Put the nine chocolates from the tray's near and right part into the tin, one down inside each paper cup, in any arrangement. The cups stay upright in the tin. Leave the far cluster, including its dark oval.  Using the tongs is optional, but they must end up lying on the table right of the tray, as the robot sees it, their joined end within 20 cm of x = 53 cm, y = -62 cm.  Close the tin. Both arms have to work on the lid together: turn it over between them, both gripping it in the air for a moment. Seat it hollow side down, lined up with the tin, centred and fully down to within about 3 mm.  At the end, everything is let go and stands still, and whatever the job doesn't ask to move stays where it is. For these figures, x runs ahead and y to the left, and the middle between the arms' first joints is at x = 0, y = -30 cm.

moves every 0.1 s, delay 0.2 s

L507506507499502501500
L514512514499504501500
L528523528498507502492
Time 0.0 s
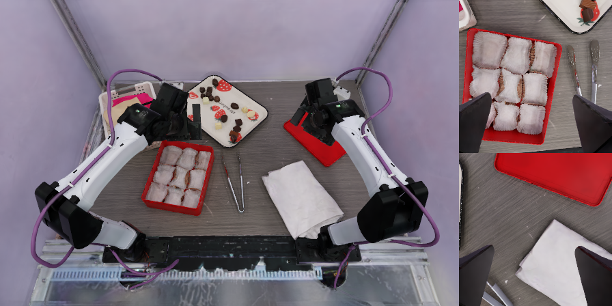C559 R567687380521580556584515447089 L467679372509578562600490498089

L539528541499510502492
L550528551501513501489
L558524557503516499494
L562520559504517498490
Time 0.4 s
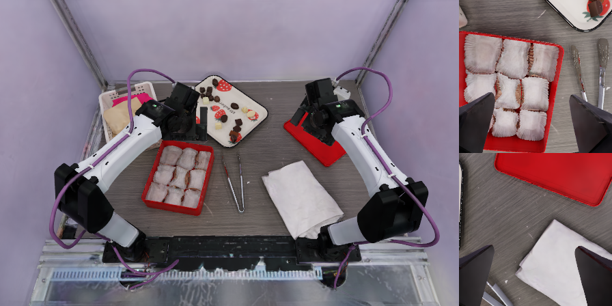C559 R567687380521580556584515447089 L473693380507585553600496493080

L563520560504517498493
L562524558504517499490
L560528554503517500494
L551530545502517500491
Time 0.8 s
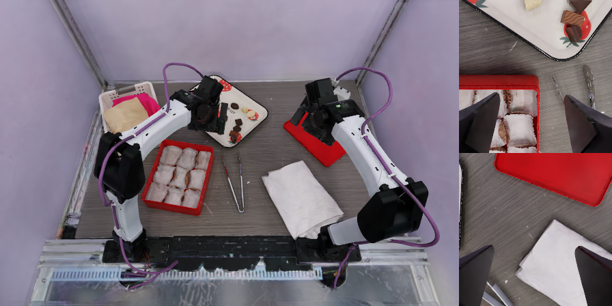C559 R567687380521580556584515447089 L489705397513586549598498479068

L544530538502516500495
L532524525501513500494
L526517519502511499500
L520509513502509499500
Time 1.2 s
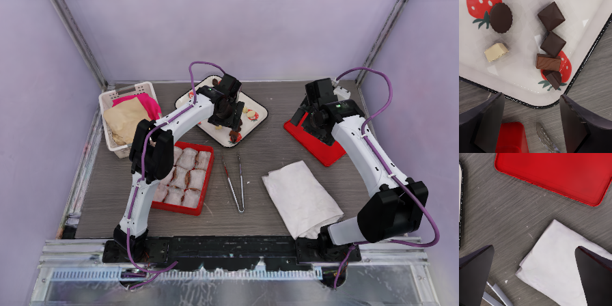C559 R567687380521580556584515447089 L500717408517587546595499468060

L518504510503507498500
L515498508503506498500
L513495506503504498500
L513492506504503498500
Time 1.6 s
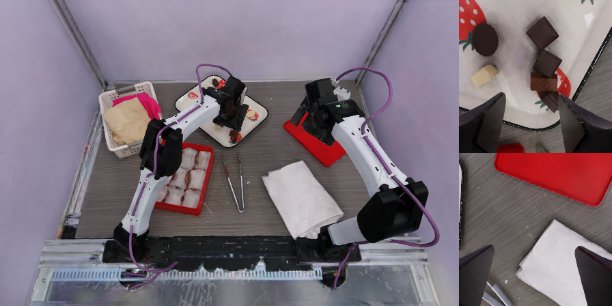C559 R567687380521580556584515447089 L503724411518588543592500462058

L512492505504503498500
L511493504503503498500
L511493504503502498500
L510493504503502498500
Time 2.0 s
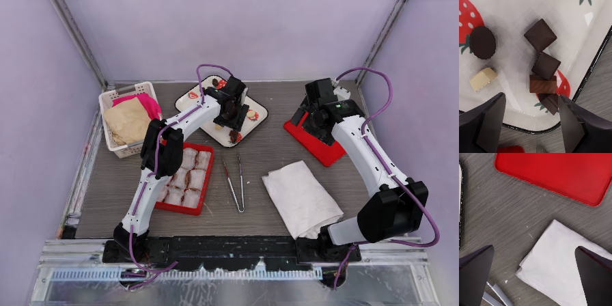C559 R567687380521580556584515447089 L503724411519588543592500460058

L507496503502501498500
L503499502
L501500502
L500501502
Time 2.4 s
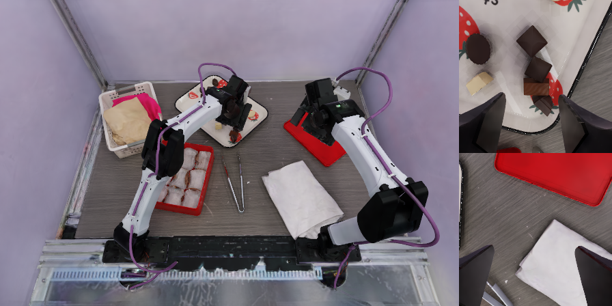C559 R567687380521580556584515447089 L506722412521587545591499459058

hold
hold
L498501500
L498501500
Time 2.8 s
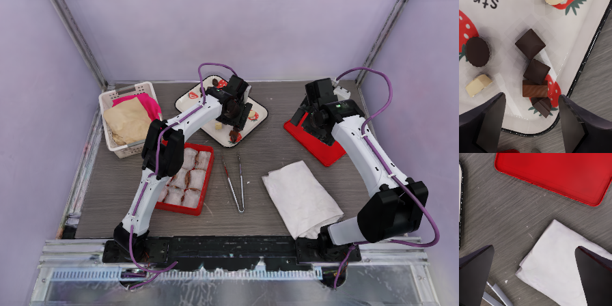C559 R567687380521580556584515447089 L507722412522586546591499458058

L498501500
L498501500
L498501500
L498501500
L499510499498502502500
L501519499497504503500
L501523499496504503500
L501522499496503503500
L501513500498502502500
L501504501499501501500
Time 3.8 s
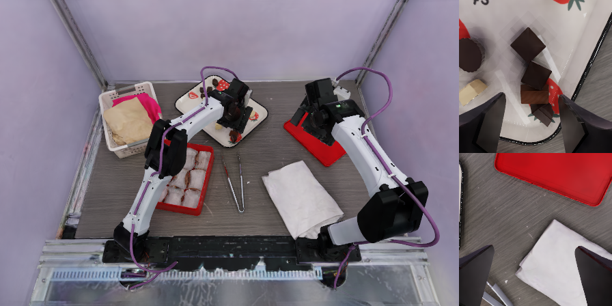C559 R567687380521580556584515447089 L507730412520589541590500456058

L500500501
L500499501
L500500500
L500501500
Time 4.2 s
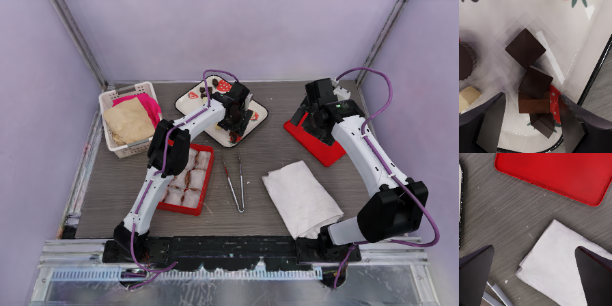C559 R567687380521580556584515447089 L507732412520589540590500456058

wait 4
L500500500499500501461
L500499500499500501461
L500499500499500501473
L498499498499500501485
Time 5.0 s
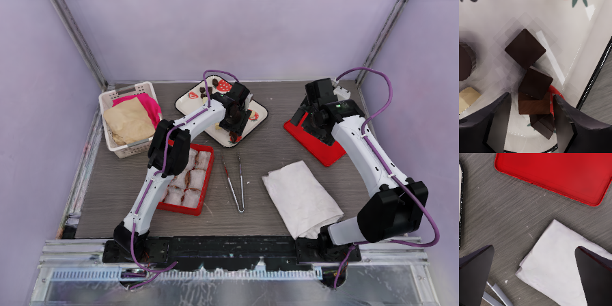C559 R567687380521580556584515447089 L507732413520589540590500455034

L498498498499500501485
L498498498500500500485
L498483499502500499490
L499469500505500497490
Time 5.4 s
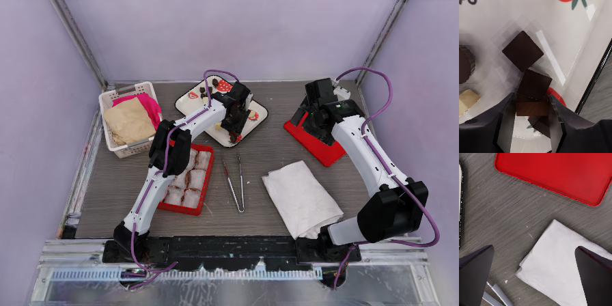C559 R567687380521580556584515447089 L507733412519590540590500455034

L498443499509500494490
L497418498514500490490
L486407490515507490490
L477407485516515490490
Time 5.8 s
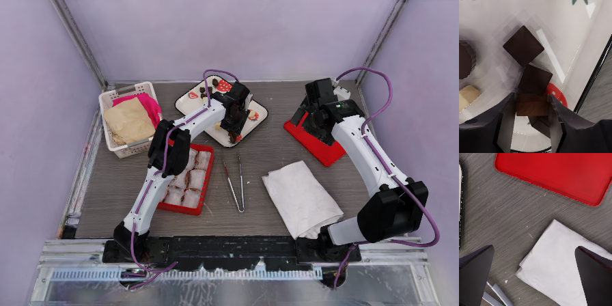C559 R567687380521580556584515447089 L506728411520589540589500455034

L464433473511526494490
L452463466506533499490
L443487459502538503490
L442499454500542505490
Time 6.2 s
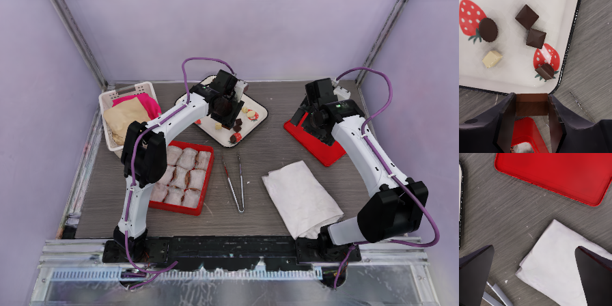C559 R567687380521580556584515447089 L496706402533584544580500440034

L443499449500545505490
L444496445500547505490
L443494442500547505490
L442496439499547505490
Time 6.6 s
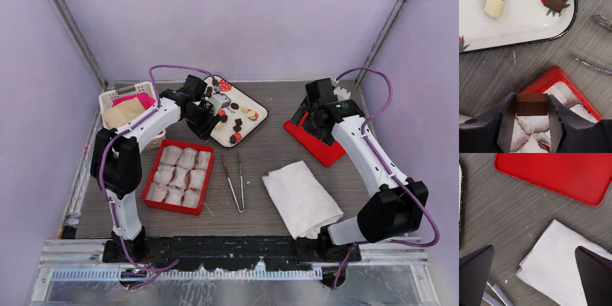C559 R567687380521580556584515447089 L476708389539588527553503415034

L441502437497547506490
L441506436496548506490
L451519442495543505490
L460529447495538504490
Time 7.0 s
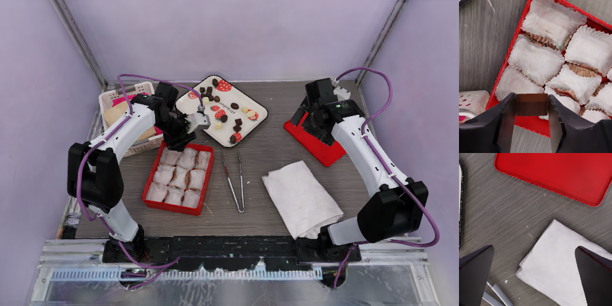C559 R567687380521580556584515447089 L459707376540591513520505402034

L477535460496526501490
L488535472497517499490
L496526485500509498490
L500520494502505497490
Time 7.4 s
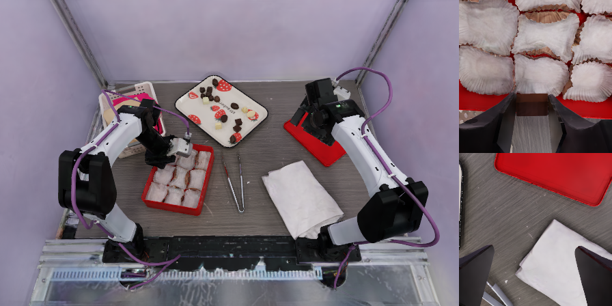C559 R567687380521580556584515447089 L445717362535593494486498401034

L501513497502502497490
L501508496
L501505494
L501504492
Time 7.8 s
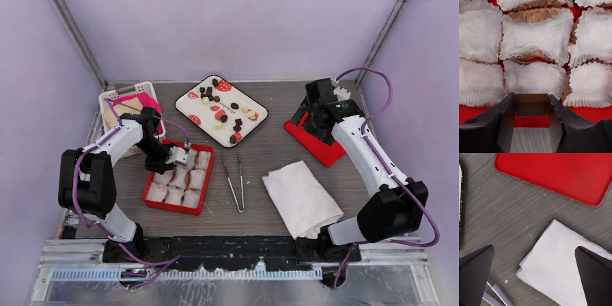C559 R567687380521580556584515447089 L445721362536593495482502402034

L500504491497499498490
L500504490497499498490
L501503491497499498490
L502501493
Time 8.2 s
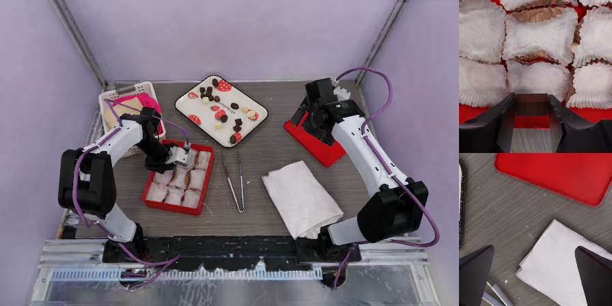C559 R567687380521580556584515447089 L445721362536593495482502402034

L502499497
L501498498
L500498499
L500498499
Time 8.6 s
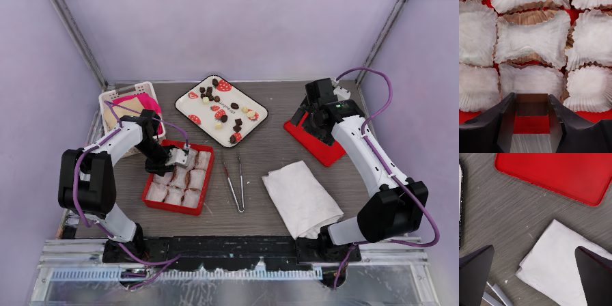C559 R567687380521580556584515447089 L445722361537593493482500402034

hold
hold
hold
hold
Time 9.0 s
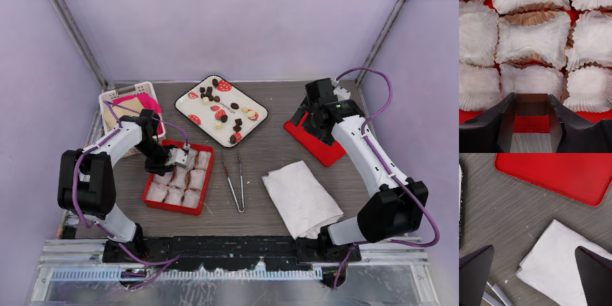C559 R567687380521580556584515447089 L445722361538592494482501402034

L500508500
L501516501
L501520500
L501521503
L502517506
L502516506
L501514505
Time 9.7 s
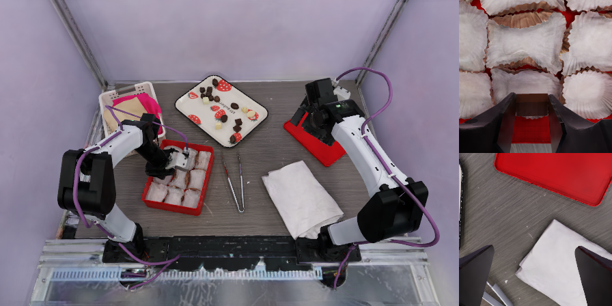C559 R567687380521580556584515447089 L445726359538592494482501402034

L501514503
L501512502499500501514
L501510502499500501511
L501509502499500501509
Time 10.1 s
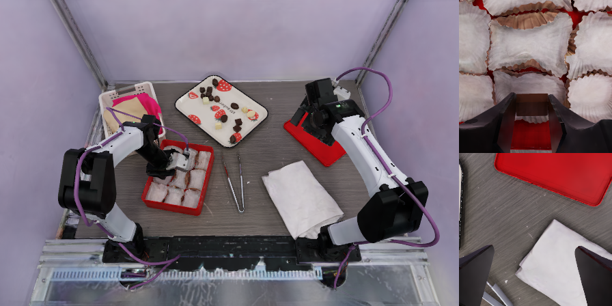C559 R567687380521580556584515447089 L445727360538592495482502402035

L501509502
L501509501
L500508500
L500492502502500500500
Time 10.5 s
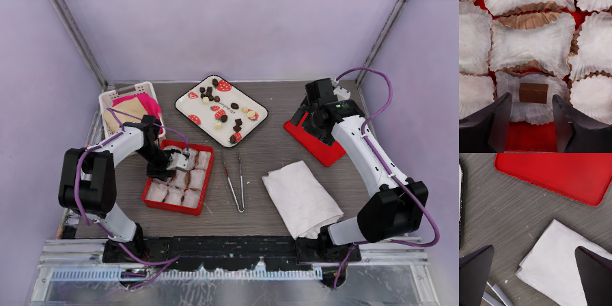C559 R567687380521580556584515447089 L445728361538592495482502402045

L501474506506500499500
L505450510507499498500
L510428514507498498500
L530432531506488496500
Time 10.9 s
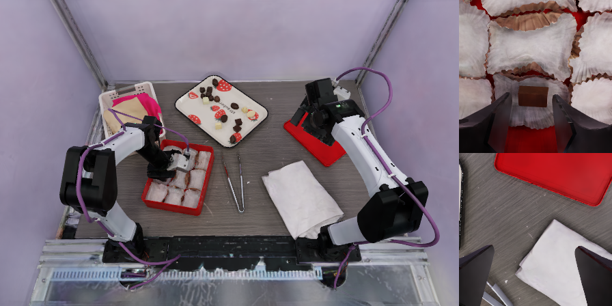C559 R567687380521580556584515447089 L445728361538592495483502402045

L549451538503480495500
L563477540499473493500
L567494546496469492500
L567497556499466492504
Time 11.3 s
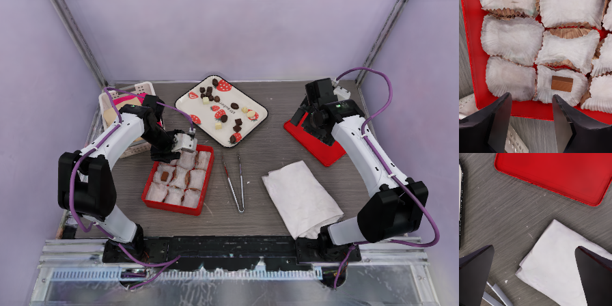C559 R567687380521580556584515447089 L454711371540591506492510401045

L567492564502464492500
L568487568505464492505
L569485569506464492500
L568488568506464492500
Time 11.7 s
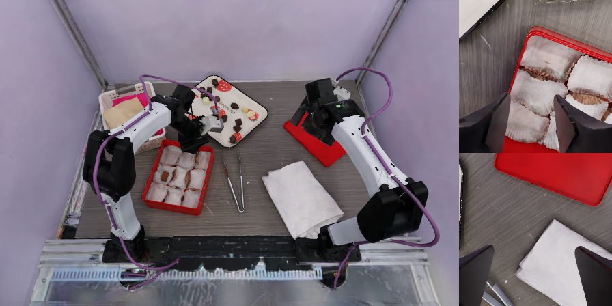C559 R567687380521580556584515447089 L477714386543589512524502403049

L568490566506464492500
L560499560506465493500
L553506554505466493500
L538511540505471494500
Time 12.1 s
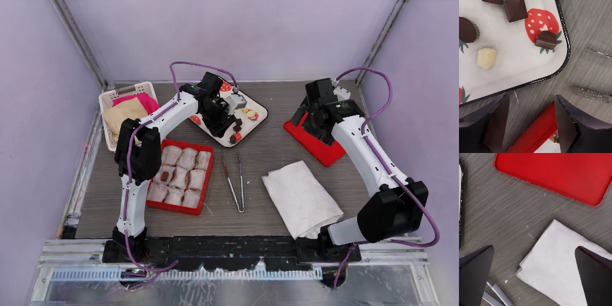C559 R567687380521580556584515447089 L498715404542587527552502415050

L527510532506475494500
L517504525507481495500
L515496524509485495500
L513490521509490496500
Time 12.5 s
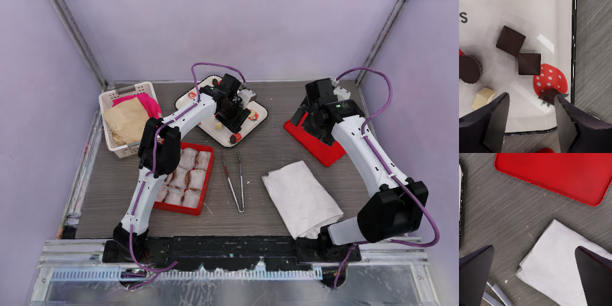C559 R567687380521580556584515447089 L506724411536587533569499428050

L512488517508494497500
L511487514508497497500
L511485514508498497500
L510484514508499498500
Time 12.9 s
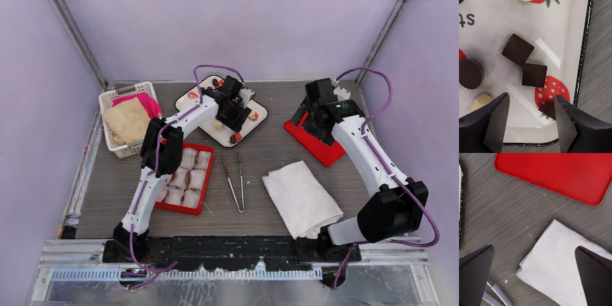C559 R567687380521580556584515447089 L507726413534586537576498435050

L510485513508499498500
L509486512507499498500
L507490508505499498500
L503494505503500499500
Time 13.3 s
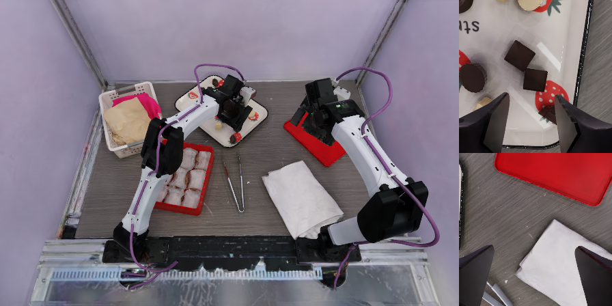C559 R567687380521580556584515447089 L509724415535584541576500435050

L500497503
L499498501
hold
hold
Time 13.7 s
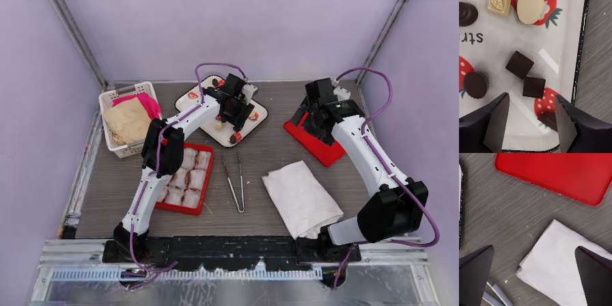C559 R567687380521580556584515447089 L510723416536583543576501435050

L500508500499501501500
L501517501497502502500
L501522501496502503500
L500527499495502504500
L496526494494502505500
L495521493495501504500
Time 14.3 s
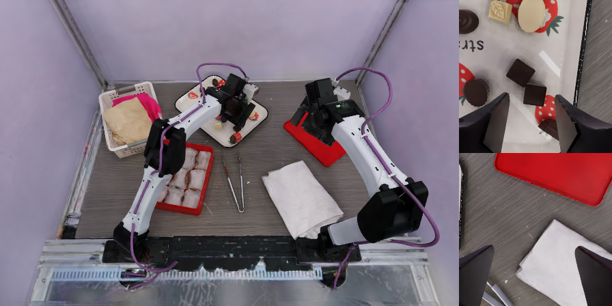C559 R567687380521580556584515447089 L511725418536582543576501435050

L496514494496501503500
L496511494497501503500
L496511495497501503500
L496511495497501503500
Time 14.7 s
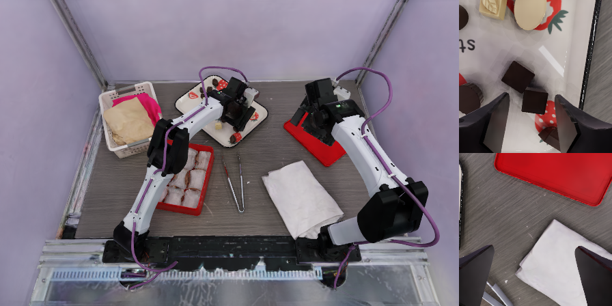C559 R567687380521580556584515447089 L511730418535584541576500435050

L497511494496501503500
L497510494497501502500
L497508494497501502500
L496507494497501502500
L496507494497501502500
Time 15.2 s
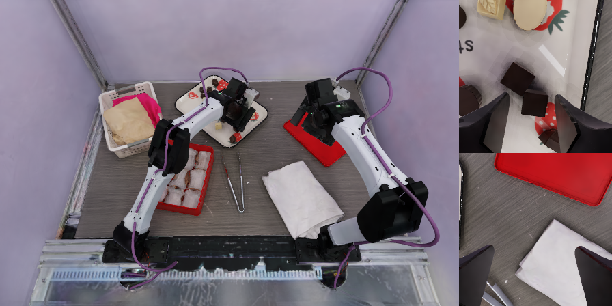C559 R567687380521580556584515447089 L511731418534585541576500435050

L497506495497501502500
L498506496
L498504498
hold
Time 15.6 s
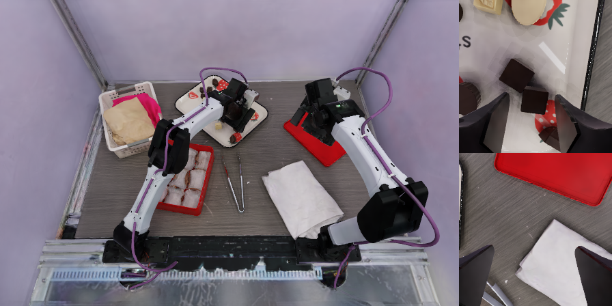C559 R567687380521580556584515447089 L510732417533586539576500435050

L501498501
L501498501
L501498501
L501498501
L501498501
L501498501
L501498501
L501498501
L501498501
hold
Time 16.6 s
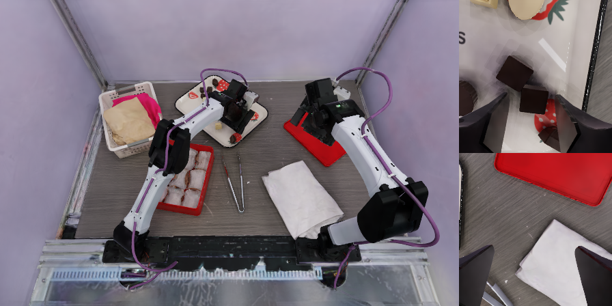C559 R567687380521580556584515447089 L510733416533587538575500434050

hold
hold
L500500501501500500463
L500500501501500500463
L500500501501500500474
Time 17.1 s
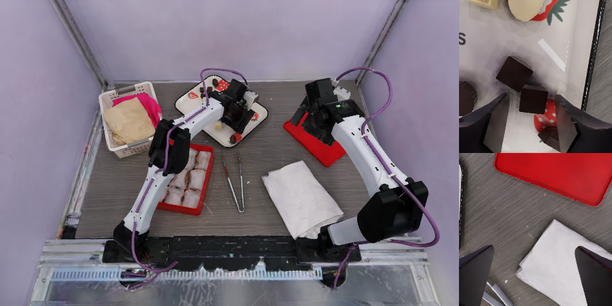C559 R567687380521580556584515447089 L510732416533587538575500434040

L500500501501500500488
L500500501501500500488
L500500501501500500488
L500486501503500498490
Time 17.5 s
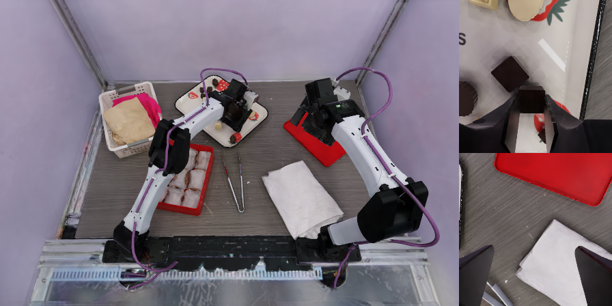C559 R567687380521580556584515447089 L510732416533587538575500434026

L500473501505500497490
L498448499508500494490
L497423499512500492490
L484409492514506492490
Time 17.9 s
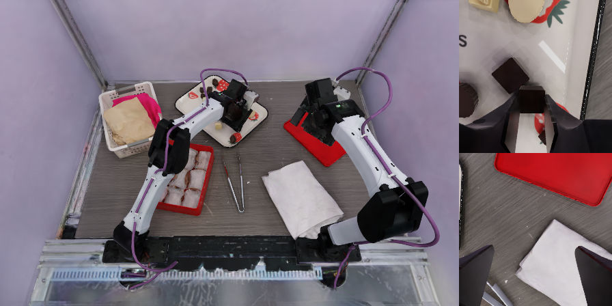C559 R567687380521580556584515447089 L510732416533586538575500434026

L472403489515512493490
L452428476510522498490
L437456471505529504490
L425485464500533510490
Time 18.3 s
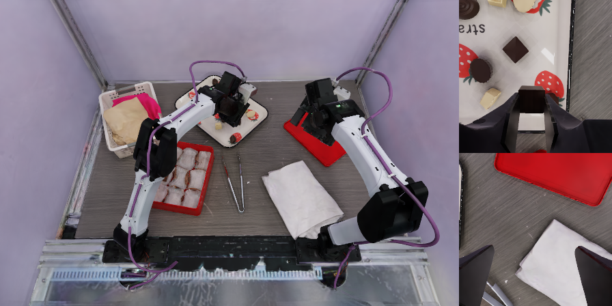C559 R567687380521580556584515447089 L504710411541580543568504427026

L422501457497536513490
L424505449496538514490
L426500445496540513490
L427496444496540512490
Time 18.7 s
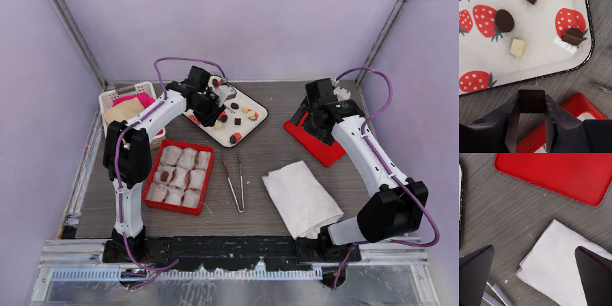C559 R567687380521580556584515447089 L480709402542585530545509411026

L427495445496541512490
L437509448494537510490
L448523452493533509490
L468531461492524506490
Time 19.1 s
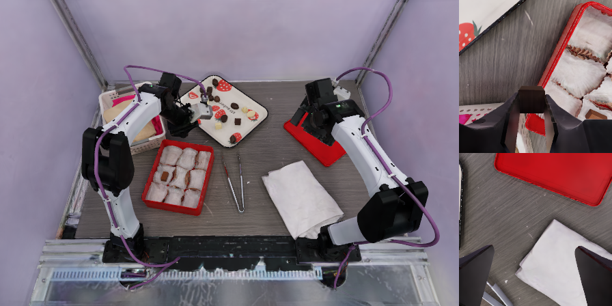C559 R567687380521580556584515447089 L459709392539591517516512402026

L483531471492516503490
L493521482495509501490
L496518489496504500490
L496514491496501500490
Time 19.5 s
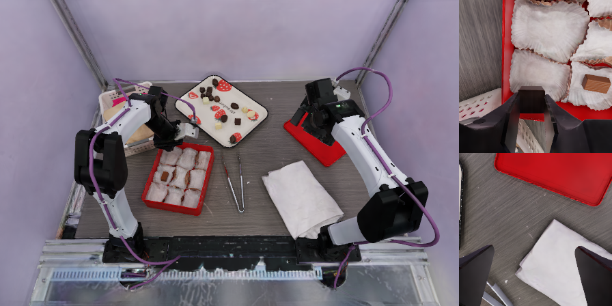C559 R567687380521580556584515447089 L449718383535594504493506400026

L496510491496500500490
L496508491495500500490
L496507489494499500490
L496507488494499500490
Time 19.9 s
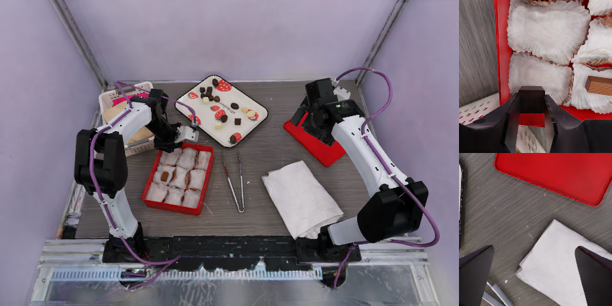C559 R567687380521580556584515447089 L449720383535594504490508401026

L496507488494499500490
L496507489494499500490
L498505490495499500490
L500503492496500499490
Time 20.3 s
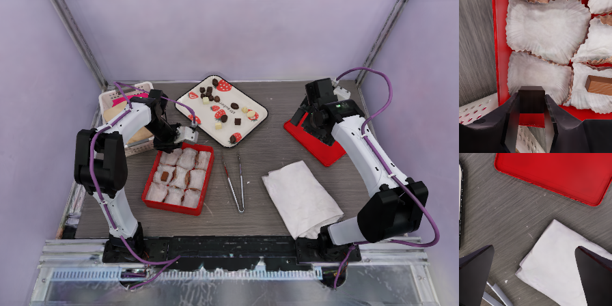C559 R567687380521580556584515447089 L448721382534594503490507401026

L501500494
L501499497
L501499499
hold
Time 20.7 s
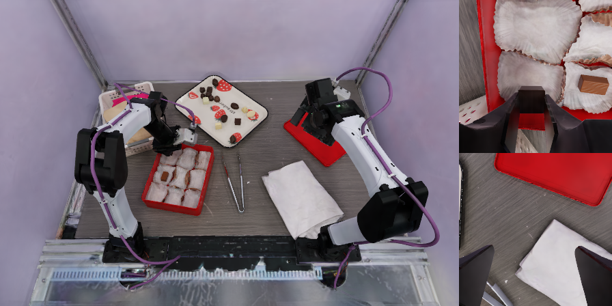C559 R567687380521580556584515447089 L447722380534594500491503400026

hold
hold
hold
hold
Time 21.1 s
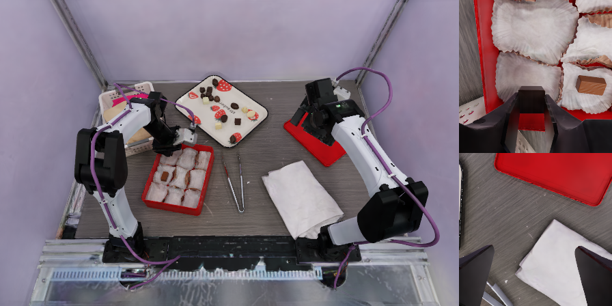C559 R567687380521580556584515447089 L448722380535594499491503400025

L501507501
L502514501499500501490
L502518501
L502518503
L502514504
L502510505
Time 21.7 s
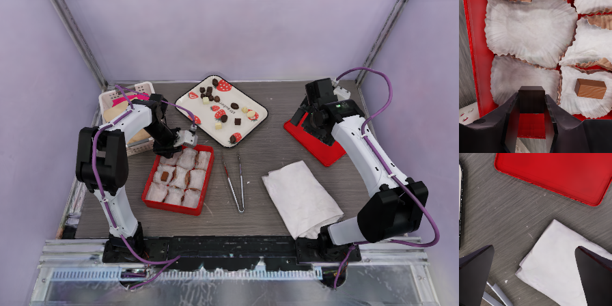C559 R567687380521580556584515447089 L448725379535594497490500400026

L502507505
L502506504
L502505504501500501514
L502504504500500501511
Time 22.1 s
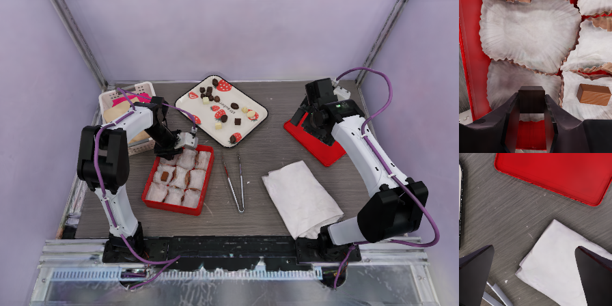C559 R567687380521580556584515447089 L448728379535594497490501400026

L502503503500500501509
L501502504
L501499505
L501499505
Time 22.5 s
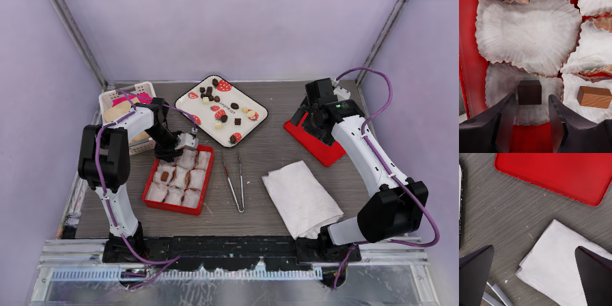C559 R567687380521580556584515447089 L448729379535594496490499400036

L501485507506500499500
L501470510509499499500
L506449514512497497500
L511428518514495496500
L527432532512484494500
L543449540508474491500
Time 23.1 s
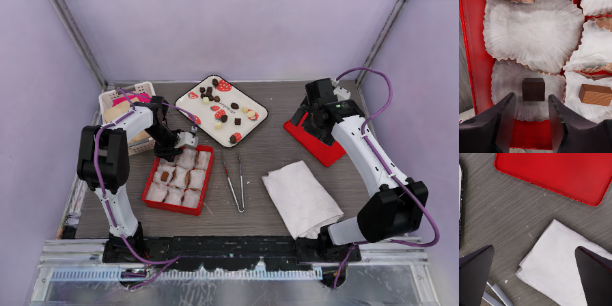C559 R567687380521580556584515447089 L448722382536593502492505400036

L556475544502466489506
L561494549499462488506
L561503556499458487507
L560500561501456487500
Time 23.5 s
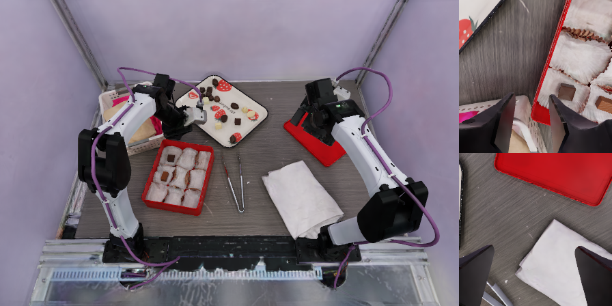C559 R567687380521580556584515447089 L460710394540590517512513402039

L560494565504454487505
L561490568506454487500
L555499563506455487506
L548509556506456487500
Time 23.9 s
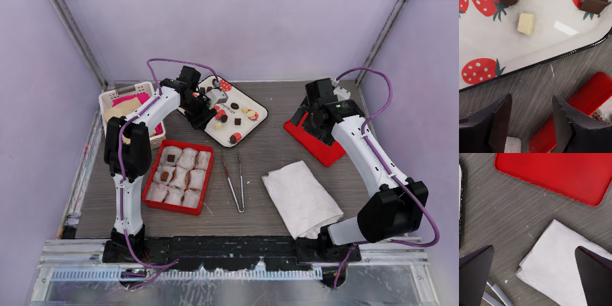C559 R567687380521580556584515447089 L479713410540587529548507413046

L533516542504461489500
L523516534505466491500
L516507528507474492500
L513499525509480493500
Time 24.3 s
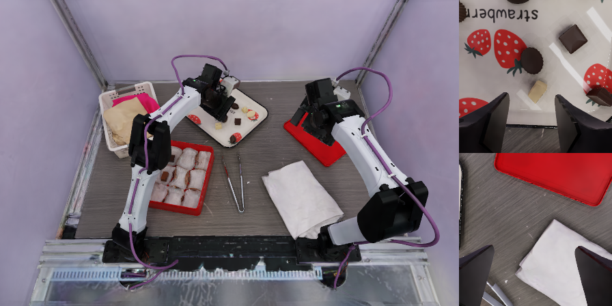C559 R567687380521580556584515447089 L493722423532584543579501439050

L511491521509487494500
L509489517508491496500
L507492513507495498500
L506493511506496499500
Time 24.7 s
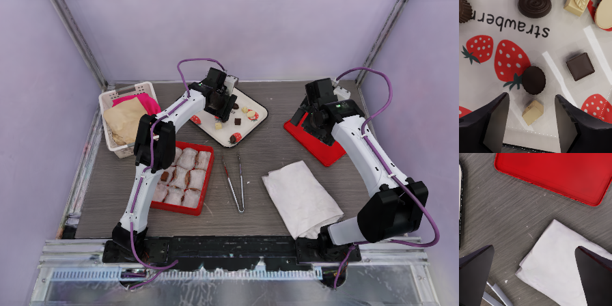C559 R567687380521580556584515447089 L495724426530582549587499450050

L507492511506497499500
L507492510506498499500
L507492509506499499500
L505491508505499499500
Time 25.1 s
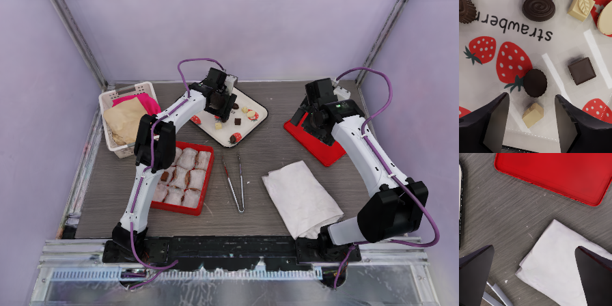C559 R567687380521580556584515447089 L495724428528581551588499453050

L502493506503499499500
L500495504
L499497502
hold
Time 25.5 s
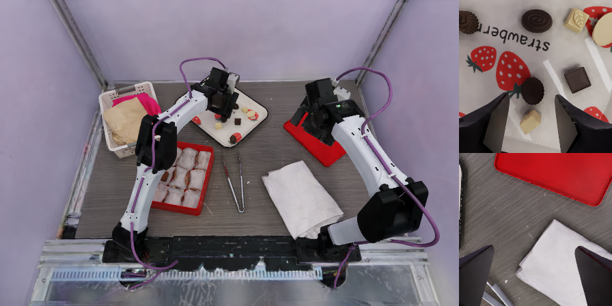C559 R567687380521580556584515447089 L497722430529579555589500454050

L498502499
L498502498
L498502499
L498502499
L498502499
L498502499
L498502498
L498502498
L499511498498498501500
L499519498496496502500
L499525498495496502500
L498526499495497502500
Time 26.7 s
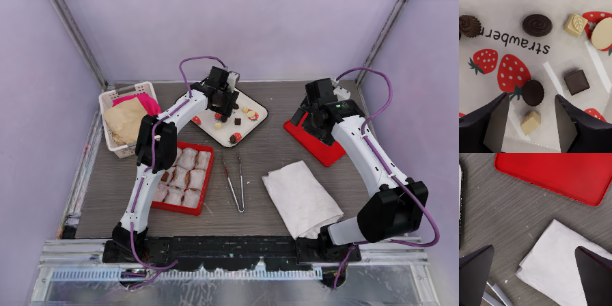C559 R567687380521580556584515447089 L497722430528579555589500454050

L498519498497498502500
L499510499498499502500
L500503501
L500502501
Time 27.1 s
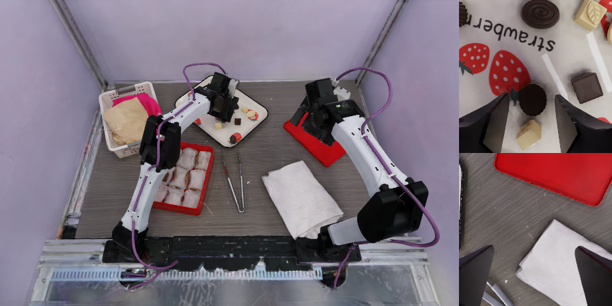C559 R567687380521580556584515447089 L496731429525582551590499456050

L500503500
L499504499
L499503499
L499503499
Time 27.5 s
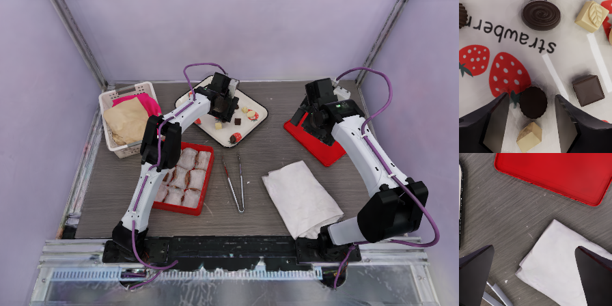C559 R567687380521580556584515447089 L496731430525582551590500456050

L499503499
L499502499
L500502499
L500503499
L500503498
L500502498
L501502498
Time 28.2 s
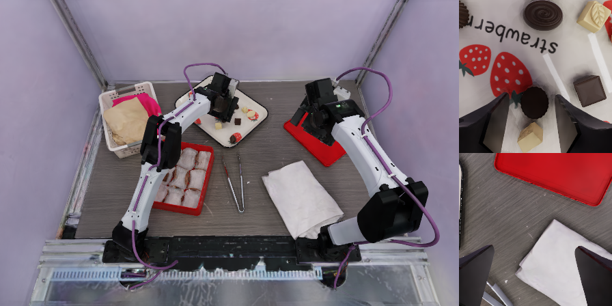C559 R567687380521580556584515447089 L496731430524582552590500457050

L501502498
L501502498
L501502499
hold
L502499500
L502499500
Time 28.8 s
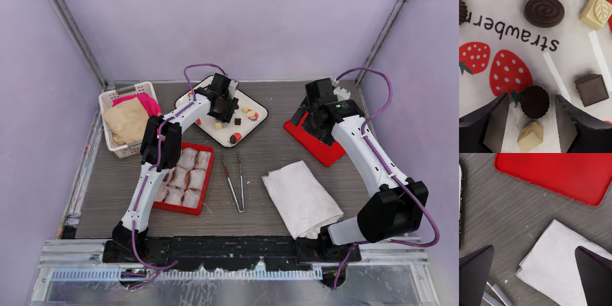C559 R567687380521580556584515447089 L496732429524583551590500457050

L501499500500500500461
L501499500500500500461
L500499500500500500473
L500499501500500500484
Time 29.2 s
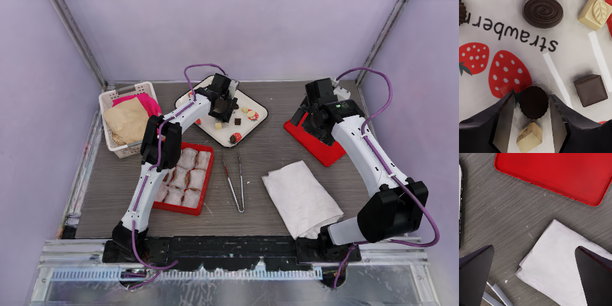C559 R567687380521580556584515447089 L496732429524583551590500457028

L500499501500500500484
L500499501500500500484
L500485501502500499490
L500470501505500497490
L499444499509500495490
L498419498514500492490
L489406484515508493490
L482400475516516494490
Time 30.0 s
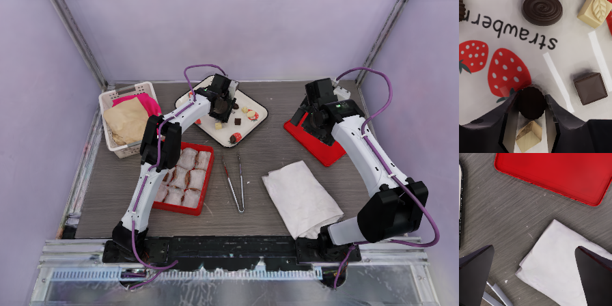C559 R567687380521580556584515447089 L495730427524583551590500457028

L470421457511526499490
L462448445506533503490
L453475436502537507490
L449490431499539509490
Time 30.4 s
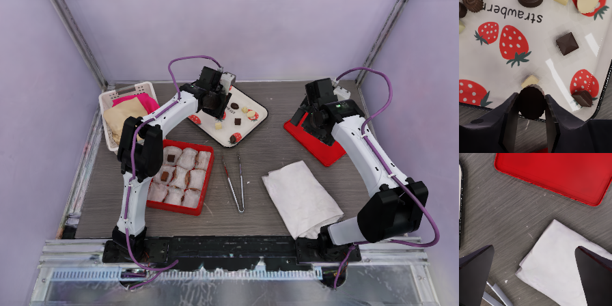C559 R567687380521580556584515447089 L489708414535577553581503442028

L450493426498541510490
L452491423498542509490
L453489420498543509490
L452491418497543509490
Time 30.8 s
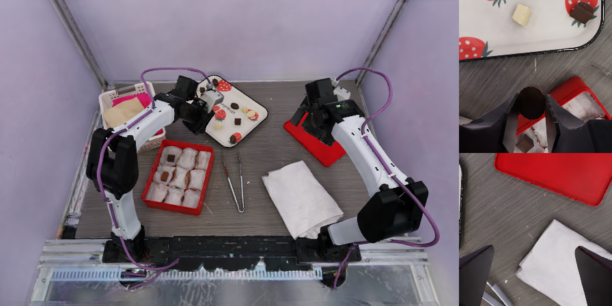C559 R567687380521580556584515447089 L473709394541584536557508418028

L451495416495543510490
L450499413493543510490
L450502410492543510490
L450503408491543510490
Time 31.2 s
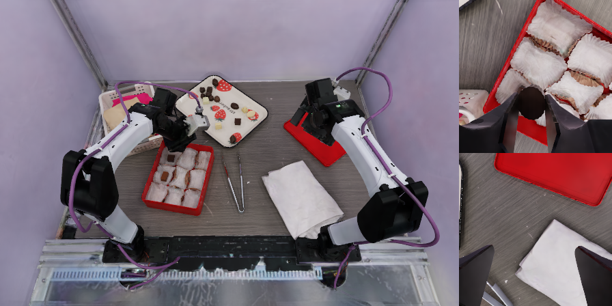C559 R567687380521580556584515447089 L458707372540589519523511403028

L457513417491539508490
L463524426491536507490
L475532446493525505490
L484534463494517503490
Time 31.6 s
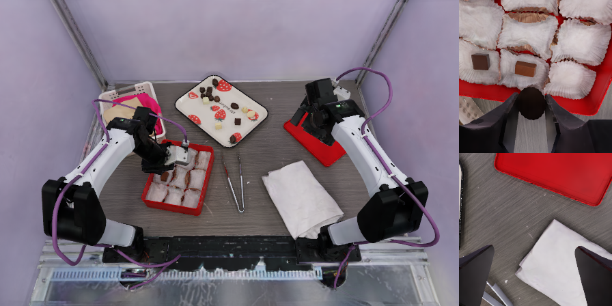C559 R567687380521580556584515447089 L445709353535594504491507401028

L492526480497509500490
L496519491500505499490
L497510496
L498505495
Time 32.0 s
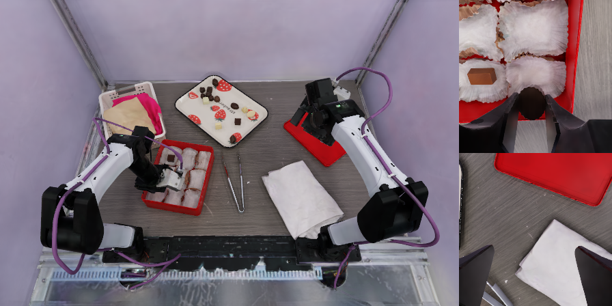C559 R567687380521580556584515447089 L440719343531595493475501403028

L498502493
L498502491497500499490
L498502489496500499490
L498502489496500499490
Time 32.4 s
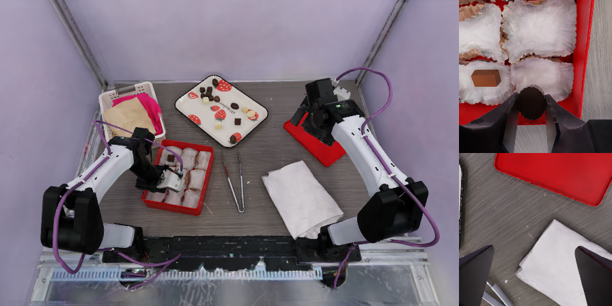C559 R567687380521580556584515447089 L440721344531595495473504404028

L498501489496500499490
L499500491497500499490
L500499493
L501499495
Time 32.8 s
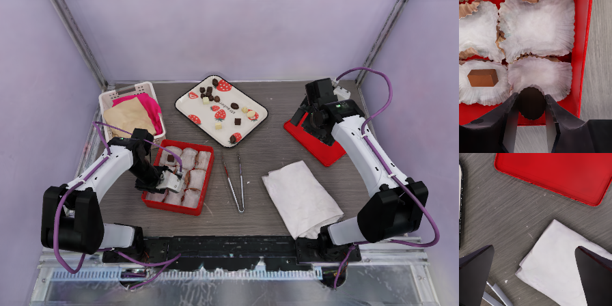C559 R567687380521580556584515447089 L439722343531595494474502404028

L502498497
L502498499
L502499500
hold
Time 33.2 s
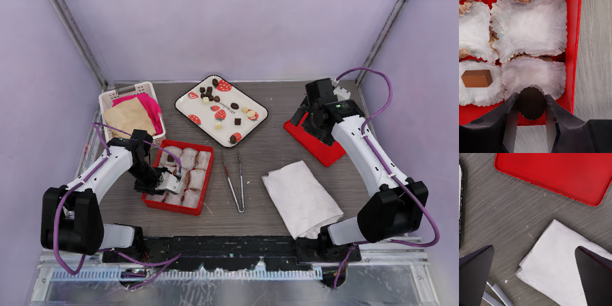C559 R567687380521580556584515447089 L439722342531595493473501404028

hold
hold
hold
L501507501
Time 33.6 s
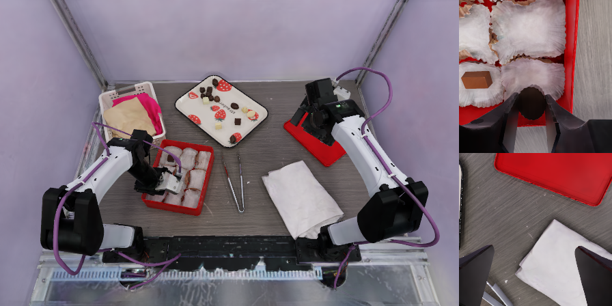C559 R567687380521580556584515447089 L439721341532595492473501404028

L502514501
L502518501
L502518503
L501514506
L501513506
L501510505
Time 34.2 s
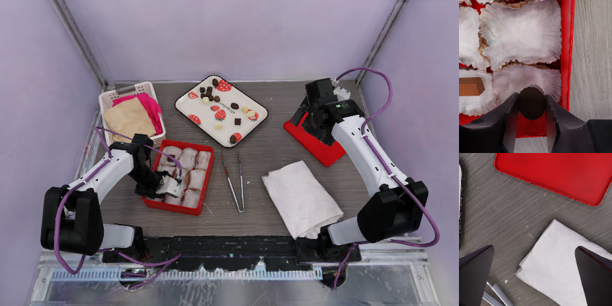C559 R567687380521580556584515447089 L439726340532594492473501404028

L502509504
L502507504500500500514
L501506503500500500511
L501506502499500500509
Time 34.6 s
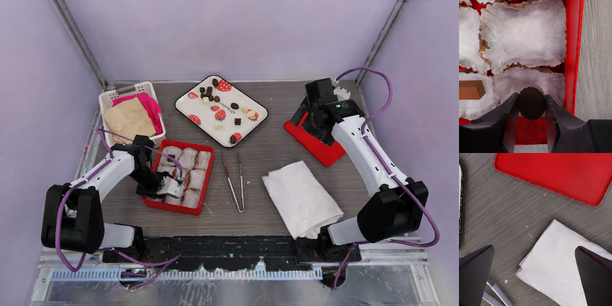C559 R567687380521580556584515447089 L439727341532595493473502404028

L501505501
L501505501
L501504501
L501489504503500499500
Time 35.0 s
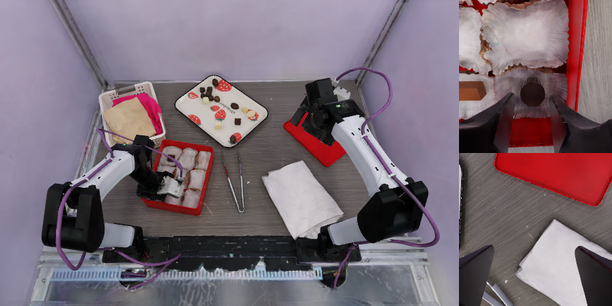C559 R567687380521580556584515447089 L439728341532594493473501404038

L502473506507500498500
L505451511507498498500
L509432517507496498500
L517439529504485497500
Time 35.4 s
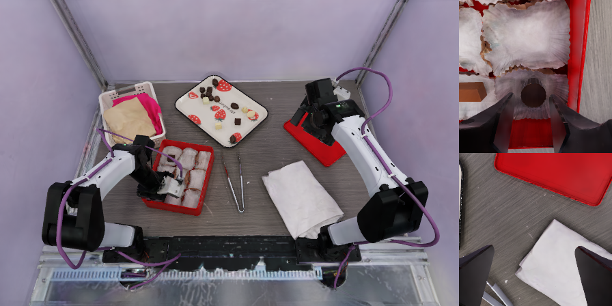C559 R567687380521580556584515447089 L440725342533594495474504404038

L523459531500474496500
L529481533497465495500
L533492541496460495500
L536491554501457494500
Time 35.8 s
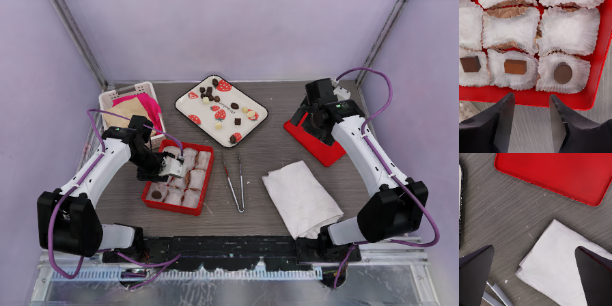C559 R567687380521580556584515447089 L445711351535594504490508401038

L537488564505455495500
L535486568507454495504
L535486569507453495500
L535485570508453495505
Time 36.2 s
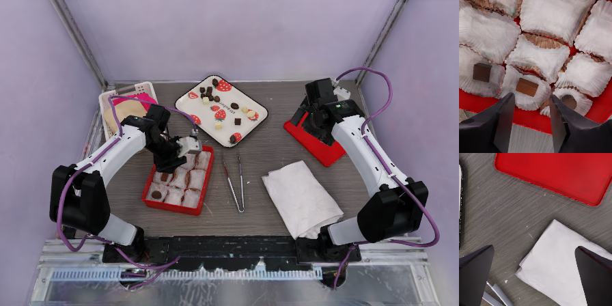C559 R567687380521580556584515447089 L455712362536593511523503403038

L535485569508453495500
L536485569508453495500
L535484569508453495500
L535484569509453495500
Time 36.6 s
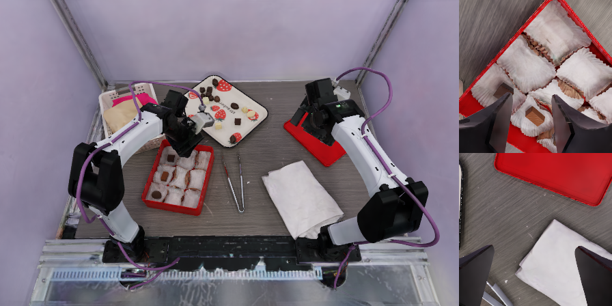C559 R567687380521580556584515447089 L467712381530592526563502423043

L534484567509453495500
L534486565509453495500
L533488563508453495500
L527497555506453496505
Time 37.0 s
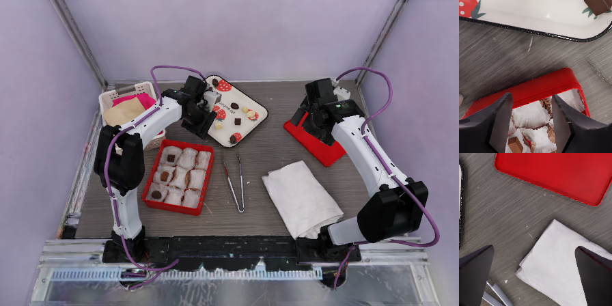C559 R567687380521580556584515447089 L477712397521591537586500450043

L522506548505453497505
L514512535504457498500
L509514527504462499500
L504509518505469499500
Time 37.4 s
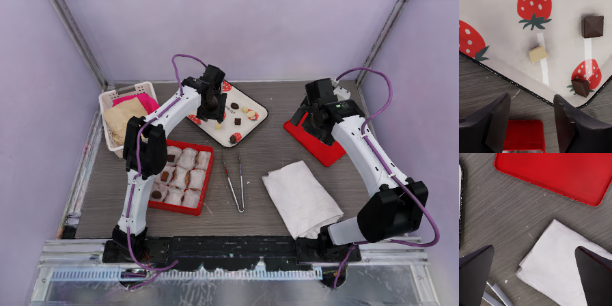C559 R567687380521580556584515447089 L487715414509589545599496488048

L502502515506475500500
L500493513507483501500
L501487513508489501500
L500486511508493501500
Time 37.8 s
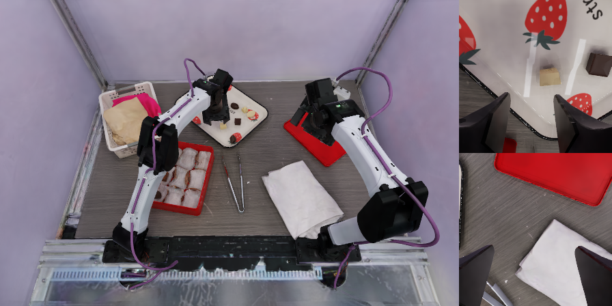C559 R567687380521580556584515447089 L489723418498590543599495515048

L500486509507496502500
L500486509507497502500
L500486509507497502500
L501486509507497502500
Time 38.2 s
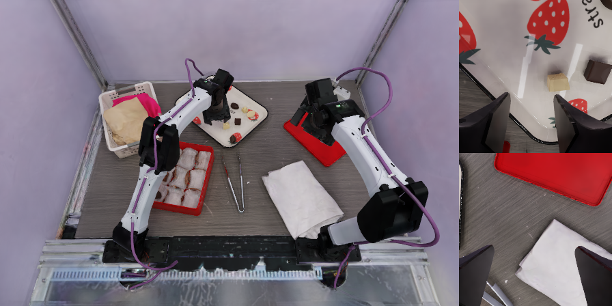C559 R567687380521580556584515447089 L489723418496590544598495520048

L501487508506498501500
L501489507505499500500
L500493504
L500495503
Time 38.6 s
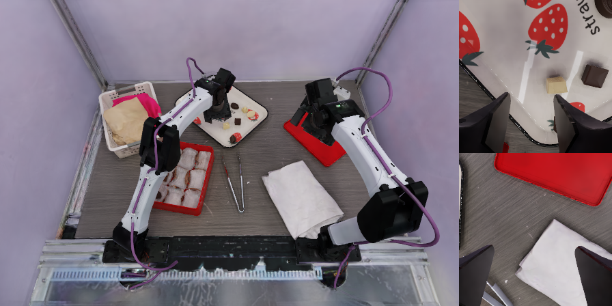C559 R567687380521580556584515447089 L489721420493588547598496521048

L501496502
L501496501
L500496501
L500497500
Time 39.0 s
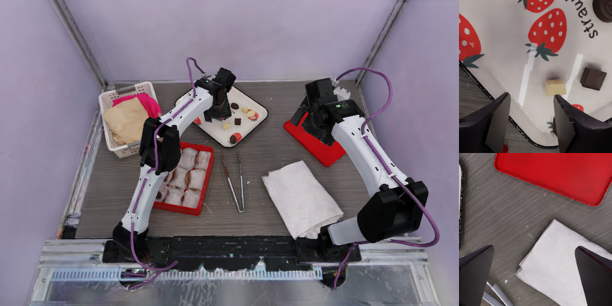C559 R567687380521580556584515447089 L489721420493587549598496522048

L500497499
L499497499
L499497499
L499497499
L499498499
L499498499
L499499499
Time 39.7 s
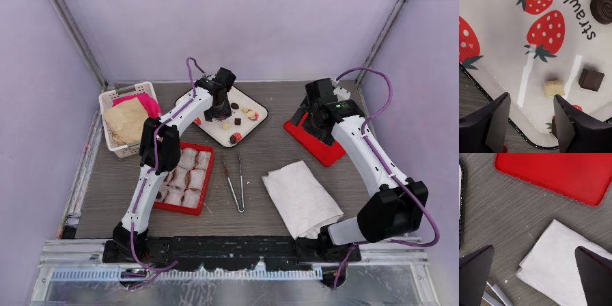C559 R567687380521580556584515447089 L489720421493587549597495522048

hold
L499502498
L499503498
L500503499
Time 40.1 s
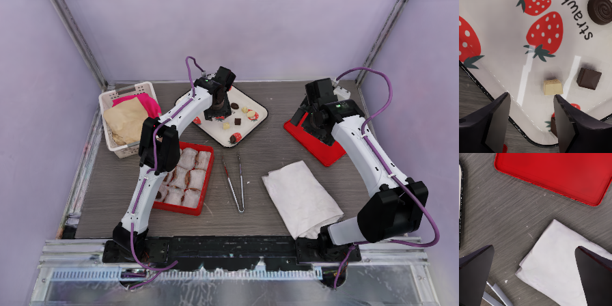C559 R567687380521580556584515447089 L489719421493587550597495522048

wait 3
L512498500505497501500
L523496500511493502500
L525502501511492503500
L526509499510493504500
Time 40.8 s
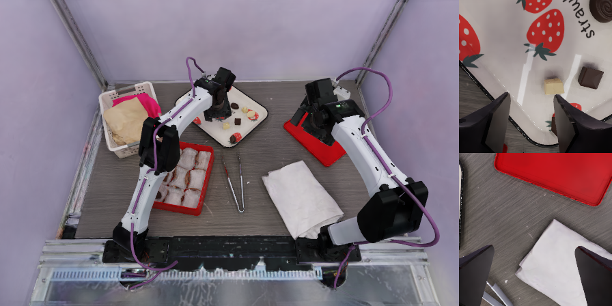C559 R567687380521580556584515447089 L490720421492586551597495523048

L515517501506494504500
L502526505502494505500
L495531506499495505500
L495536504497496506500
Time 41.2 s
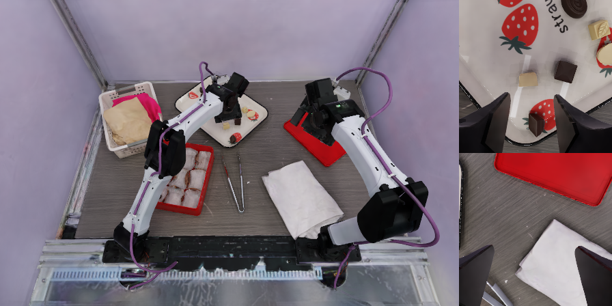C559 R567687380521580556584515447089 L499718419491581557597493525048

L496536503496497506500
L496532503497497505500
L496526503498497505500
L496522503498497504500
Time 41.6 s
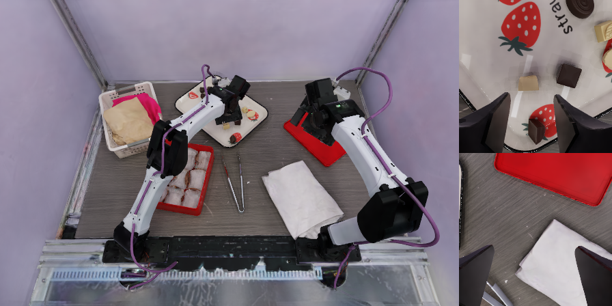C559 R567687380521580556584515447089 L498723419489582556597496526048

L496521503499497504500
L495521503498497504500
L495522502498497504500
L495522502498497504500
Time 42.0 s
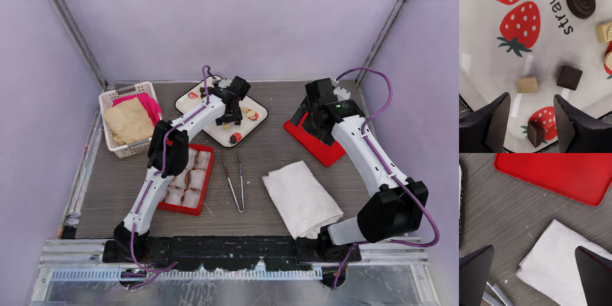C559 R567687380521580556584515447089 L499723420489582556596496526048

L496522502498498504500
L496520501498498504500
L496514500499498503500
L498504500
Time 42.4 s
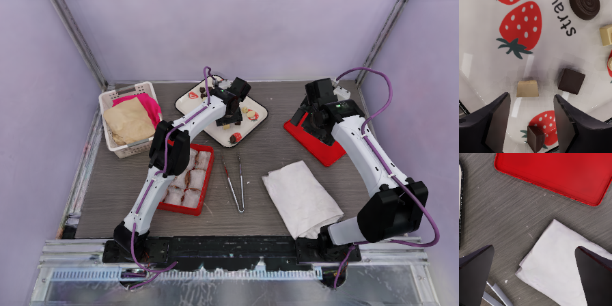C559 R567687380521580556584515447089 L498727420487583555596497527048

L499496501
L500495500
L500496500
L500497500
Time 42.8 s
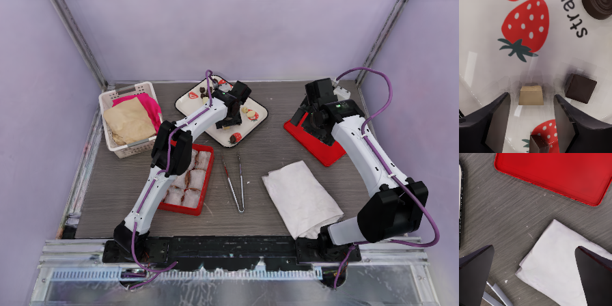C559 R567687380521580556584515447089 L497730420484583554596500529048

L500497500
L500497499
L501497499
L500497499
L500497500
L500497500
L500497500500501500461
L500497499500501500461
L500497500500501500474
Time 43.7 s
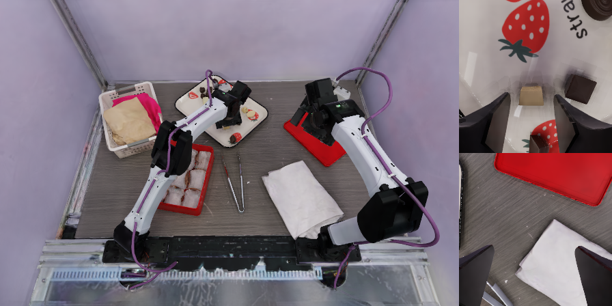C559 R567687380521580556584515447089 L497730420484583554596500529036

L501497500500501500486
L500497500500501500486
L501497500500501500486
L500483500502500498490
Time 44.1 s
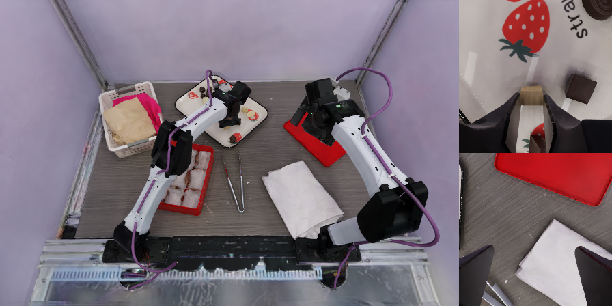C559 R567687380521580556584515447089 L497730420484583554596500529025

L501469500505501497490
L498444496510500494490
L495423492515500491490
L491429487514511492490
L490443487513521494490
L490471483508532498490
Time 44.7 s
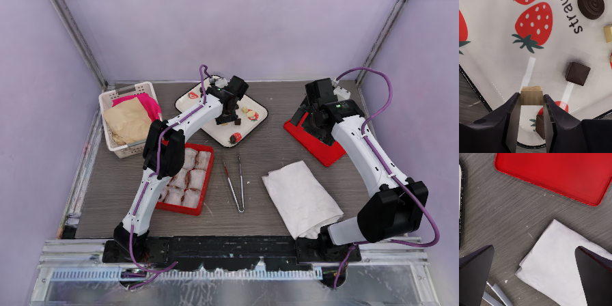C559 R567687380521580556584515447089 L494712416488579560596493527025

L490493480504539501490
L487506478502542502490
L487507475502545502490
R489504504499496499500 L489502472504546501490
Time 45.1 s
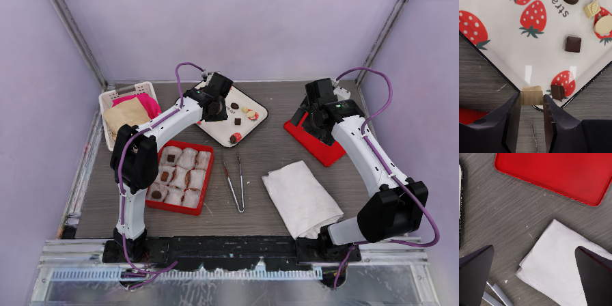C559 R567687380521580556584515447089 L489704408504577564600493502025

R478508509498493499500 L491498471505548500490
R458517518497486498490 L491498469505548499490
R442521526496480498490 L490501468504548500490
R430521534498476498485 L489505465503548500490
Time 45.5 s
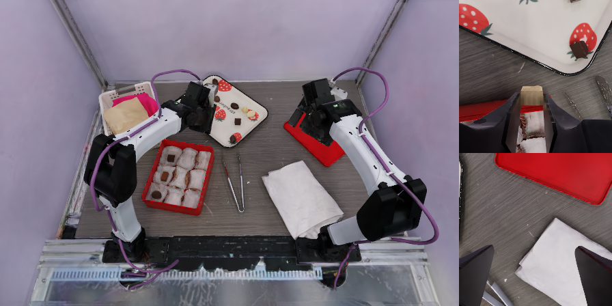C559 R562691381519582554586512451086 L480705395528578556591497459025

R425519537498474498491 L488507462502549501490
R422519538499473499486 L486509457500550501490
R421519537498473499492 L485511453499550502490
R422522535498472499487 L484513449498550502490
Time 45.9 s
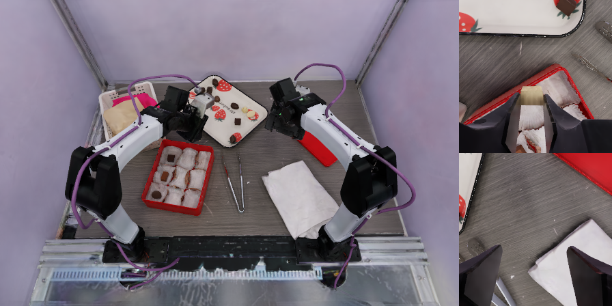C559 R544699388511585552595506470070 L474704387544578545571501430025

R423524534497472499492 L484514446497550502490
R431529529496473499488 L483516446496549502490
R440533524496473499493 L483517446495549501490
R457532514496477498492 L485522449495546500490
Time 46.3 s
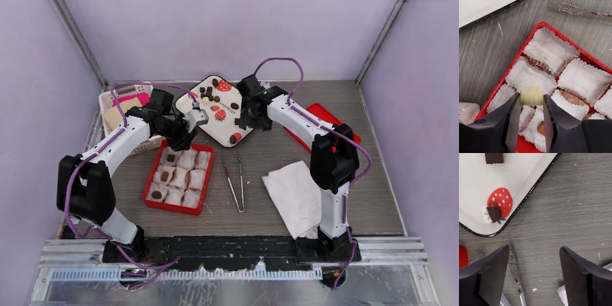C559 R517710401498587549600503498054 L465705375554581522530506405025

R470527508496480499500 L488526452494544499490
R479518506498485500500 L494533461494532498490
R483510507500488501500 L497539466493521496490
R486503506501492502500 L501540474492511495490
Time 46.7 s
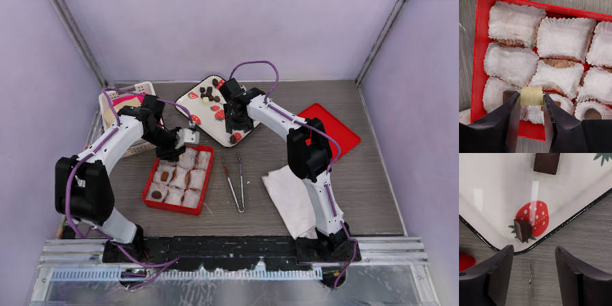C559 R508720404493590543599501515047 L459708366554584504496508400025

R488499505501494502500 L504533483493506495490
R489497504501496503500 L507522493495503494490
R490497504501496502500 L508516496495501494490
R492498503501497502500 L508514494494501494490
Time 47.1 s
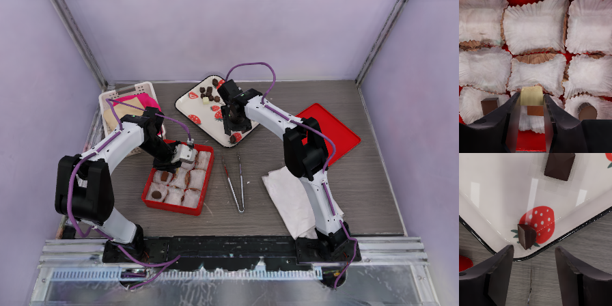C559 R506723405491590542598501521047 L456716360552585496482506402025

R492498503501497502500 L507514491493500494490
R494499501501498502500 L507514490492500494490
R495500501 L507514490491500494490
R497500501 L507512491492500495490
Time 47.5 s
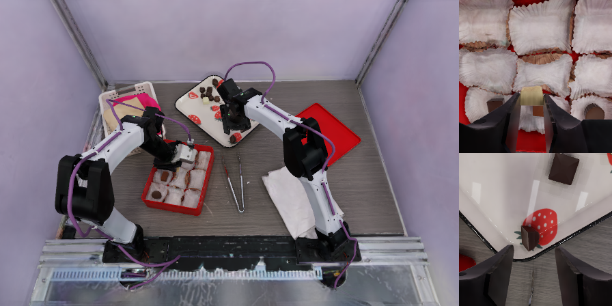C559 R505722405489590542598501522047 L456716361553585497482507402025

L506507494495500496490
L504501496498500498490
L502498499
hold
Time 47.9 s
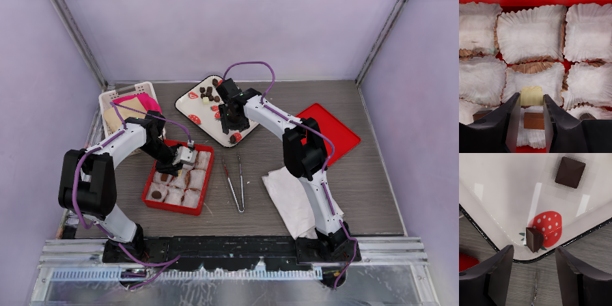C559 R504722405487589543597503523047 L458720359556582491482501402025

R501501499
R502501499
R501501499
R501501499
R501501499
R501501499
R500509496498500498492 L501507500
R498517493497501498492 L501515500
R499522493496501497495 L501520500
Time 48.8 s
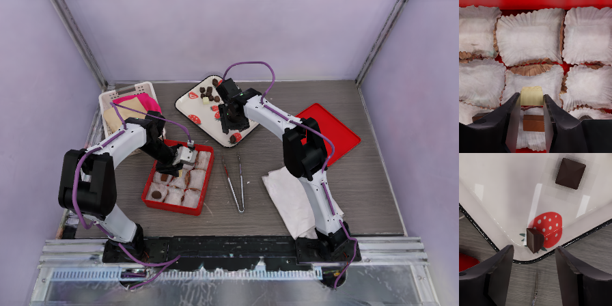C559 R504722405487589543597503523045 L458720358557582490482501402025

R499526493495501496500 L500523499
R501524495495501496500 L500520500
R502520497496502497500 L500517501
R502512499498502498500 L500513500
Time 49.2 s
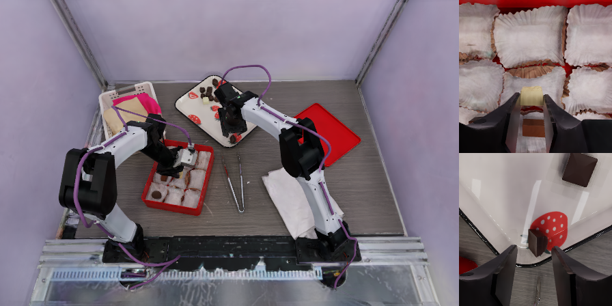C559 R503727404489591540597501524039 L458723358557582491482502402025

R501505501 L500511499
R500502501 L499510498
R500503501499502499500 L499509498
R500503501 L499508497498500501514
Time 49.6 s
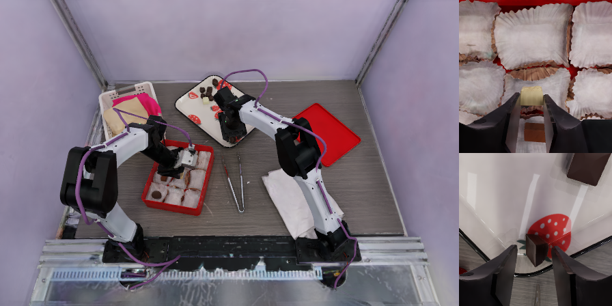C559 R504732403491592537597500525039 L458725359557582492482503402025

R500502501 L499508497498500501511
L499508497498500501509
L499507497
L499505498
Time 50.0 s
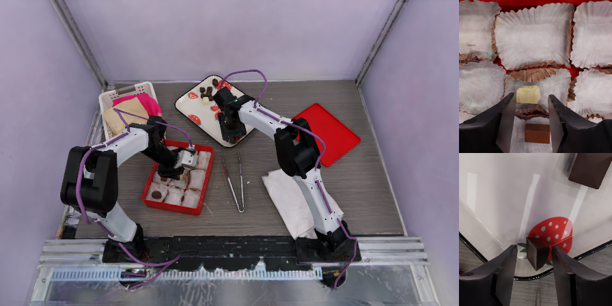C559 R503732404491592537597500524039 L458726359557582492482502402035

L500502499
L501487501503500499500
L502472503506500498500
L497450503505497498500
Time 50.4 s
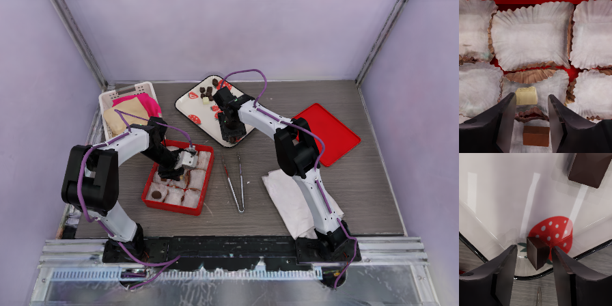C559 R503732403491593537597500523039 L458727359557582491482502402035

L492431503505494498500
L481430506504482498500
L472441503502471498500
L462458497498463498504
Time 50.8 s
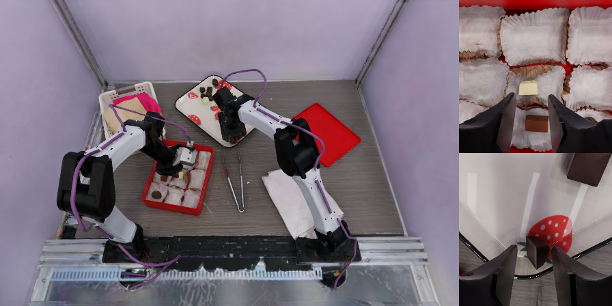C559 R503732403492593537597500523039 L458717360558581496485506401035

L459466497497459498500
L458472498496458498505
L457476497496458499500
L456477498496458499500
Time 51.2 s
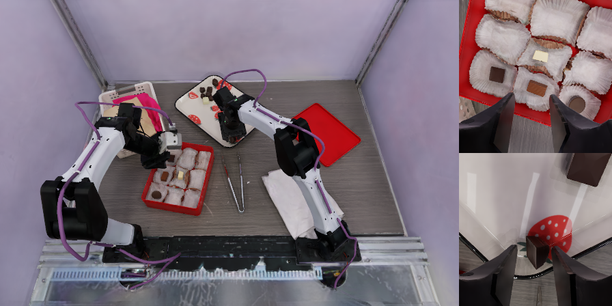C559 R503732403492593537597499523039 L446703361557580520524507403039

L456477499497457500500
L455477499497457500500
L455475500498457500500
L454473503499457500506
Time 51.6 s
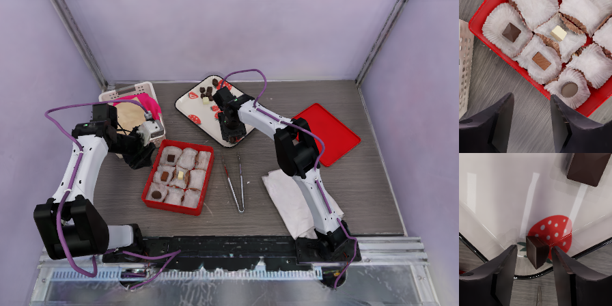C559 R503732403492593537597499523039 L433698361546581537561502421040

L452469505501456501506
L452465506502456502506
L451463506503456503500
L454464505503459503500
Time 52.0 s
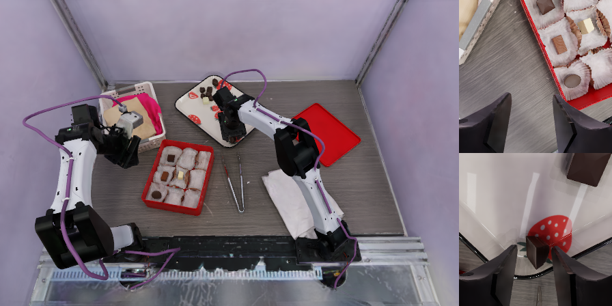C559 R503732403492593537597499523039 L421694361529583548588497452046

L456466504503461503500
L464471503503468503500
L470476502502474503500
L479481502502483503500
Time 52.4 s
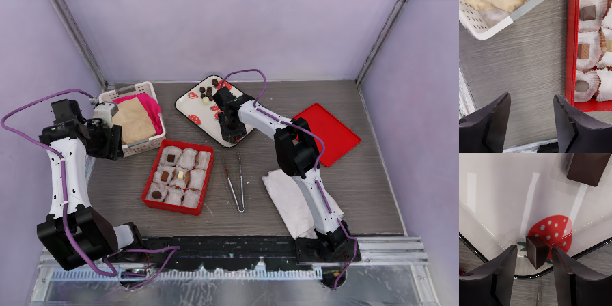C559 R503732403492593537597499523039 L410688362510583555599497486047

L484484502502489503500
L488486503503493503500
L490486503504495504500
L490485504504496504500
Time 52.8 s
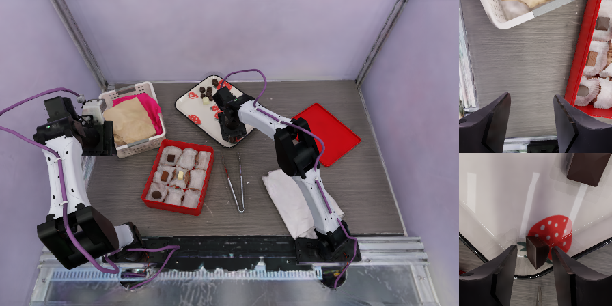C559 R503732403492593537597499523039 L407687362504584553600496498047

L490485504504497504500
L491486504504498504500
L494491503503498503500
L498497501
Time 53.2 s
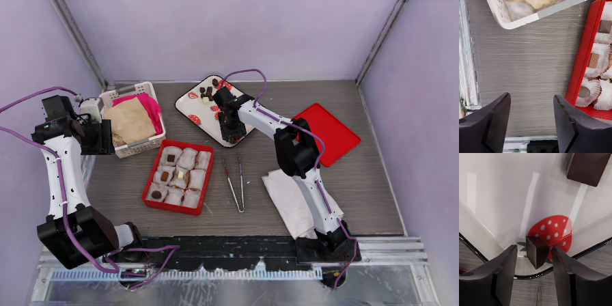C559 R503732403492593537597499523039 L405685362501584555600498501047

L499498501
L500498501
L501498501
L501498501
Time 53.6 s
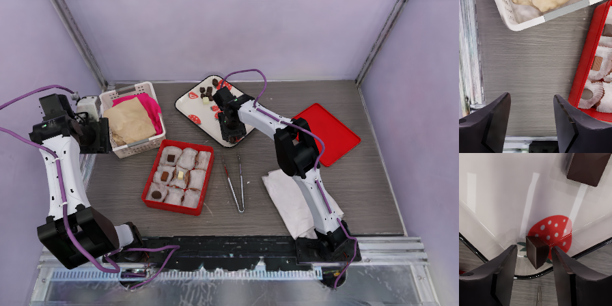C559 R503732403492593537597499523039 L404684363499583555600500502047

L501498501
L501498501
hold
hold
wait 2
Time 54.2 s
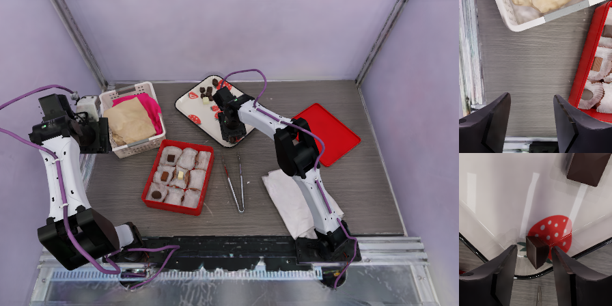C559 R503732403492593537597499523039 L404683363499583556600500502047

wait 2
R500501500500500500492
R500503500500500500492
R500503500500500500471
R500503500500500501476
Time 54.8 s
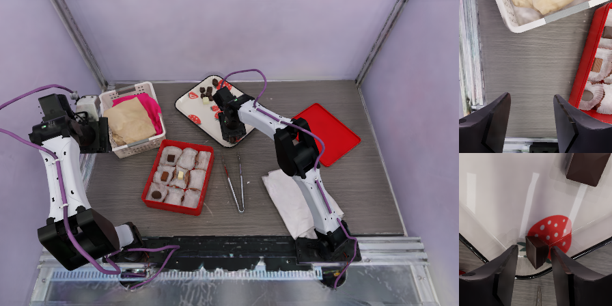C559 R504732403492593537597499523034 L404683363498582557600500502047

R500502500500500501485
R499502500500500501487
R499502499500500501487
R499502499500500501487
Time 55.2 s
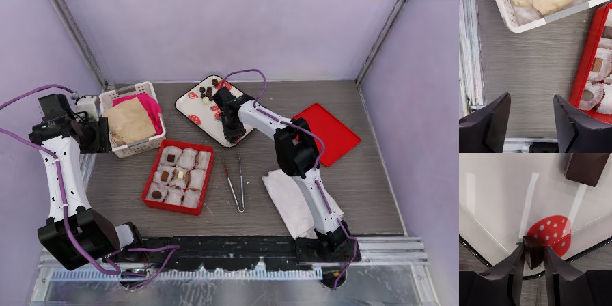C559 R504732403493593537597499523022 L404683363498582557600500502047

R499488500503500503490
R498474500505499504490
R497449499510499508490
R496423498514500510490
R484409489517493513490
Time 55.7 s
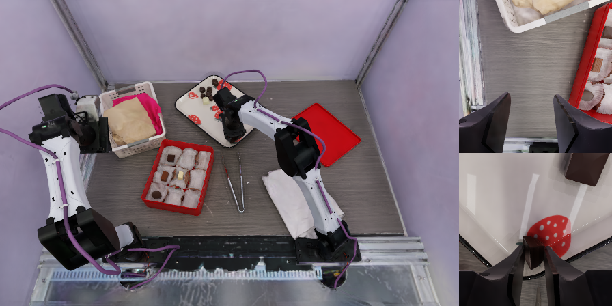C559 R504732403492592537597499523022 L404683363498582557600500502047

R470404481518486514490
R455430461514476509490
R445460445509467504490
R440485434505462500490
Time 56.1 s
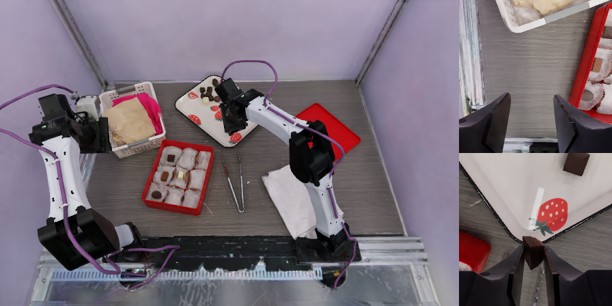C559 R499708398480584550595505531022 L404683363498582557600500502047

R440494431503460499490
R441489433503460500490
R440483436504460502490
R440482436504460503490
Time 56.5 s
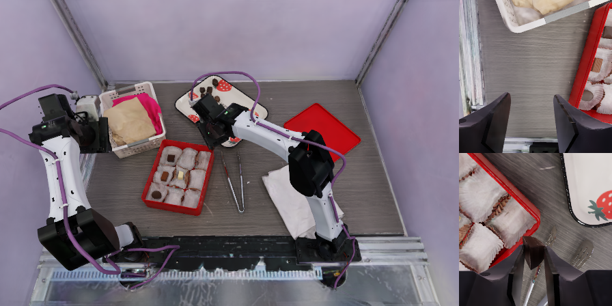C559 R483709379468585541580501560022 L404683363498582557600500502047

R438483436504460503490
R438488437503459502490
R441499437502459500490
R457518448499467495490
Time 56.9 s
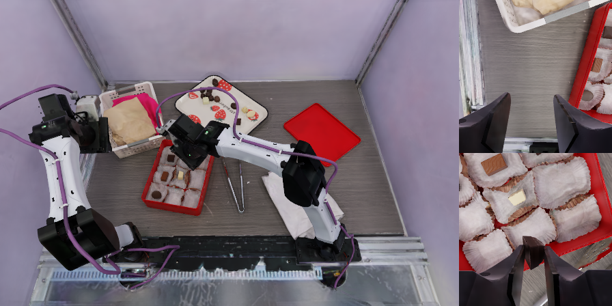C559 R466707359455584530552498585022 L404683363498582557600500502047

R470532460497476492490
R485535477496485491490
R494532488496492492490
R498520495496495495490
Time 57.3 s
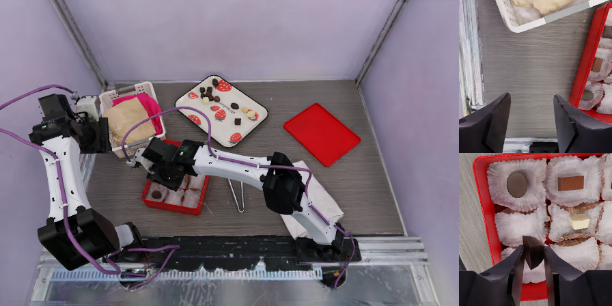C559 R451714343453587515524496597022 L404683363498582557600500502047

R497509497497497498490
R494498498498497501490
R494493498498497503490
R494491498498497503490
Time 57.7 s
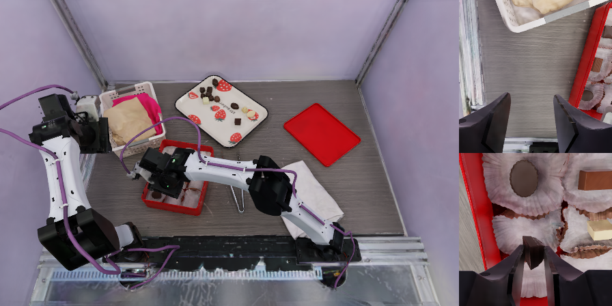C559 R452725342461591512520496598022 L404683363498582557600500502047

R495491498498497503490
R495491498498497503490
R495491498498498503490
R495492498499498503490
R497494499
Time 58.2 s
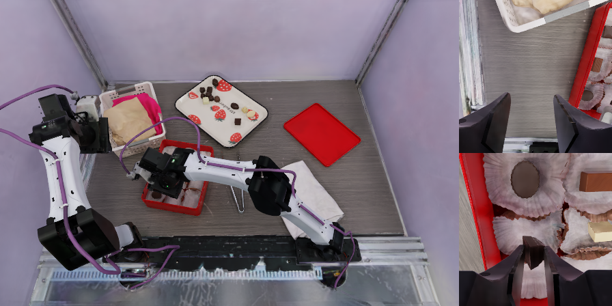C559 R452724342460591511519497598022 L404683363498582557600500502047

R499497500
R499497500
R500497501
R500497501
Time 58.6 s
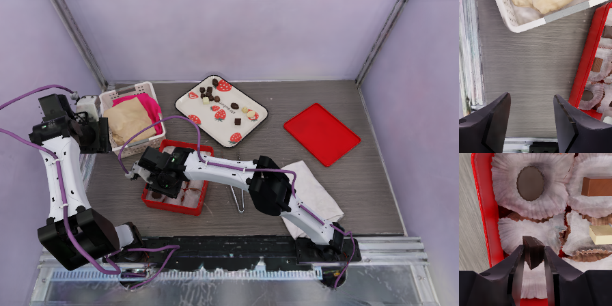C559 R451723341459591509518498598022 L404683363498582557600500502047

R500497501
R500497501
R500498501
R500498501
R500498501
R500498501
R499506502499500499490
R498514503499500497490
R498518502499500496490
R499524501498500495490
R503528498497500493490
R505527497497500493490
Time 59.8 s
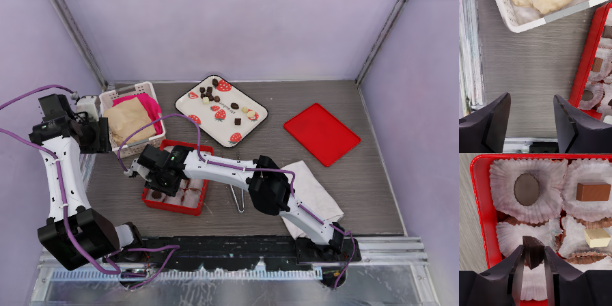C559 R449723343457590510518498598022 L404683363498582557600500502047

R504522498498500495490
R503517498498500496490
R503515498499500496514
R503515498499500496511
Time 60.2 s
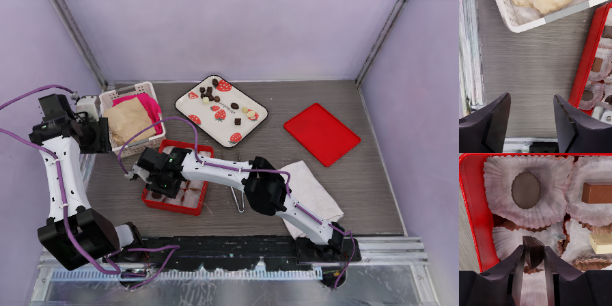C559 R449727342460591509518499598022 L404683363498582557600500502047

R503515498499500496510
R503515498499500496500
R503515498499500496500
R503514498499500497500
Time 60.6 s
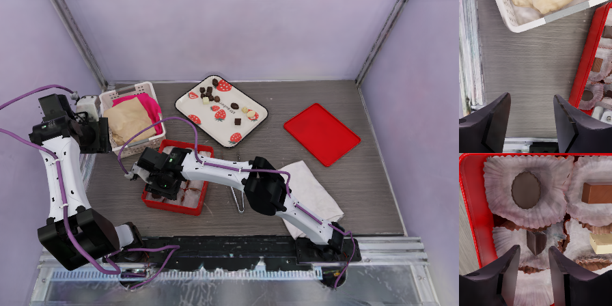C559 R449727342460591509518499598033 L404683363498582557600500502047

R501494499500500501500
R497472500502500505500
R497444503504500512500
R497418506506501518500
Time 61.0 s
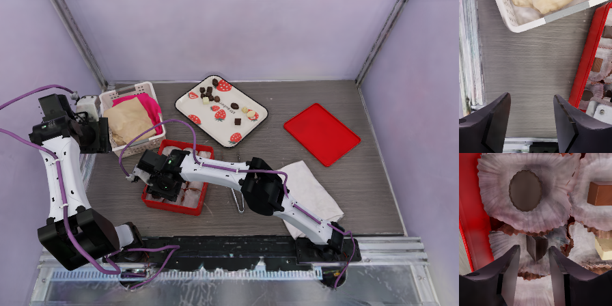C559 R450730342462592508518499598033 L404683363498582557600500502047

R513418528507511518500
R528429551507522517500
R543458571506532512500
R551485580503538508500
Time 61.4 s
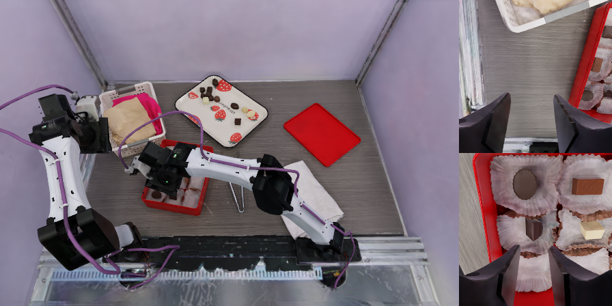C559 R452716344454588512521498598033 L404683363498582557600500502047

R553498580503539506506
R551497575503539507506
R548488574505538508507
R547479575507539510500
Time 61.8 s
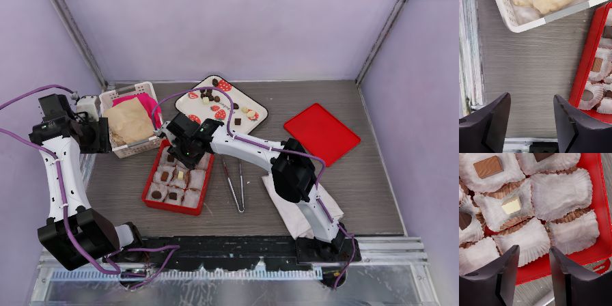C559 R469714368459587528553497585036 L404683363498582557600500502047

R548477577508539510500
R550479577507540509500
R550482577507540508505
R549485579507539508505
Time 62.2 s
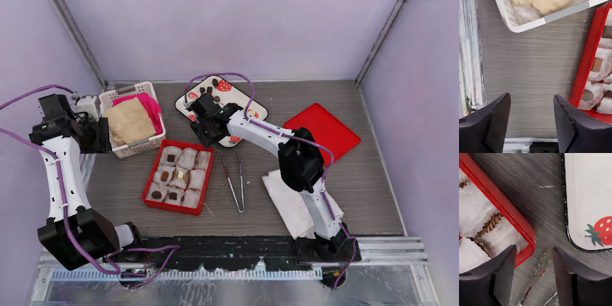C559 R487715393472585545582498557041 L404683363498582557600500502047

R547504571505539505506
R547522561502538503500
R536530543500533502500
R526529529500528502500
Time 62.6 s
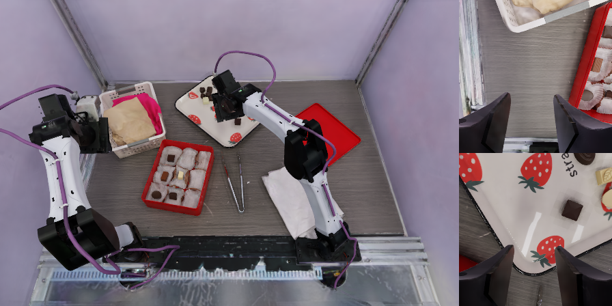C559 R500711415483580558596501527047 L404683363498582557600500502047

R515519518502521502500
R510510514504517502500
R504501511505512502500
R502496509505508502500
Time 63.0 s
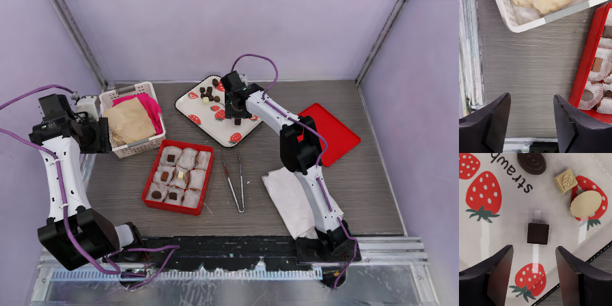C559 R509724423498582557600501502048 L404683363498582557600500502047

R500495508505506501500
R499494508505505501500
R499494507505504501500
R499494508504504501500
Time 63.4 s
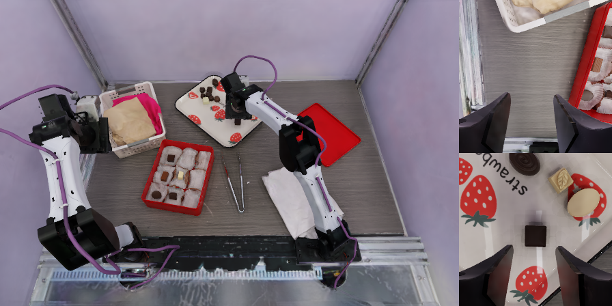C559 R509724424499582558600502498048 L404683363498582557600500502047

R499495507504503501500
R499496505503502501500
R500498502
hold
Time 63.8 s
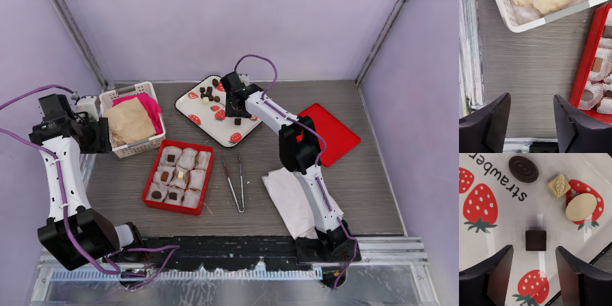C559 R509723426501580561600503495048 L404683363498582557600500502047

hold
R501501498
R501501497
R501501497
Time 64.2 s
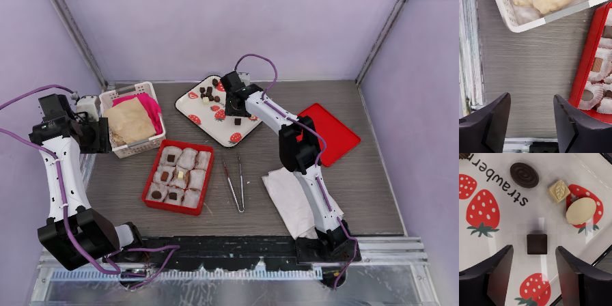C559 R509722426501579562600503494048 L404683363498582557600500502047

R501501497
R501501498
hold
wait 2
R500507499498499499500
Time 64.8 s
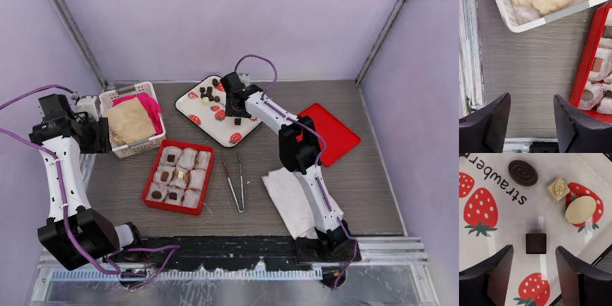C559 R509723426501579561600503494048 L404683363498582557600500502047

R500516499497498498500
R500521499496498498500
R499526498495498497500
R499528498495498497500
R498526499495498498500
R499518500496498498500
R498512501498498499500
R497508501
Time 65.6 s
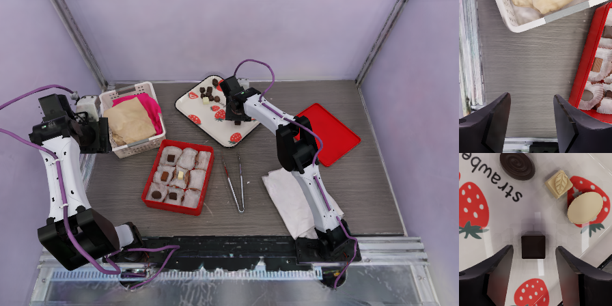C559 R510730425503582558600500494048 L404683363498582557600500502047

R497507501
R497507501
R497507501
R497507501
R497507501
R497507501
R498506501
R498505501
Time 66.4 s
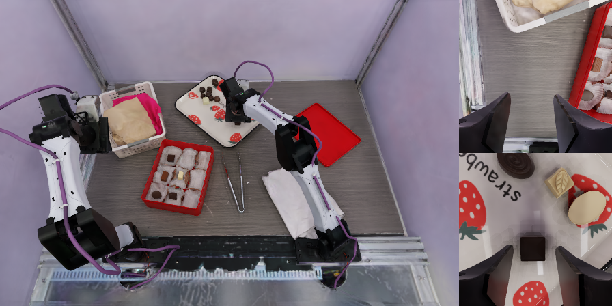C559 R510731425503582557600500495048 L404683363498582557600500502047

R497501502
R497497503
R498497502
R499497501
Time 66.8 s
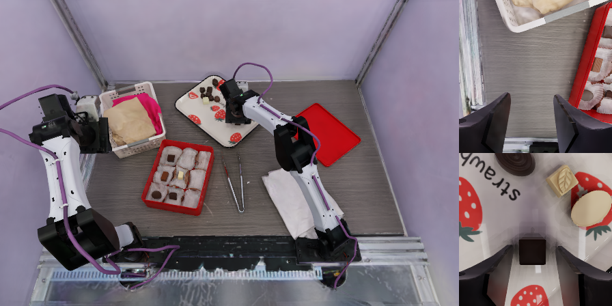C559 R510733425503582557600499496048 L404683363498582557600500502047

hold
hold
hold
hold
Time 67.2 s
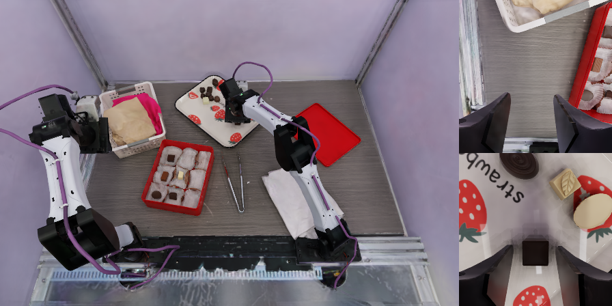C559 R509732426502582557600500496048 L404683363498582557600500502047

hold
R501500499499500500461
R501500499499500500461
R501501499499500500473
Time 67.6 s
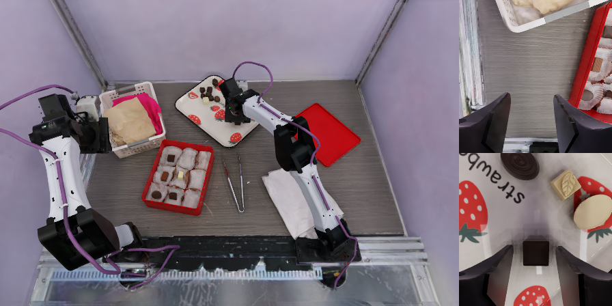C559 R509732426502582557600500496036 L404683363498582557600500502047

R501502498499500499485
R501502498499500499485
R501502498499500499485
R501487499502501501490
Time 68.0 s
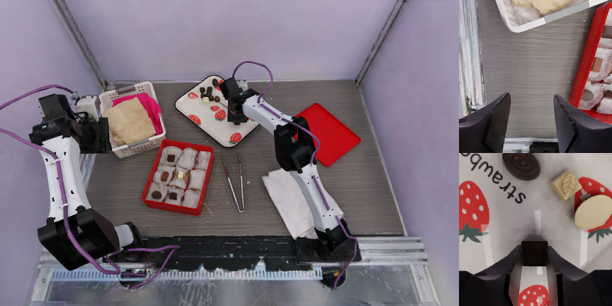C559 R509732426502582557600500497025 L404683363498582557600500502047

R501472500504501502490
R500447499509501505490
R499422497514501507490
R491410482515493508490
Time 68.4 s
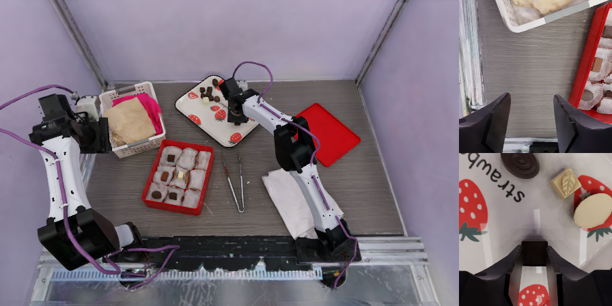C559 R509732425502582557600500497025 L404683363498582557600500502047

R482407472515486507490
R468431452511475503490
R458459437505466499490
R454485425500461495490
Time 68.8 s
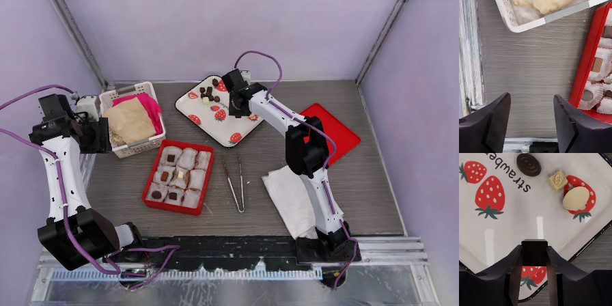C559 R507708418493576565600505506025 L404683363498582557600500502047

R455496421498459494490
R457494422499459494490
R458488423500459496490
R458483423500460497490
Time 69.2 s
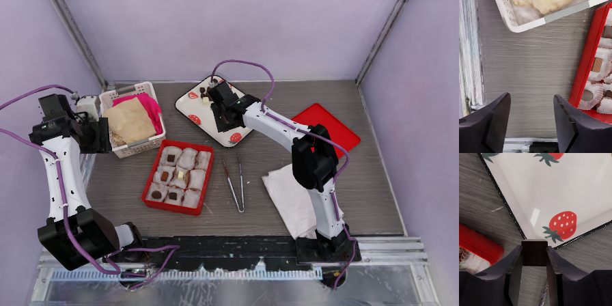C559 R494709397477580556592499539025 L404683363498582557600500502047

R460484420499460496490
R464489417498460494490
R467494416497459493490
R469496418497459493490
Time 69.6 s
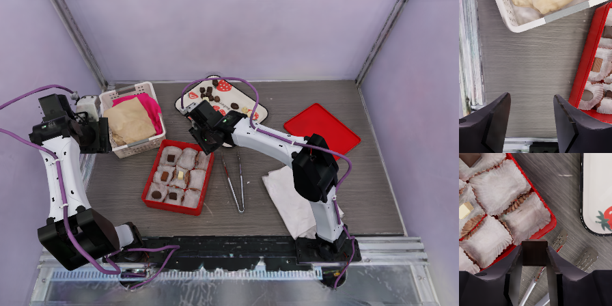C559 R480707374461582542569496572025 L404683363498582557600500502047

R469496422497459494490
R473508439496468493490
R479527453494476490490
R492542473494486488490
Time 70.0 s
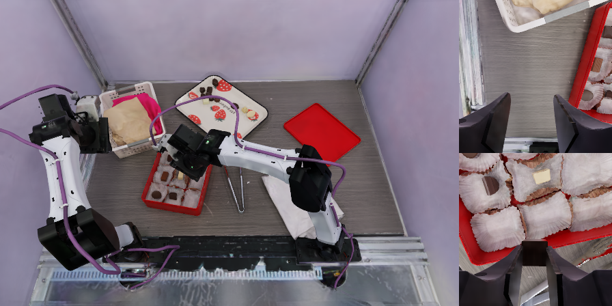C559 R467706347454586520531494595025 L404683363498582557600500502047

R502546485494493487490
R506532494495497491490
R503518497497498495490
R499506498
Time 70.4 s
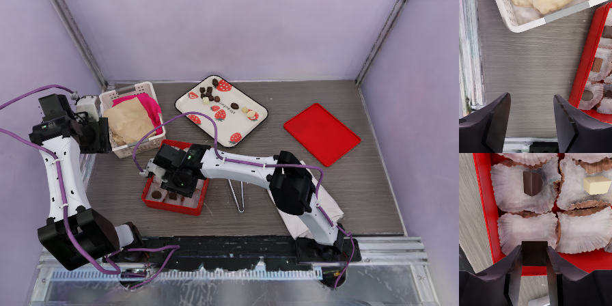C559 R465719340463592511519496598025 L404683363498582557600500502047

R498500499
R499498498
R499498498
R500499498
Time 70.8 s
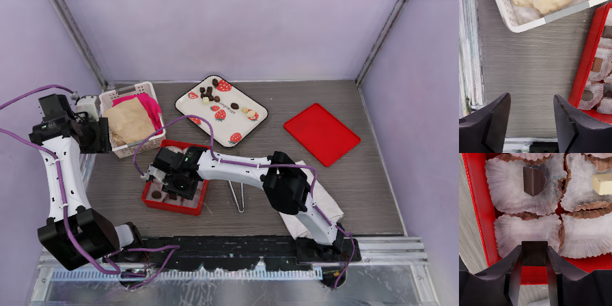C559 R465722340466594510518497598025 L404683363498582557600500502047

R500499498
R500499498
hold
hold
hold
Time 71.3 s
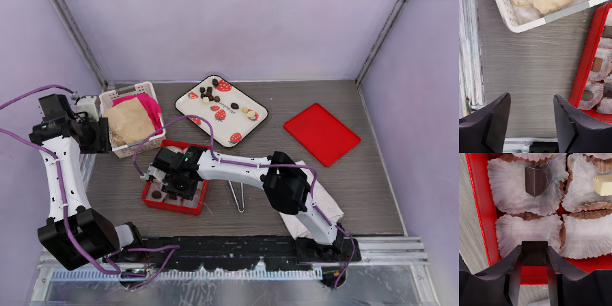C559 R465722339466594508518498598025 L404683363498582557600500502047

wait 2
R500508501499501499490
R500516502499501497490
R500520501498501496490
R500523501498501496490
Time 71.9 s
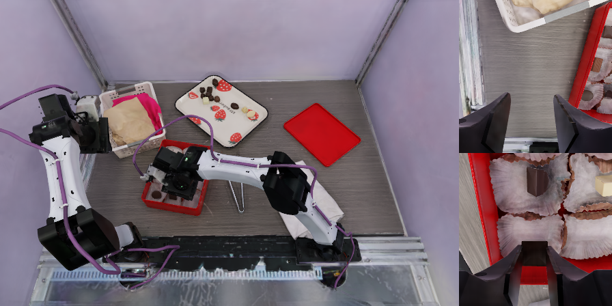C559 R465722339466594508517498598025 L404683363498582557600500502047

R500518502499501496490
R500512502
R499507502
R499506502
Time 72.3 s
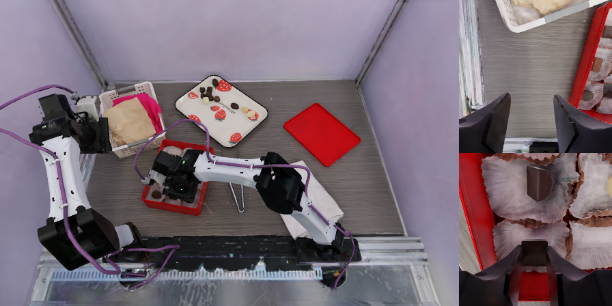C559 R465728339470595506517499598025 L404683363498582557600500502047

R499505502500501499514
R499505502500501499511
R499505502500501499509
R500504502
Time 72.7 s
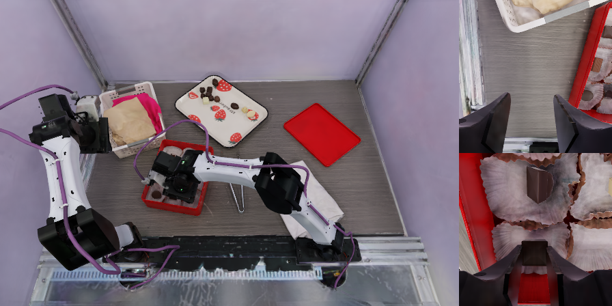C559 R465728339470595506517499598036 L404683363498582557600500502047

R501504502
R500502502
R498486503502501503500
R496471503503501507500
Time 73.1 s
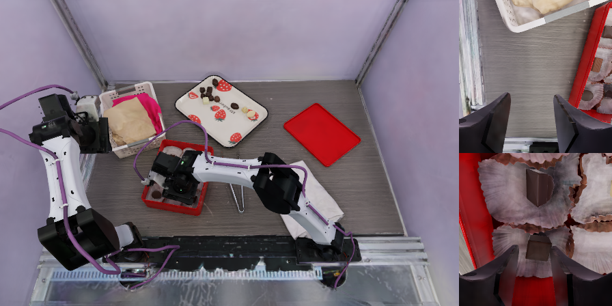C559 R465730339471596506517499598036 L404683363498582557600500502047

R496445505505500513500
R496420508508500520500
R511421530508506520500
R527436551508512517500
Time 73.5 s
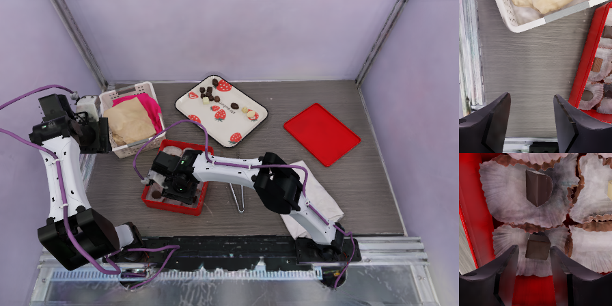C559 R464726339468595507518499598036 L404683363498582557600500502047

R540468569505516511506
R547495576503517505506
R547505572502515503508
R543501567503513505500
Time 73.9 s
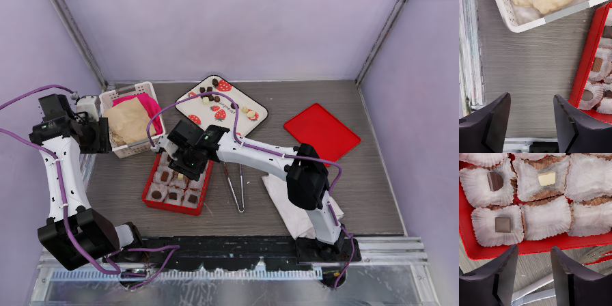C559 R472707356456588519532496595039 L404683363498582557600500502047

R539497566504512507506
R539497567505512507500
R539498568505513507506
R539500569505513506500
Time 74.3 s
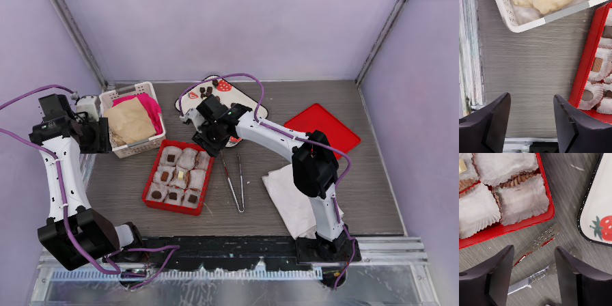C559 R490709382459586529552496585048 L404683363498582557600500502047

R536501572504513506506
R534500574505513506500
R534498575505513507505
R536499573505513506500
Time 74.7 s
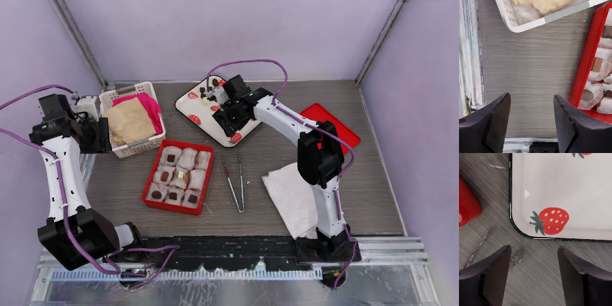C559 R504711402462585537565496576053 L404683363498582557600500502047

R533508566504513506505
R530518557503513505500
R520525537501510504500
R509525527502509504500
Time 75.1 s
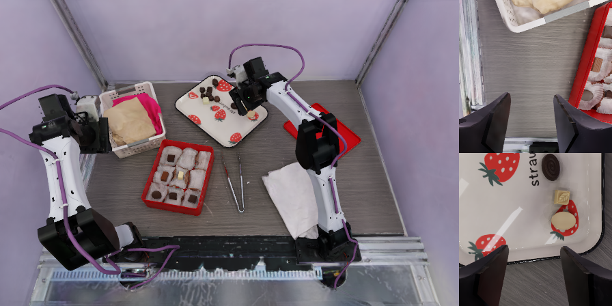C559 R519714428467581548578496562060 L404683363498582557600500502047

R500517518503506504500
R497508516505505505500
R496503512505504504500
R495502508504503503500
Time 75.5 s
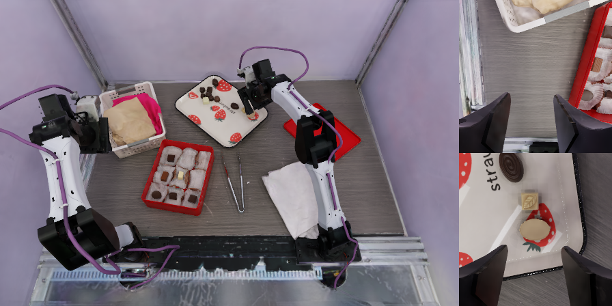C559 R523722433469581549583498556060 L404683363498582557600500502047

R496504504502502502500
R497505502
R497506501
R497506501
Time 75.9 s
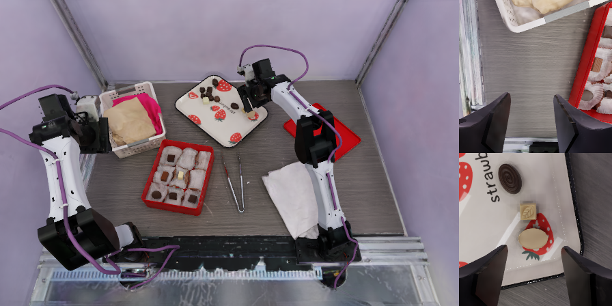C559 R523721435468579552583497555060 L404683363498582557600500502047

R498506500
R499505499
R499502500
hold
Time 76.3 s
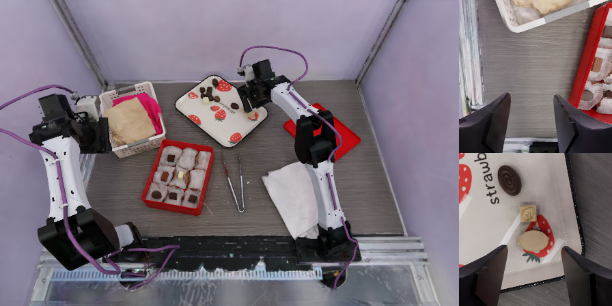C559 R522722435468579552584498554060 L404683363498582557600500502047

hold
hold
hold
R500508500499500499500
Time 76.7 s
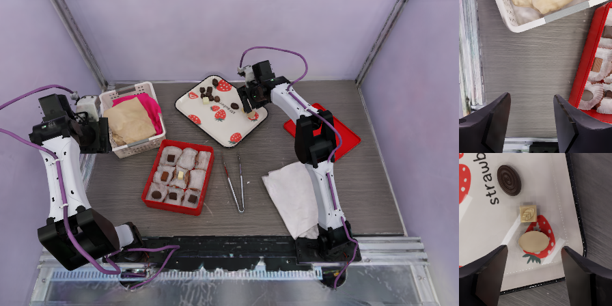C559 R522723435468579552584498554060 L404683363498582557600500502047

R500517500497500499500
R500522500496500498500
R500523500496500498500
R499514501
R499503503499500500500
R499496505
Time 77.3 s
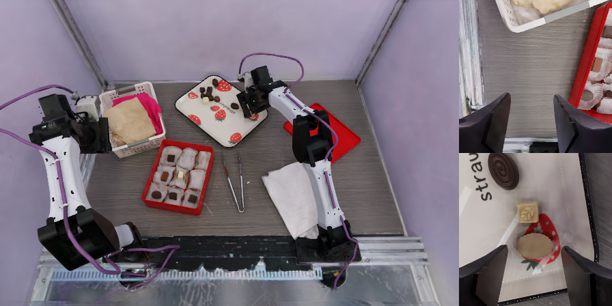C559 R523733434470583547584500554060 L404683363498582557600500502047

R498495505
R499496503
R499497502
R499497502
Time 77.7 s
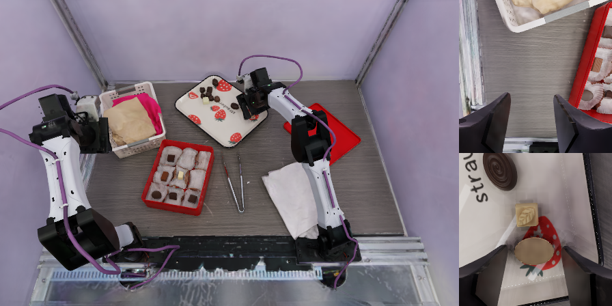C559 R523733435470583548584500554060 L404683363498582557600500502047

R499497502
R499497502
R499496502
R499497502
R499497502
R500497501
R500497500
R500497500
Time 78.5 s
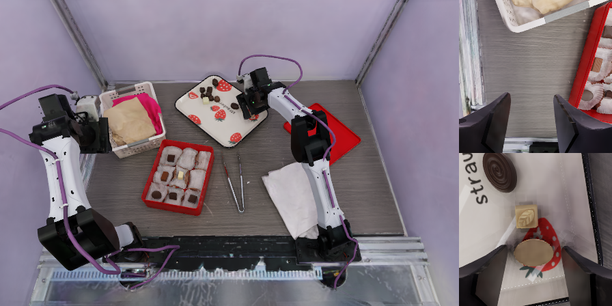C559 R522733435470582548584500554060 L404683363498582557600500502047

R500497500
R500497500
hold
R501500498
R501500498
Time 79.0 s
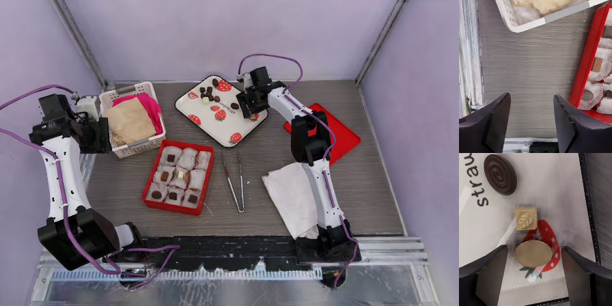C559 R522732436469582548584499554060 L404683363498582557600500502047

hold
hold
hold
R500500499499500499462
R500500499499500499462
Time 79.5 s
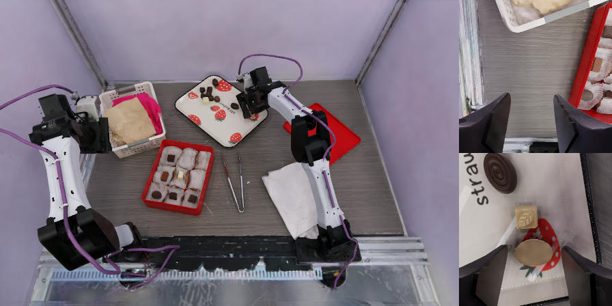C559 R522733435470582548584500554060 L404683363498582557600500502047

R500499500500500499473
R500500501500500500484
R500502501500500500484
R500502501500500500484
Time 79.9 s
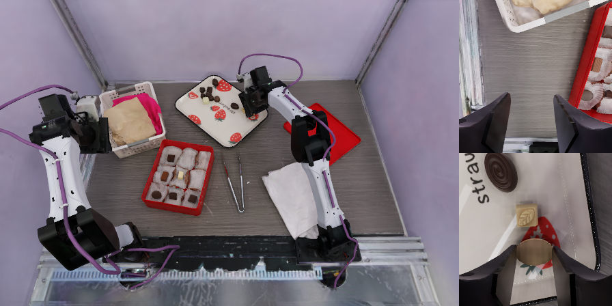C559 R523732435470583547584500554039 L404683363498582557600500502047

R500486501503500501490
R500471501505500502490
R498444499511500504490
R496417497516500506490
R482407478516493505490
R465406464516486504490
R450435444510480501490
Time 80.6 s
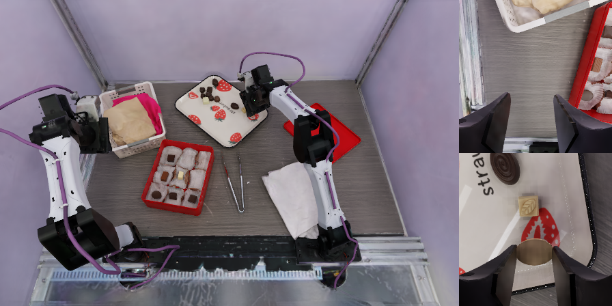C559 R523721433469580551584498554039 L404683363498582557600500502047

R443468428503476496490
R444494421499474493490
R450504420496474491490
R455501420497475491490
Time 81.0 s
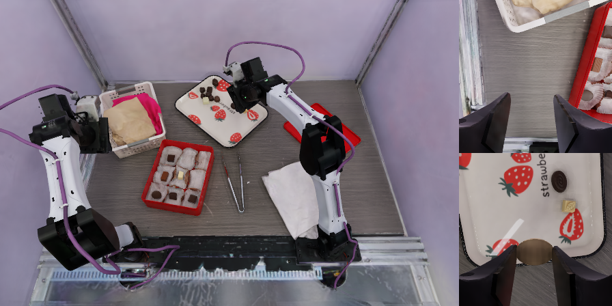C559 R508704418459575552574494567039 L404683363498582557600500502047

R457493422498476492490
R457488421499476493490
R457488421498476493490
R458492421498475492490
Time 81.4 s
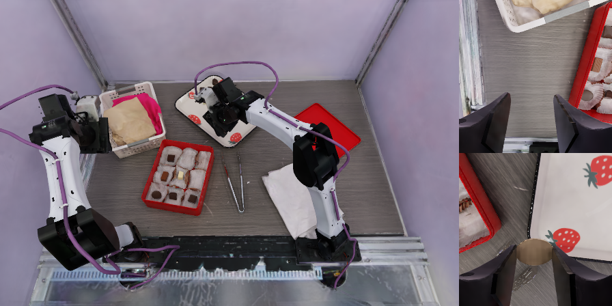C559 R490708394455582536554493584039 L404683363498582557600500502047

R459494423497475491490
R466507438497479491490
R473526451495483488490
R491546471493490485490
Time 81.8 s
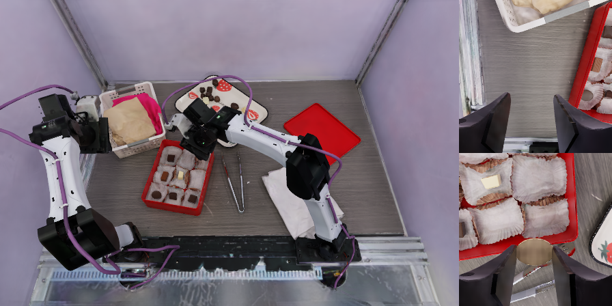C559 R471704366452585520527493596039 L404683363498582557600500502047

R502553486493495485490
R509540496495498488490
R507523500498498493490
R504508501500498497490
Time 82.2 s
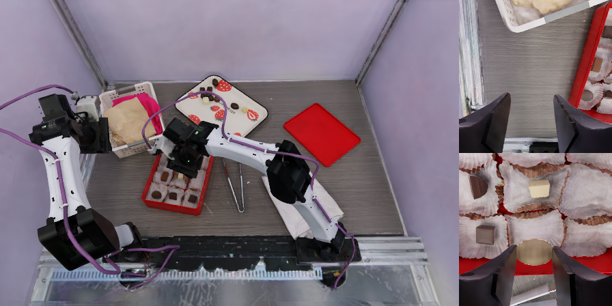C559 R467718358462592510519497598039 L404683363498582557600500502047

R502501502
R501500502
R501500502
R501500502
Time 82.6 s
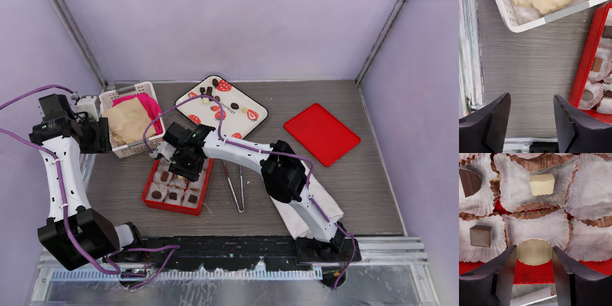C559 R468722358465593508519498598039 L404683363498582557600500502047

R501500502
hold
hold
hold
hold
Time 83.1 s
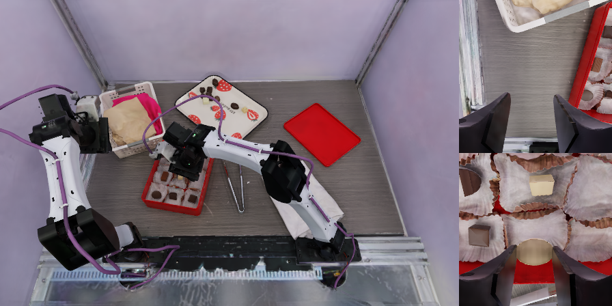C559 R468721358465593509517497598039 L404683363498582557600500502047

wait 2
R501509500498501498490
R501517501498501496490
R501521500497501496490
R502522499497501495490
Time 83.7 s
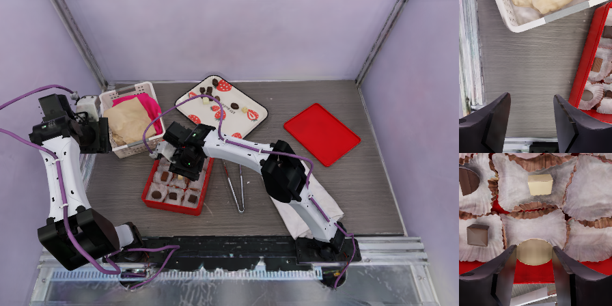C559 R468723358466594508517498598039 L404683363498582557600500502047

R503515498498500497490
R501509499499500498490
R500504499
R500504500
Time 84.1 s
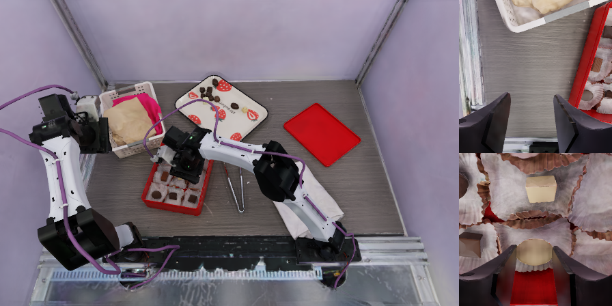C559 R469729358470595506517499598039 L404683363498582557600500502047

R500503500499500499514
R500502500499500500511
R500501500499500500510
hold
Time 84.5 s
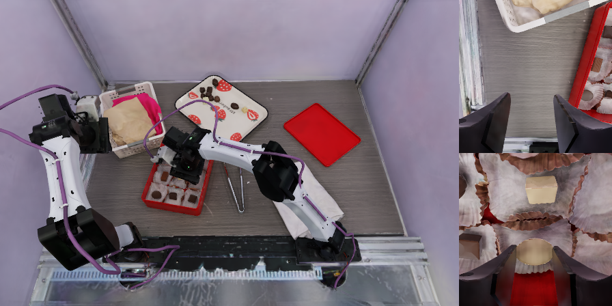C559 R469730358470595506517499598050 L404683363498582557600500502047

hold
R501501498
R499487499502500502500
R497473501503500505500
R497447503507500511500
R496422504510500517500
R509421527511506519500
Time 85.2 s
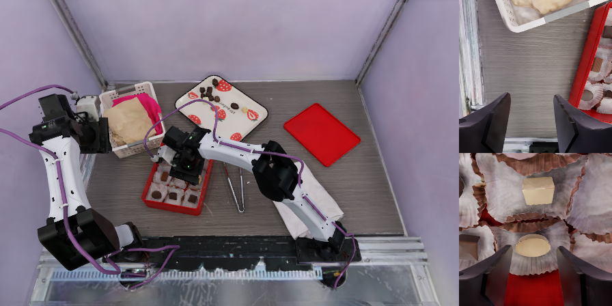C559 R469729359470595506518499598050 L404683363498582557600500502047

R521433550511512519500
R534463570509517515500
R542490577505519511500
R541501574504517510500
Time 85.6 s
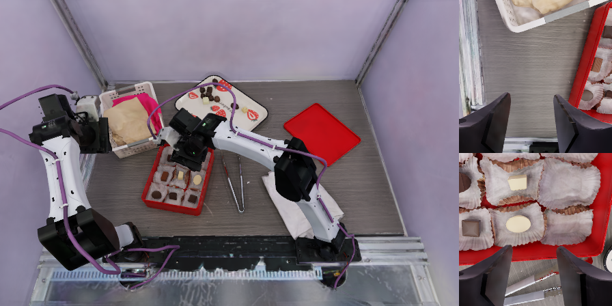C559 R474708371456588520528492596050 L404683363498582557600500502047

R535498569505515511500
R530494568506514513500
R529495569506514513500
R530499571506514512500
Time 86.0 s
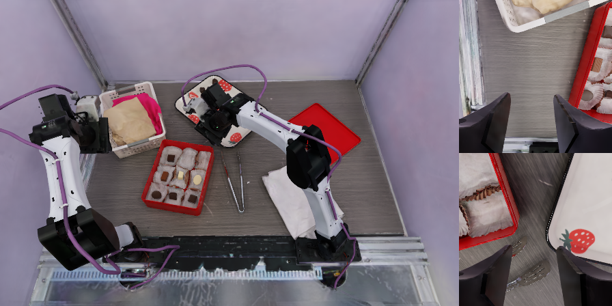C559 R491709395458585532549491587050 L404683363498582557600500502047

R529501574505515512500
R528500576506515513500
R527496576507516513500
R523502569507516514500
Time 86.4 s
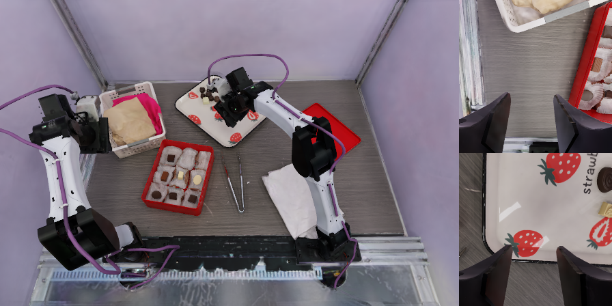C559 R504712414459581541562492578050 L404683363498582557600500502047

R519510562507516513500
R510517545505513512500
R502518533505510511500
R495511523505507510495
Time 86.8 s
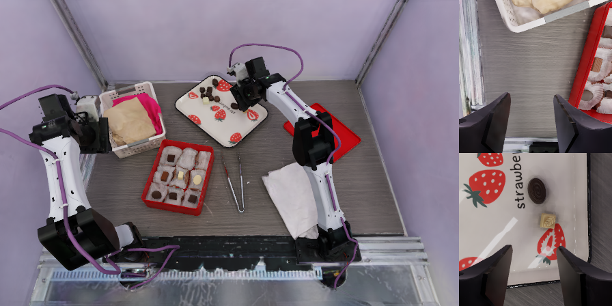C559 R516717434462576552575493565050 L404683363498582557600500502047

R492503519506506509495
R491501512505504508500
R493504507503503506500
R494506504501502505500
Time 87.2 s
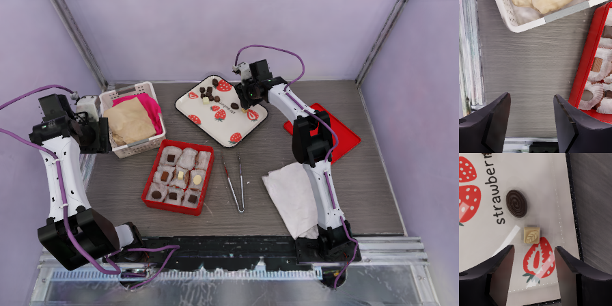C559 R517720441461572558580495560045 L404683363498582557600500502047

R495503503501502504500
R495502503501501504500
R495502503501501504500
R496503502501501503500
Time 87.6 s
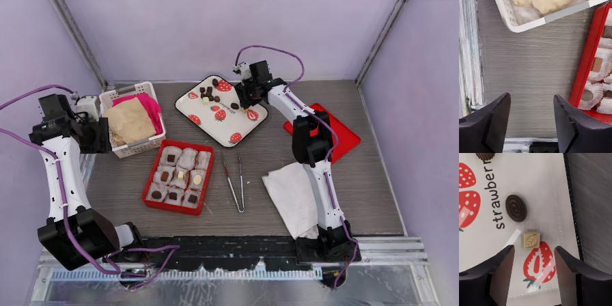C559 R517721441461571558581496559045 L404683363498582557600500502047

R497503501
R497502500
R498499500
hold
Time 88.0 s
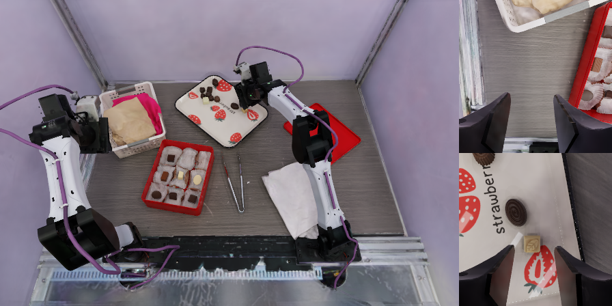C559 R516722442461570560582497558045 L404683363498582557600500502047

hold
hold
hold
R500509499498501499500
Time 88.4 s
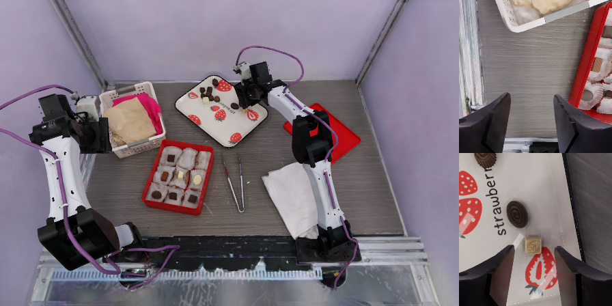C559 R516722442460569560582498558045 L404683363498582557600500502047

R500518499496502498500
R500524499495502498500
R499524499496501498500
R500513501498501498500
R499502503
R499496504501501499500
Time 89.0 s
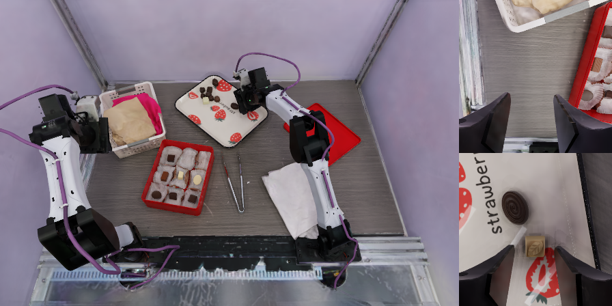C559 R516732441461574556582500557045 L404683363498582557600500502047

R499496504
R499497504
R499497504
R500497504
R500497504
R500497504
R499497504
R499497504
R500497504
R501497503
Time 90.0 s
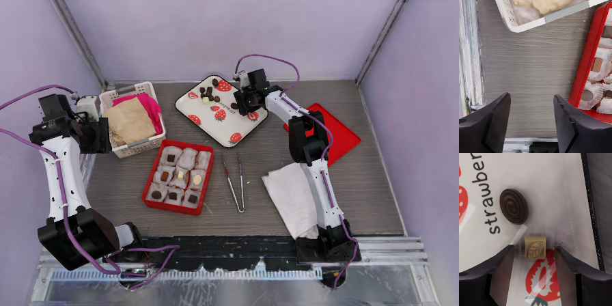C559 R516733441462574555582500557045 L404683363498582557600500502047

R501497501
R501497500
R501497500
R500497500
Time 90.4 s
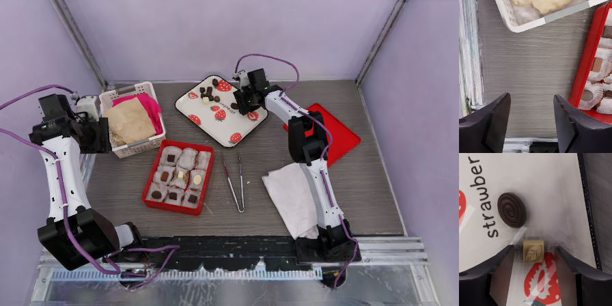C559 R516733442462574556582499557045 L404683363498582557600500502047

R500497500
R500498500
hold
hold
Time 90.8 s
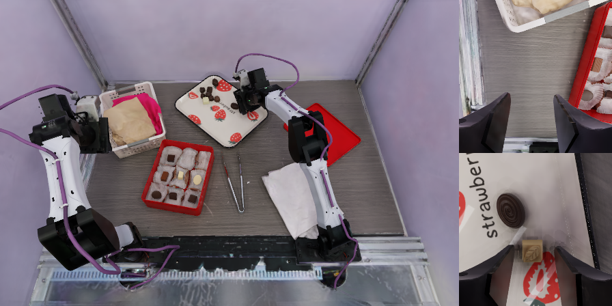C559 R516732442463574556583499556045 L404683363498582557600500502047

hold
R500500499499500500462
R500499499499500500462
R500499500499500500475
R500500500500500500487
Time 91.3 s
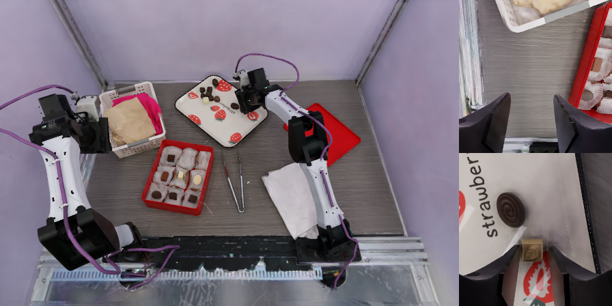C559 R516732442463574556583499556021 L404683363498582557600500502047

R500501500500500500487
R500503500500500500487
R500488500502500501490
R500473500505500502490
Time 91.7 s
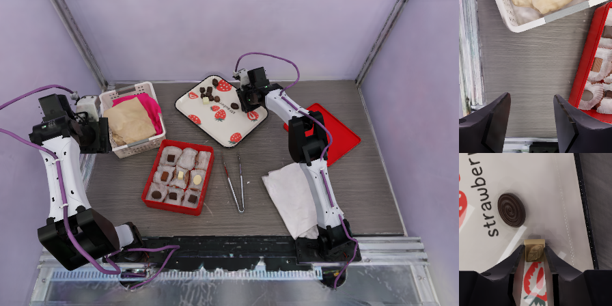C559 R516732442463574556583499556021 L404683363498582557600500502047

R498446498510500504490
R496420495514500506490
R483407478514492504490
R467402465514485501490
R453428443508477496490
R446463425500472490490
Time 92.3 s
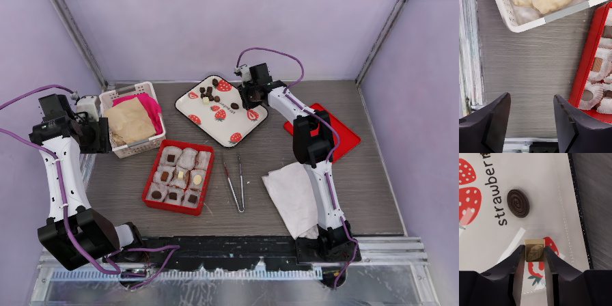C559 R515714438460569560582497558021 L404683363498582557600500502047

R448494413494470485490
R454508411491471482490
R459507411491471482490
R461497414492472483490
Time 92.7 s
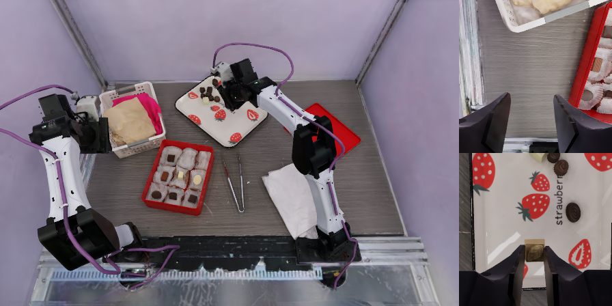C559 R495706417452573548562491578021 L404683363498582557600500502047

R462491417494471484490
R461487420495471485490
R469506435494476485490
R480533446491481482490
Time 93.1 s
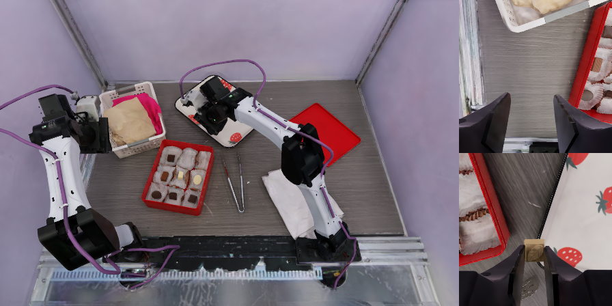C559 R479705391452583528536490593021 L404683363498582557600500502047

R497553466489488481490
R509556481489494482490
R513539493493497487490
R510520498496498493490
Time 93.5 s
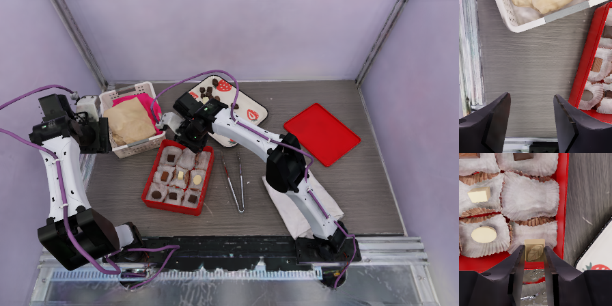C559 R471717377461591512520495598021 L404683363498582557600500502047

R506504501499498497490
R504498502
R504498502
R505501501500497498490
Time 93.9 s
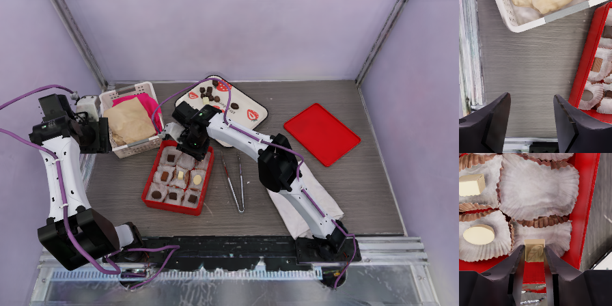C559 R472722376466593510520497598021 L404683363498582557600500502047

R505502500500497498490
R505502500
R503501501
R503501500
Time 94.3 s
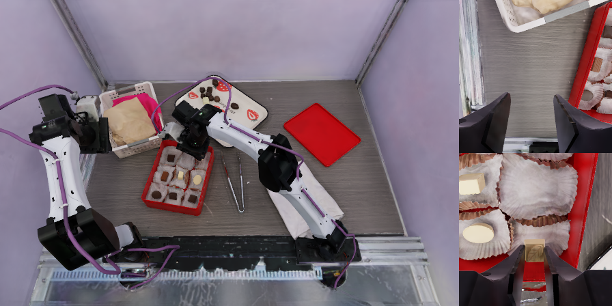C559 R473722376466594510519497598021 L404683363498582557600500502047

hold
hold
hold
hold
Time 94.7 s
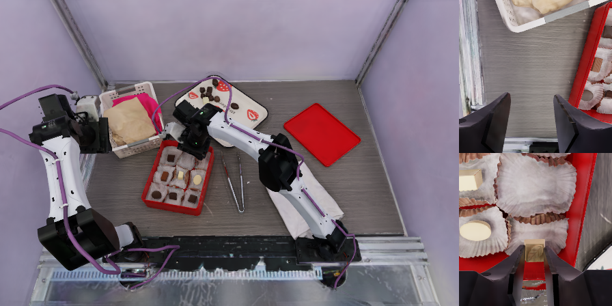C559 R473722377467594509517496598021 L404683363498582557600500502047

R500508499499501499490
R499515499498501497490
R499519499497501497490
R499521499497501496490
R499515499498501497490
R497506501
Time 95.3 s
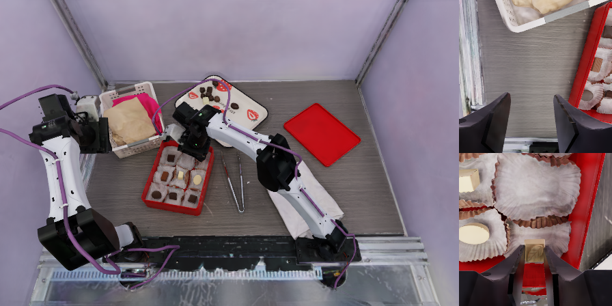C559 R474727376470595507517498598021 L404683363498582557600500502047

R496499501
R496498502
R496498502500501501514
R496498501500501501511
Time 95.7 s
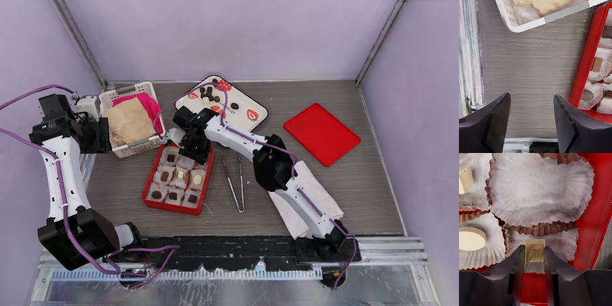C559 R474730376472596506517499598021 L404683363498582557600500502047

R496498501500501501509
R497498501
R497498500
R497498500
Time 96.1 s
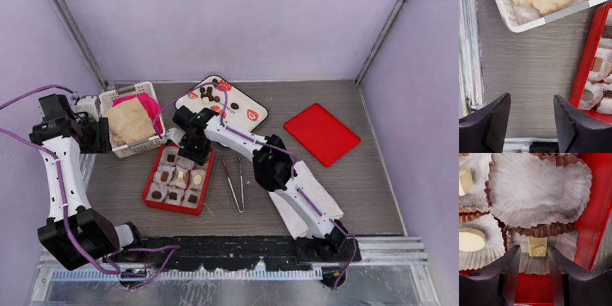C559 R474729376472596506517499598031 L404683363498582557600500502047

R497484501502500503500
R496469501504500506500
R497444507508502512500
R498420513512503517500
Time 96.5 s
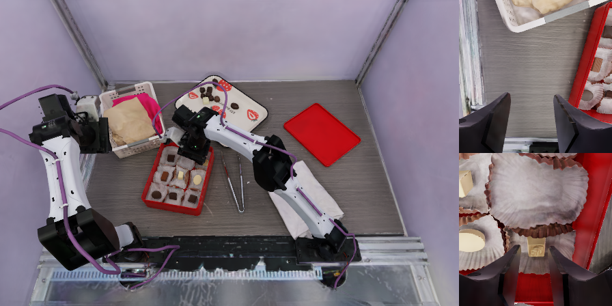C559 R473729377471596506517499598031 L404683363498582557600500502047

R511422539514508521500
R521436565514514523500
R532465583512518522507
R537489590509519519507
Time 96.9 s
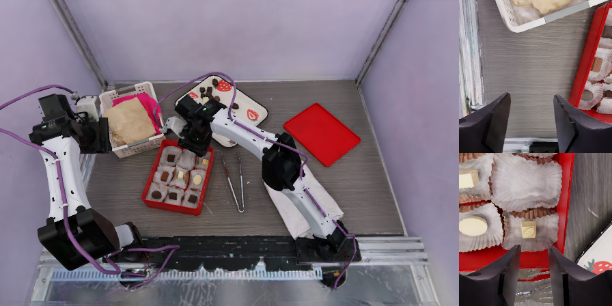C559 R476711384459590517523492597031 L404683363498582557600500502047

R534499585507518518509
R526494581508516520505
R521498581509516521507
R520499583509516521500
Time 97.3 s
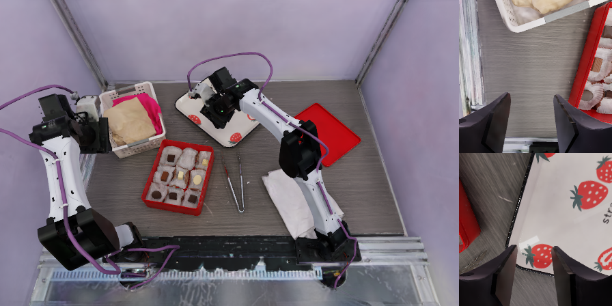C559 R494710412454582534547490588042 L404683363498582557600500502047

R518503579510516521506
R518505577511516521500
R512509559510513519500
R502511545510511517500
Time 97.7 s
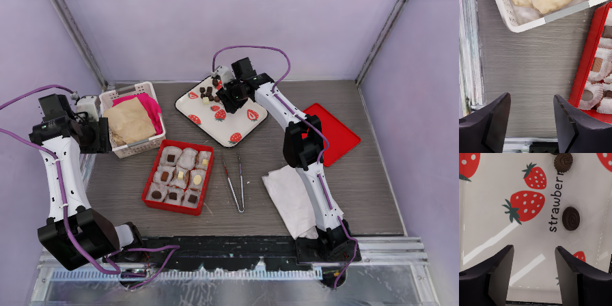C559 R504716435451573548564493577049 L404683363498582557600500502047

R493506529509507514500
R489505519508504512500
R488502512506502509500
R490501508504501507500
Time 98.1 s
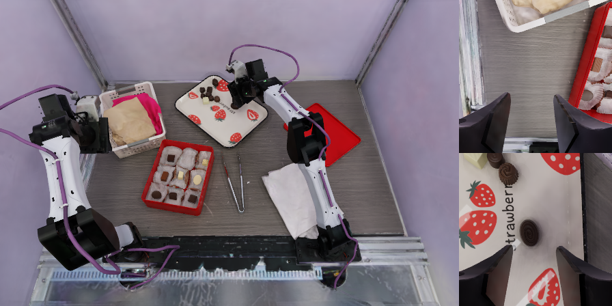C559 R508721446450565557573496568049 L404683363498582557600500502047

R491499505503500505500
R492500502502499504500
R492500501502499503500
R492501501502499503500
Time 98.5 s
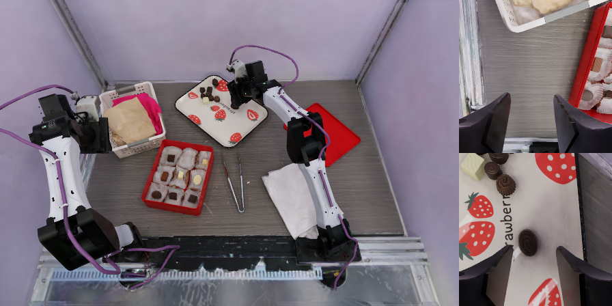C559 R507722447449562559574496567049 L404683363498582557600500502047

R494501501502499503500
R495501500
R496499500
R497496500
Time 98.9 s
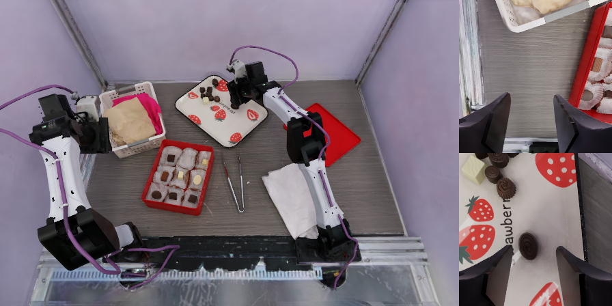C559 R507722448448561560574497567049 L404683363498582557600500502047

R498497500
R499498499
hold
hold
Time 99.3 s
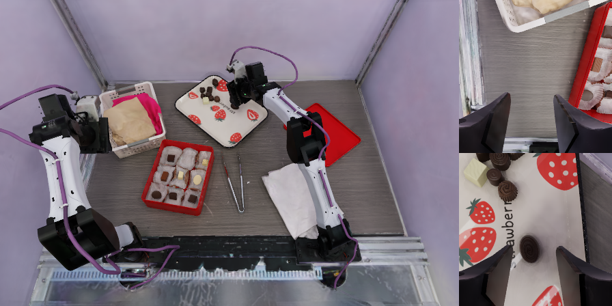C559 R506722448447559561574497567049 L404683363498582557600500502047

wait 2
R501498500
R501498500
R501498500
R501498500
R501498500
R500507499498502499500
R499516499497504499500
R499521499496504498500
R500527499495503497500
R501529500495503497500
R503528501496503497500
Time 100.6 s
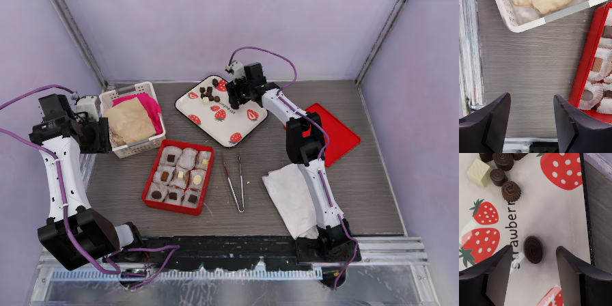C559 R505723447447560560574498567049 L404683363498582557600500502047

R504518503498503498500
R503509505500503498500
R502507505
R502507505
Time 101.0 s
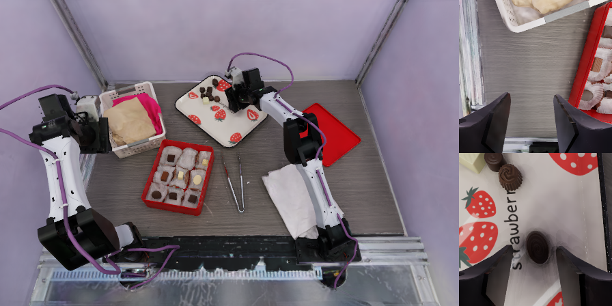C559 R505730446448563557574500567049 L404683363498582557600500502047

R502507505
R501507505
R502507505
R502507505
R501506504
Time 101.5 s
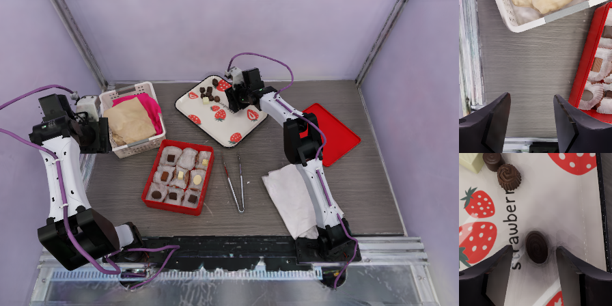C559 R505730446449564558575500567049 L404683363498582557600500502047

R500501504
R500498503
R499497503
R500497502
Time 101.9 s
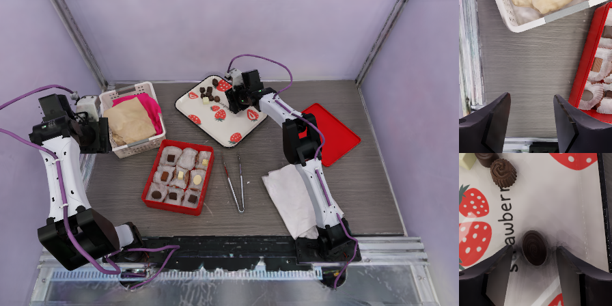C559 R506733447451565558576499565049 L404683363498582557600500502047

R500498502
hold
hold
hold
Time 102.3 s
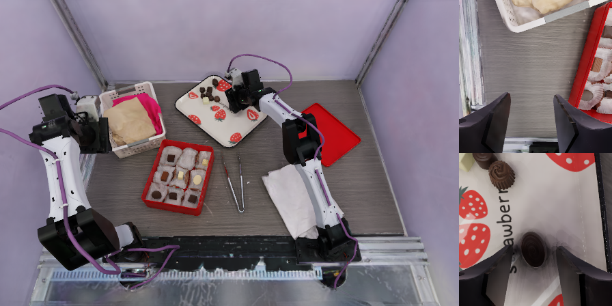C559 R506732447451564559576499565049 L404683363498582557600500502047

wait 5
R500499500500500500461
R500499500499500500461
R500499500499500500473
R500499500499500500484
R501503497498499500484
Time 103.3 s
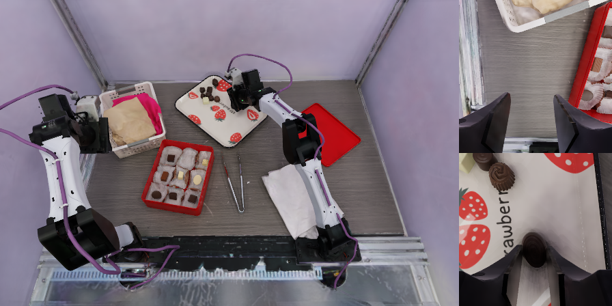C559 R505732448451564559576498565027 L404683363498582557600500502047

R501506496498499499484
R501491496500499501490
R501475497503499502490
R499448494508499504490
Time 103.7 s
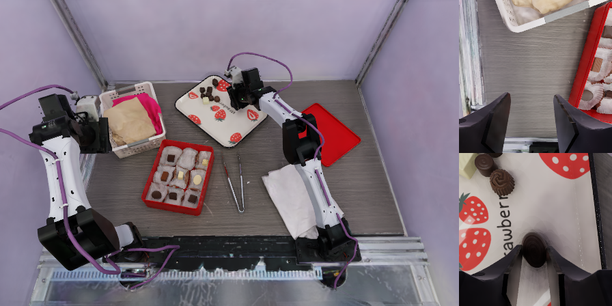C559 R505731448450563560576498565027 L404683363498582557600500502047

R496421491512499507490
R481405475513500507490
R464397463513500508490
R450420444509500505490
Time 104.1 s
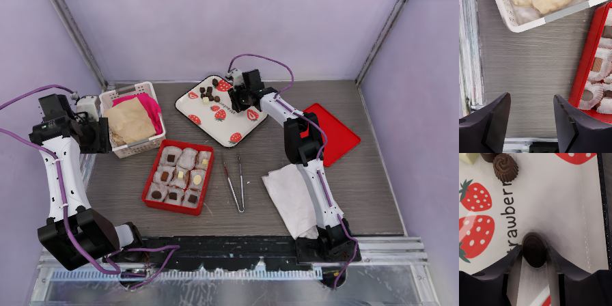C559 R506728444451565559576499565027 L404683363498582557600500502047

R443452431503500503490
R447481426498502500490
R455495427494505499490
R461494431495507498490
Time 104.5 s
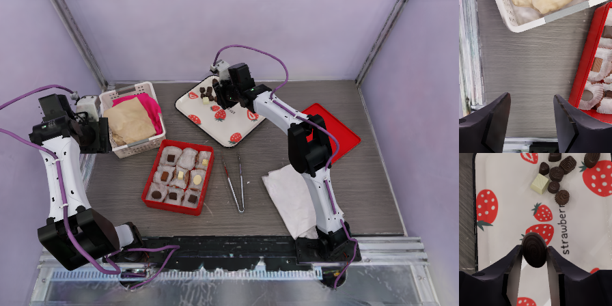C559 R489706427445558560573498568027 L404683363498582557600500502047

R463487431496508499490
R464482430496508499490
R463482429496507499490
R472498440494507497490
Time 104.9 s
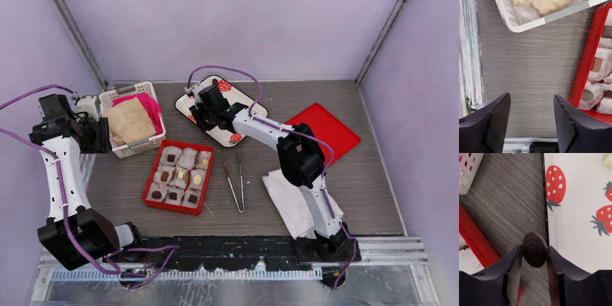C559 R472710403447565555573501569027 L404683363498582557600500502047

R480513452494508495490
R493520476495508494490
R501528494496508493490
R508531505497507493490
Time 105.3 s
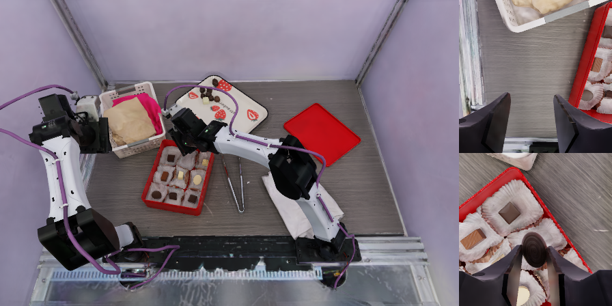C559 R458712379449571550573504569027 L404683363498582557600500502047

R509528506498505493490
R508514506500504496490
R506502507501503498490
R505496508502503499490
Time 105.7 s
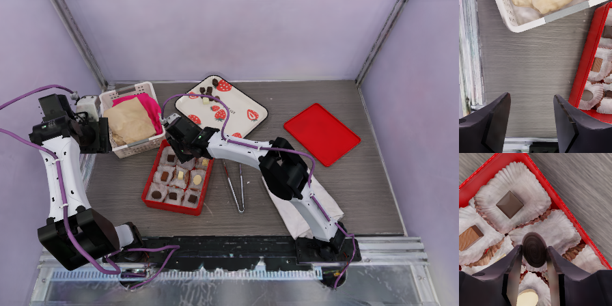C559 R459722378456576547575502566027 L404683363498582557600500502047

R505495507502503499490
R505496507502503499490
R505496507502503499490
R504496507502503499490
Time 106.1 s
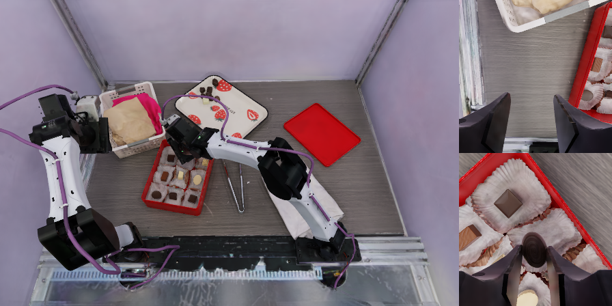C559 R459722378456576548575502566027 L404683363498582557600500502047

R503497506
R502498504
hold
hold
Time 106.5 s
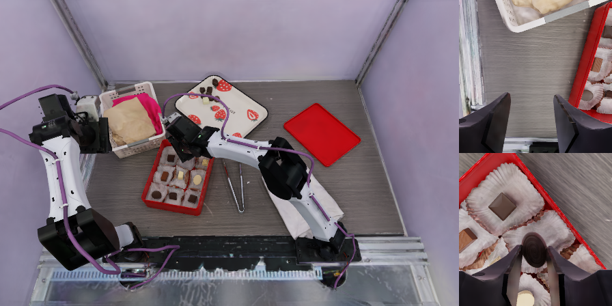C559 R460721380458575550577500564027 L404683363498582557600500502047

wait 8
R500508500499500499490
R500515501498500498490
R500519501497500497490
R500521501497500497490
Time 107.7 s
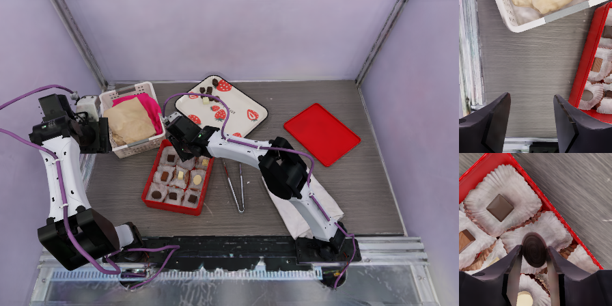C559 R460722380458576550577500564027 L404683363498582557600500502047

R499514501
R499507502
R498501502
R497501502
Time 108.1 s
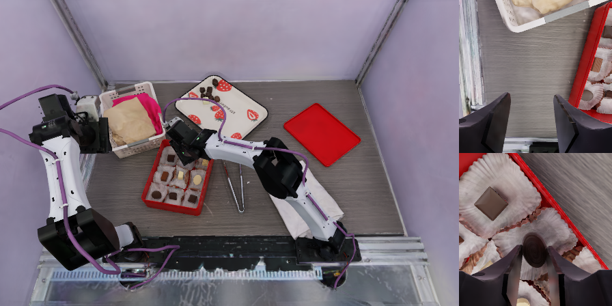C559 R461728380462579548577499564027 L404683363498582557600500502047

R497501502
R497501502
R497501502500499501514
R497501502500499501511
R497501502500499501509
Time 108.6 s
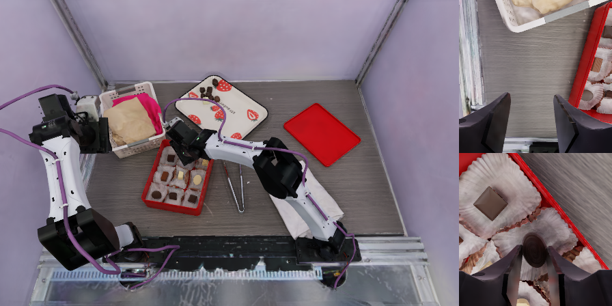C559 R461728380462579548577499564028 L404683363498582557600500502047

R497500502
R497498502
R497496501
R496482501502499503500
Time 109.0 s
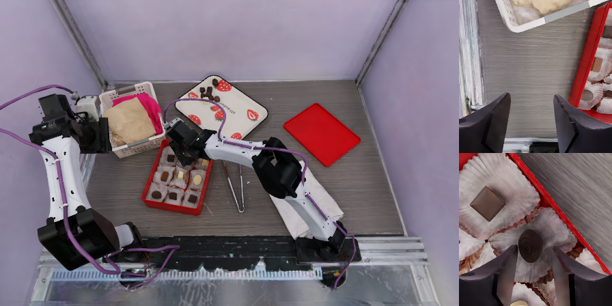C559 R461729380462579548577499563038 L404683363498582557600500502047

R495468502504499505500
R499445503507501509500
R502422503509502513500
R530423504507509513500
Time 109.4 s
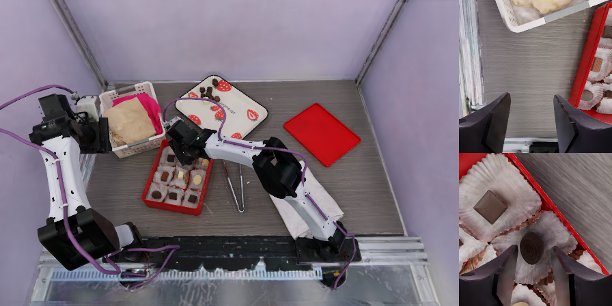C559 R460728381461578548577500564038 L404683363498582557600500502047

R559436504504517510500
R585465505499524505500
R595488507496528502500
R595501505494529500500
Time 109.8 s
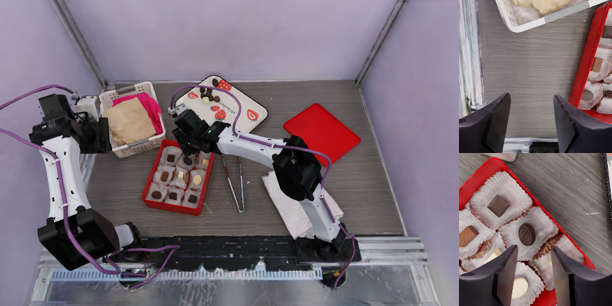C559 R471708382457571556583506556038 L404683363498582557600500502047

R594503501494529500500
R592498500495528501500
R593495499495528501500
R595496498494528500500
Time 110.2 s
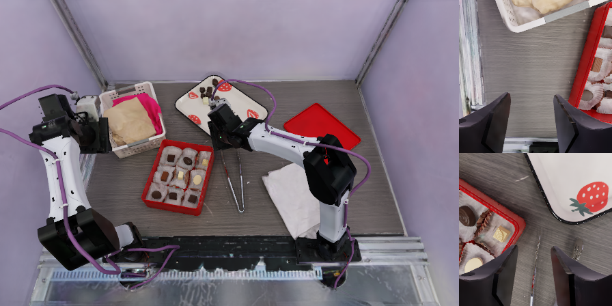C559 R499710385473575560595509531038 L404683363498582557600500502047

R597501496493528499500
R597506492491528498500
R597509488490527498500
R595510487490526498495
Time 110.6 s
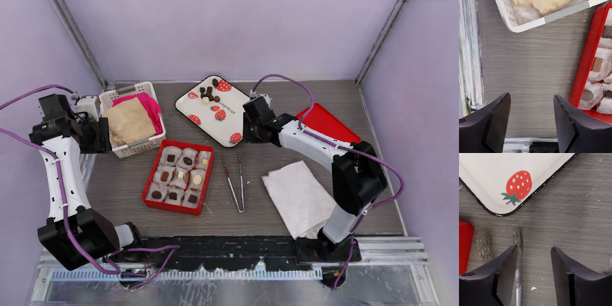C559 R527708388489577563599513502038 L404683363498582557600500502047

R593510485489525499495
R590510484489524499500
R587511483488524500500
R585512481487523500500
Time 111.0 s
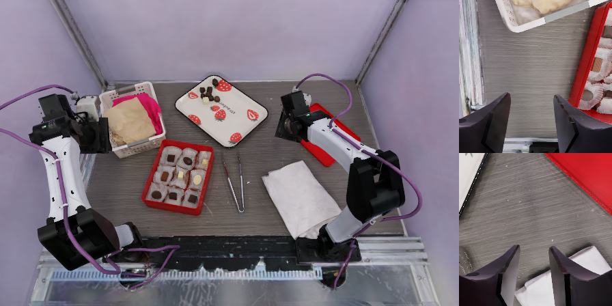C559 R554708391505580560596512476033 L404683363498582557600500502047

R584511480487522501500
R582511482487521501500
R580510487488521501500
R570520490488519501500
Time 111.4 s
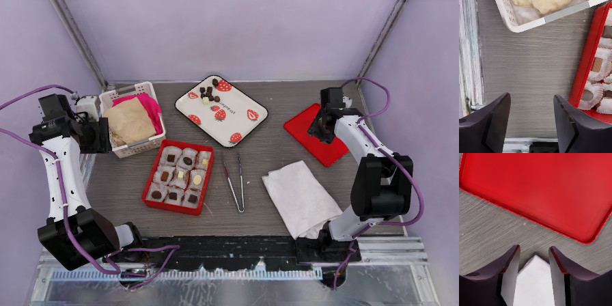C559 R583709390520585550584511448033 L404683363498582557600500502047

R561530490488519501500
R541535489489515501500
R526534490491512501500
R514524493494509500500
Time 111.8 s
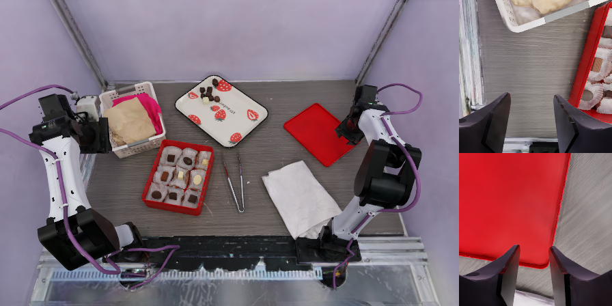C559 R607715389529589536569507428033 L404683363498582557600500502047

R511516496497508498500
R508510495498506498500
R507506494498505498500
R505504493498504498500
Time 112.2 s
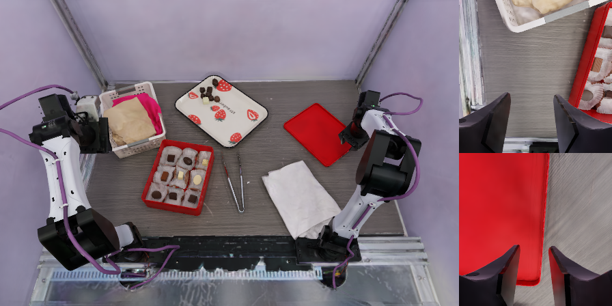C559 R612723389529591529563505423033 L404683363498582557600500502047

R503504492497503498500
R502504491496503498500
R502504491496502498500
R501504491496502498500
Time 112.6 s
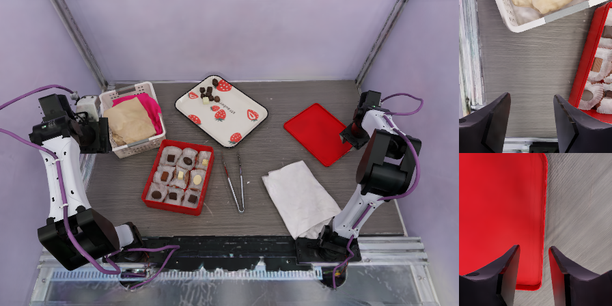C559 R613723389530591530562505422033 L404683363498582557600500502047

R500504492497501499500
R499504492497501500500
R497504493497500501500
R497504493
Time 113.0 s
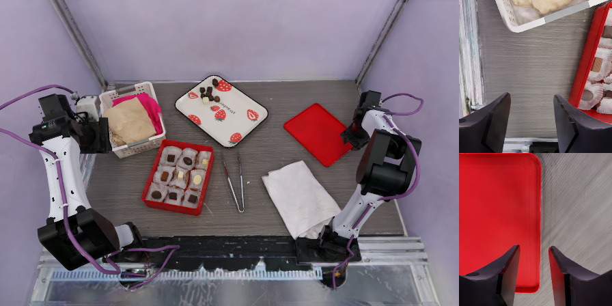C559 R614723389533590529560503420033 L404683363498582557600500502047

R497504495
R497503496
R498501498
hold
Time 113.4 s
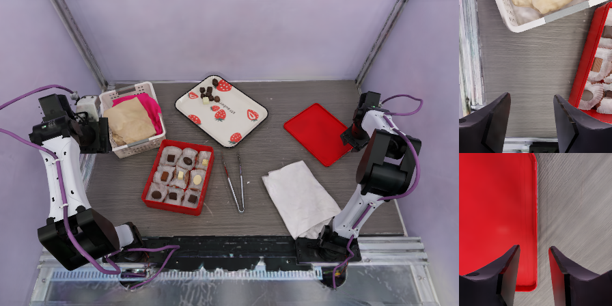C559 R613724387532591527560502420033 L404683363498582557600500502047

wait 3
R500509501499500500500
R500518501498500501500
R500523501
R501523503498500501500
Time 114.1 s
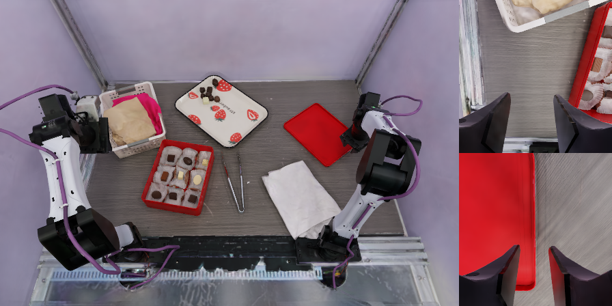C559 R613725386532592525560501420033 L404683363498582557600500502047

R501515505
R502508508
R502504508503500499500
R502504507
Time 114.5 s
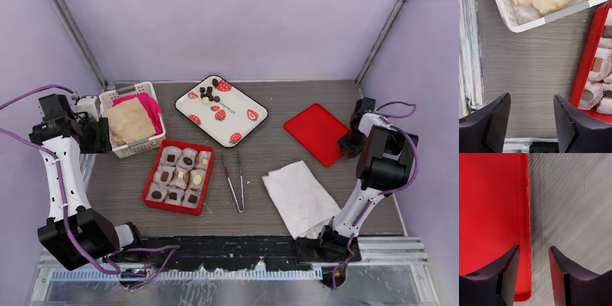C559 R613732385530593521560498420033 L404683363498582557600500502047

R502503506
R502503506
R501502505
R501502505
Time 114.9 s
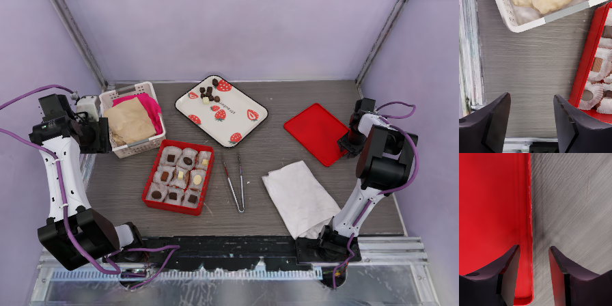C559 R613732386531593522560499420033 L404683363498582557600500502047

R501502505
R502502505
R502501504
R501501503
R500499502
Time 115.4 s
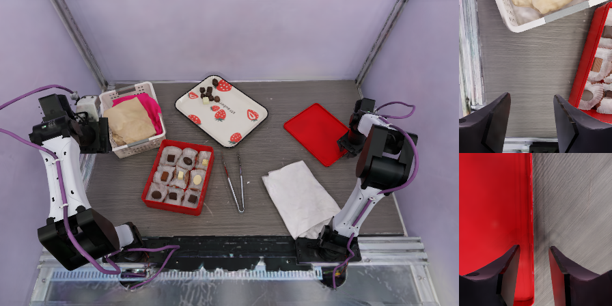C559 R613733386531592522560499420033 L404683363498582557600500502047

hold
hold
hold
R500500500500500500467
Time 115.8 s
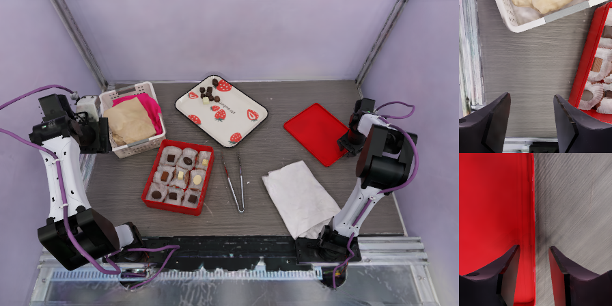C559 R613733387531592523560500420033 L404683363498582557600500502047

R500500500500500500467
R500500500500500500480
R500500500
hold
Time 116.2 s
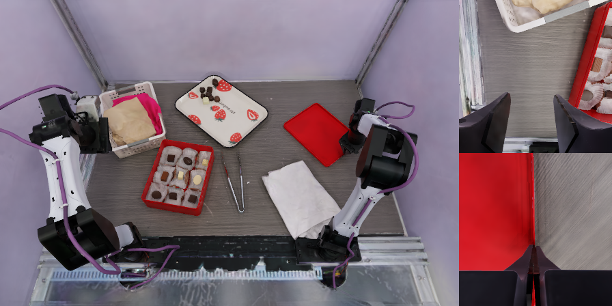C559 R613733387531592523560500420002 L404683363498582557600500502047

hold
R500487500501500500499
R500475500503500499499
R500460500505500499499
R500445501507499498499
R497422505511499496499
R494405511515499495499
R484405515519495493499
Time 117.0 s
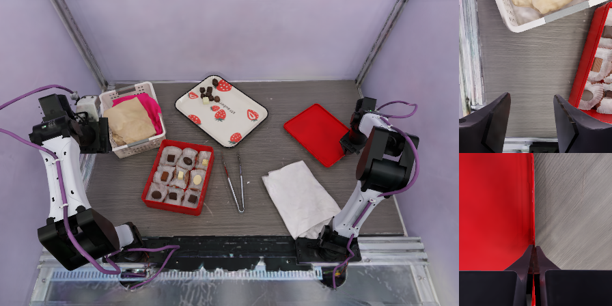C559 R613728385531592522560499420002 L404683363498582557600500502047

R473415514521490493499
R462434512522485493499
R457446513523481493499
R453457514524479492499
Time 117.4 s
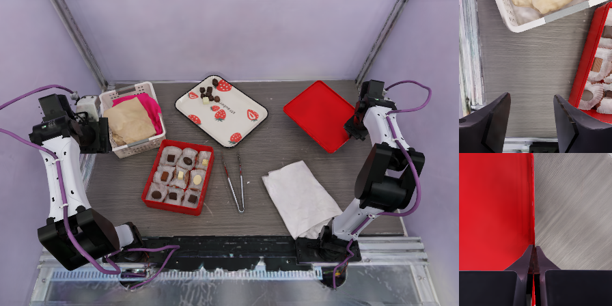C559 R606702389535584542566510426002 L404683363498582557600500502047

R450460519526477491499
R447457525528477491499 L512496505503506496500
R447453529531477491499 L524493509505512492500
R448449530532478491499 L542487516509521486500
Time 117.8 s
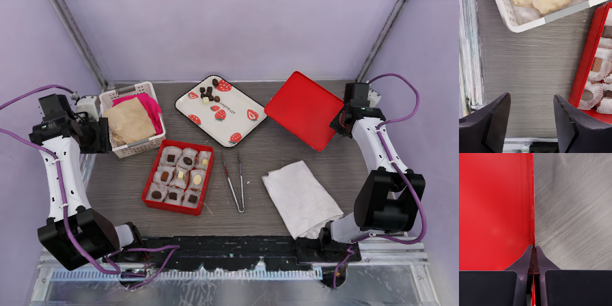C559 R590696390528574561581516444002 L404683363499582557600500502047

R449447529533478491499 L557481522512528481500
R449445529534478491499 L567476526515533478505
R448443528535478492499 L570473528517534477505
R447441527535478493499 L571472528518535476500
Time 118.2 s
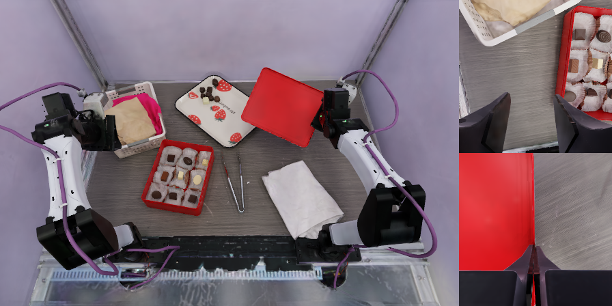C559 R573690395515557580593519469002 L416680367522576561597486482049

R445439527535478493499 L571469529519535476500
R444436526536477494499 L571467529520536475500
R442436525536476494499 L571465529521536475500
R441440523535476494499 L570465527521535475500
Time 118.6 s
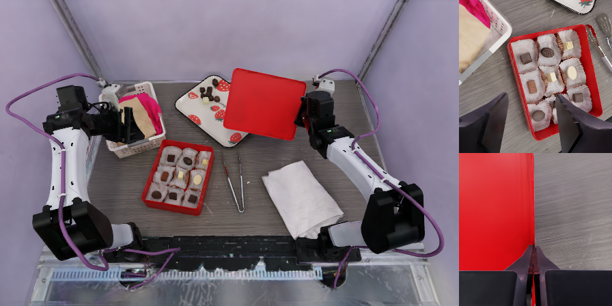C559 R557683401499537593599516494002 L436676374556560557582470452052

R439444522534475494499 L568463525521534475500
R446449517530478495499 L559465521519530478500
R454450513528480497499 L549466517517526480500
R465451509524484499499 L537470511513520484500
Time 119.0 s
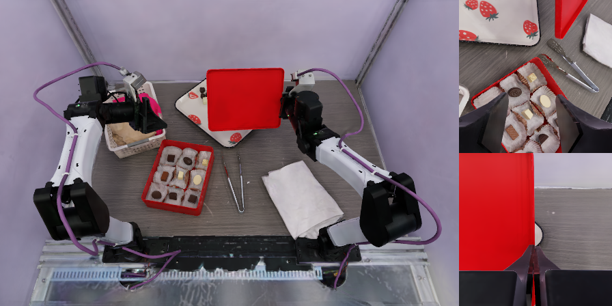C559 R543676406483519597598508515002 L452671381580541545559464428052

R471452507522487500499 L528474507511516487500
R479455504519490501499 L519479503508511491500
R484458503516493502499 L512484501505508493500
R489459502514494503499 L508487500503506495500
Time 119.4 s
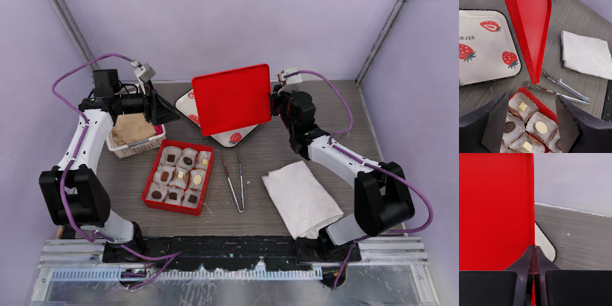C559 R534673409472509595596501528002 L462667385591525534541466415052

R491461502513495503499 L507490499502505496500
R491463501512496503499 L506492499502504497500
R492463501512496504499 L506492499501503498500
R493465501511497504499 L505493499501503498500
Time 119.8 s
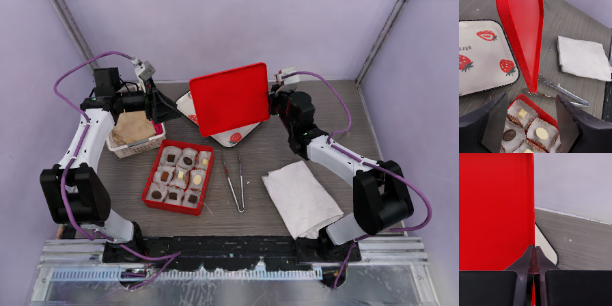C559 R533672410469506595595500531002 L463665385592521532537467413052

R494470501509497503499 L504496499
R497479500506498502499
R499489499503499501499
R501498499
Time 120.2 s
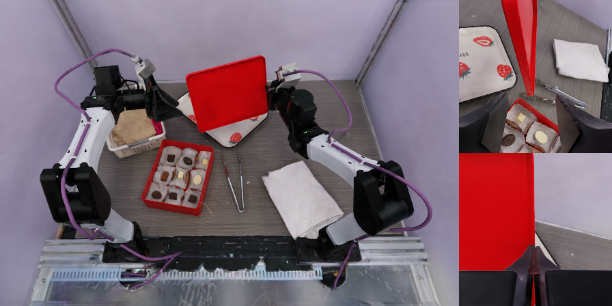C559 R531665410466498594594499534002 L465663385594519529534468412052

R501501499
R502501499
R502501499
R502501499
R502501499
R502501499
R501502499
R501502499
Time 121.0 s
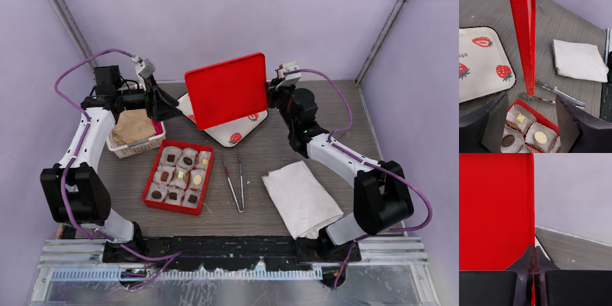C559 R530663410465495594594499535002 L465662385594519529534468412052

R501504500
R501504500
R501504500
R501504500
R500503500
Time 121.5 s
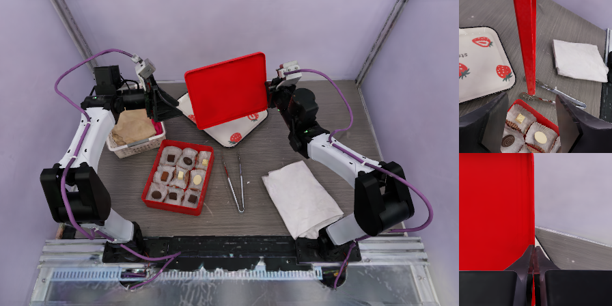C559 R531662410465495594594499535002 L465662385594519529534468412052

R500502500
R500502500
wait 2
L510502504
L521502507
L527502510
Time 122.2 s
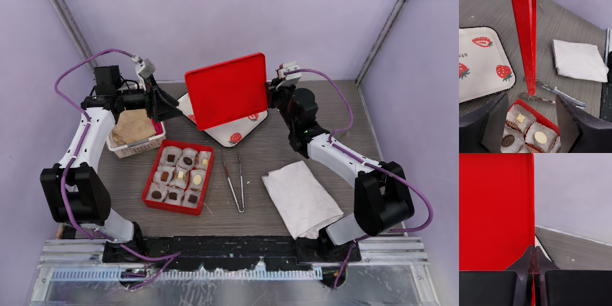C559 R531663410465496594594499535002 L465663385594519529534467412052

L526500513
L517499514501496500500
L512498514501496500500
L507498511502496500500
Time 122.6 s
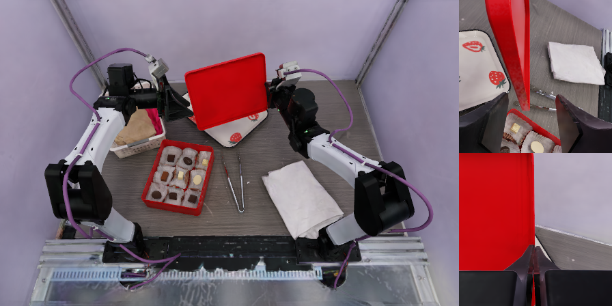C559 R531663410465496594594499535002 L474664386595519526531466411052

L506498510502497500500
L503497508502497500460
L501498506501497500460
L499498505501498500460
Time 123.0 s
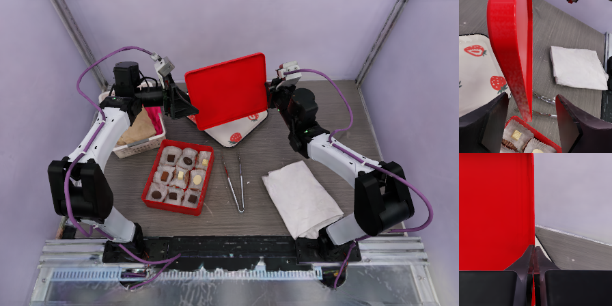C559 R531663410465496594594499535002 L477664388594519527532467411040

L499498503501499500486
L499497502501499500489
L500497501502500500490
L500497501502500500490
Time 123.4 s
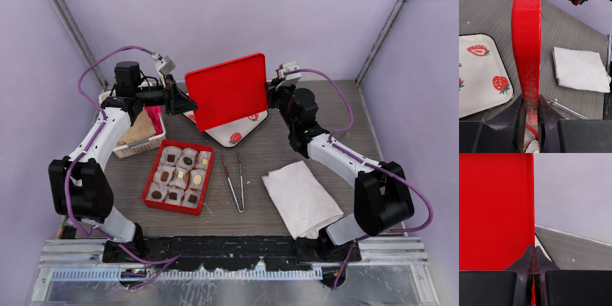C559 R530663410465496594594499535002 L477664389594520529534466412012

L500497501
L500497501
L500497501
L500497501
L500497501
L500497501
L500497501
L500497501
L500497501
L500497501
L500498500
L500498500
L500498500
R500502500499500500525 L500498500
R500502500499500500525 L500498500
R500502500499500500521
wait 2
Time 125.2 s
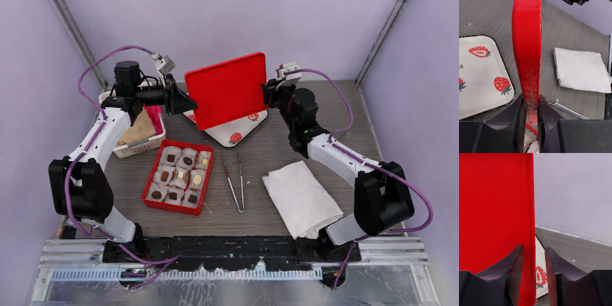C559 R530663410465495594594500535025 L477664390594519529534467412012

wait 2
R504498490
R508494480
R515491473499500501500
R519488471498500503500
R530494487492499514509
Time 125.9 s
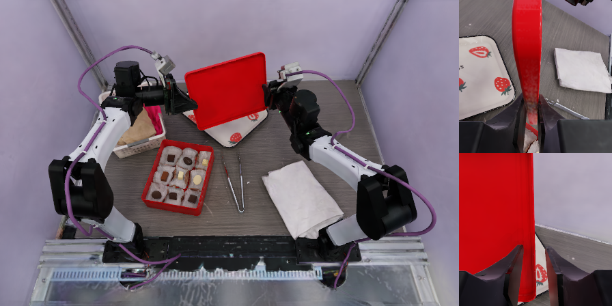C559 R532661406465495594594500535026 L477664390594519529534468412012

R540505502485497524509
R540519508480495532512 L501503499509497506490
R528527502478492536506 L502507498520495513490
R499533483478488539506 L503510496528492519490
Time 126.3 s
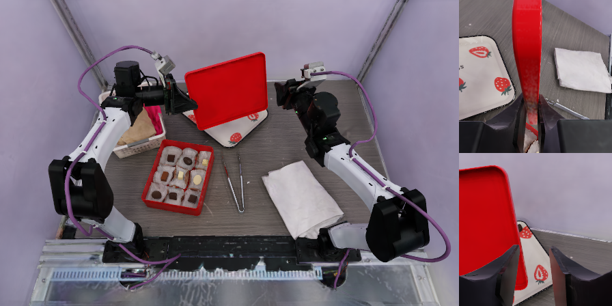C559 R547655404471493595593519530036 L477664390593519530535469412012

R482537469479487540500 L502513494533491522490
R473534458481488542500 L499514497535489524490
R472527455484491543500 L497516504537488525490
R470521455485493543500 L495517508538487525490
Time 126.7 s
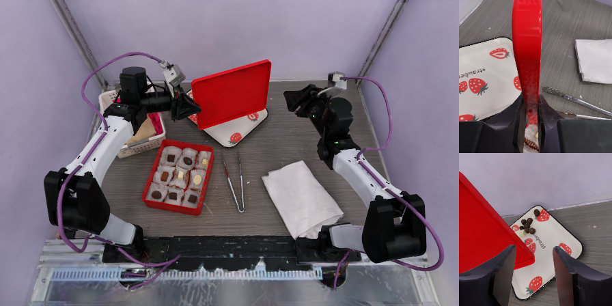C559 R549667400467502594580553527042 L480666387589525538540496409012

R471520456486494543500 L494515510539486525490
R472516467485496543506 L493511511541486524490
R473512477485497543506 L493505512542485524490
R473501496486499540506 L492501513543485523490
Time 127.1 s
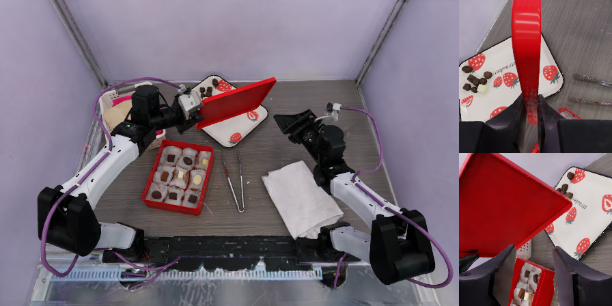C559 R538679382458504591547587518043 L482674384578532554541539418012

R473495508487500538500 L492497513544485522490
R479491515490501530500 L491495513545485521490
R485488516493501523500 L490492512545485521490
R493481513499502516500 L490487511546485520490
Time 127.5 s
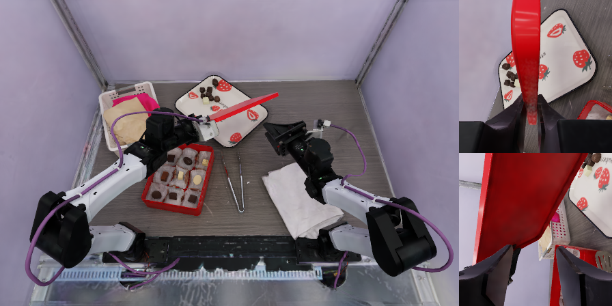C559 R529684380454505589514599501049 L484681383567528569531573439012

R496478511503502510500 L491485511546485519490
R497480508504501506500 L492488510546485519490
R497485507504501503500 L491490507545485519490
R497487507503501502500 L489484505535487512490
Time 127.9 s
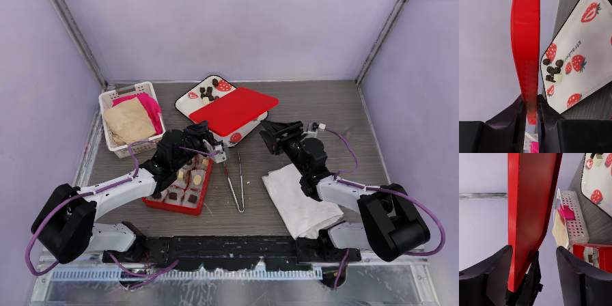C559 R528683382455504589503600498049 L485684384560516579516594469012

R497488507503501501500 L487474503526489503490
R497490505 L486467502518492496490
R499495503 L487472501513494494490
L490484499508495495490
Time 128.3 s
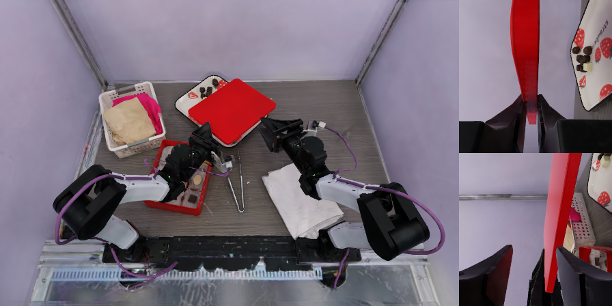C559 R527680383456501590501600499049 L485686386553505585499600495012

R500502501 L490490499505496496490
L492494499503496497490
L495496499502498498490
L497497500
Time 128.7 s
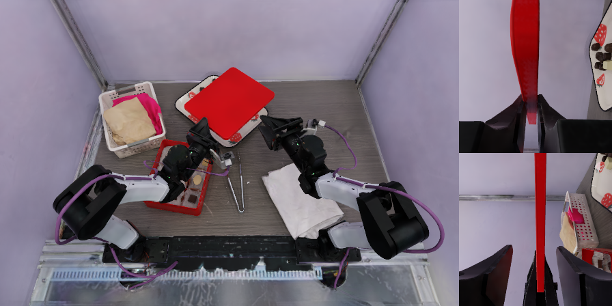C559 R527679384456500590501600500049 L483681386550497586502600503012

hold
hold
hold
L501502500
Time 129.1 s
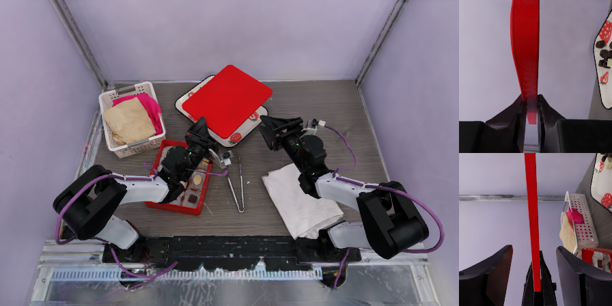C559 R527679384456500590501600500049 L482680386549494587504600505012

L501502500
L500502500
L501502500
L500502500
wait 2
R493500507501499499500
R485499514
R480499520502499498500
R479497519504500498500
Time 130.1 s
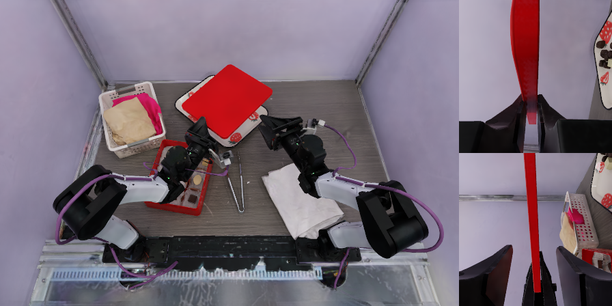C559 R526679385456500590501600500049 L482680386548494587504600505012

R484495515505501499500
R489494512505501499500
R493493508504501500500
R495493506503501500500
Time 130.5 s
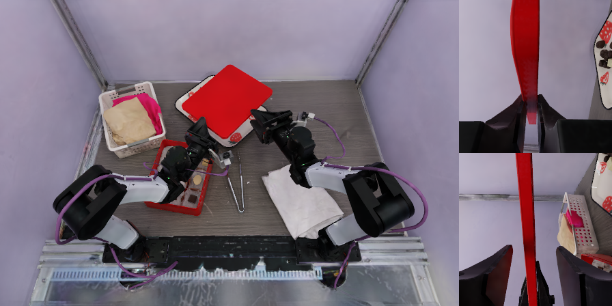C559 R520680391455501589503600501049 L482680386549494587504600505012

R497495503503501500460
R498497501502500500460
R499499500501500499463
R500498499501500500488
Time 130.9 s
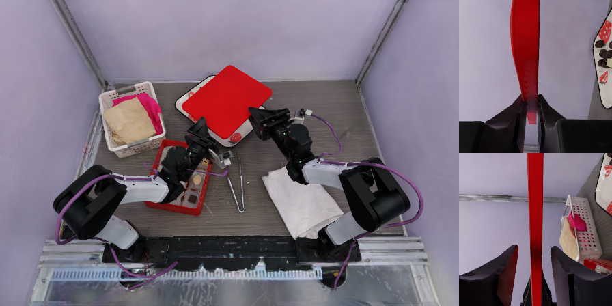C559 R518679393455499589503600503025 L482681386549494587504600504012

R500498499501500500489
R500498499501500500489
R500498499
R500498499
R500498499
R500498499
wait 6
L501500500500500500535
L500500500500500500535
L500500500500500500530
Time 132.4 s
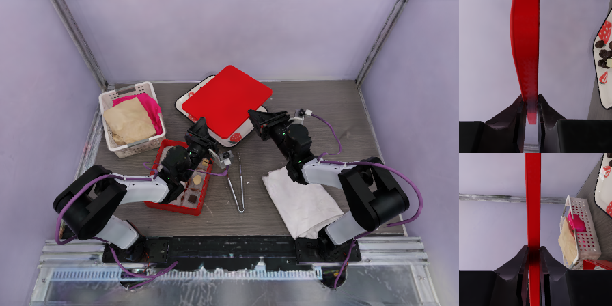C559 R518679393455499590504600503012 L482680386549494587504600504015

hold
hold
hold
hold
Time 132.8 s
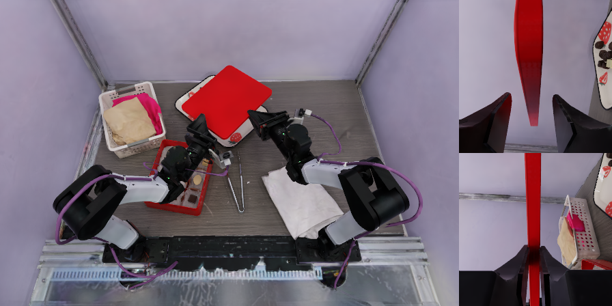C559 R518679393455499589504600503012 L482680386549494587504600504045

L493501488
L485502475
L471503466496496495500
L464502464491492491500
L457506476484485485500
L453514486476481481500
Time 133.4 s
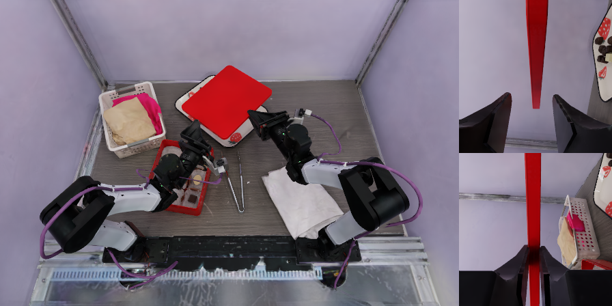C559 R518679393455499589504600503012 L477679378548492587506600505045

L451525494470478479500
L450533497466477479500
L449528498466476478500
L447523497467475476500
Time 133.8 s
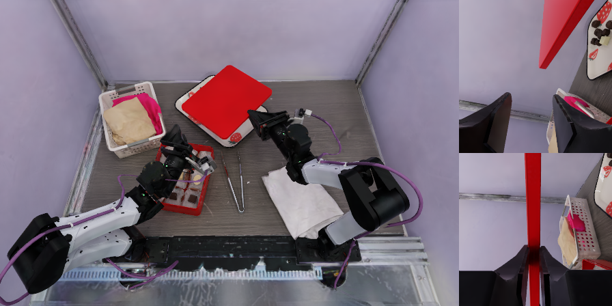C559 R518679393455499589504600503012 L463676371533498594531595491045

L446522494467475475500
L448524491467476475500
R490504492500496499490 L449525489466477475500
R481508483499493499490 L452524487467479474500
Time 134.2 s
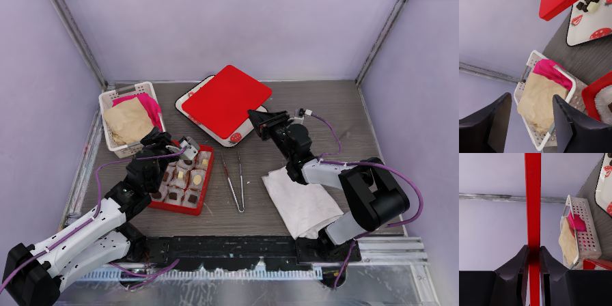C559 R518679393455499589503600503012 L446676371511516598557580480045

R468513472498488498490 L455523486467480473500
R459518463497484497490 L459523485468481472500
R456520460497483497490 L462522484468482471500
R455521460497482496490 L465523484468483470500
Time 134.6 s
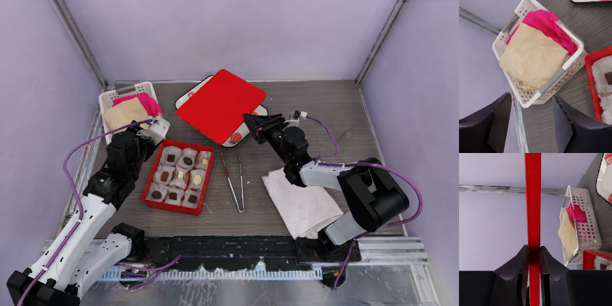C559 R513680389450500586504600503012 L430677370496535593577560481045

R455523460497481496490 L466522483468484470505
R454526460497481495490 L469518483470484469505
R454531460496481495490 L474515484472486470500
R454532460496481494490 L479512484475487472500
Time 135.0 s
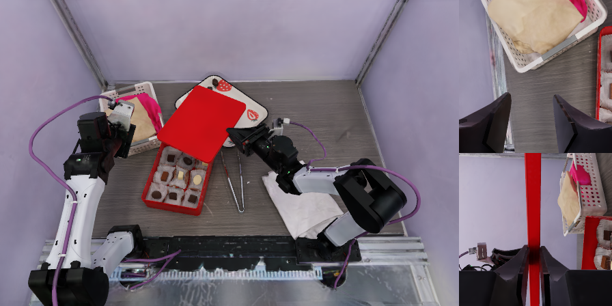C559 R497683375434502575505600502012 L412680367488563576595530490049

R457533462496480495490 L488510486480491477500
R460533466497480496490 L494509487484493480500
R469533476499486497490 L502508488488497486500
R475532483500491499490 L505505491492498490500
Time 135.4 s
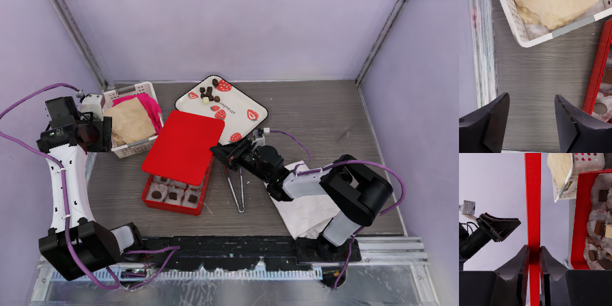C559 R485693363422509561510599497012 L403682365493578562600509500050

R483527491502495501490 L507503494495500493500
R489525496503497502490 L506502496496500495500
R494521500503498502490 L504501498497499496500
R496518500503499502490 L503501498497499496500
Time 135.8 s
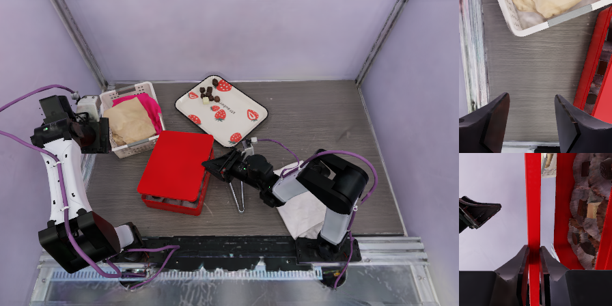C559 R480704358418513555512599496012 L404683363497581559600503501050

R497510499503499501490 L502501499497499497500
R498506498 L501501499498500498500
R498504498
R498506497
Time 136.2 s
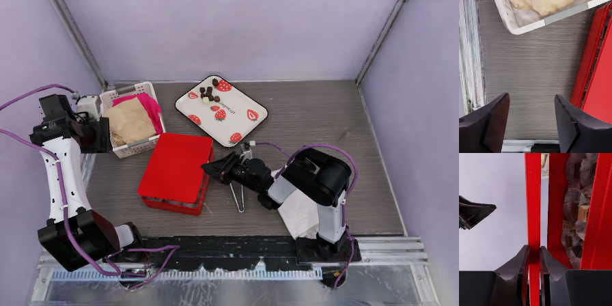C559 R479707359418510556510599497012 L404683363499582557600501501050

R498509497
R498509497
R499510497
R499508498
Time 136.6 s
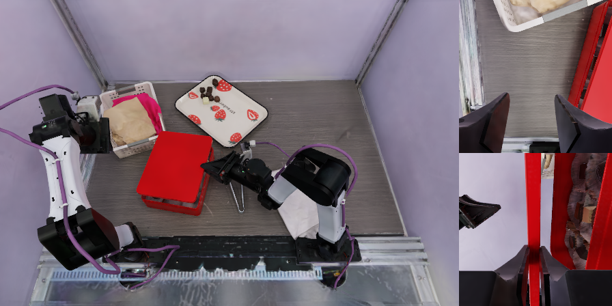C559 R479706359417508556509600498012 L404683363499583556600500501050

R500505499
R500502499
hold
hold
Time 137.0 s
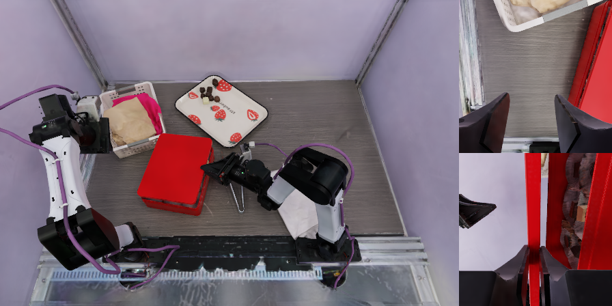C559 R479709358417510555511599498012 L404683363499583556600500501050

R500506500500499501490
R500510500
R500514500
R500512501499499502490
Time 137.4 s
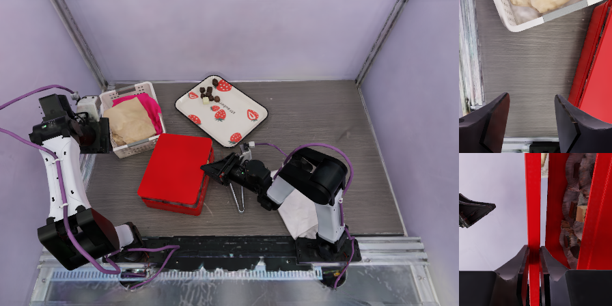C559 R479709358417510555511599499012 L404683363499583556600500501050

R500506501500499503490
R500503501500499503490
R500501501500500503490
R500502501
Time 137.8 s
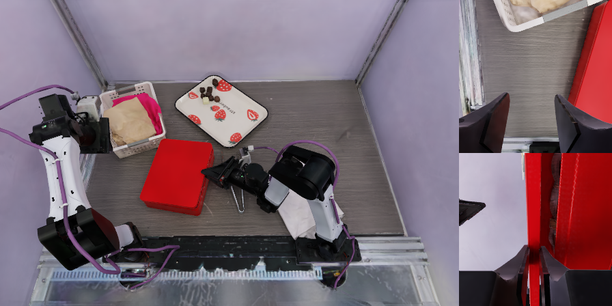C559 R479715358417511554512599498012 L404683363499583556600500501050

R501502501
R503501501
R504501501
R504501500
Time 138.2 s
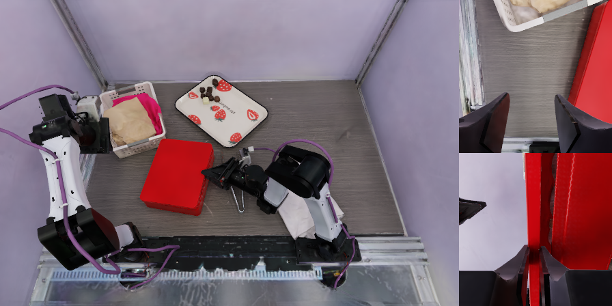C559 R479716358417509555510599499012 L404683363499583556600500501050

R504501500
R503501499
R503501499
R503501500
R503500500
R503500500
R502500500
hold
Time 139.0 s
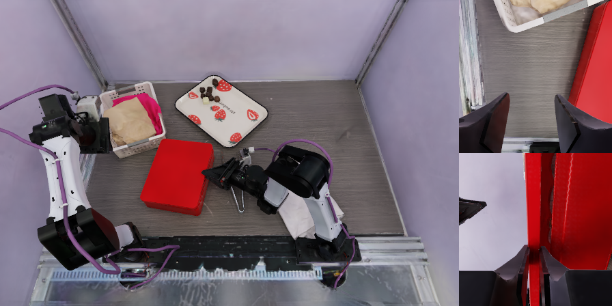C559 R479716358417509555510599499012 L404683363499583556600500501050

hold
hold
hold
R500499500501499501514
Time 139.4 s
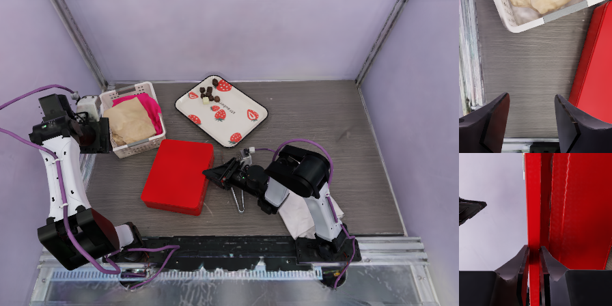C559 R480716358417509554510599498012 L404683363499582557600500501050

R500499500501499501507
R500499500501500501506
hold
hold
hold
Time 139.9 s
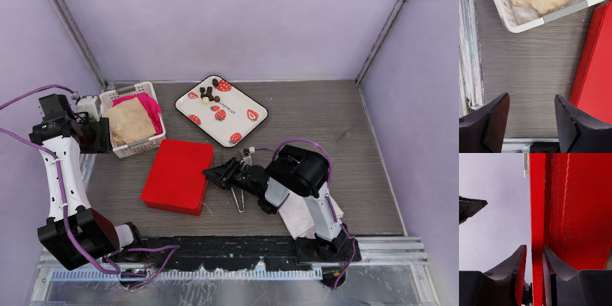C559 R480717357416509553509600498019 L404683363499582557600500501050

hold
R503498500500501497500
R506498500500501494500
R510499499499500492500
R511499499499500491500
R512503500498501490500
R513509499497500489500
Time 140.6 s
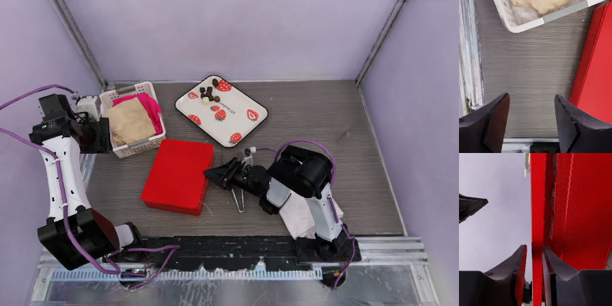C559 R481715357416509553510600499019 L404683363499582557600500501050

R519508497495500483500
R525502496494500478500
R530500494493499471500
R534506492492497465500
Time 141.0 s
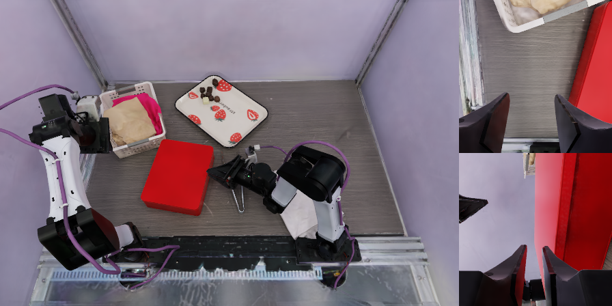C559 R485712357417513555515599499019 L404683363499582557600500501050

R531529489489495456510
R526543489487493450510
R523546488488491446514
R526541487489489445508
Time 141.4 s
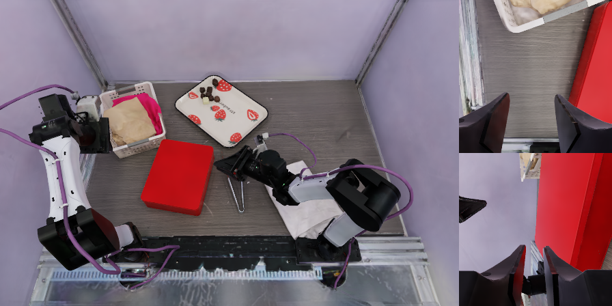C559 R491702358421525555532595502024 L404683363499582557600500501050

R530536484491489445512
R535534483492489445507
R538534480492489445511
R541539479491490445507
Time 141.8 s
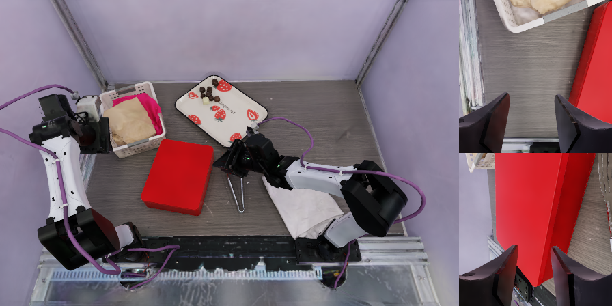C559 R492706359432554549564577503039 L404683363499582557600500501050

R545539478491490445512
R547533479492490446508
R548524480494490447512
R549519482495490447507
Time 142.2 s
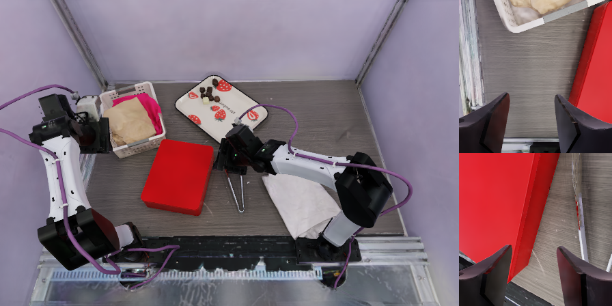C559 R494712358457580541590543510055 L404683363499582557600500501050

R546514482495493458505
R544509483495496468500
R542504485495498477500
R535499488496499483500
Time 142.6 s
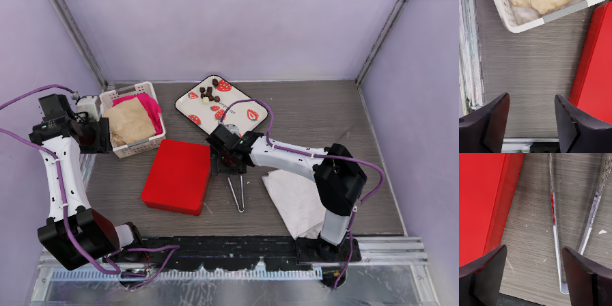C559 R497716357478590538597516517062 L404683363499582557600500501050

R529497490496500486500
R526497490497500487500
R524497490497500488500
R522500489496500490500
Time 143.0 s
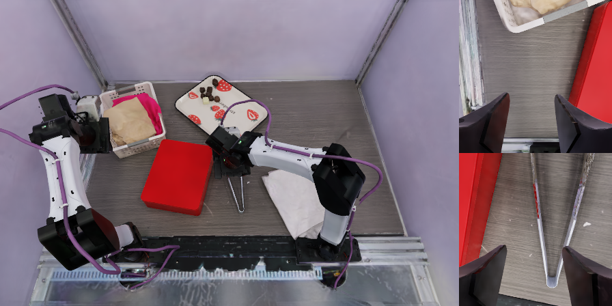C559 R501716356486592538598508518062 L404683363499582557600500501050

R520501489495500491500
R516502489495500493500
R512501491496500495500
R508500494498500497500
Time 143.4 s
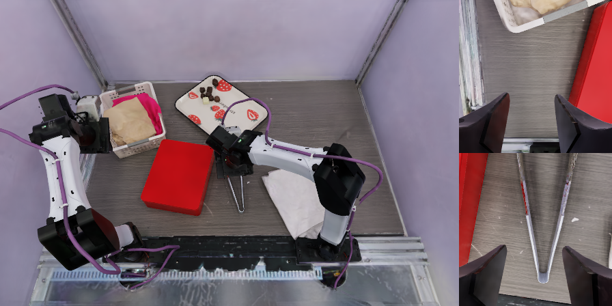C559 R504716355491592537598503518062 L404683363499582557600500501050

R505500496
R502499498
hold
hold
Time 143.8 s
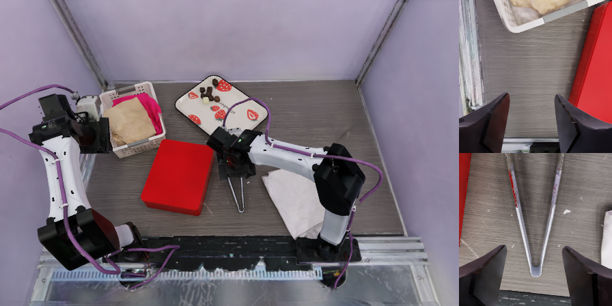C559 R507717353495594534598499518062 L404683363499582557600500501050

hold
R499510500501500502500
R500521500502501504500
R500532500502501503500
R500537500501501501500
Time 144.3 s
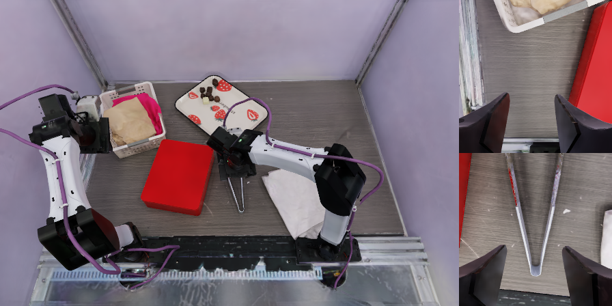C559 R507717353494593535598500518062 L404683363499582557600500501050

R495532503
R493530505500501501500
R496531503
R499531501498501498500
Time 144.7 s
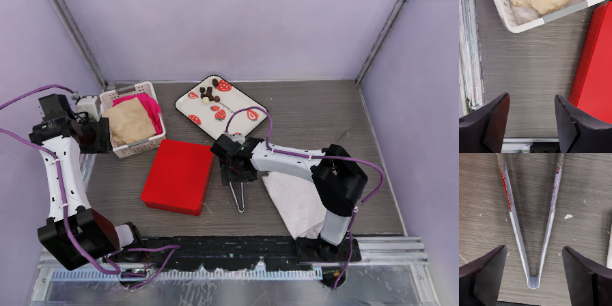C559 R507724353492593537598502518062 L404683363499582557600500501050

R501527499498500498500
R501524498498500498500
R501520498498500498500
R501519498497500498500
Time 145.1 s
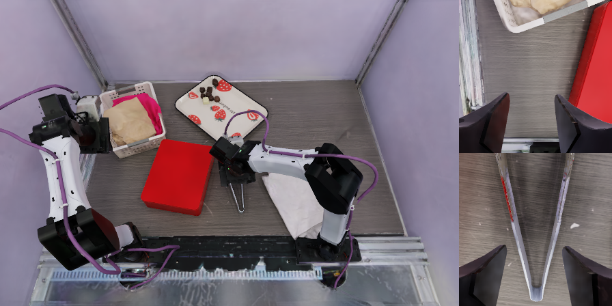C559 R506727354492593537598501518062 L404683363499582557600500501050

R503519497497500497500
R503518497497500497500
R502517496497500498500
R502517497498500498500
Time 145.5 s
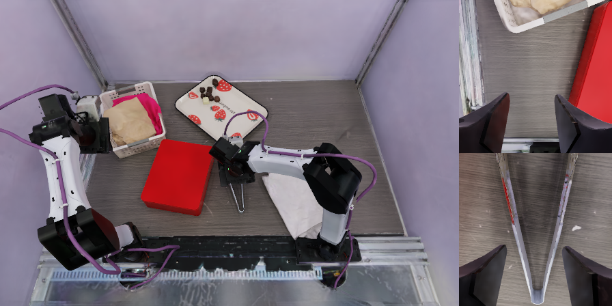C559 R506728354492593537598502518062 L404683363499582557600500501050

R502515497498500498500
R502510497
R500503499
hold
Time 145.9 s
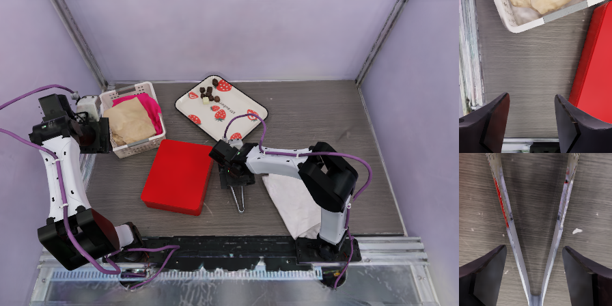C559 R507732353495594535598499518062 L404683363499582557600500501050

hold
hold
hold
R500499499500500500460
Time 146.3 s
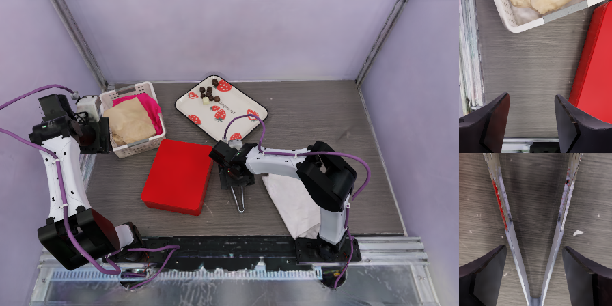C559 R507733353494593535598499518062 L404683363499582557600500501050

R500499499500500500460
R500499499500500500460
R500499500499500500482
R500499500499500500485
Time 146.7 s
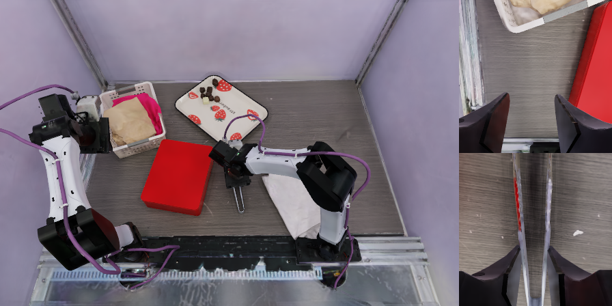C559 R507733353494593535598499518024 L404683363499582557600500501050

R500499500499500500490
R499499499499500500490
R499499499499500500490
R500485495
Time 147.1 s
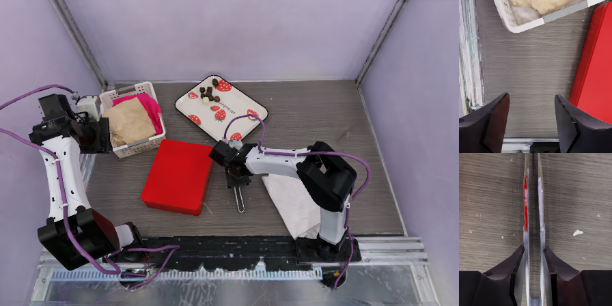C559 R507733353494593535598499518019 L404683363499582557600500501050

R501471491500500501490
R502446494502500504490
R500421500506500509490
R511420523507502510490
R527432541506503508490
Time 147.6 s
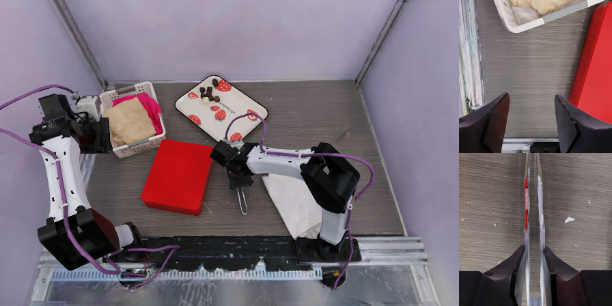C559 R509728351496594533598498518019 L404683363499582557600500501050

R547463556503503502490
R559486562500503498490
R557495561499499497490
R551495562500497499490
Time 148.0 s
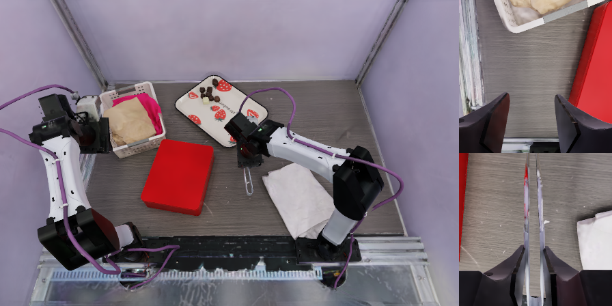C559 R517710363491592539599505511019 L404683363499582557600500501050

R547496565501496499490
R548497566501495499490
R548497568502495499490
R549496568502496499490
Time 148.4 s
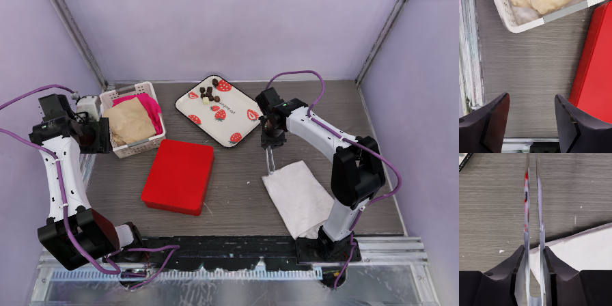C559 R539710385496593536600503505019 L404683363499582557600500501050

R550497567501496499490
R551497566501497499490
R552497565500497499490
R553498563500497499490
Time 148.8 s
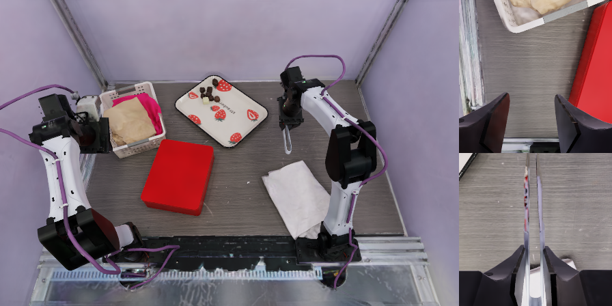C559 R554711404498593536600501503019 L404683363499582557600500501050

R548512556499498499490
R544527548498498498490
R527541526497498498490
R513546512497498499490
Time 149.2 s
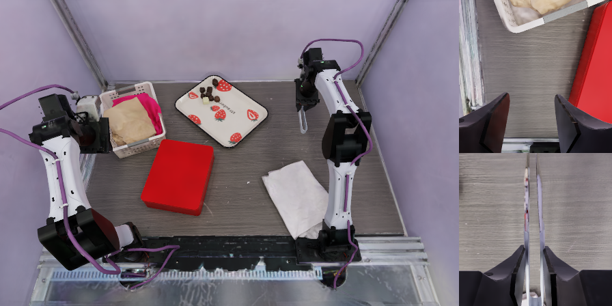C559 R571713425500593537600500500019 L404683363499582557600500501050

R502536503
R499524508504498500490
R498516513506498500490
R498512513506498500490
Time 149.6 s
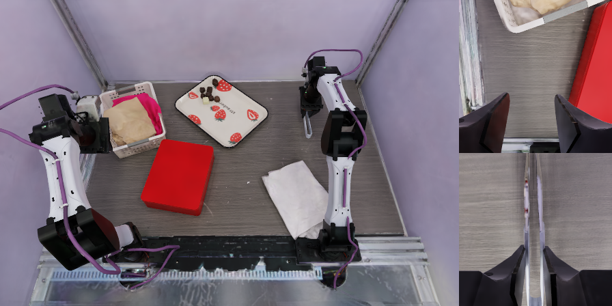C559 R578727427502595530600499499019 L404683363499582557600500501050

R498505513506498500490
R498504512506498500490
R499504509504498500490
R498502507503498500490
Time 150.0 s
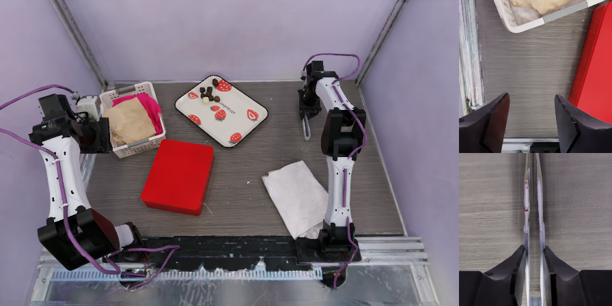C559 R578732428502595532600499499019 L404683363499582557600500501050

R498500506503498500490
R498500506503498500490
R498500506503498500490
R499500506503499500490
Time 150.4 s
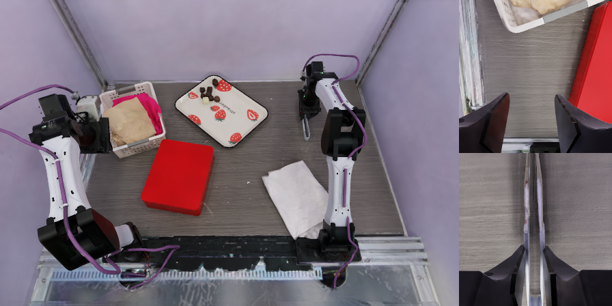C559 R578732428502595532600499499019 L404683363499582557600500501050

R498499504
R498499503
R498499501
R499499501
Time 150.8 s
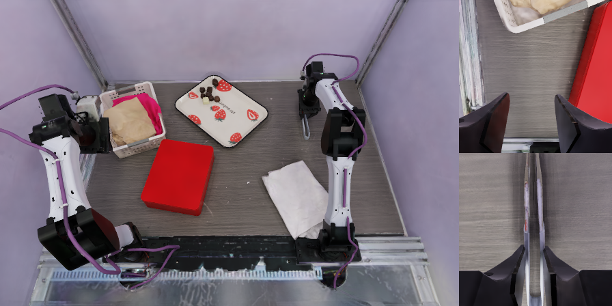C559 R578733430501594534600498500019 L404683363499582557600500501050

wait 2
R499499500500500501540
R499499500500500501540
R500499500500500500532
R501499499499500500506
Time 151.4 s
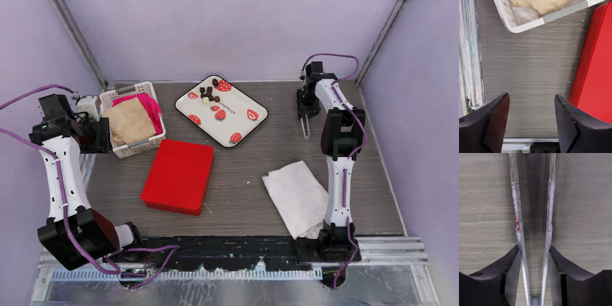C559 R577733430501594535600499501043 L404683363499582557600500501050

R501499498
R501499498
R501499498
R501499498
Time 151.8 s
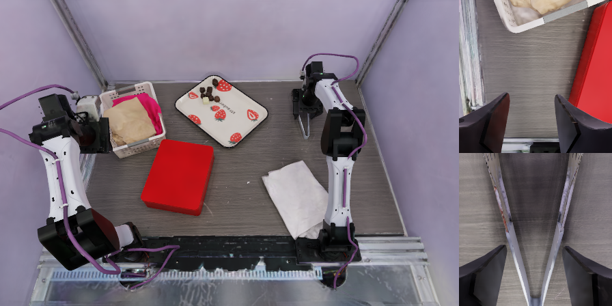C559 R577733430501594535600499501062 L404683363499582557600500501050

R501484499502500500500
R500469500506500500500
R500447501511500500500
R500426502516500500500
R501422504518500500500
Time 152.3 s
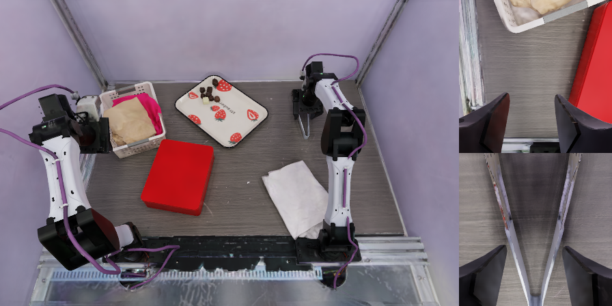C559 R577731429501594535600499501062 L404683363499582557600500501050

R501430505517500500500
R500453504512500500500
R500473502507500500500
R500489502504500500500
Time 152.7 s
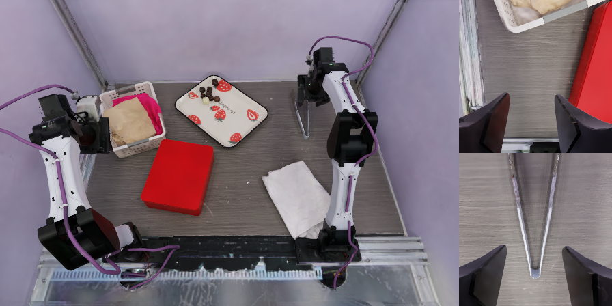C559 R577708430501586550600499501062 L404683363499582557600500501050

R500492502
R500492502
R500492502
R500492502
R500492502
R500492502
R500491502
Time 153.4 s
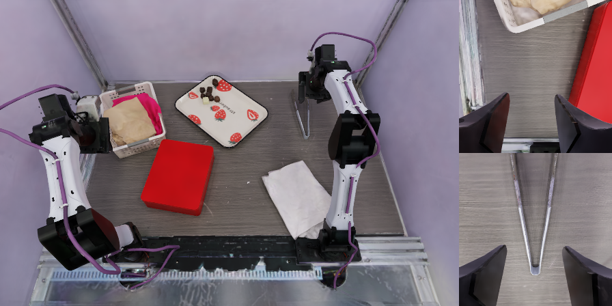C559 R577708430500586551600499501062 L404683363499582557600500501050

R500492503
R500495502
hold
R500502500
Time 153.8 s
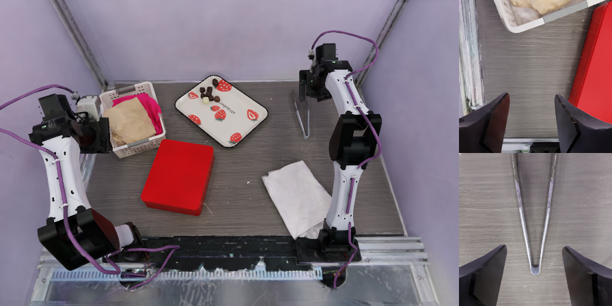C559 R577705431500584554600499501062 L404683363499582557600500501050

R500503499
R500503499
R500503499
R500502500
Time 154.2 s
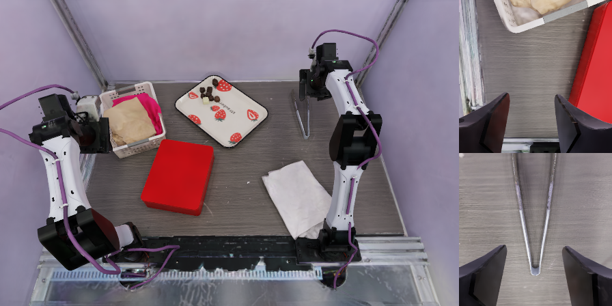C559 R577705431500584554600499501062 L404683363499582557600500501050

R500502500
hold
hold
hold
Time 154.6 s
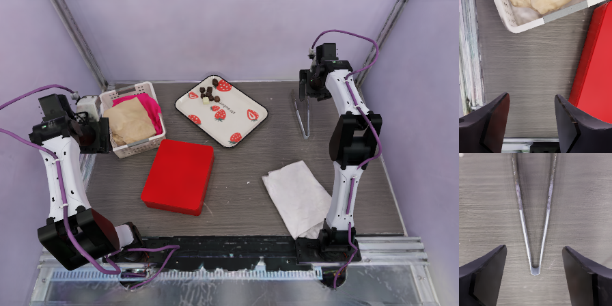C559 R577705431500584554600499501062 L404683363499582557600500501050

hold
hold
hold
hold
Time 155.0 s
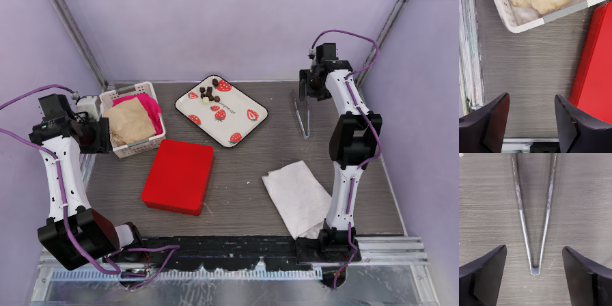C559 R577705431500584554600499501062 L404683363499582557600500501050

done
